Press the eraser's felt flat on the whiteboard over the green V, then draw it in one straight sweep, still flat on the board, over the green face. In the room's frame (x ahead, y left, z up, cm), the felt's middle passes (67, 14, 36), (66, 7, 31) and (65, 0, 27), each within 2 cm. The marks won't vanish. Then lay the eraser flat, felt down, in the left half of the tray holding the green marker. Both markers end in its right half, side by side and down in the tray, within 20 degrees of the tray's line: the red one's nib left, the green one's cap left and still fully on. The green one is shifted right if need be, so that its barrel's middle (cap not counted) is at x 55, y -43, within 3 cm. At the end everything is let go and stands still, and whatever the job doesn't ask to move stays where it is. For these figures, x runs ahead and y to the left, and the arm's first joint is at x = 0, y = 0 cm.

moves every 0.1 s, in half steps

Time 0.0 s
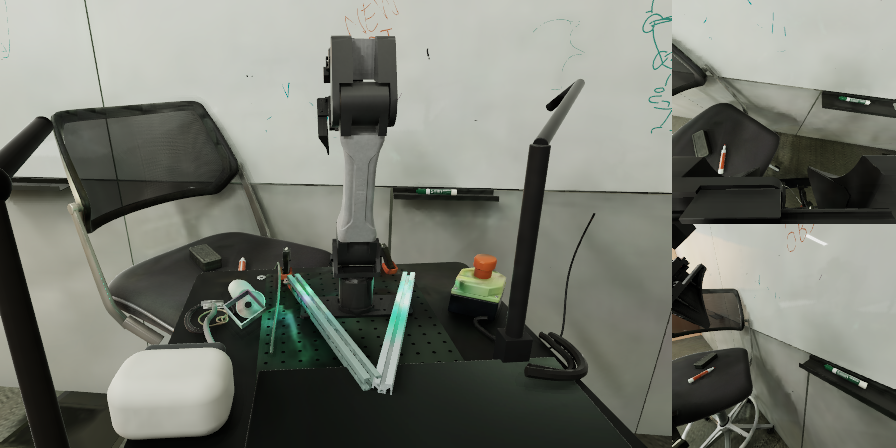C519 R504544514496568573600500506073

R508504508500508502500
R514508518499514506500
R535518542497534512495
R554530563496552517495
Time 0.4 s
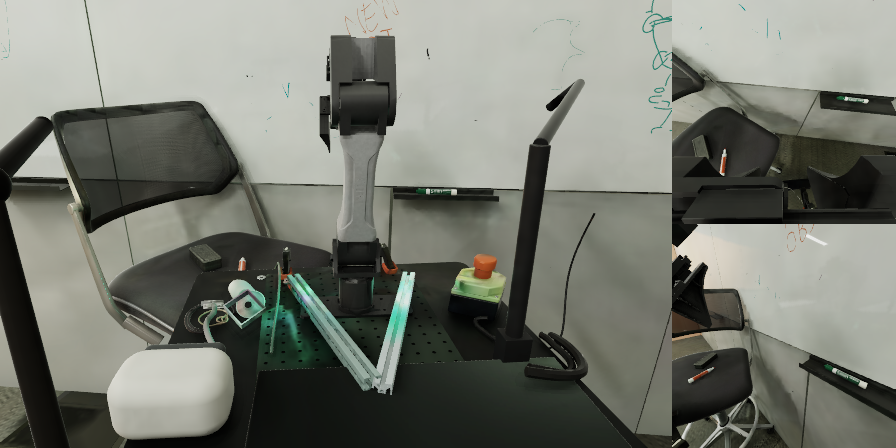C519 R505543516499567574600503499068

R574544582495568521492
R581554588494578523500
R583552591500582525492
R585546591504584524500
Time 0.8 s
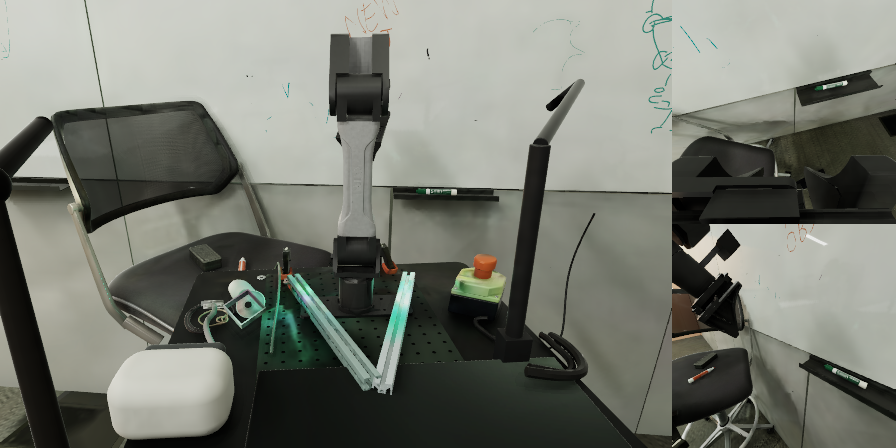C519 R517550530517570569593512465058

R585544591509586523492
R587544590511586521500
R588548588514586520493
R588550586516588518500
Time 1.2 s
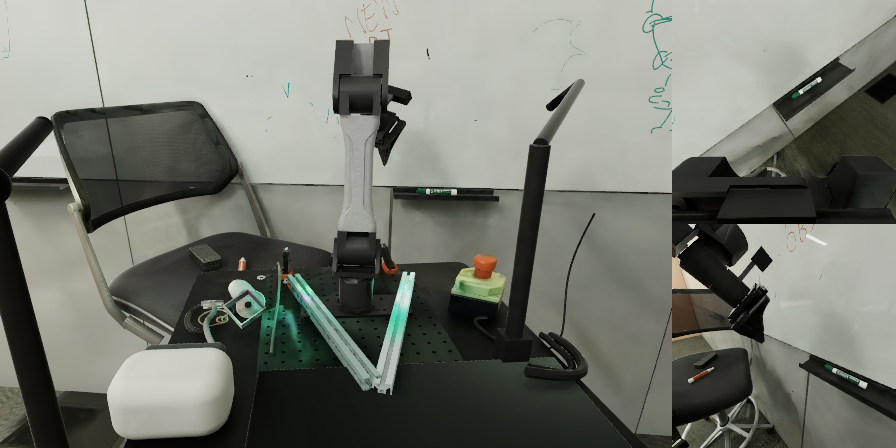C519 R530555544536569563571523434049

R590554584518588517492
R590554584521586514500
R591556580524586512492
R594558579524584510500
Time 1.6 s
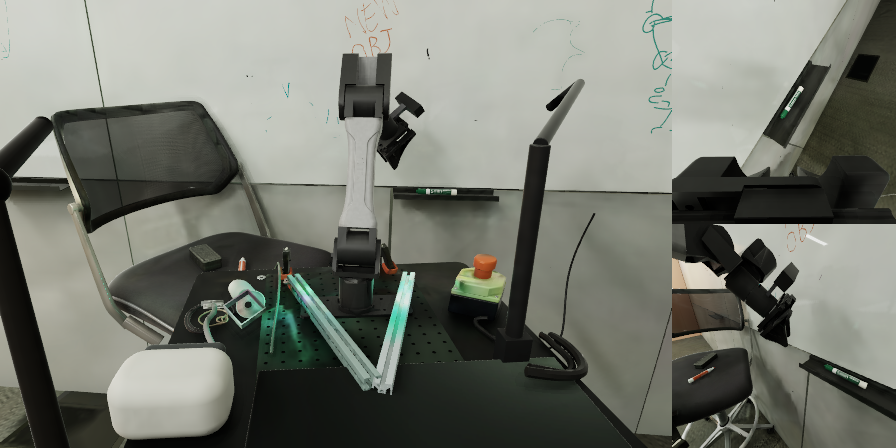C519 R542559558554565553539536415038

R593560573525582508492
R591564564523578506500
R584572543517570506500
R577580529511560505500
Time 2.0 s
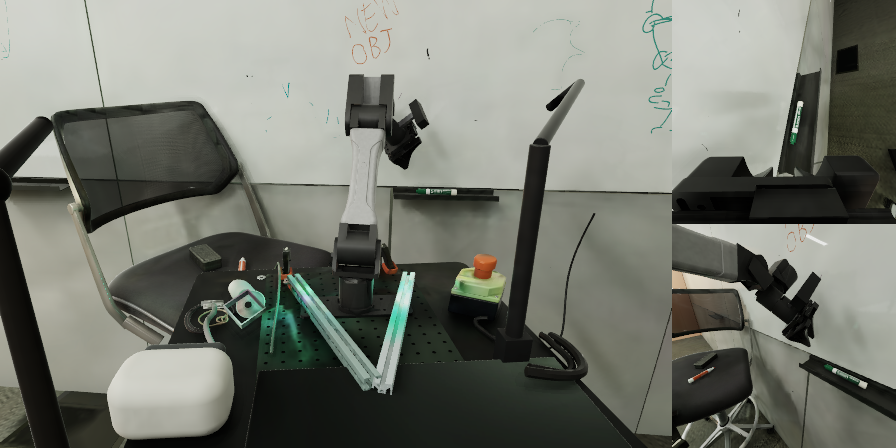C519 R555562573569558543509553415033

R569584511501548504500
R564586499495538505500
R552580488490526506500
R540574481486518505500
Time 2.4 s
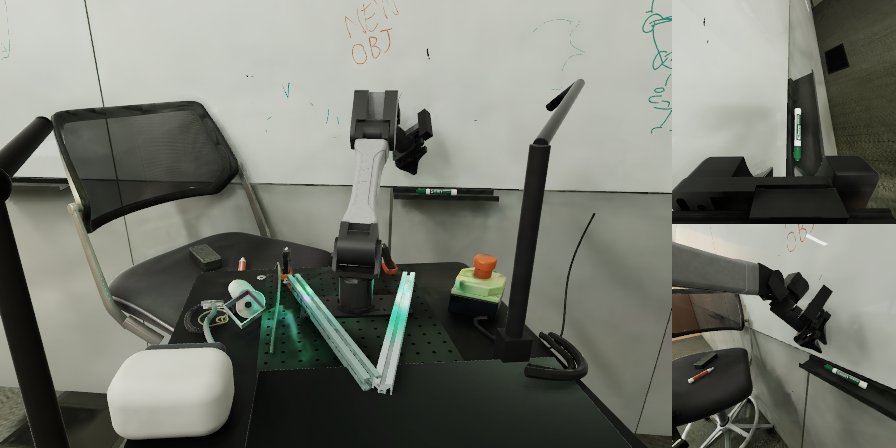C519 R564567576574557536495558419033

R526564480484512504500
R515558483485510502500
R509556482485508502500
R507560479483506502500
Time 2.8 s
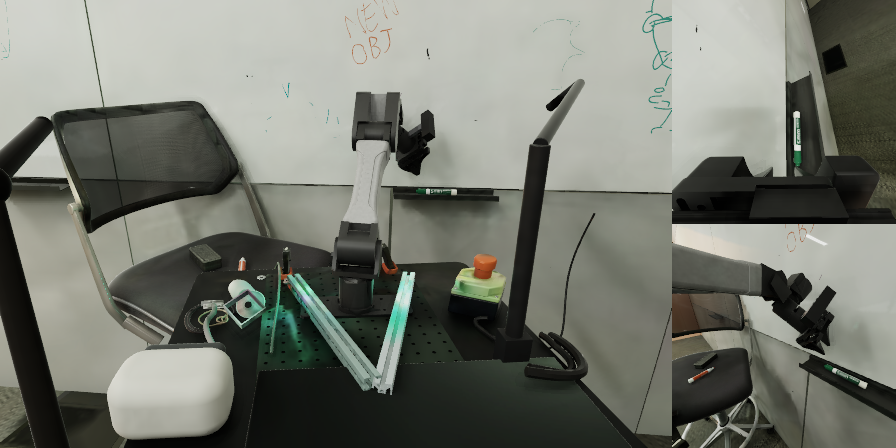C519 R565567576575557535493559419033

R507562479483506502500
R507562479483506502500
R505560481483504504500
R504552483485504502500
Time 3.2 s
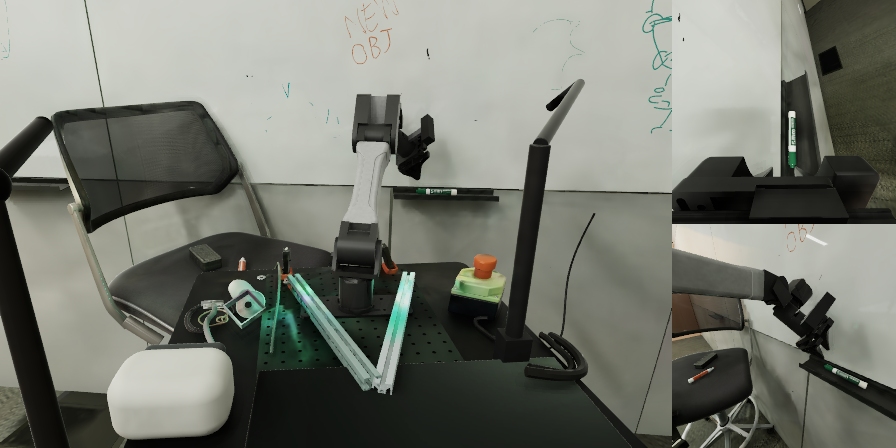C519 R566572575575559531491555417033

R503534486489502501500
R504510493
R503496497
R502494500
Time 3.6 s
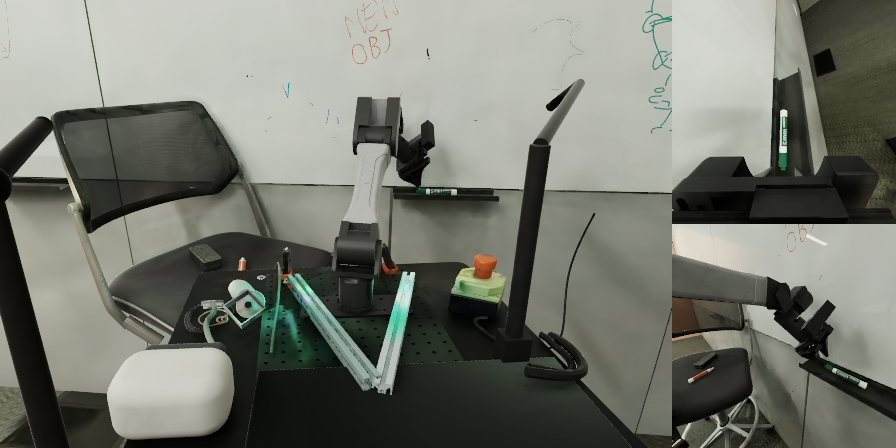C519 R566576573575560528490552415033

R500494502
R500490502
R499490504
R500492502
R499490504
R499490504
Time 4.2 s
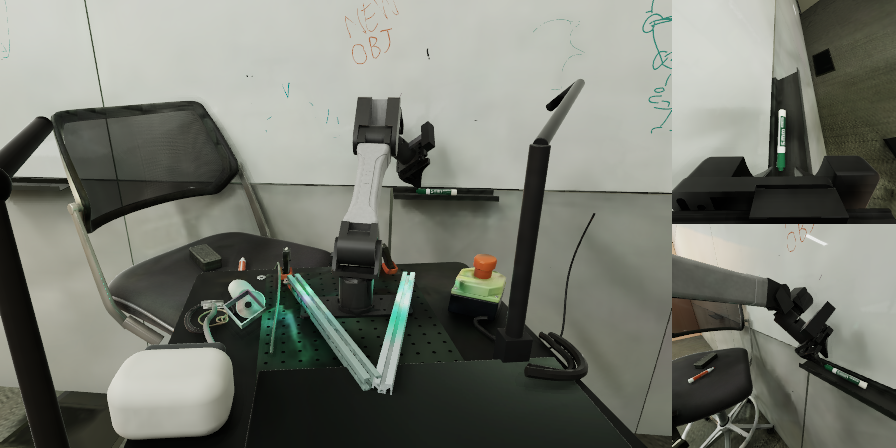C519 R566576573575560527490551415033

R499488504
R499488504
R511490507
R522492510506500500500
R545496517508500500500
R566500527511502499500
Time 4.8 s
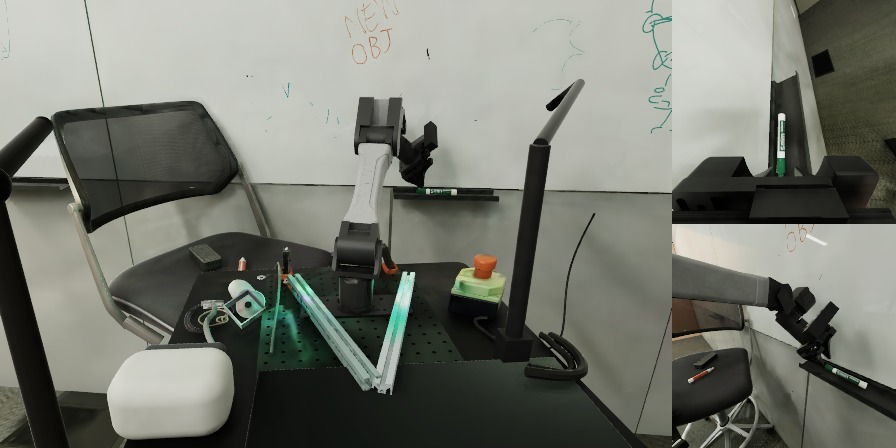C519 R570576572576560526488552415033

R568508533509500498500
R559524535506496500500
R530546528500492502500
R506560524495490505500
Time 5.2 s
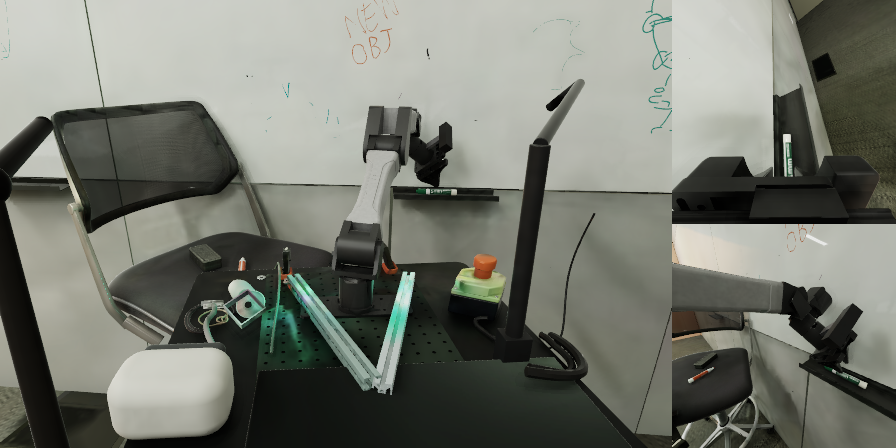C519 R581577574578558525486555418033

R494562523493490504500
R490562522493490504500
R489556520495490505500
R489550518495492505500
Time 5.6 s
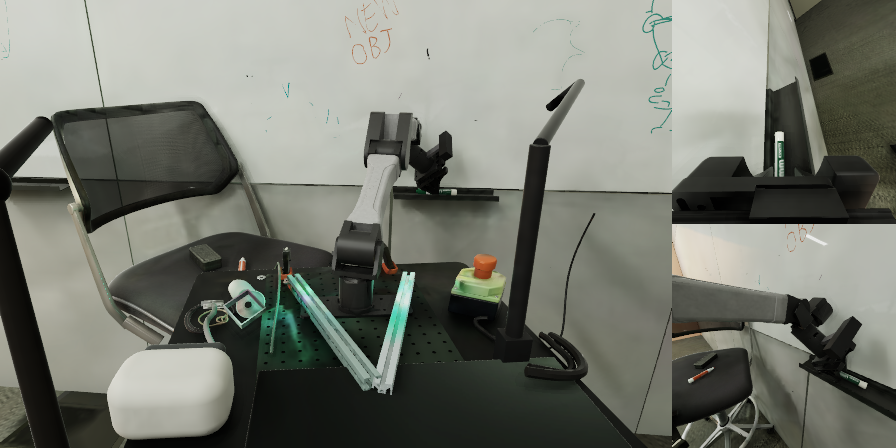C519 R581583574577559523486552415033

R489544520497492505500
R489544520497492505500
R487546517495492505493
R487548517495492505493
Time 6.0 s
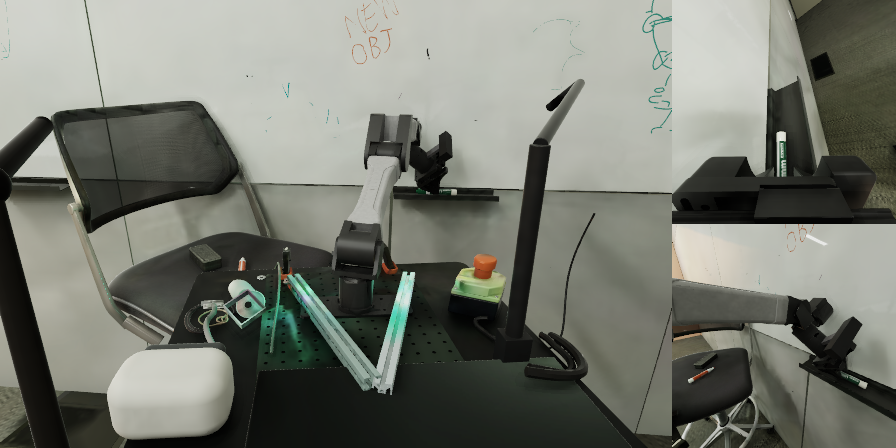C519 R581583575577559524486552416026

R487548517494492507493
R486546515492492506500
R486548513490492506495
R484550506488492507500
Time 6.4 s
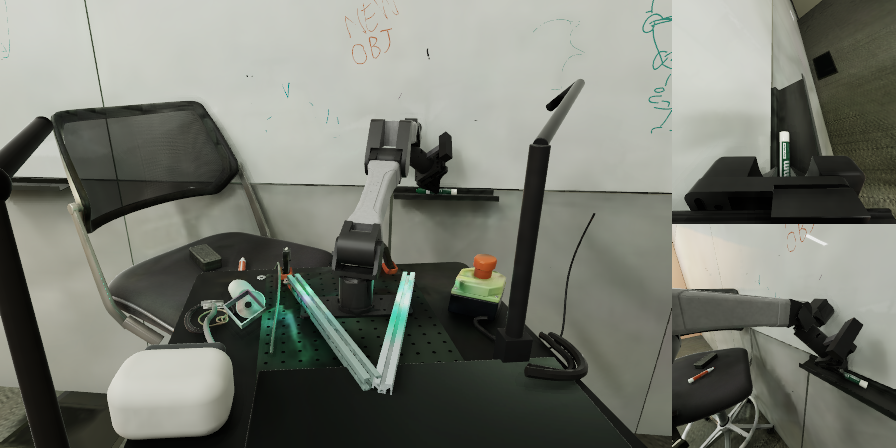C519 R582583578578558526487555417019

R483550502488492507480
R482550498488492507483
R483550496488492507486
R481548495488492507487
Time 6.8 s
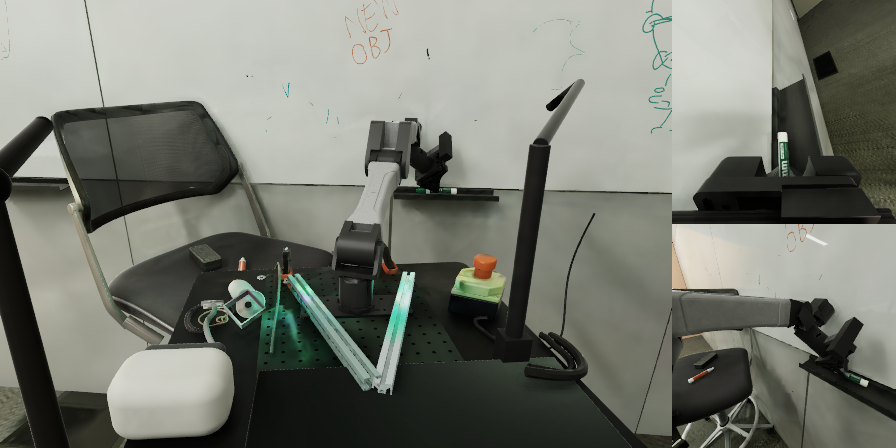C519 R582583578578557526487555417014

R481520495492492506487
R481492493497492505490
R483460494503492503490
R485430494508492502490
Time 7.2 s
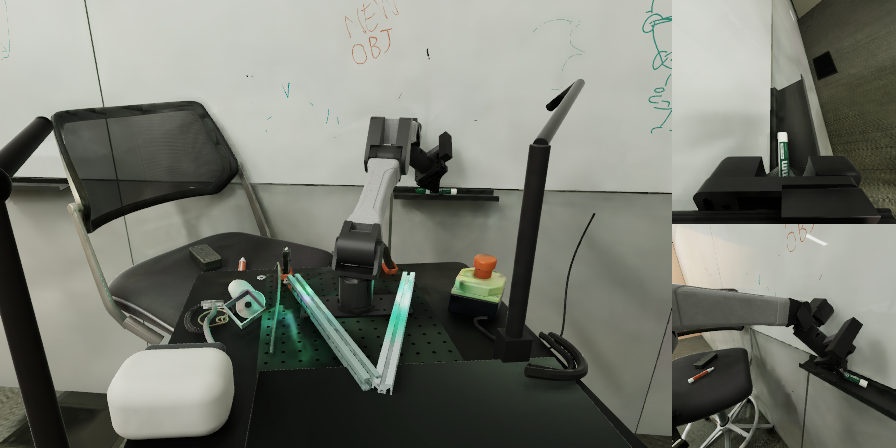C519 R581583577577558525487554417014

R507418496512492501490
R529410499517490498490
R562428493517490498490
R589448491517490498490
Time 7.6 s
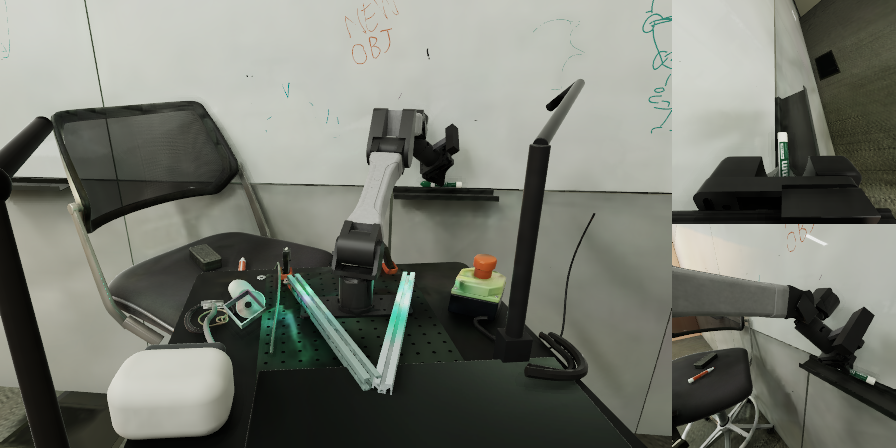C519 R587576575577557528487557419014

R602464494515488498490
R603474499516486496490
R587482507514482495490
R572494516512480495490
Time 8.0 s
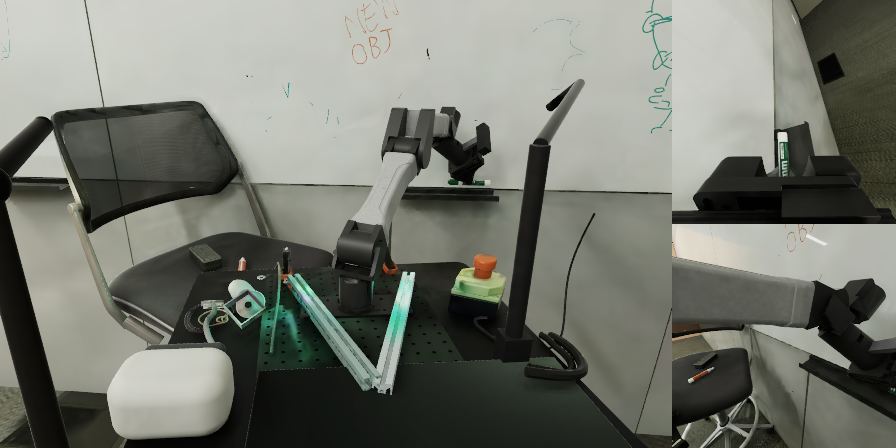C519 R605574569578555530487561422014

R542514523507480498490
R519532530502482499490
R501550529498484501490
R495558530497486503490
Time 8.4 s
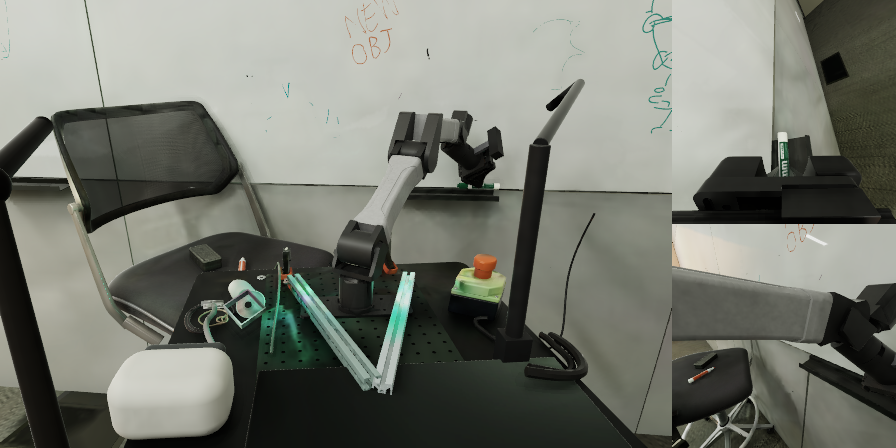C519 R611578569577556532489561421014

R493548527497488503490
R493536527500490502490
R494518525502490500490
R492510523502490499490
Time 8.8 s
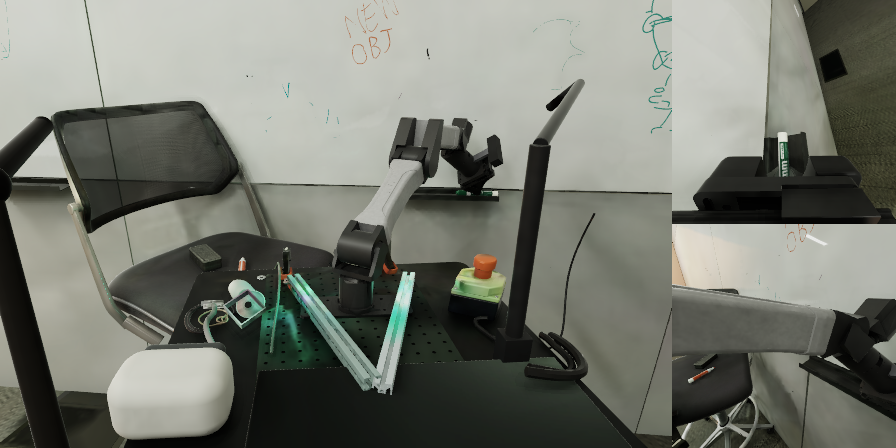C519 R610582570575557532489560420014

R491510520502490499490
R491510520502490499490
R491512520502490500490
R489510518500492500490
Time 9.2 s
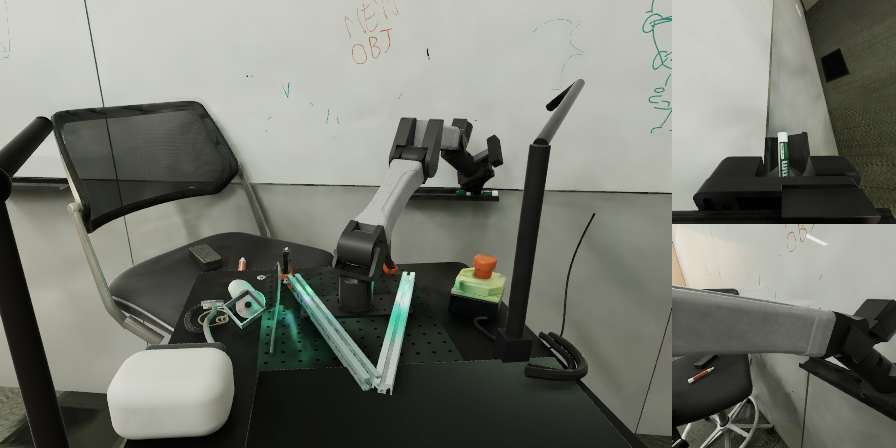C519 R611582570575557533490560421014

R492510517500492500490
R495508513
R498508510
R499506506
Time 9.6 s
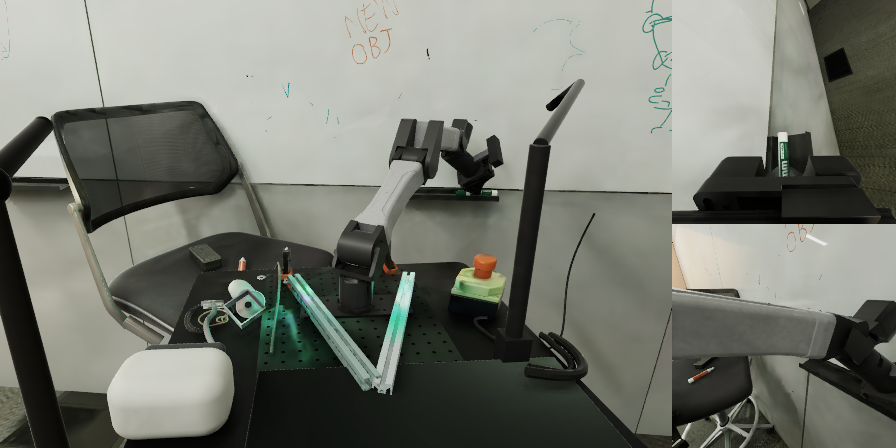C519 R611583572575556535492561421014

R498506501
R498506500
R497506497
R497506497
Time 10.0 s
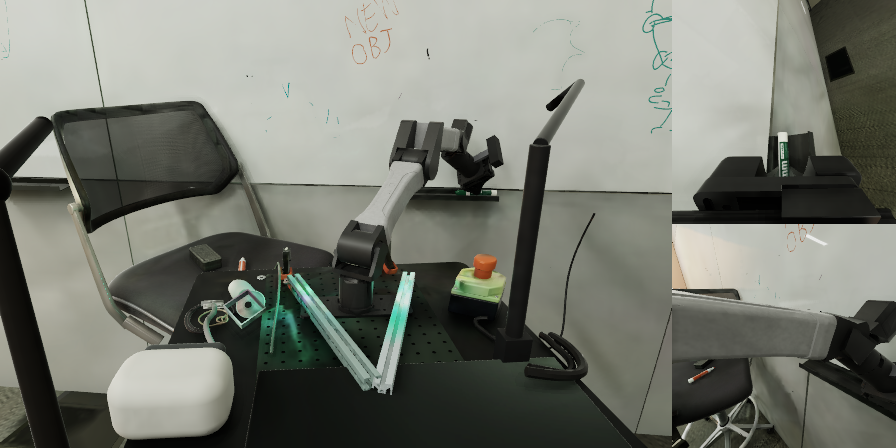C519 R611583572575556536493561421014

R497506495
R497506495
R497506495
R497506495
R497506495
R497500495498502501521
R497496497500500502521
R497490497500500500520
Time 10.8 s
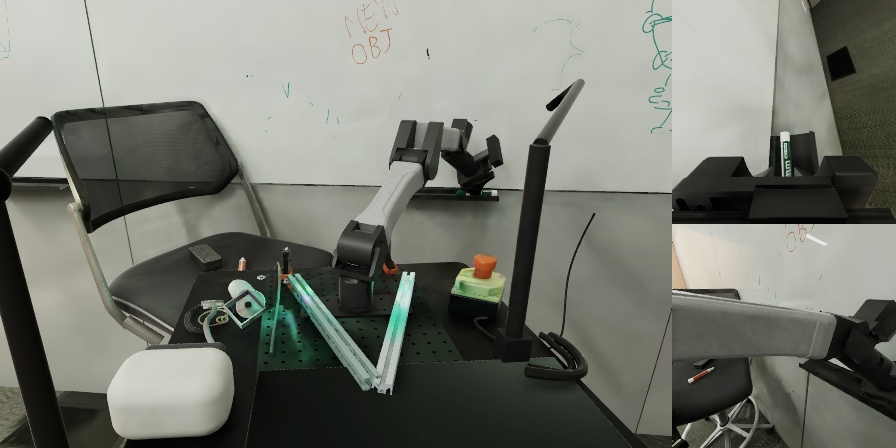C519 R611582573575555537493562422034

R498490493
R498464491502502499500
R496438491507502498500
R497402489512502493500
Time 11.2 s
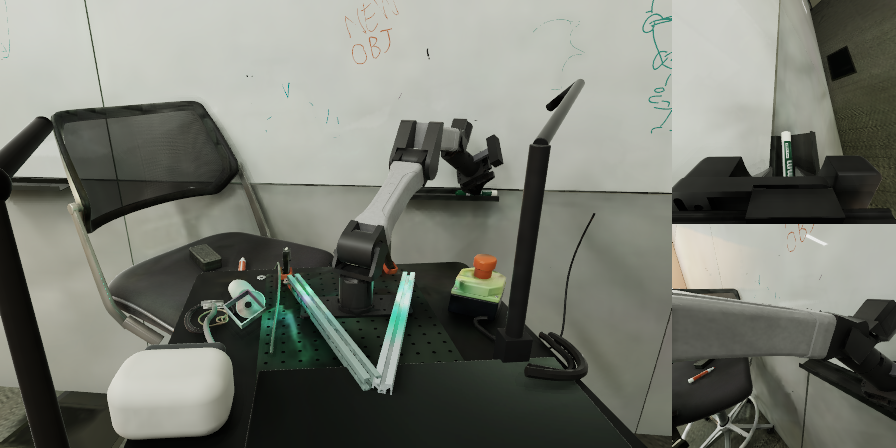C519 R610582573575555537493562422035

R495366488517502490500
R487338486519498488500
R478316488524496485500
R443334482516484485500
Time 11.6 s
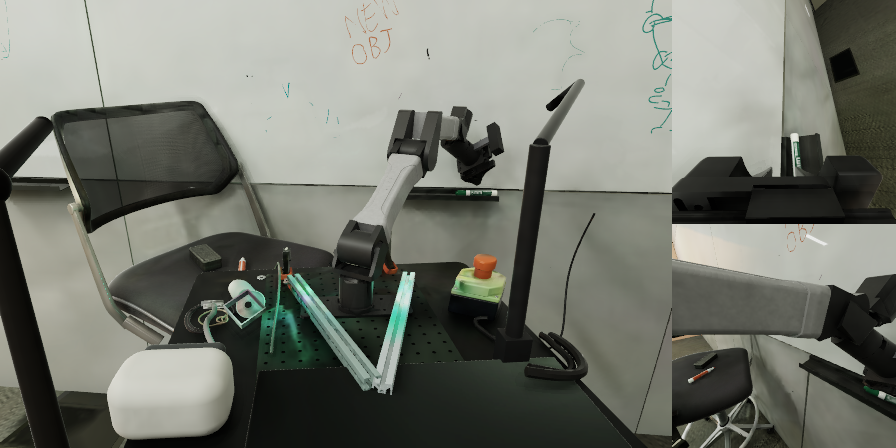C519 R609570571576553539495564424035

R409364477508472485500
R369404478499458485500
R347426485498448485500
R336436486496442484500
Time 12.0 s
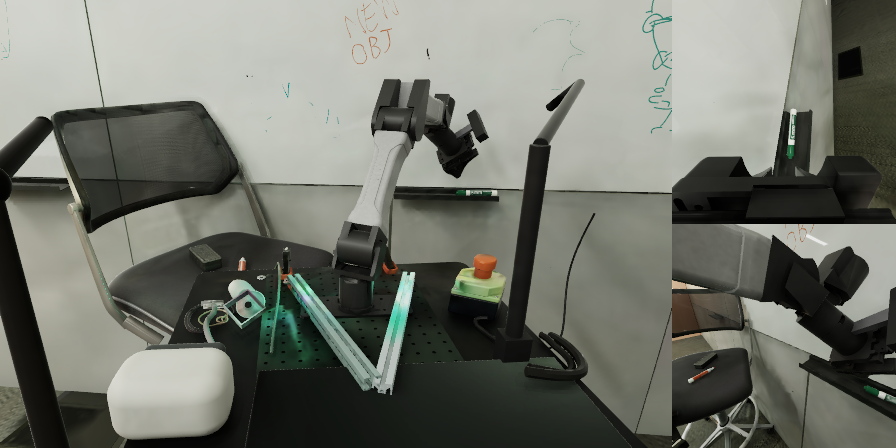C519 R591566565569556546508558419035

R338434487498440483500
R343432484500440482500
R344434480501440480500
R345442478501440480500
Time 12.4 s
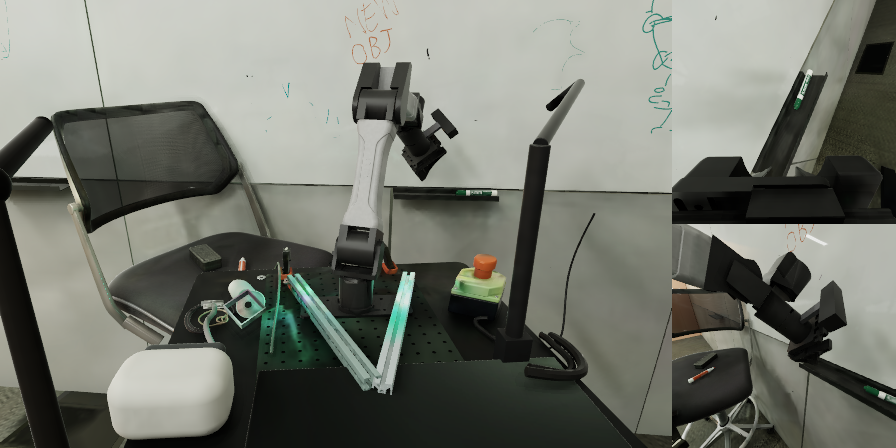C519 R559568561551561561538547421035

R345452478501440480500
R345462478500440482510
R346472474500440482510
R346478474502440482515
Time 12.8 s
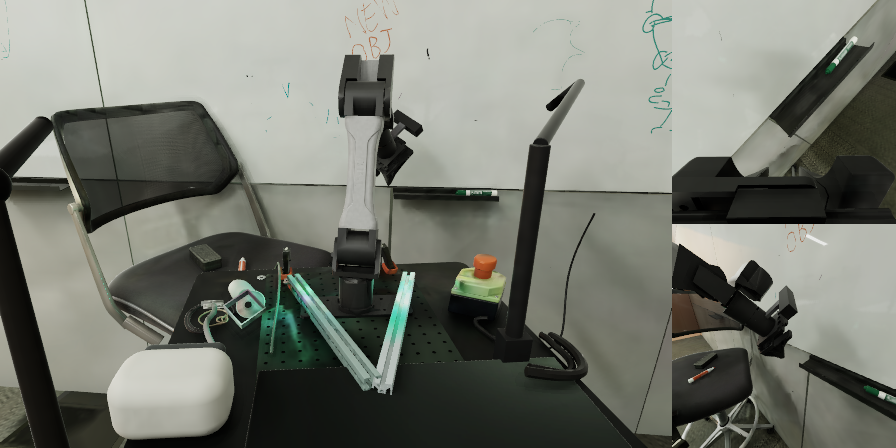C519 R531571556533565569565538434046

R346484472502440482507
R348486475504442483514
R348486475504442483508
R350486475506442485514
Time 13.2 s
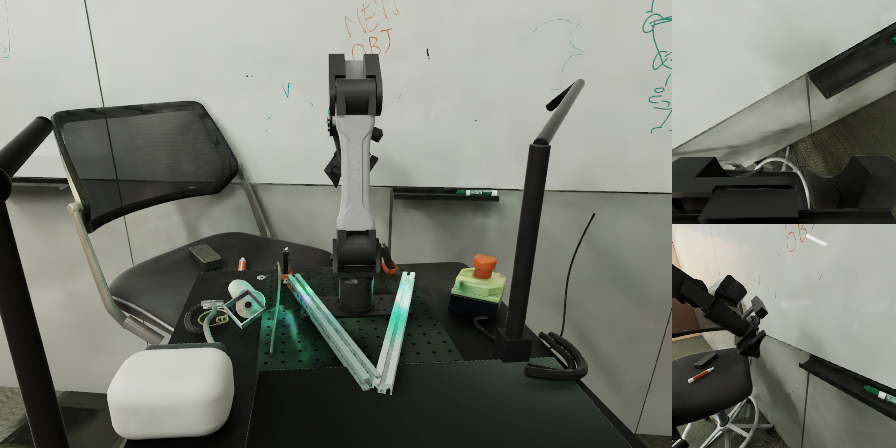C519 R504577550514569571585528456063

R350488475506442485508
R350490475508442485510
R350494475508442485500
R348506473506442485500
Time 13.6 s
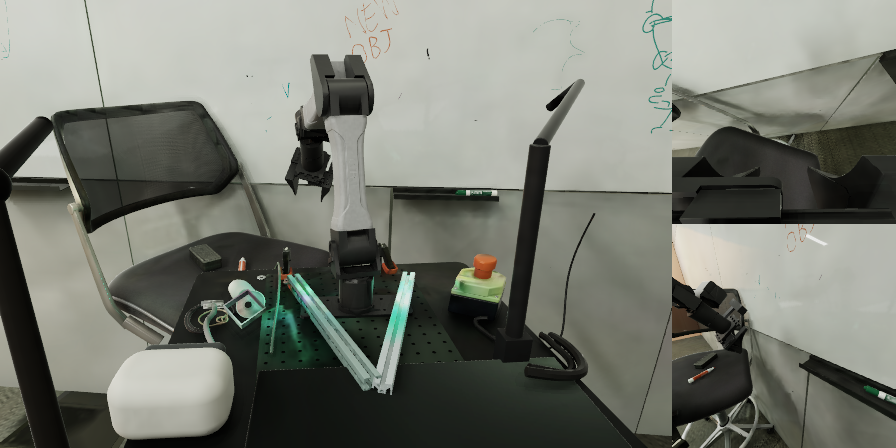C519 R477580543496571570597521485072

R348516475504442484500
R349528477502444484500
R348526483503446486500
R351516488507448489500
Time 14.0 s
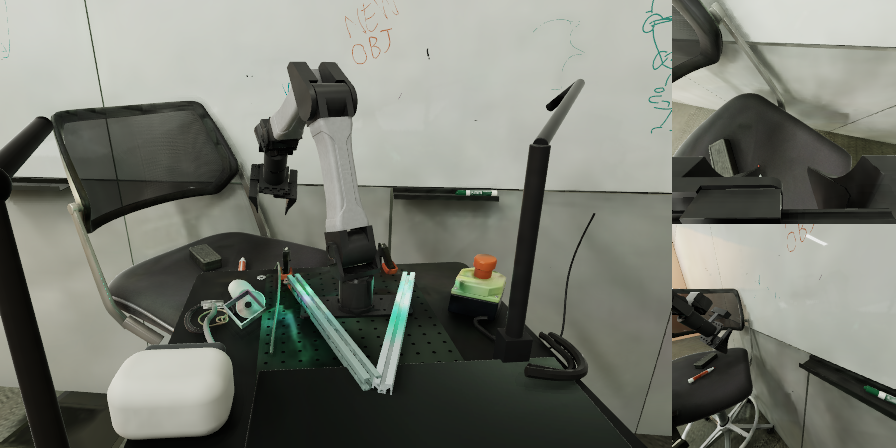C519 R451589535481576563598512516072

R354508491508452492500
R362512491508456492500
R369520490508460494500
R378528486506464493500
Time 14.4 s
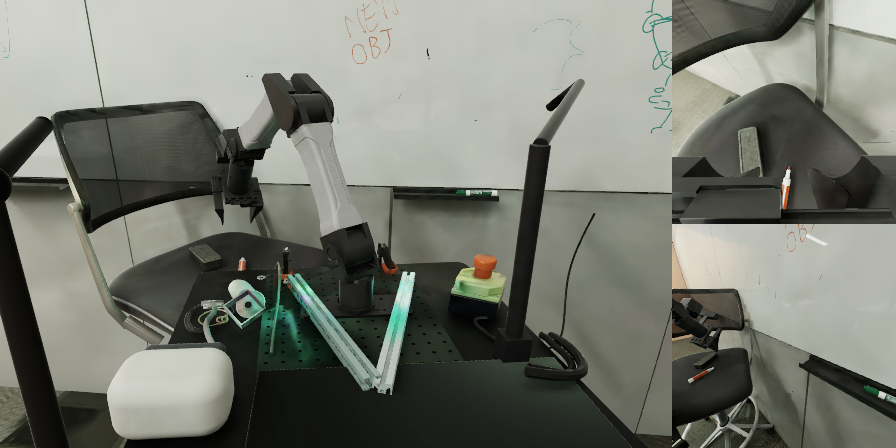C519 R428596531470577557592507539072

R382532485503468495500
R394526488505472495500
R404520489505476497500
R432508493505482497500
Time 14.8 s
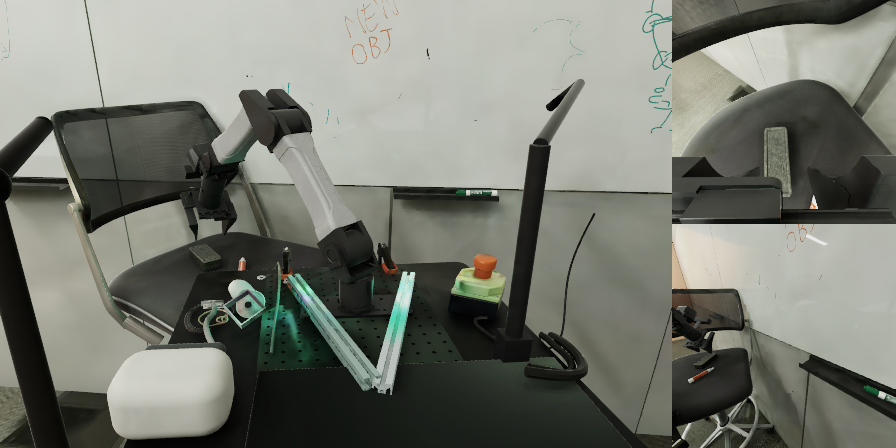C519 R411604526464578551584504553072

R452500501504488499500
R478490507504494499500
R489486510
R495484511
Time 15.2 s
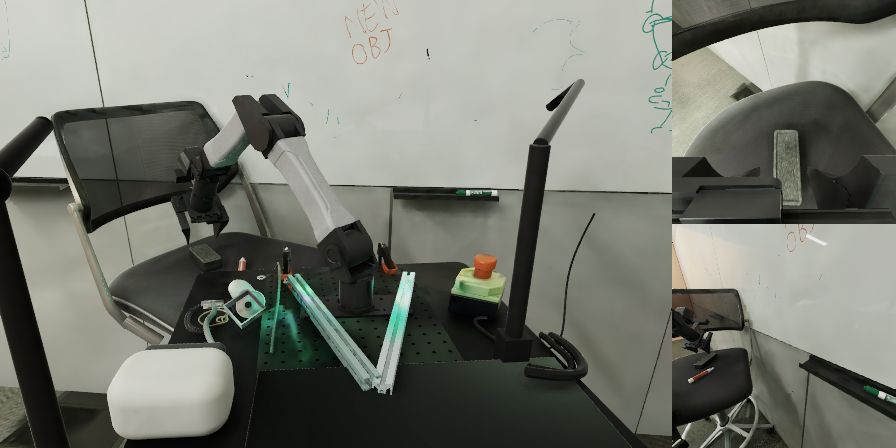C519 R407605525463578550582503557072

R496484509
R496484509
R496484509
R496486509
R496490507
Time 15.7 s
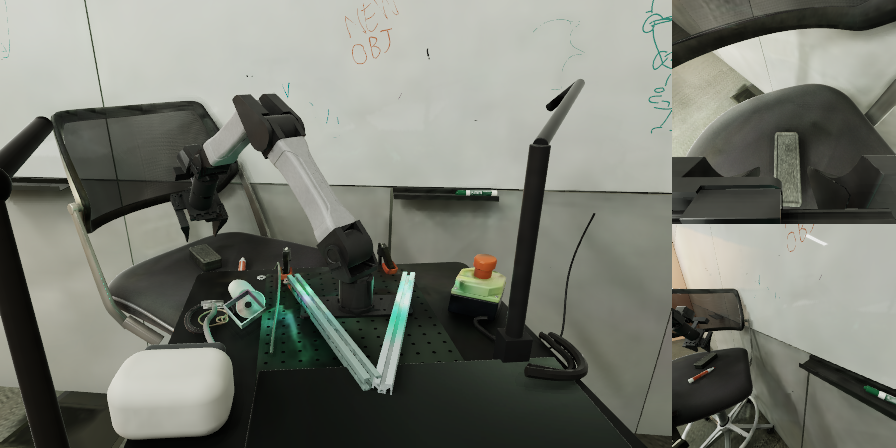C519 R406604526462577551582503557072

R501494504
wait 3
R500506506
R500512510
R498526516499502498500
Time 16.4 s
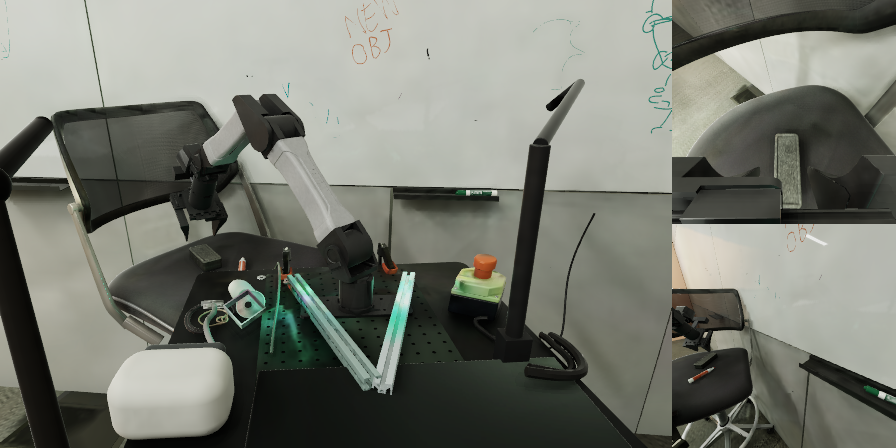C519 R406604527462577551582502557072

R499540520
R505552514496502493500
R512558503494502492500
R515558498492502492500
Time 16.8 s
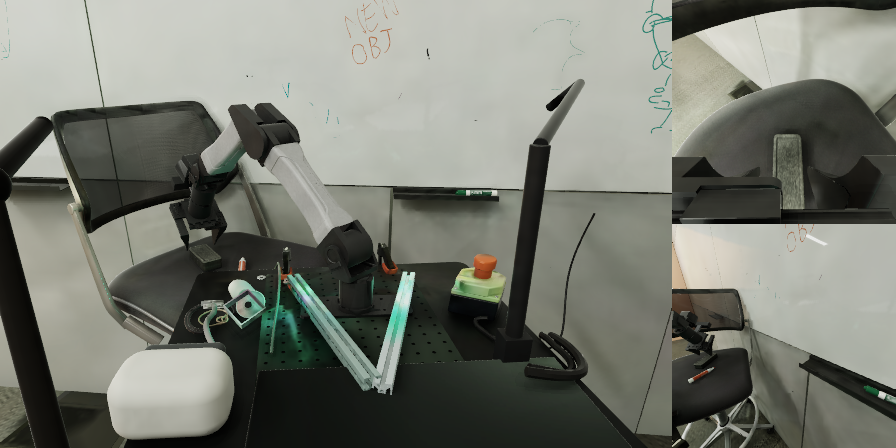C519 R405612527464580549582501558072

R516556494492502492500
R516544496494502492500
R513536497495500495500
R508520500
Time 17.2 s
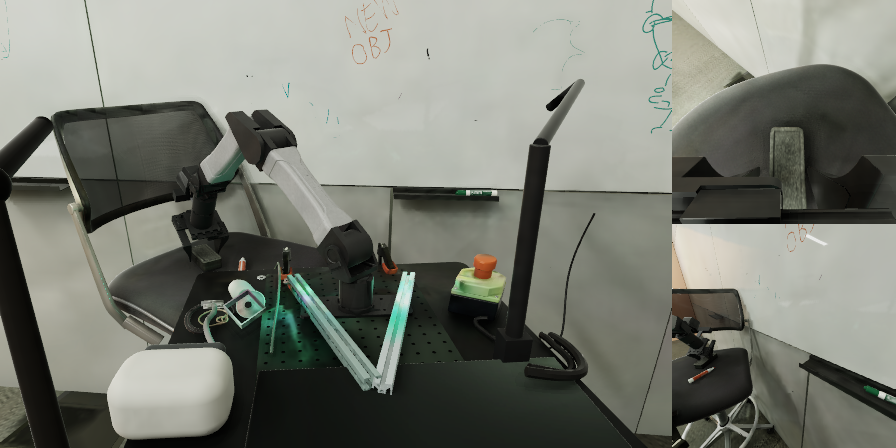C519 R407619526467583546582500558072

R505510503
R505506503
R505506503
R505506503
R505506503
R505506503
R503506503
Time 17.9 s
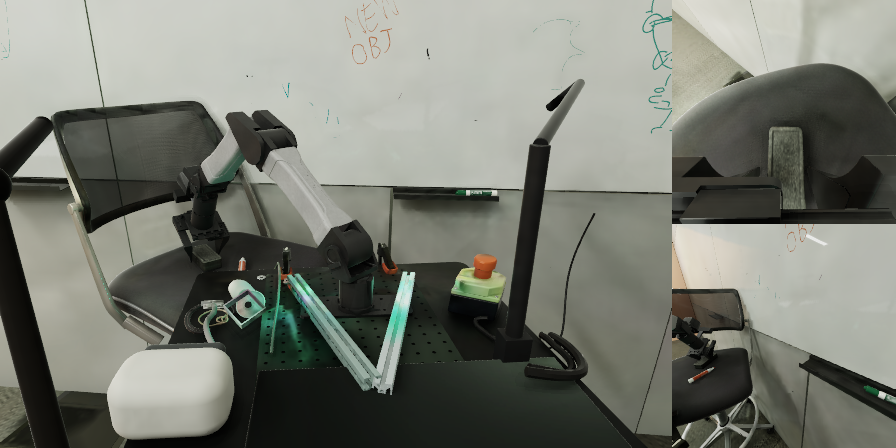C519 R408619526468583546582500558072

R502506500
R500504500
hold
hold
hold
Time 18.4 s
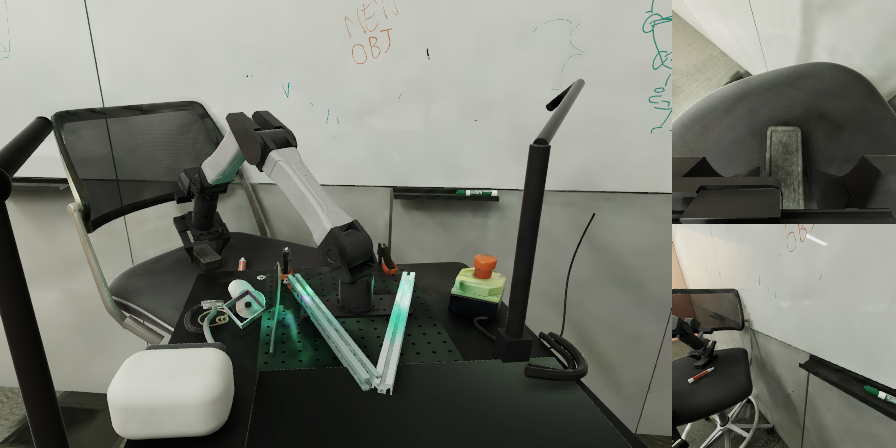C519 R408619526468583546582500557072

R500500500500500500460
R500500500500500500460
R500500500500500500460
R498500500500500500460
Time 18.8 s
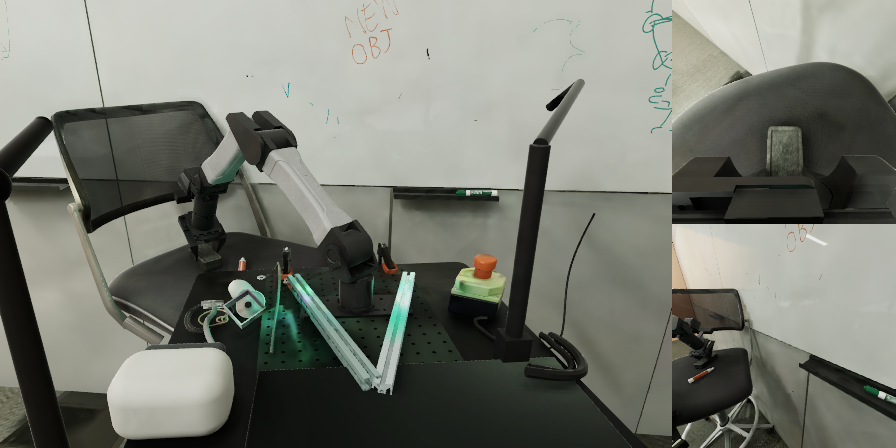C519 R408619526468583546582500557047

R498500500500500500460
R500500500500500500460
R495480503503500503490
R492460506507500506490
R488422514514500512490
R483382520518498517490
R493342529532492520490
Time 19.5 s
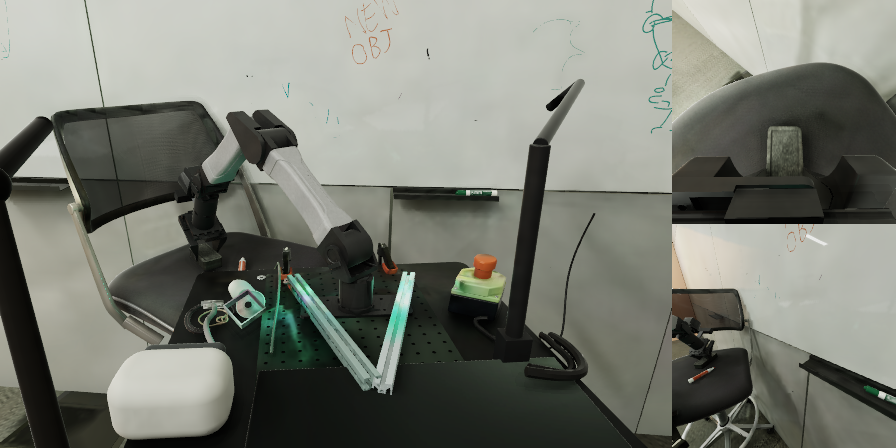C519 R408617526467582547582500558047

R503306540544486523490
R529286548561480521490
R545282559574474518490
R563290561584472510490
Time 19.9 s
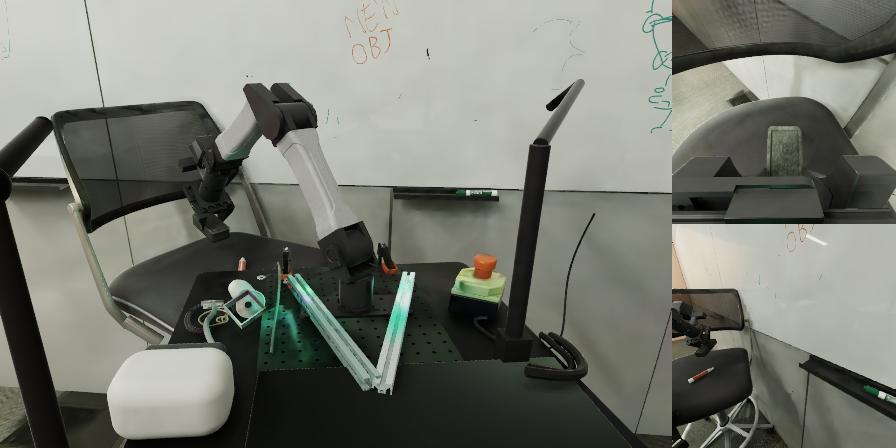C519 R414594531457568560576491565047

R567296562590472504490
R569298564592476496490
R569294564595478493490
R571290569593484490490
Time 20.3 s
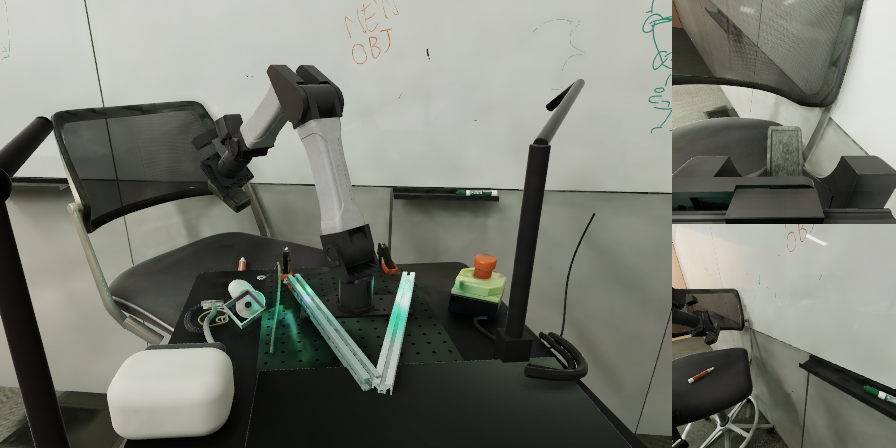C519 R427573540451544575567463565047

R576290568594488488490
R577292573590492485490
R577298571587494482490
R577302571584496477490
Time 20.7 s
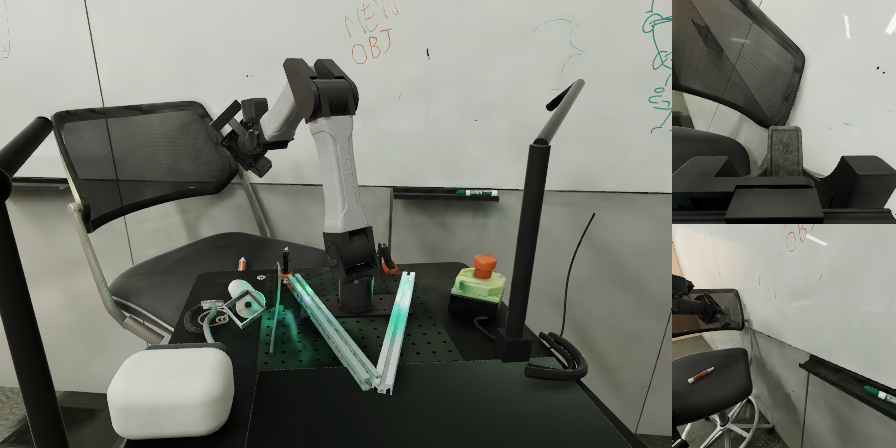C519 R440552554452518586560436547047

R577300573580500475490
R574290576581502473490
R569278579583504473490
R557306578577504474490
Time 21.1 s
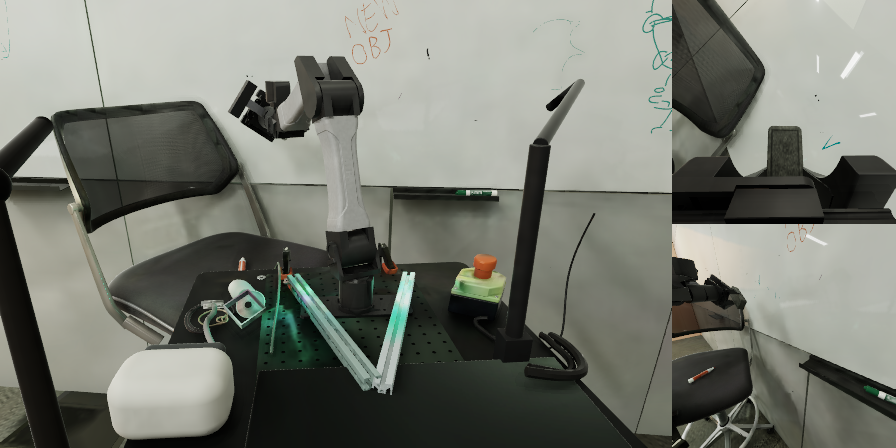C519 R454527569456493590551416519047

R550352574563506472490
R529406567543504478490
R516434562529500482490
R503450544519498490490
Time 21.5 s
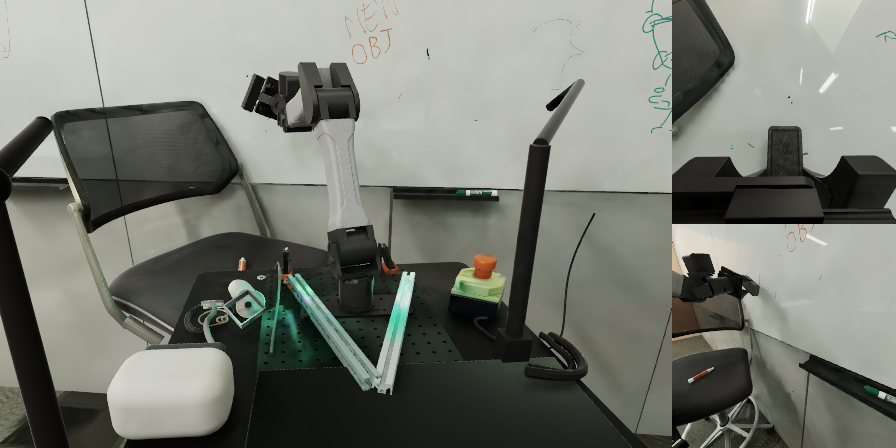C519 R460516582458481589543410501047

R499452529514496495490
R496458509509496498490
R496464501506496500490
R496472499
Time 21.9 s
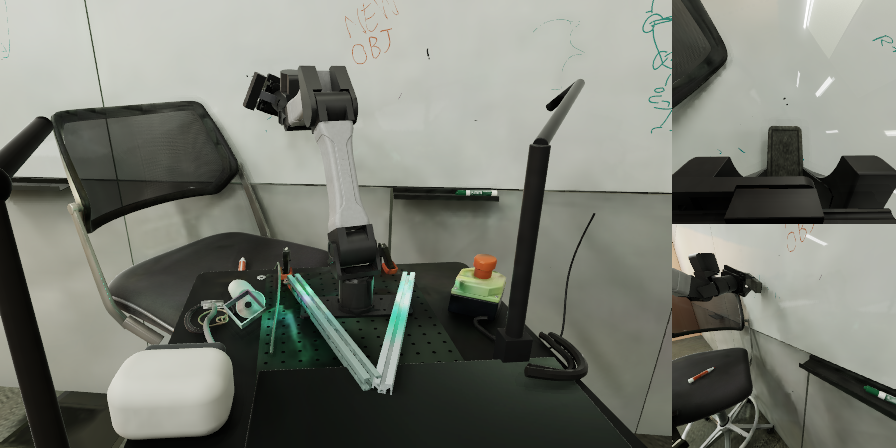C519 R460513585457478588542409498047

R496476499
R498478500
R499478498
R499482498
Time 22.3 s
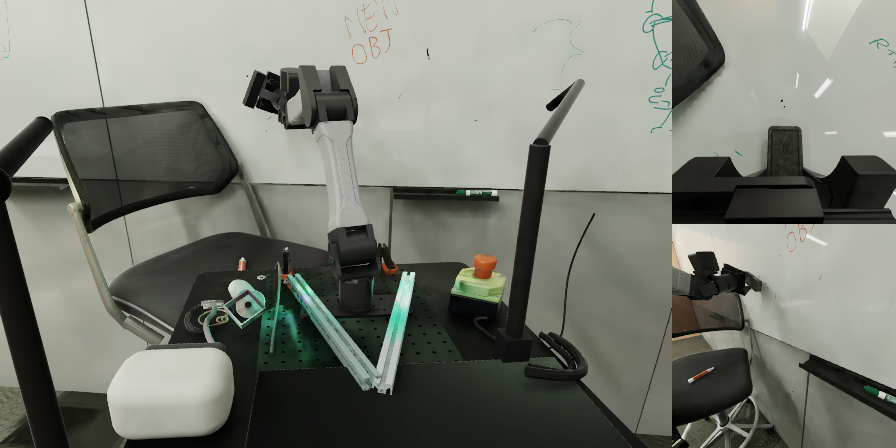C519 R460511585456477587542409497047

R500490498
R500496498
hold
R502496499
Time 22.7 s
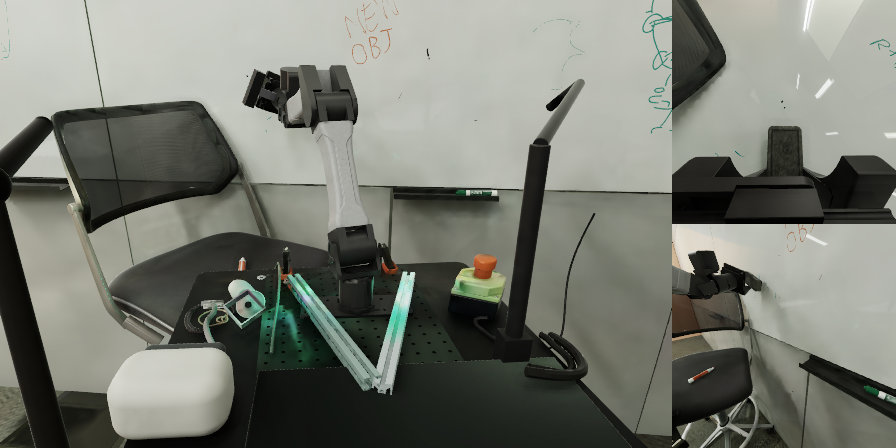C519 R459512585456478587541409498047

R502494499
R502492499
R502490499
R500492498
R500492498
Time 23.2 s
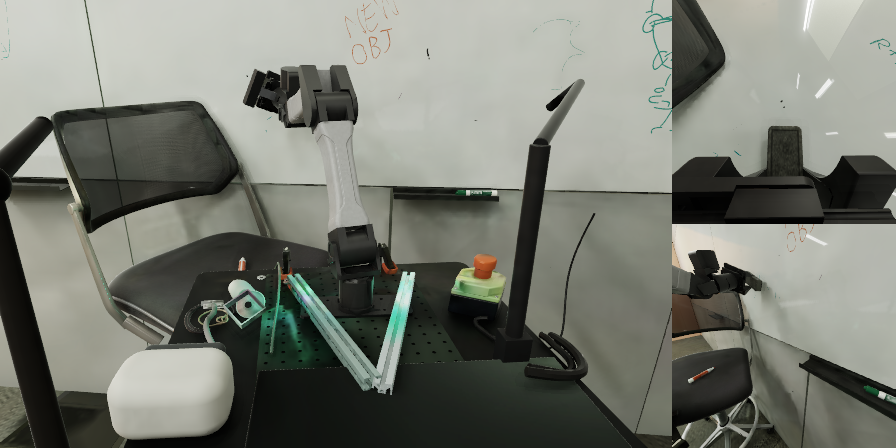C519 R460511585456478587541409498047

R500496498
R500496498
R506492501504500499490
R511490507509498496490
R510492517509500498490
R510494525506500500490
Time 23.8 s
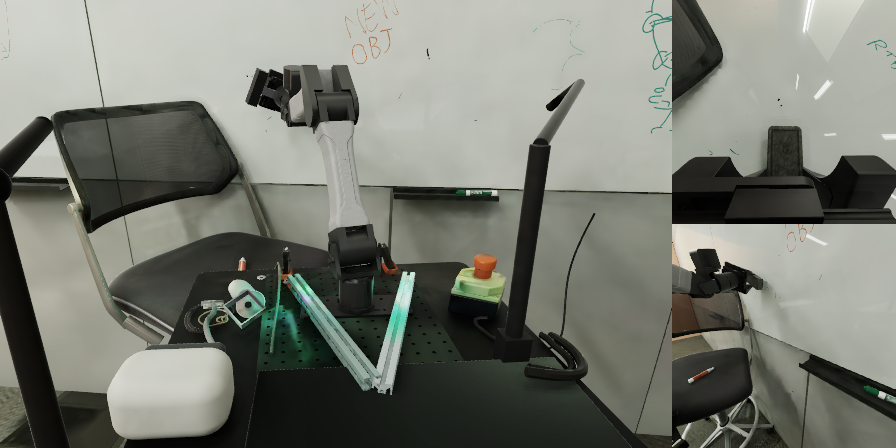C519 R462509586456476586540409495047

R505504528
R500520527498500500490
R504536526494502499490
R508544527492504498490
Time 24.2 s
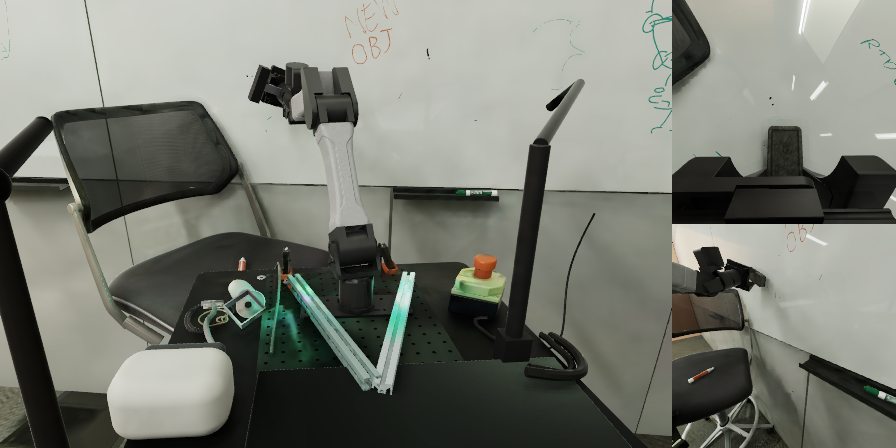C519 R463507589457473586541409493047

R516550527490506500490
R526554527489510501490
R551572527487514509490
R575588529484518517490
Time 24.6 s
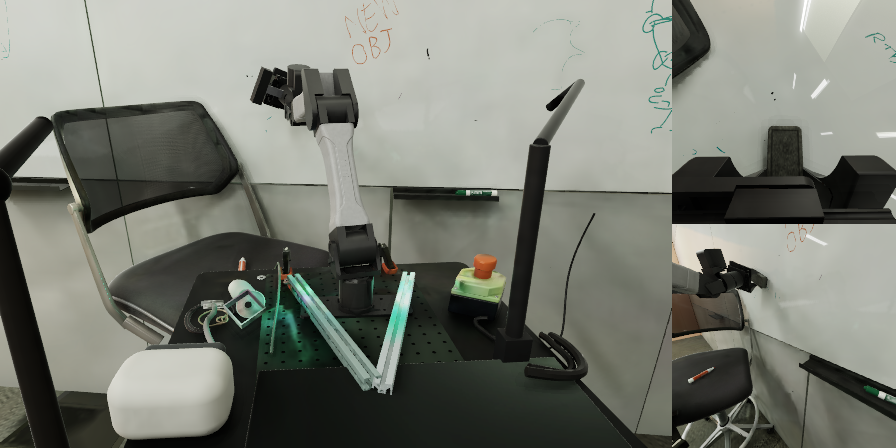C519 R464508590457474587541409493047

R591600525487516526490
R606610520487516534490
R619622519486516530490
R625626519484516525490
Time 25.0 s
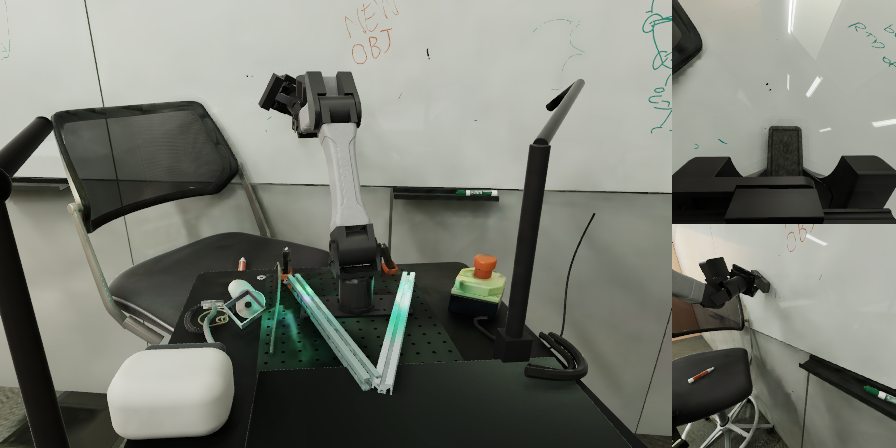C519 R470513589459467585551415492047

R628626517481516518490
R630628516480518516490
R632628514477520509490
R633628512477520502490
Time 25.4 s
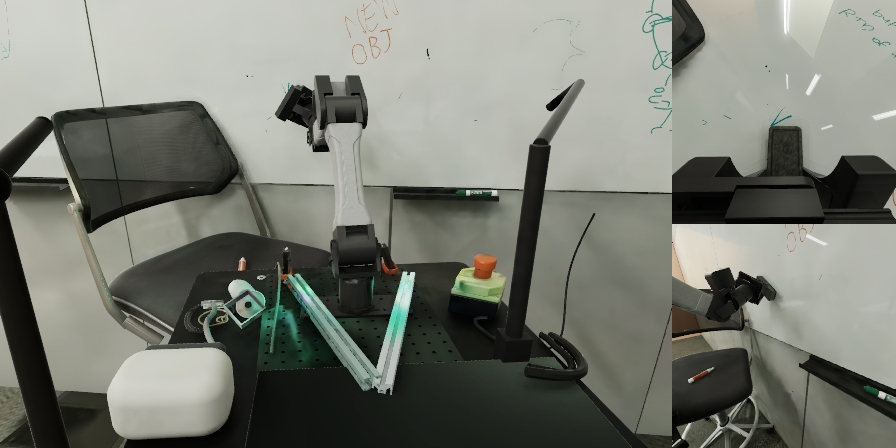C519 R480520588458466584555416493047

R635628513476520496490
R635628511477522494490
R633624510477522492490
R631624510478524490490
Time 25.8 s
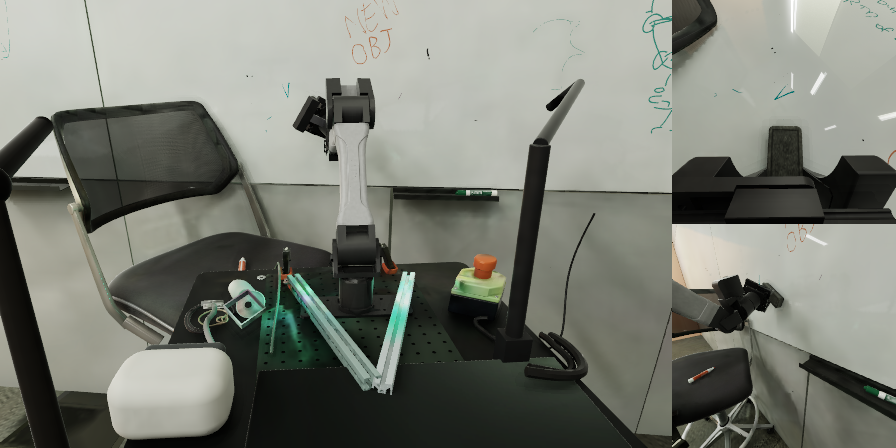C519 R491527587455470584551414496047

R621618509478526490490
R613616511478528490490
R566582490482516489490
R527552467488504491490
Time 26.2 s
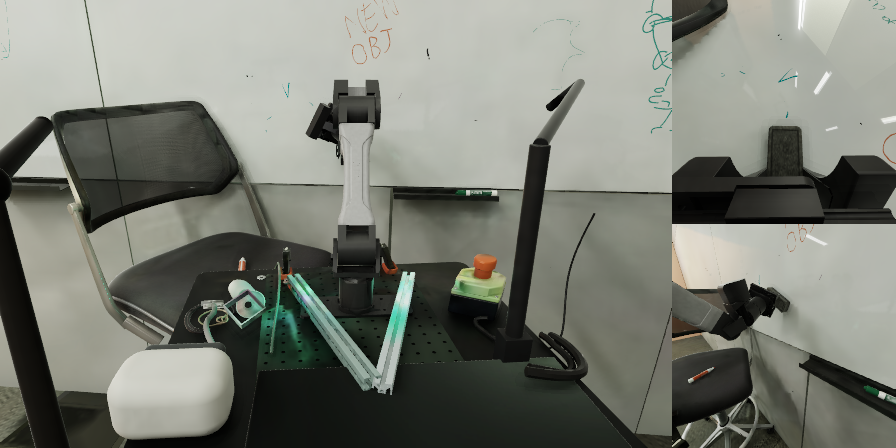C519 R500533586455474586546411497047

R532558436473508500490
R531542409465508508490
R536508404464516528490
R550488415466526547490
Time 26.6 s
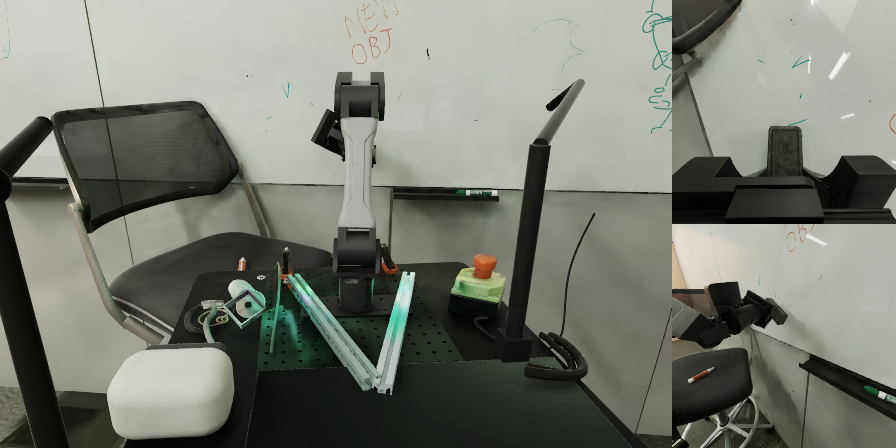C519 R505540575460488591549413510047

R557502436463538567490
R562532447456544580490
R567560453453552591490
R572572452453558598490
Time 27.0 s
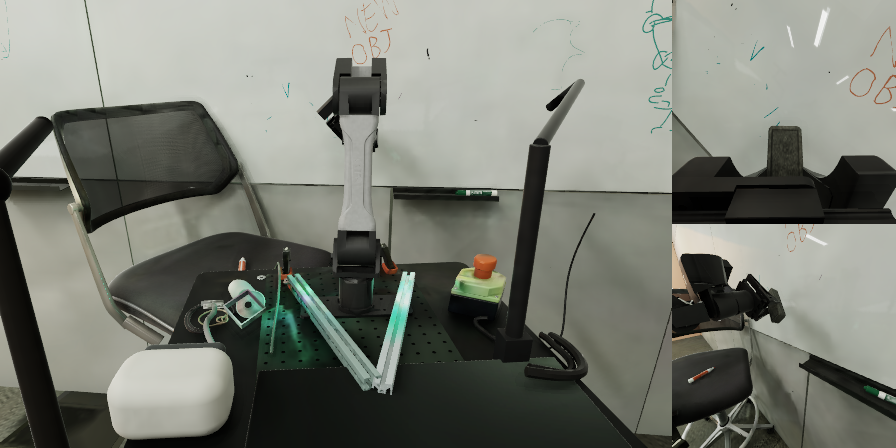C519 R513536569481492598576435509047

R575572446459564601490
R576568443465568600490
R576562445471572600490
R579558447477574599490
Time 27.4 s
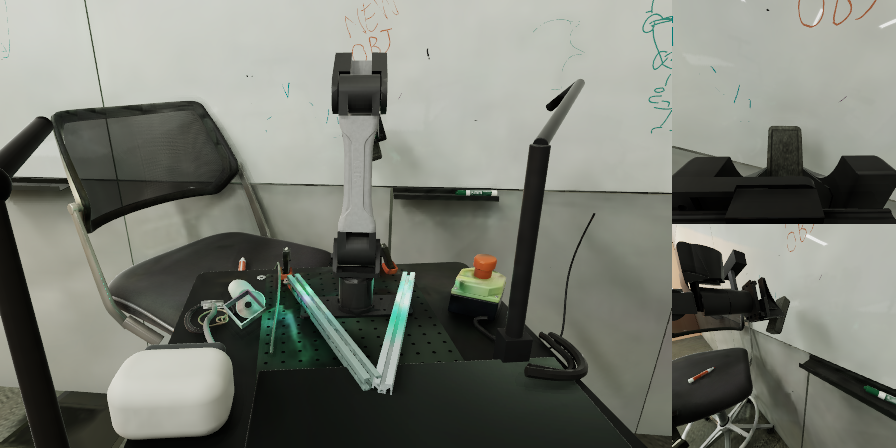C519 R523544563511507599596475491047

R581552456480576596490
R583540465485578595490
R582534477487580594490
R580546485487582594490
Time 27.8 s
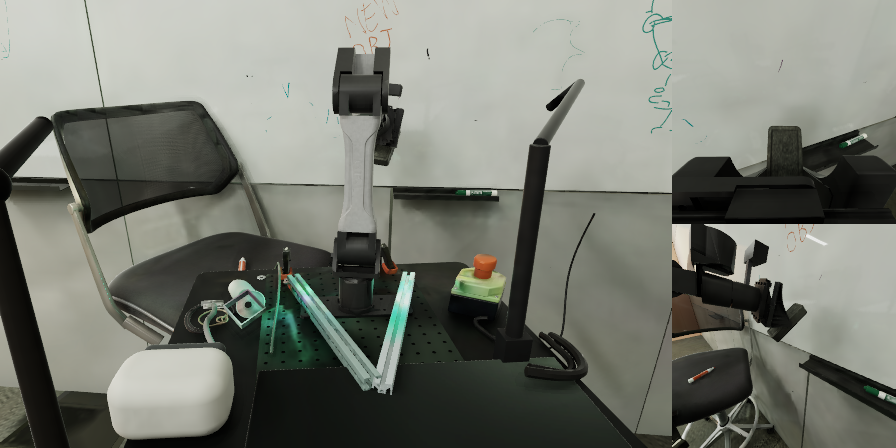C519 R537544561537524590590515459047

R579574491482584590490
R575604490475586591490
R572614485474590586490
R569608480478594581490
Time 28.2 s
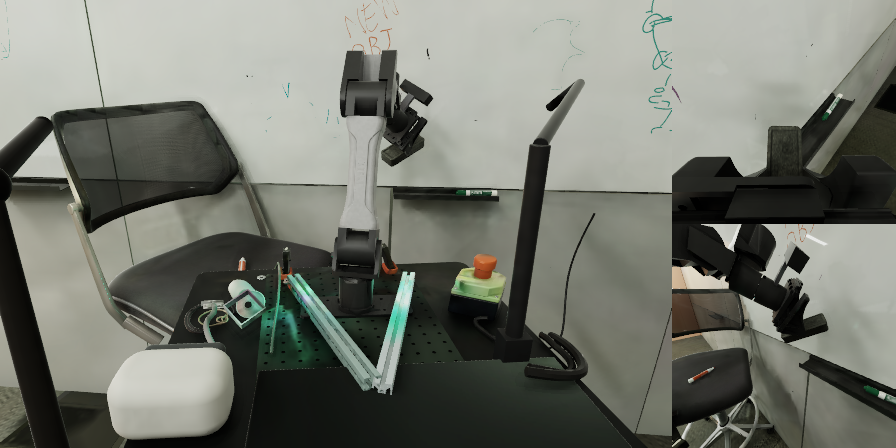C519 R550550564554547570555542428047

R564596483483592568490
R559588488488588557490
R549584502493574544490
R542582514496564532490
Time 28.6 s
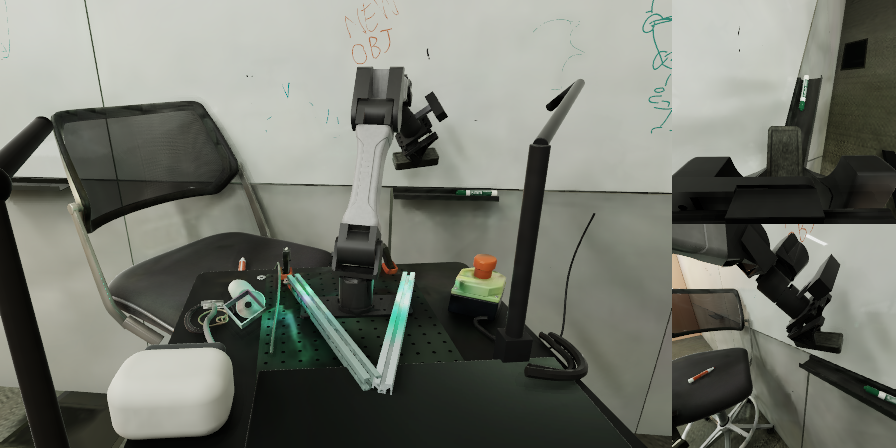C519 R560558567560564548513551415047

R531582526497548522490
R526578535499536514490
R518584525493526511490
R515590516490520508490
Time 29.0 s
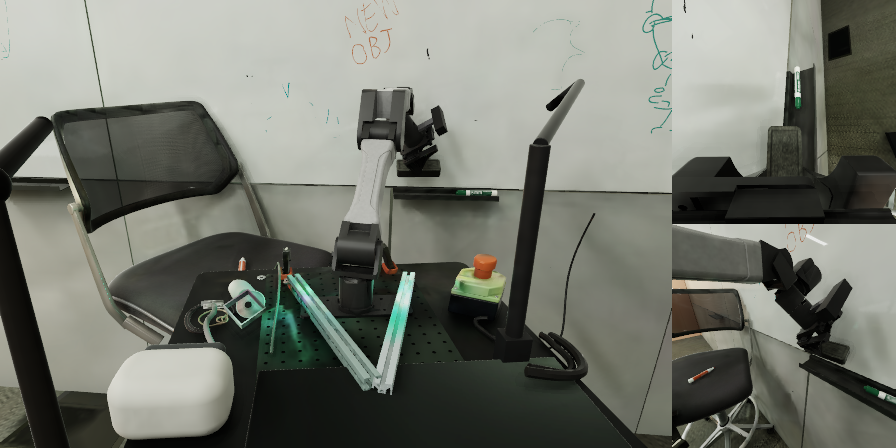C519 R564566574561568540497552415047

R510594500486516505490
R506594491483512504490
R507580489485510502490
R506572491487510501490
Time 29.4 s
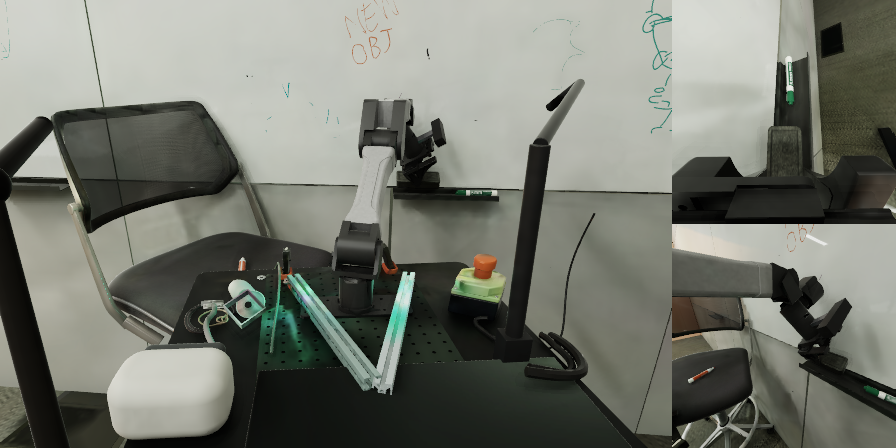C519 R564575574560572535494548412047

R506556491490508500490
R506544491492508500490
R506540491492508498490
R506540491492508498490
R506540491492508498490
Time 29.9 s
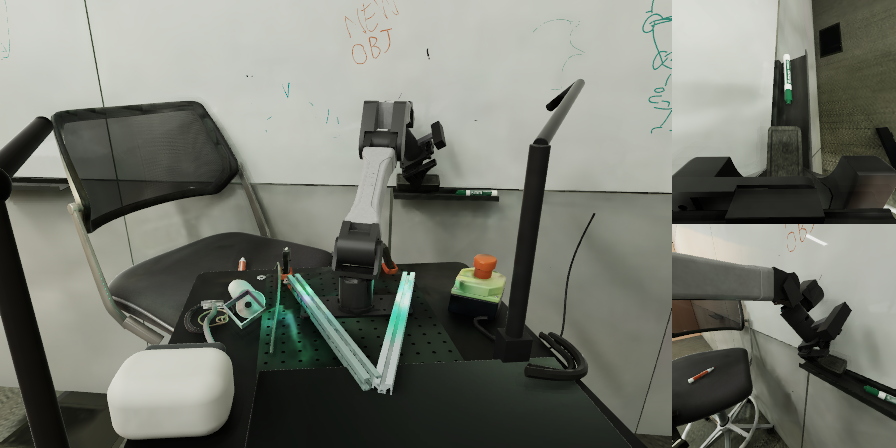C519 R565577574561572534494547412047

R506540491492508500490
R504538493494508500490
R501530494494506500490
R499514496
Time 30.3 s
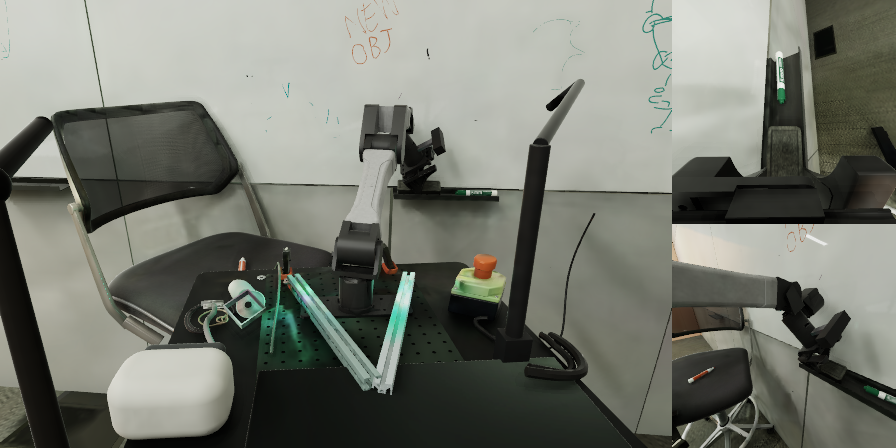C519 R566581573562573530491544411047

hold
hold
hold
hold
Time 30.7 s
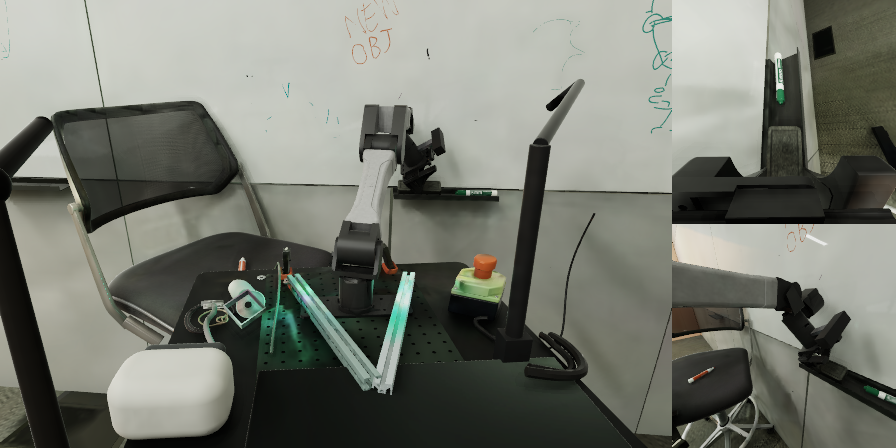C519 R566581573562573530490545411047

R499498498500498500516
R499496498500498500516
R499492498500498500523
R498494493498498500510
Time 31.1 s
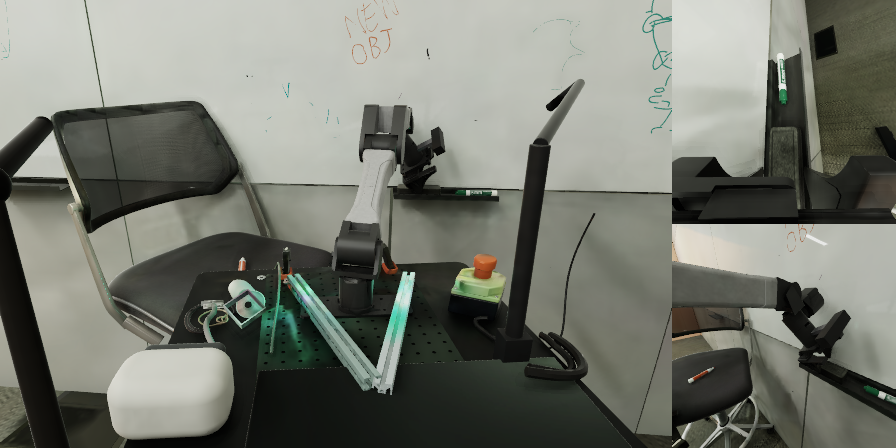C519 R566580575563571531490547412064

R496490491498498501507
R495486486
R494452484502498499500
R494418482509498498500
R493382480516498496500
R493346478522498493500
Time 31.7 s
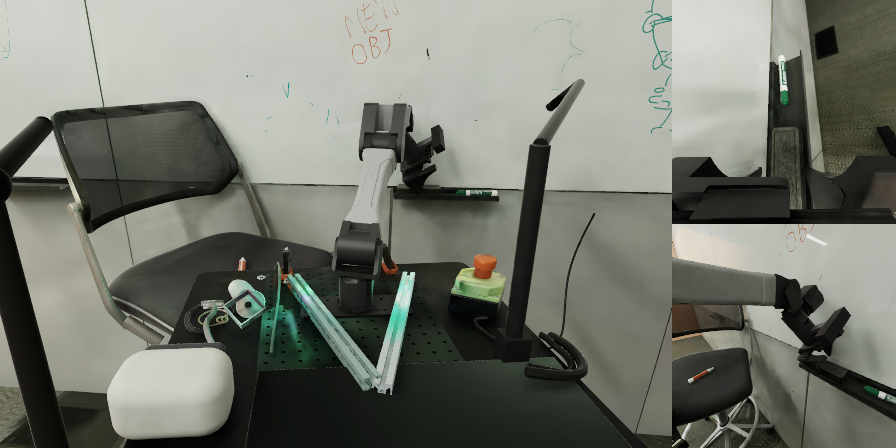C519 R566577574563571532490548413067

R480332474522492493500
R469334476522484493500
R434378465505468497500
R404424456487452501500
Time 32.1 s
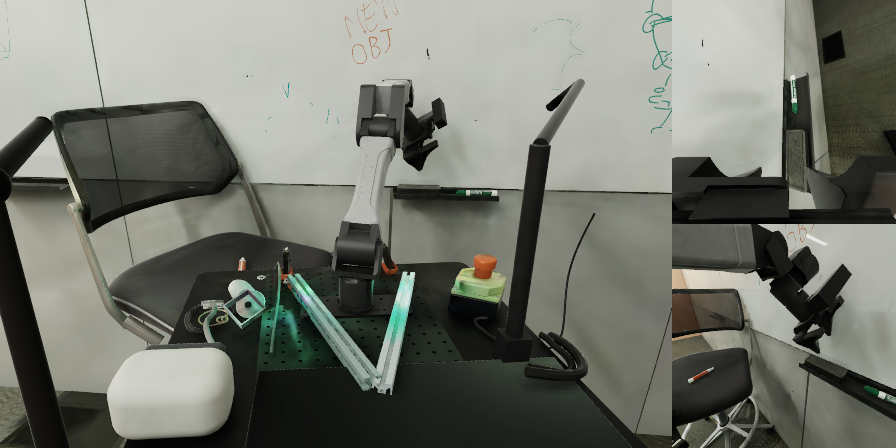C519 R563559569563567538495553415067

R368464449472434505500
R345488445465422508500
R338498439463418509500
R339496433465416510500
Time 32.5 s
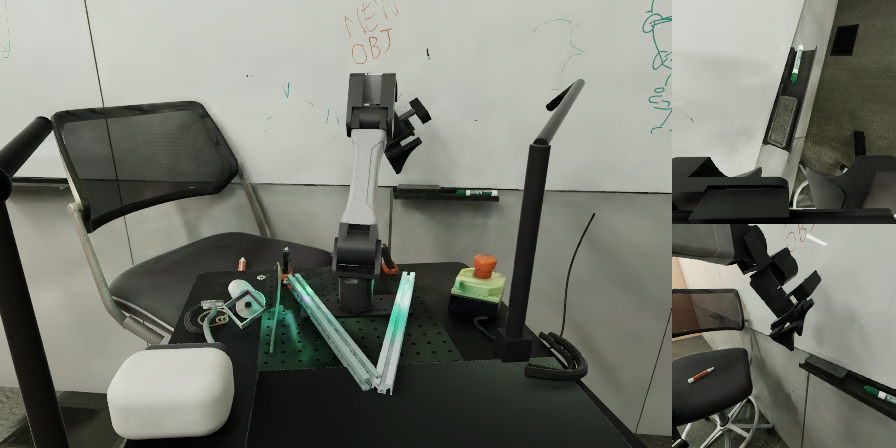C519 R542563562548578540522534408067

R344498432467416510500
R344502431468414511500
R344514431470414511496
R345522429470414511500
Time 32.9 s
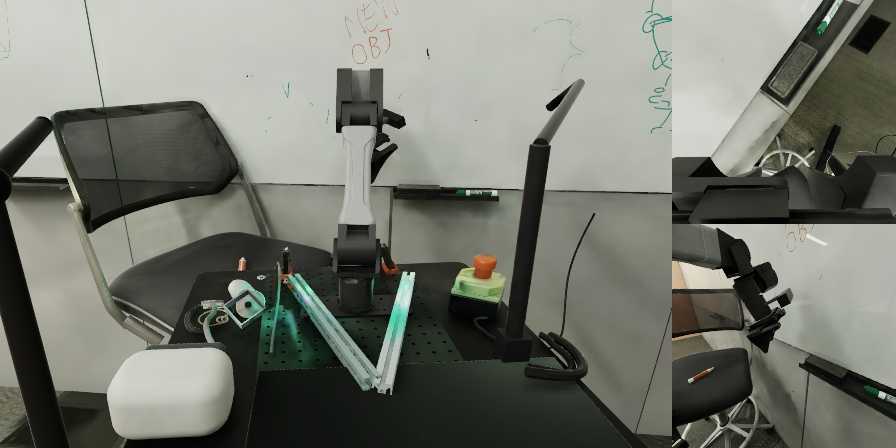C519 R519571552529589536554516417064

R347530429470414511494
R348532431472416512500
R350534432472416512500
R352542432470418511500
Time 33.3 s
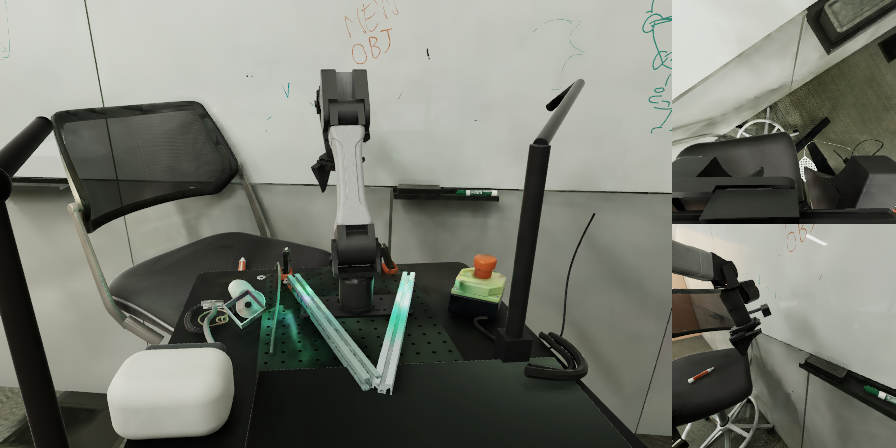C519 R495579541514595527582505443061

R354554431470420513500
R357572430466422512500
R361580429464428512500
R365578429466434512500
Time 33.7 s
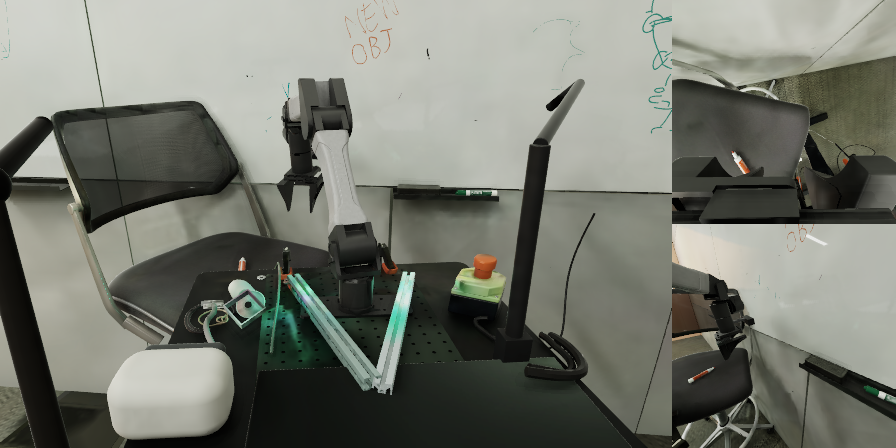C519 R473590529505599512597499475061

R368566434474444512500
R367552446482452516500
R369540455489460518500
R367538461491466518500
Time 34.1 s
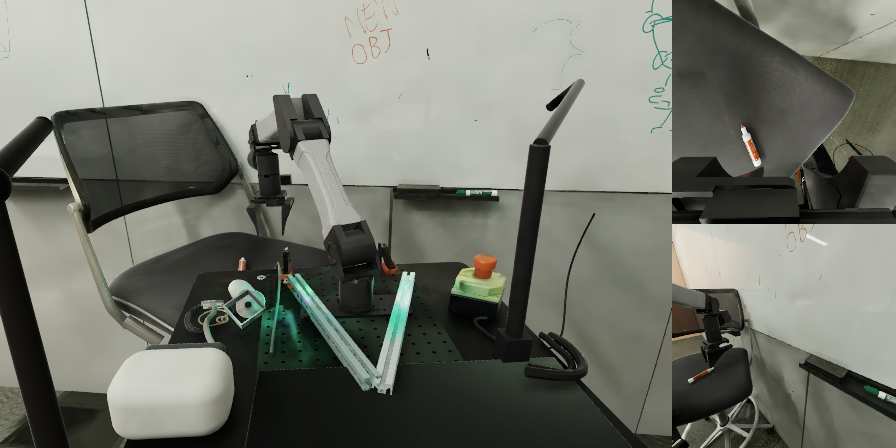C519 R454601517503600498600497499061

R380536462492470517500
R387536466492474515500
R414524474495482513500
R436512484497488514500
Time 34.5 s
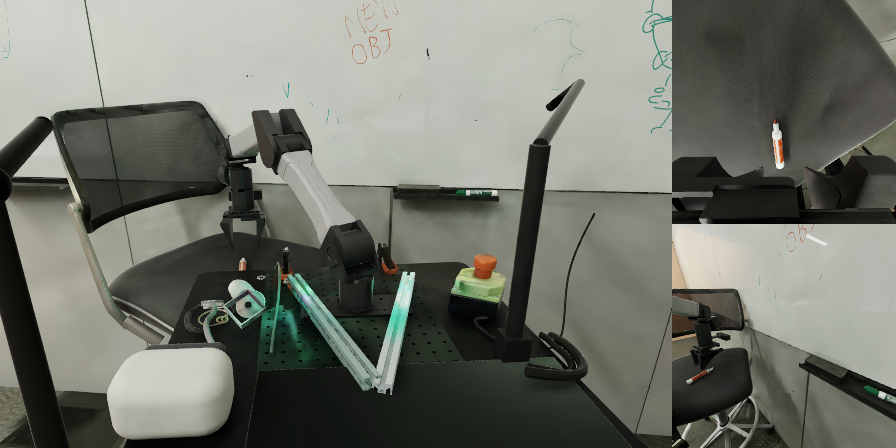C519 R439609510502600494599499512061

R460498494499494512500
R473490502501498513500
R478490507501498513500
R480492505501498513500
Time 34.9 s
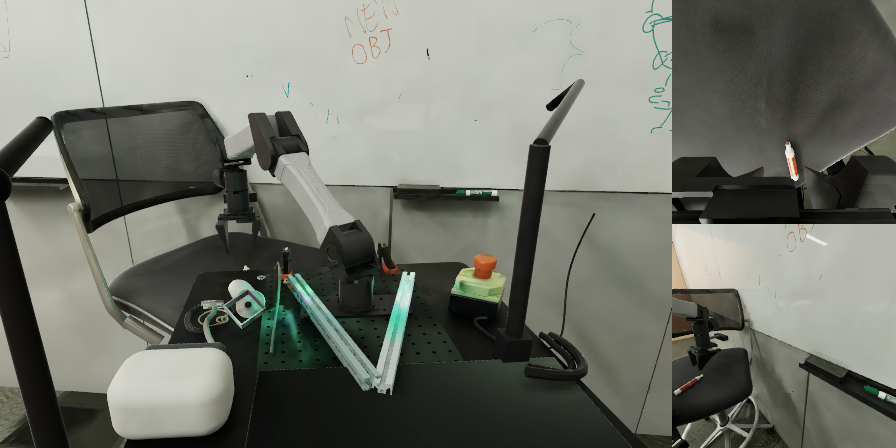C519 R438609509501600493599499513061

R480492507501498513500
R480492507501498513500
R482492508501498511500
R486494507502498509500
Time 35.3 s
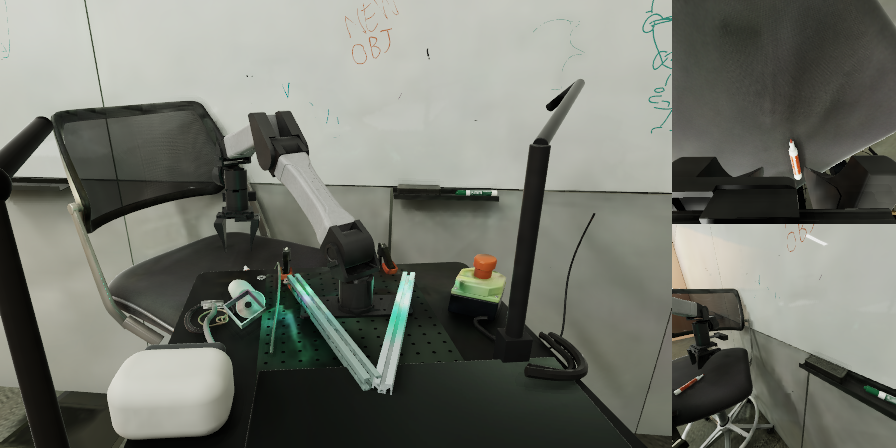C519 R436608509498600493599503513061

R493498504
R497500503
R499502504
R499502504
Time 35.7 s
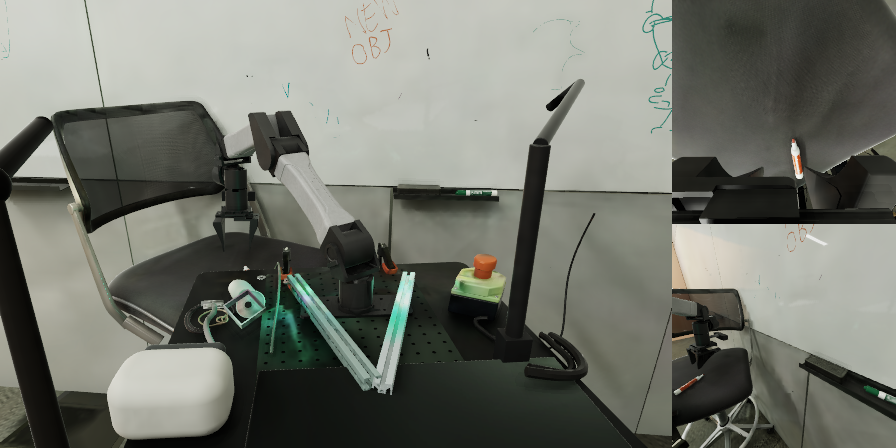C519 R435608509497600492599504514061

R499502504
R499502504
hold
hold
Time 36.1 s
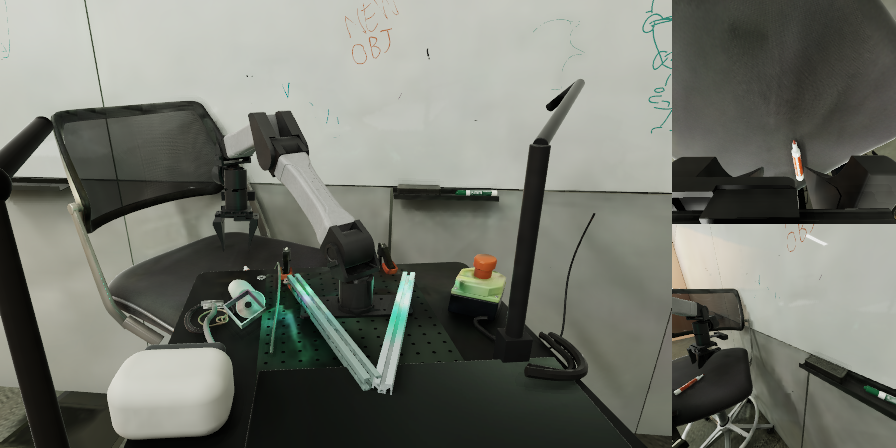C519 R434608510496600493599505514061

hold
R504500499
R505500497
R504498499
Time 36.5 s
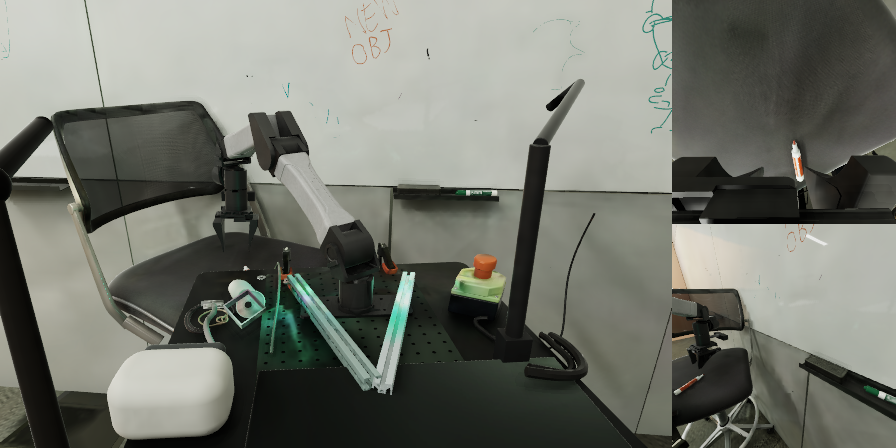C519 R435608509496600493599505514061

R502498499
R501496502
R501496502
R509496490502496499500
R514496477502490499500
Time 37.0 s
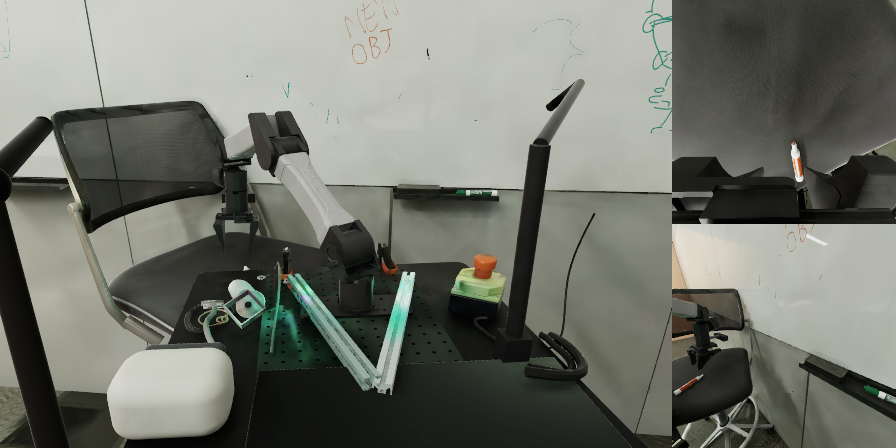C519 R436610508497600491599504515061

R528496455502480499500
R529484449506472501500
R520484470511474505500
R503494488513476505500
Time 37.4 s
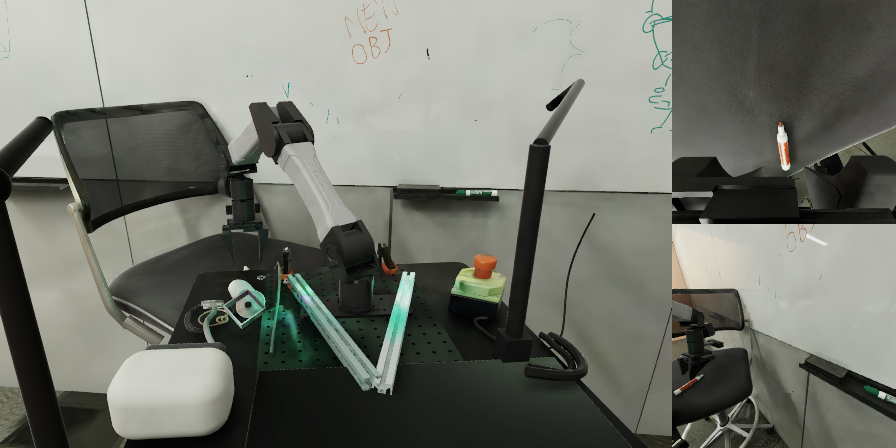C519 R444612498501599486597502524061

R491516512511482505500
R491532520506488501500
R496542516501492496500
R502556507496494491500
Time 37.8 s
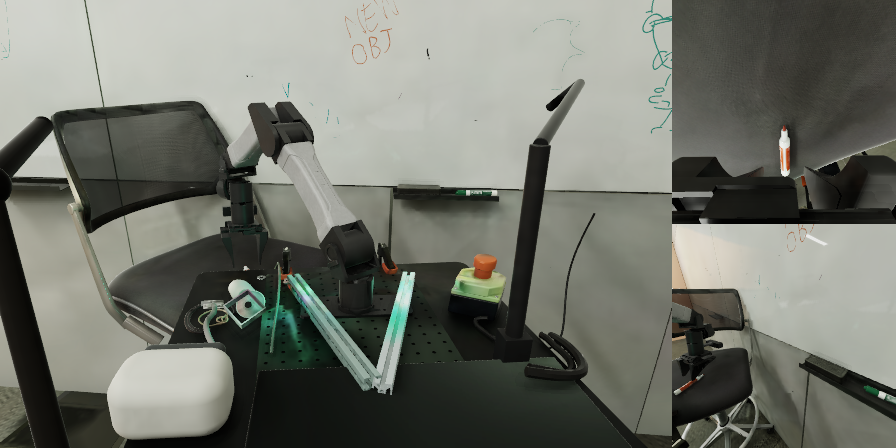C519 R443615498500599487596503529061

R504556501494496490500
R504546499496498493500
R499526506
R494514509
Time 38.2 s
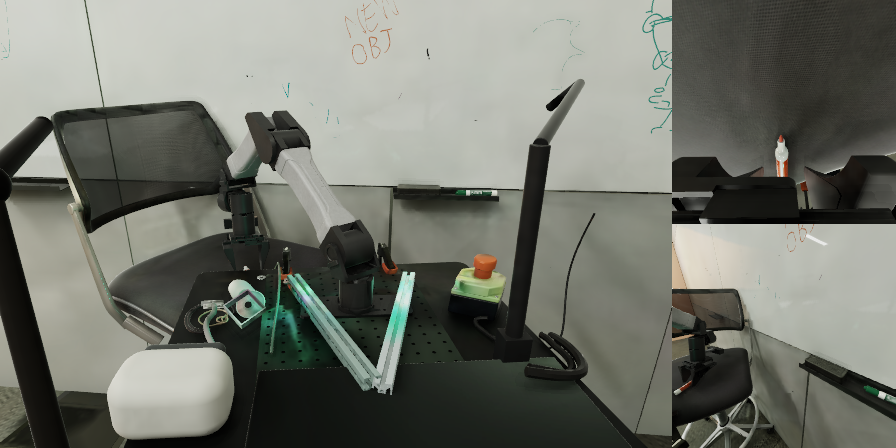C519 R445620497504598483596502529061

R494510509
R494510509
R494510509
R496510509
R498508508
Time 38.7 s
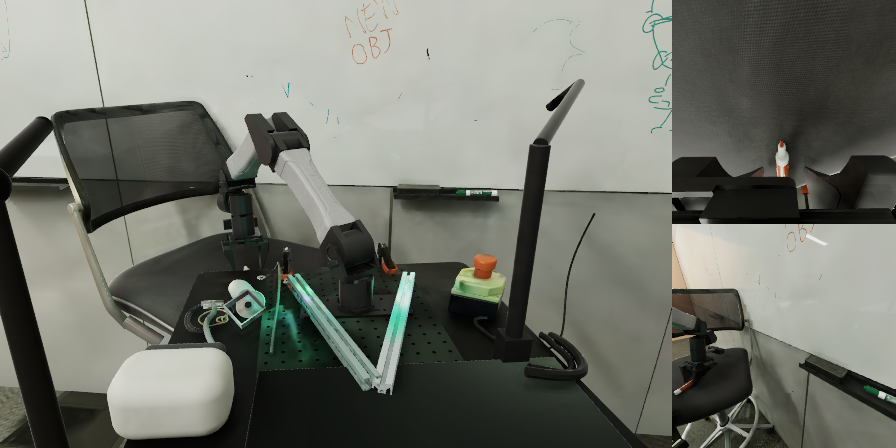C519 R444621498504599484596501529061

R499502504
hold
hold
hold
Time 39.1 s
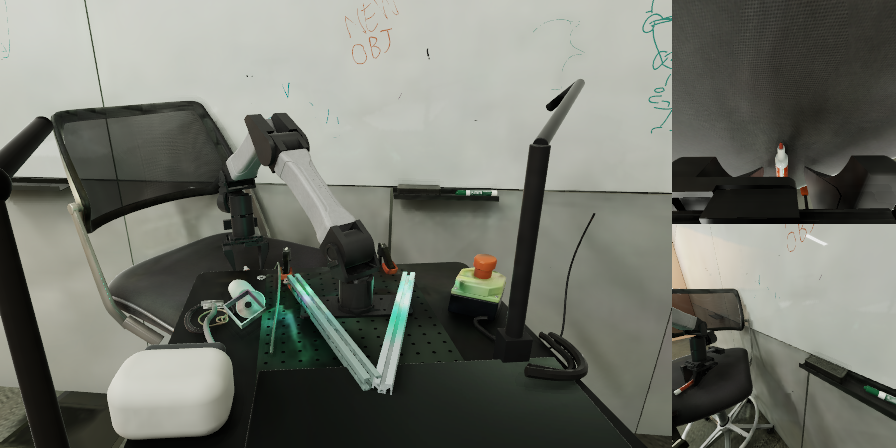C519 R444622498504599485596501530061

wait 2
R503512495497500497493
R507522489493500494493
R510530486491500494488
R513532481490500491494
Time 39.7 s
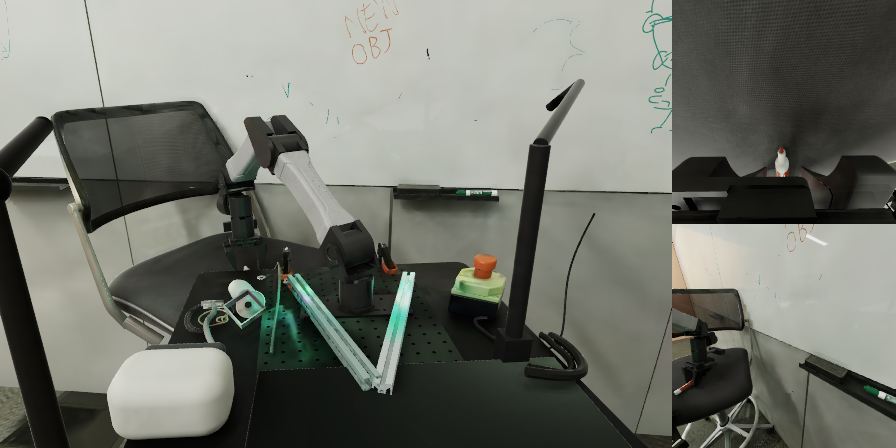C519 R444623498505599484595500530046

R515532481490500491483
R513536481491500494493
R514536479489500493483
R514540479491500494493
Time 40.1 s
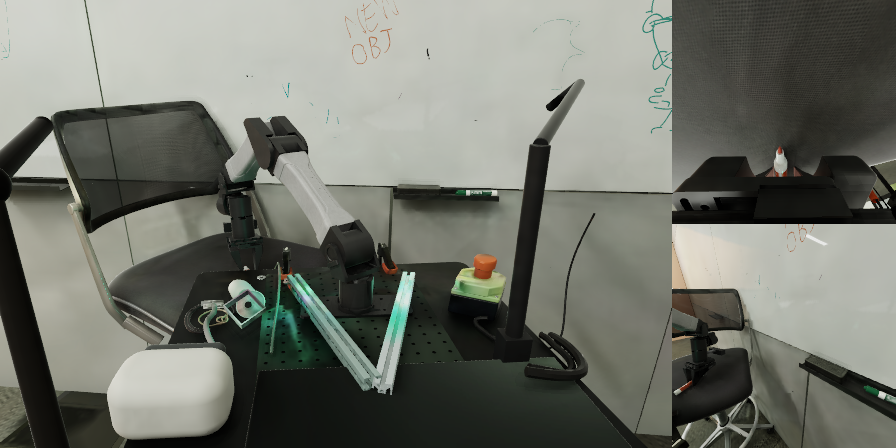C519 R445623498506598483595499530030

R514538479491500494470
R514538479491500494480
R513536481493500494485
R513534483493500494486
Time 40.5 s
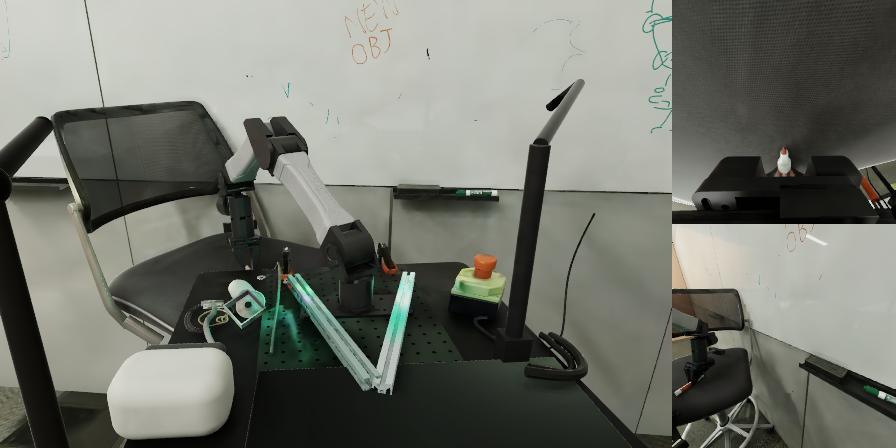C519 R445623498506598483595499530015

R507510489498500500486
R501488496503500503490
R492452508512500509490
R483416518521500515490
R484382531528498521490
R487358542535496527490
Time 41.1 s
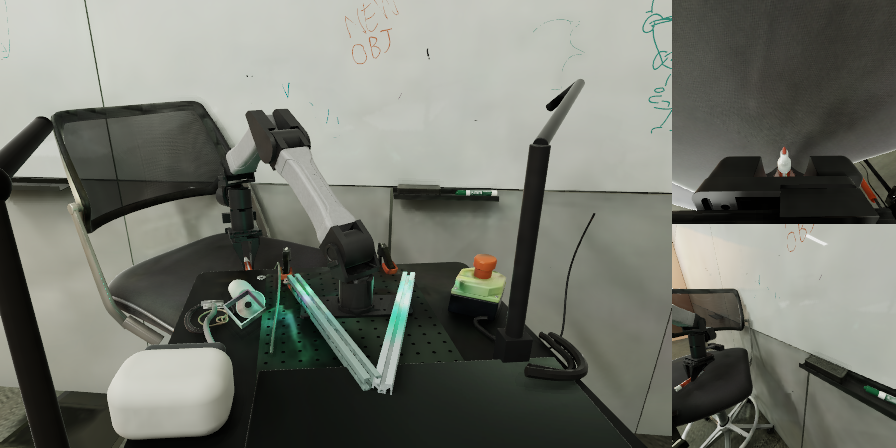C519 R443615501501599489595502531015

R521358548535490527490
R556374547534484523490
R607394549530476514490
R639406553529472509490
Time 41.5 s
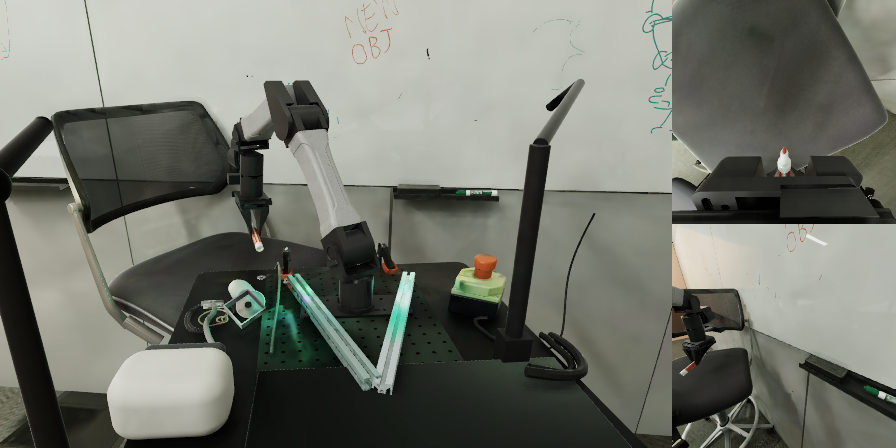C519 R447599508490599504592507537015

R652410552532466504490
R652406552537460501490
R649404549538456497490
R647404549539456493490
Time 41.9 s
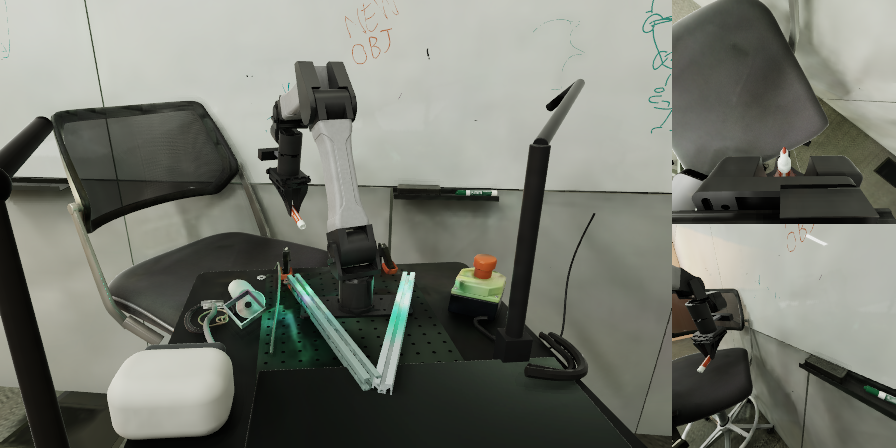C519 R474584518487597519585501552015

R649410547538456487490
R650416541537458482490
R653424540534460478490
R653430540533460475490
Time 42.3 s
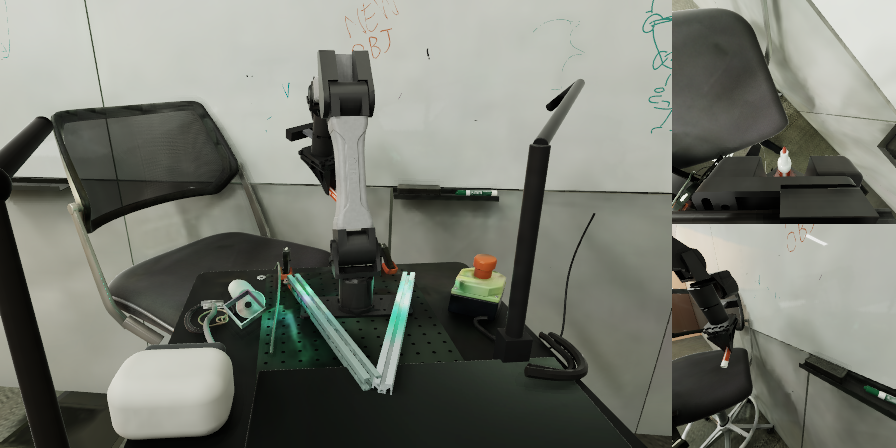C519 R498574527489594533575486564015

R654440542530462472490
R655444547530464470490
R654448553530466468490
R654448561530466468490
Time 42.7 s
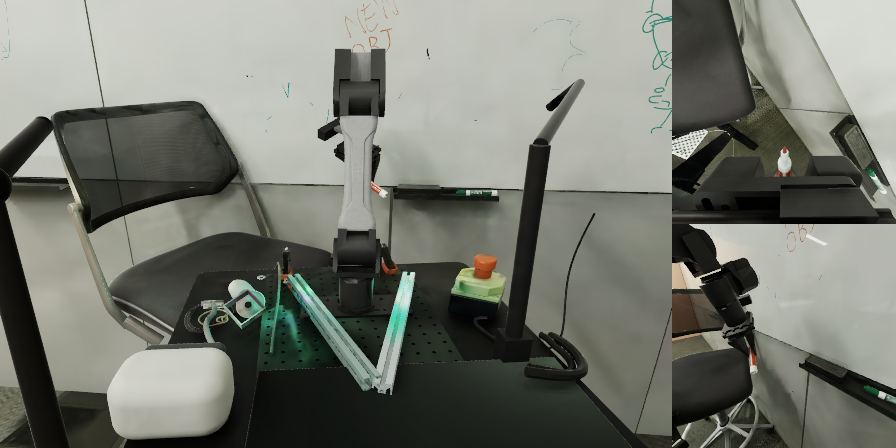C519 R524570534497591541563470571015

R654452567531468466490
R655460573529468466490
R653478573523470465490
R649488572517470463490
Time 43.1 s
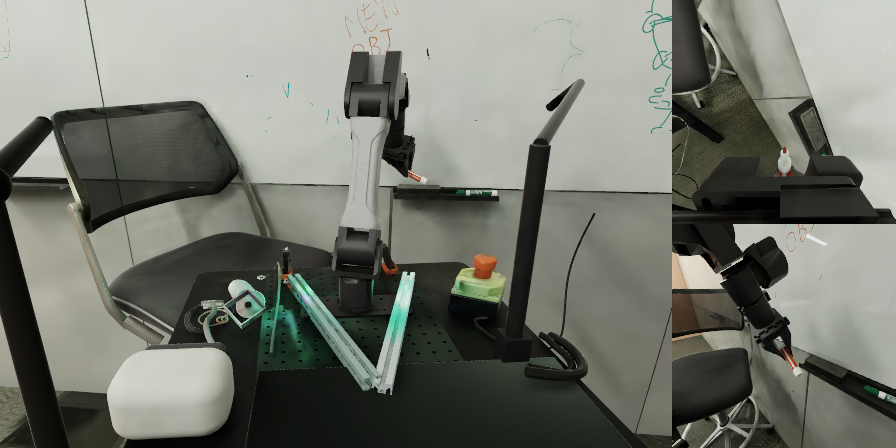C519 R551566543508585552549451573015

R649486572515470463490
R651478572516472461490
R650474570514474458490
R646476567513476458490
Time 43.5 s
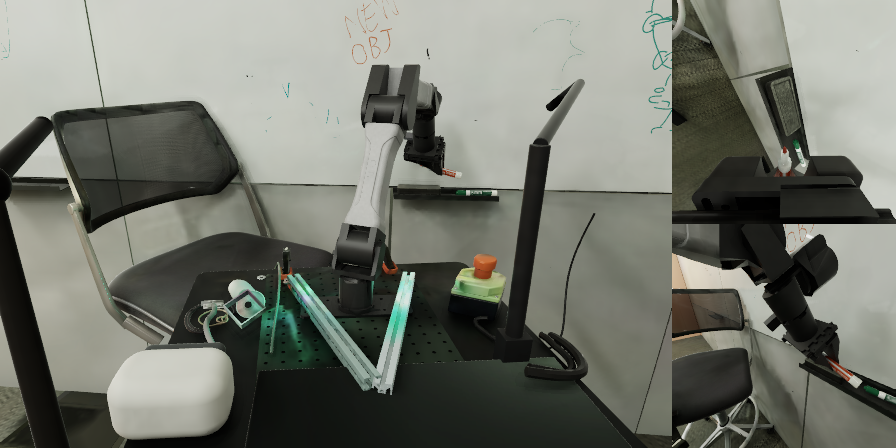C519 R574567552517581556533442574015

R633488564509478463490
R623498561506480467490
R604508555502484474490
R589516549501488480490
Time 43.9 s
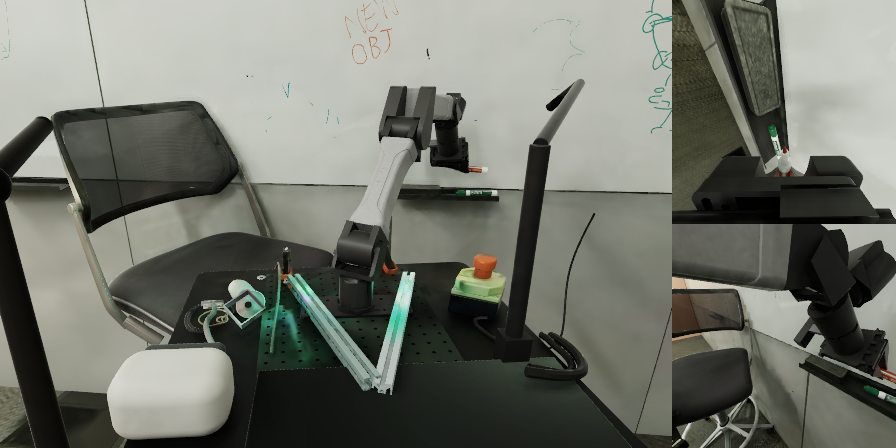C519 R598567563527574562515434573015

R562514534499490485490
R539518516496492493490
R517518496492494500490
R507514489493496502490
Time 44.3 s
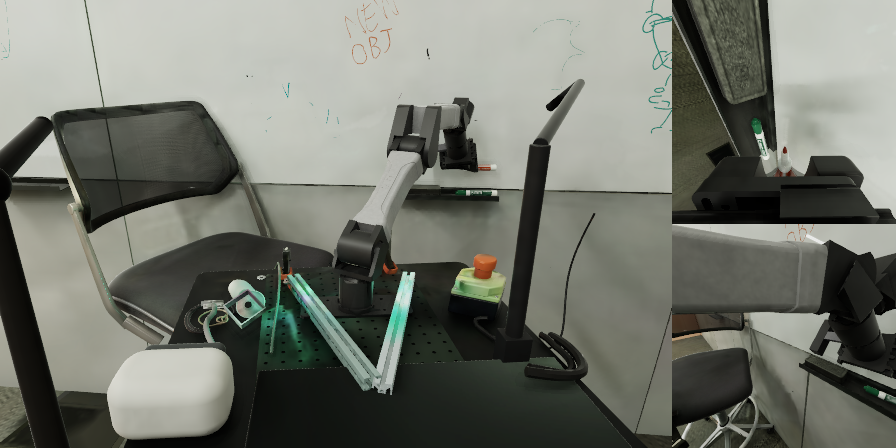C519 R605568569530570564508431572015

R500514484493498504490
R500516484492498506490
R500516484494500507490
R498516483494500507490
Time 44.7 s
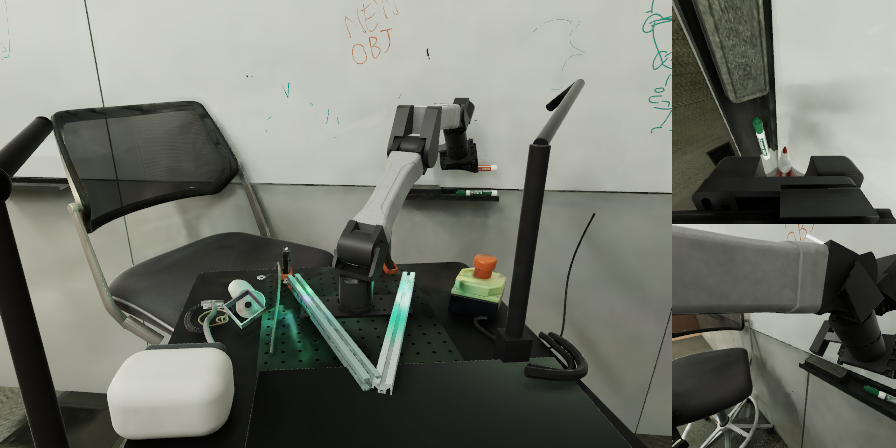C519 R605568569530571563507432573015

R499514485494500507490
R497512489497500505490
R496508493
R494504499
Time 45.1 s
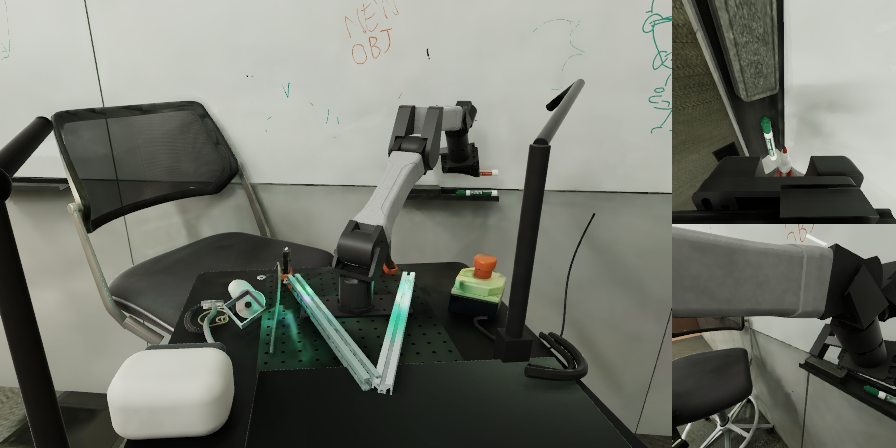C519 R605572566529574561509435575015

R495490503
R497480503
R499480504
R500480502
R499492504502500499490
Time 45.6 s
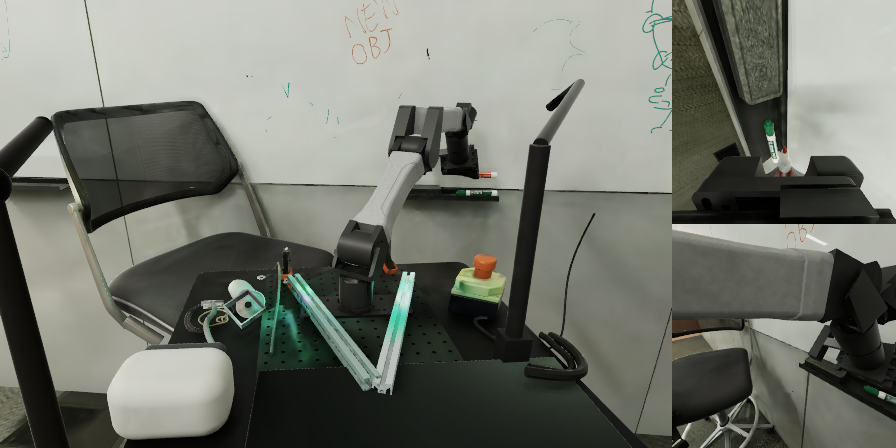C519 R605573566528574561510435575015

R499504504500500500490
R499524506498498501490
R499546506493498504490
R499566506490498506490
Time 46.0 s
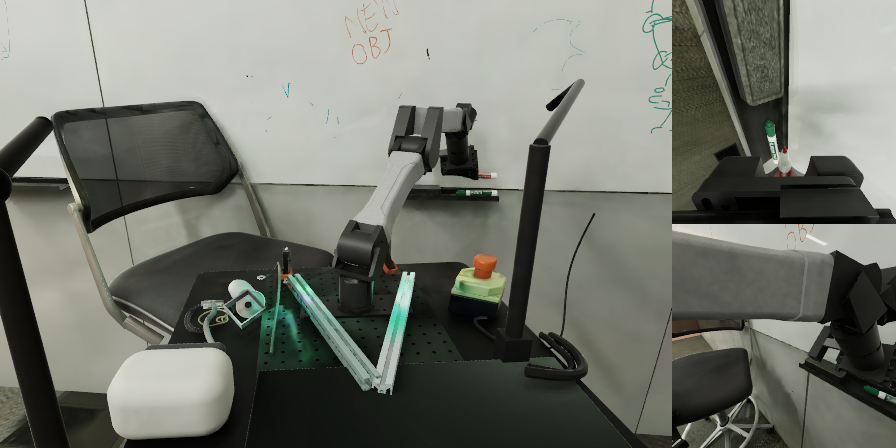C519 R605573566527575561510435576015

R499584506488498507490
R499594506486498507490
R499596504486500507490
R499580504488500505490
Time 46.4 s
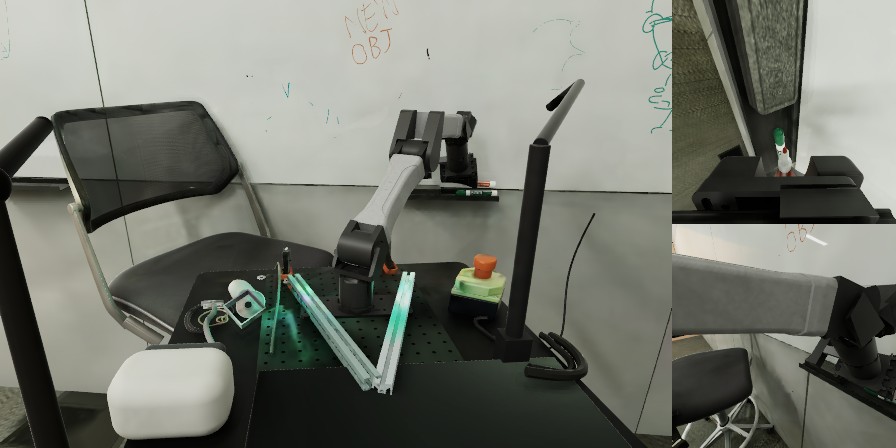C519 R604580566525577558511438578015

R499564504491500504490
R499552504493500504514
R499548504493500502512
R499544504493500502519
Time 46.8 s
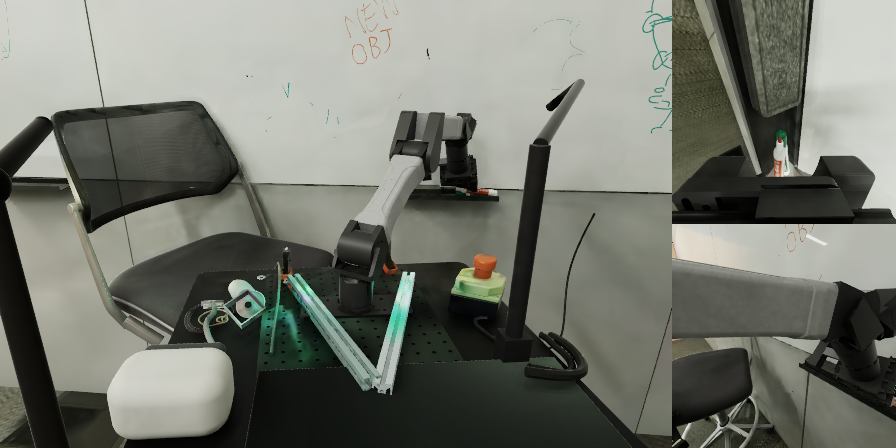C519 R604581566525578558511438578029

R499540504495500503505
R499532504496500501505
R499526504
R499492504500500498500
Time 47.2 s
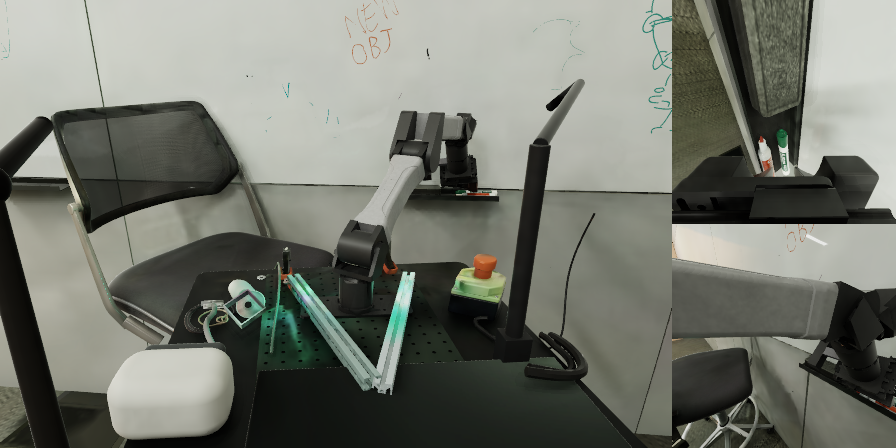C519 R604581566525578558511438578033

R498456501507500496500
R498422501512500493500
R496390499517500488500
R490370491520500486500
R484368482517500488500
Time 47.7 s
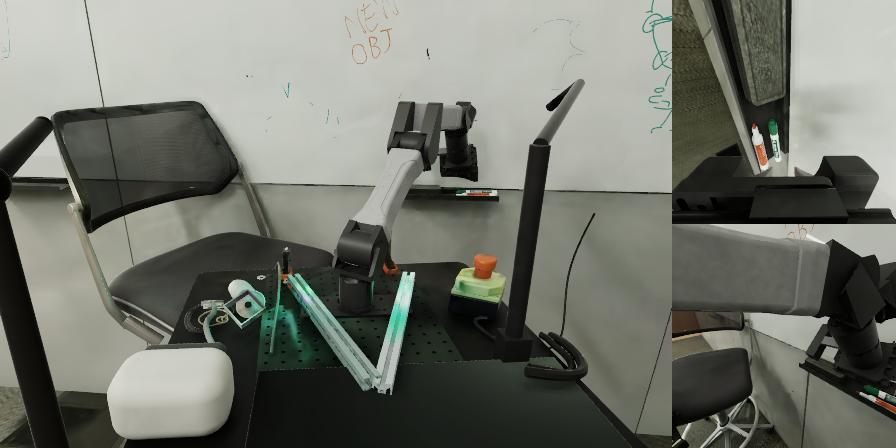C519 R603570564527575561510435576033

R476388471515500489534
R470412464513500491534
R471448466508500494528
R481462479507500496507
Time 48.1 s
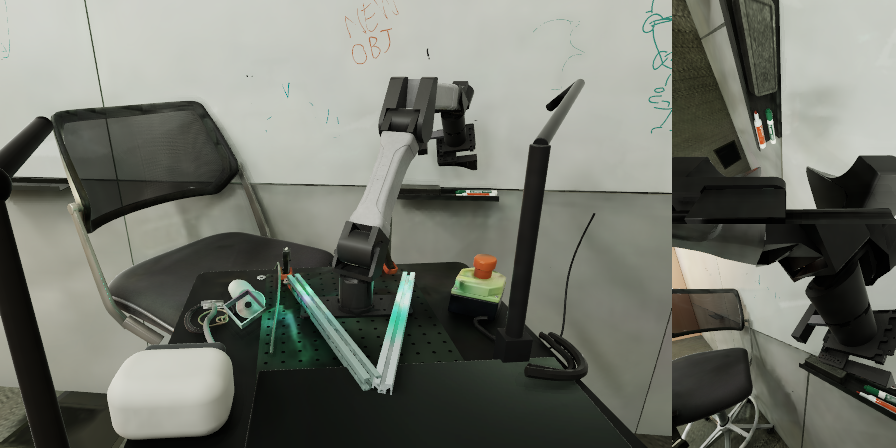C519 R599558557528572563508433573071

R496472499508500494500
R500480506507500496500
R502484509505500495500
R500486508505500495500
R500486508505500495500
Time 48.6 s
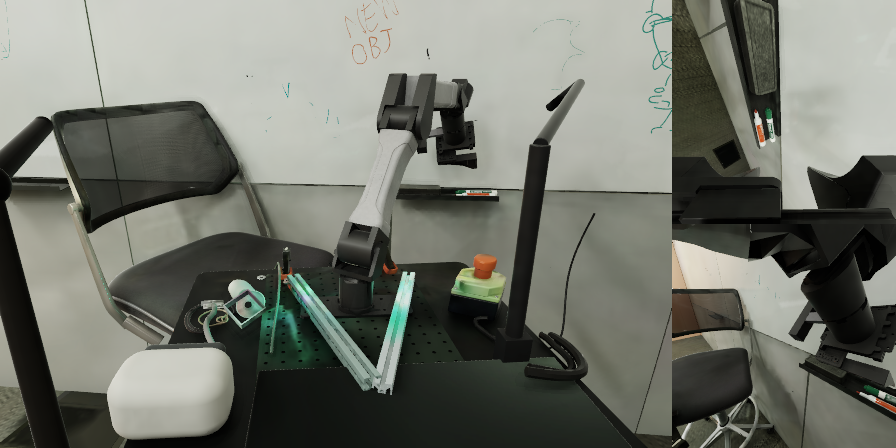C519 R598557556529572564508432573073

R500486508505500495500
R502484507505500495500
R503484505
R501488502
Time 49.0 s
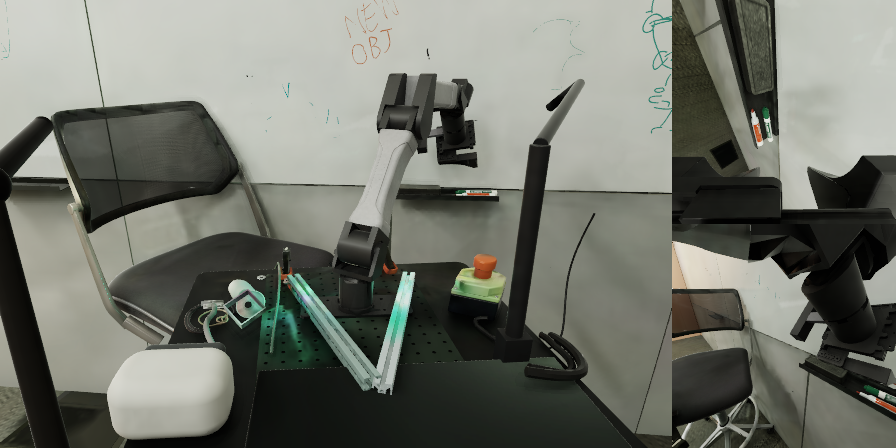C519 R599555557530570565507430571073

R500492500
hold
hold
R498504500
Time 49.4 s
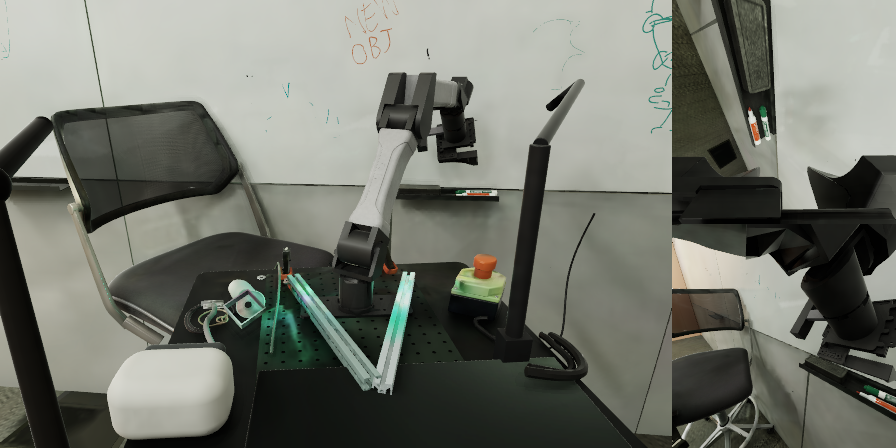C519 R599554557530569566507429571073

R498506500
R498504500
R498504500
hold
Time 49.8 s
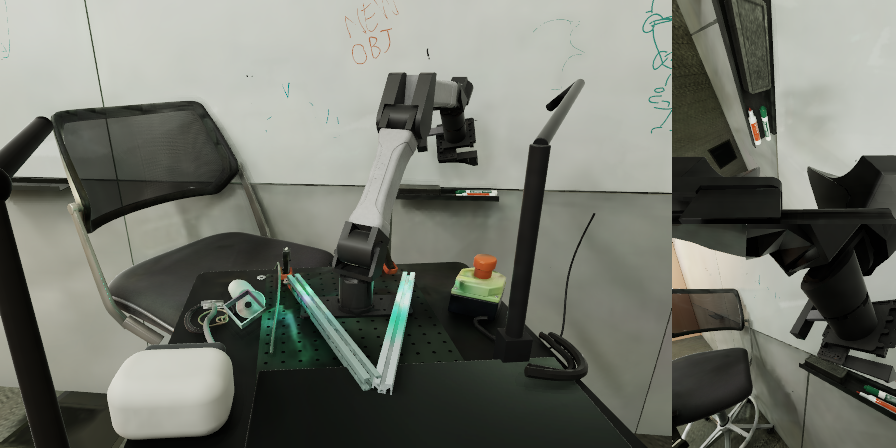C519 R599554557530569566507430571073

hold
hold
hold
hold
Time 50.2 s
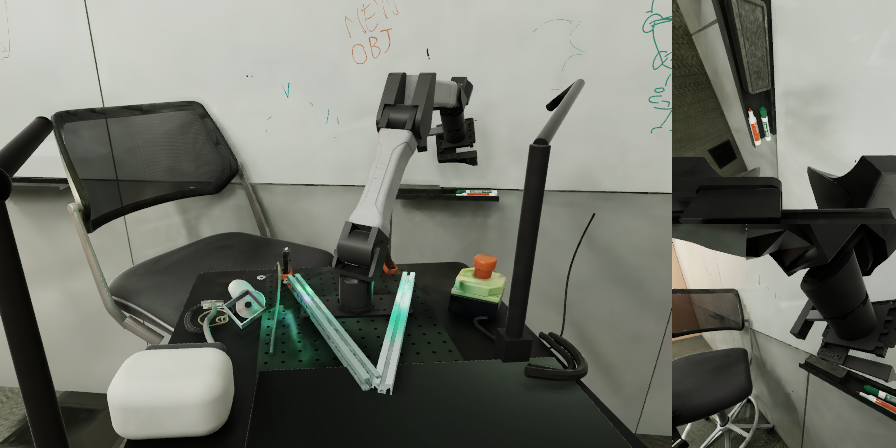C519 R599554557530569566507430571073

hold
hold
hold
hold
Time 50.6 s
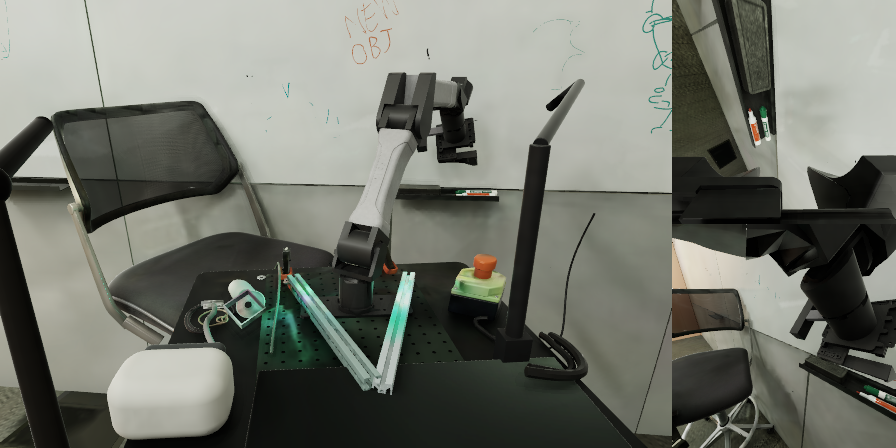C519 R599554557530569566506430571073

done
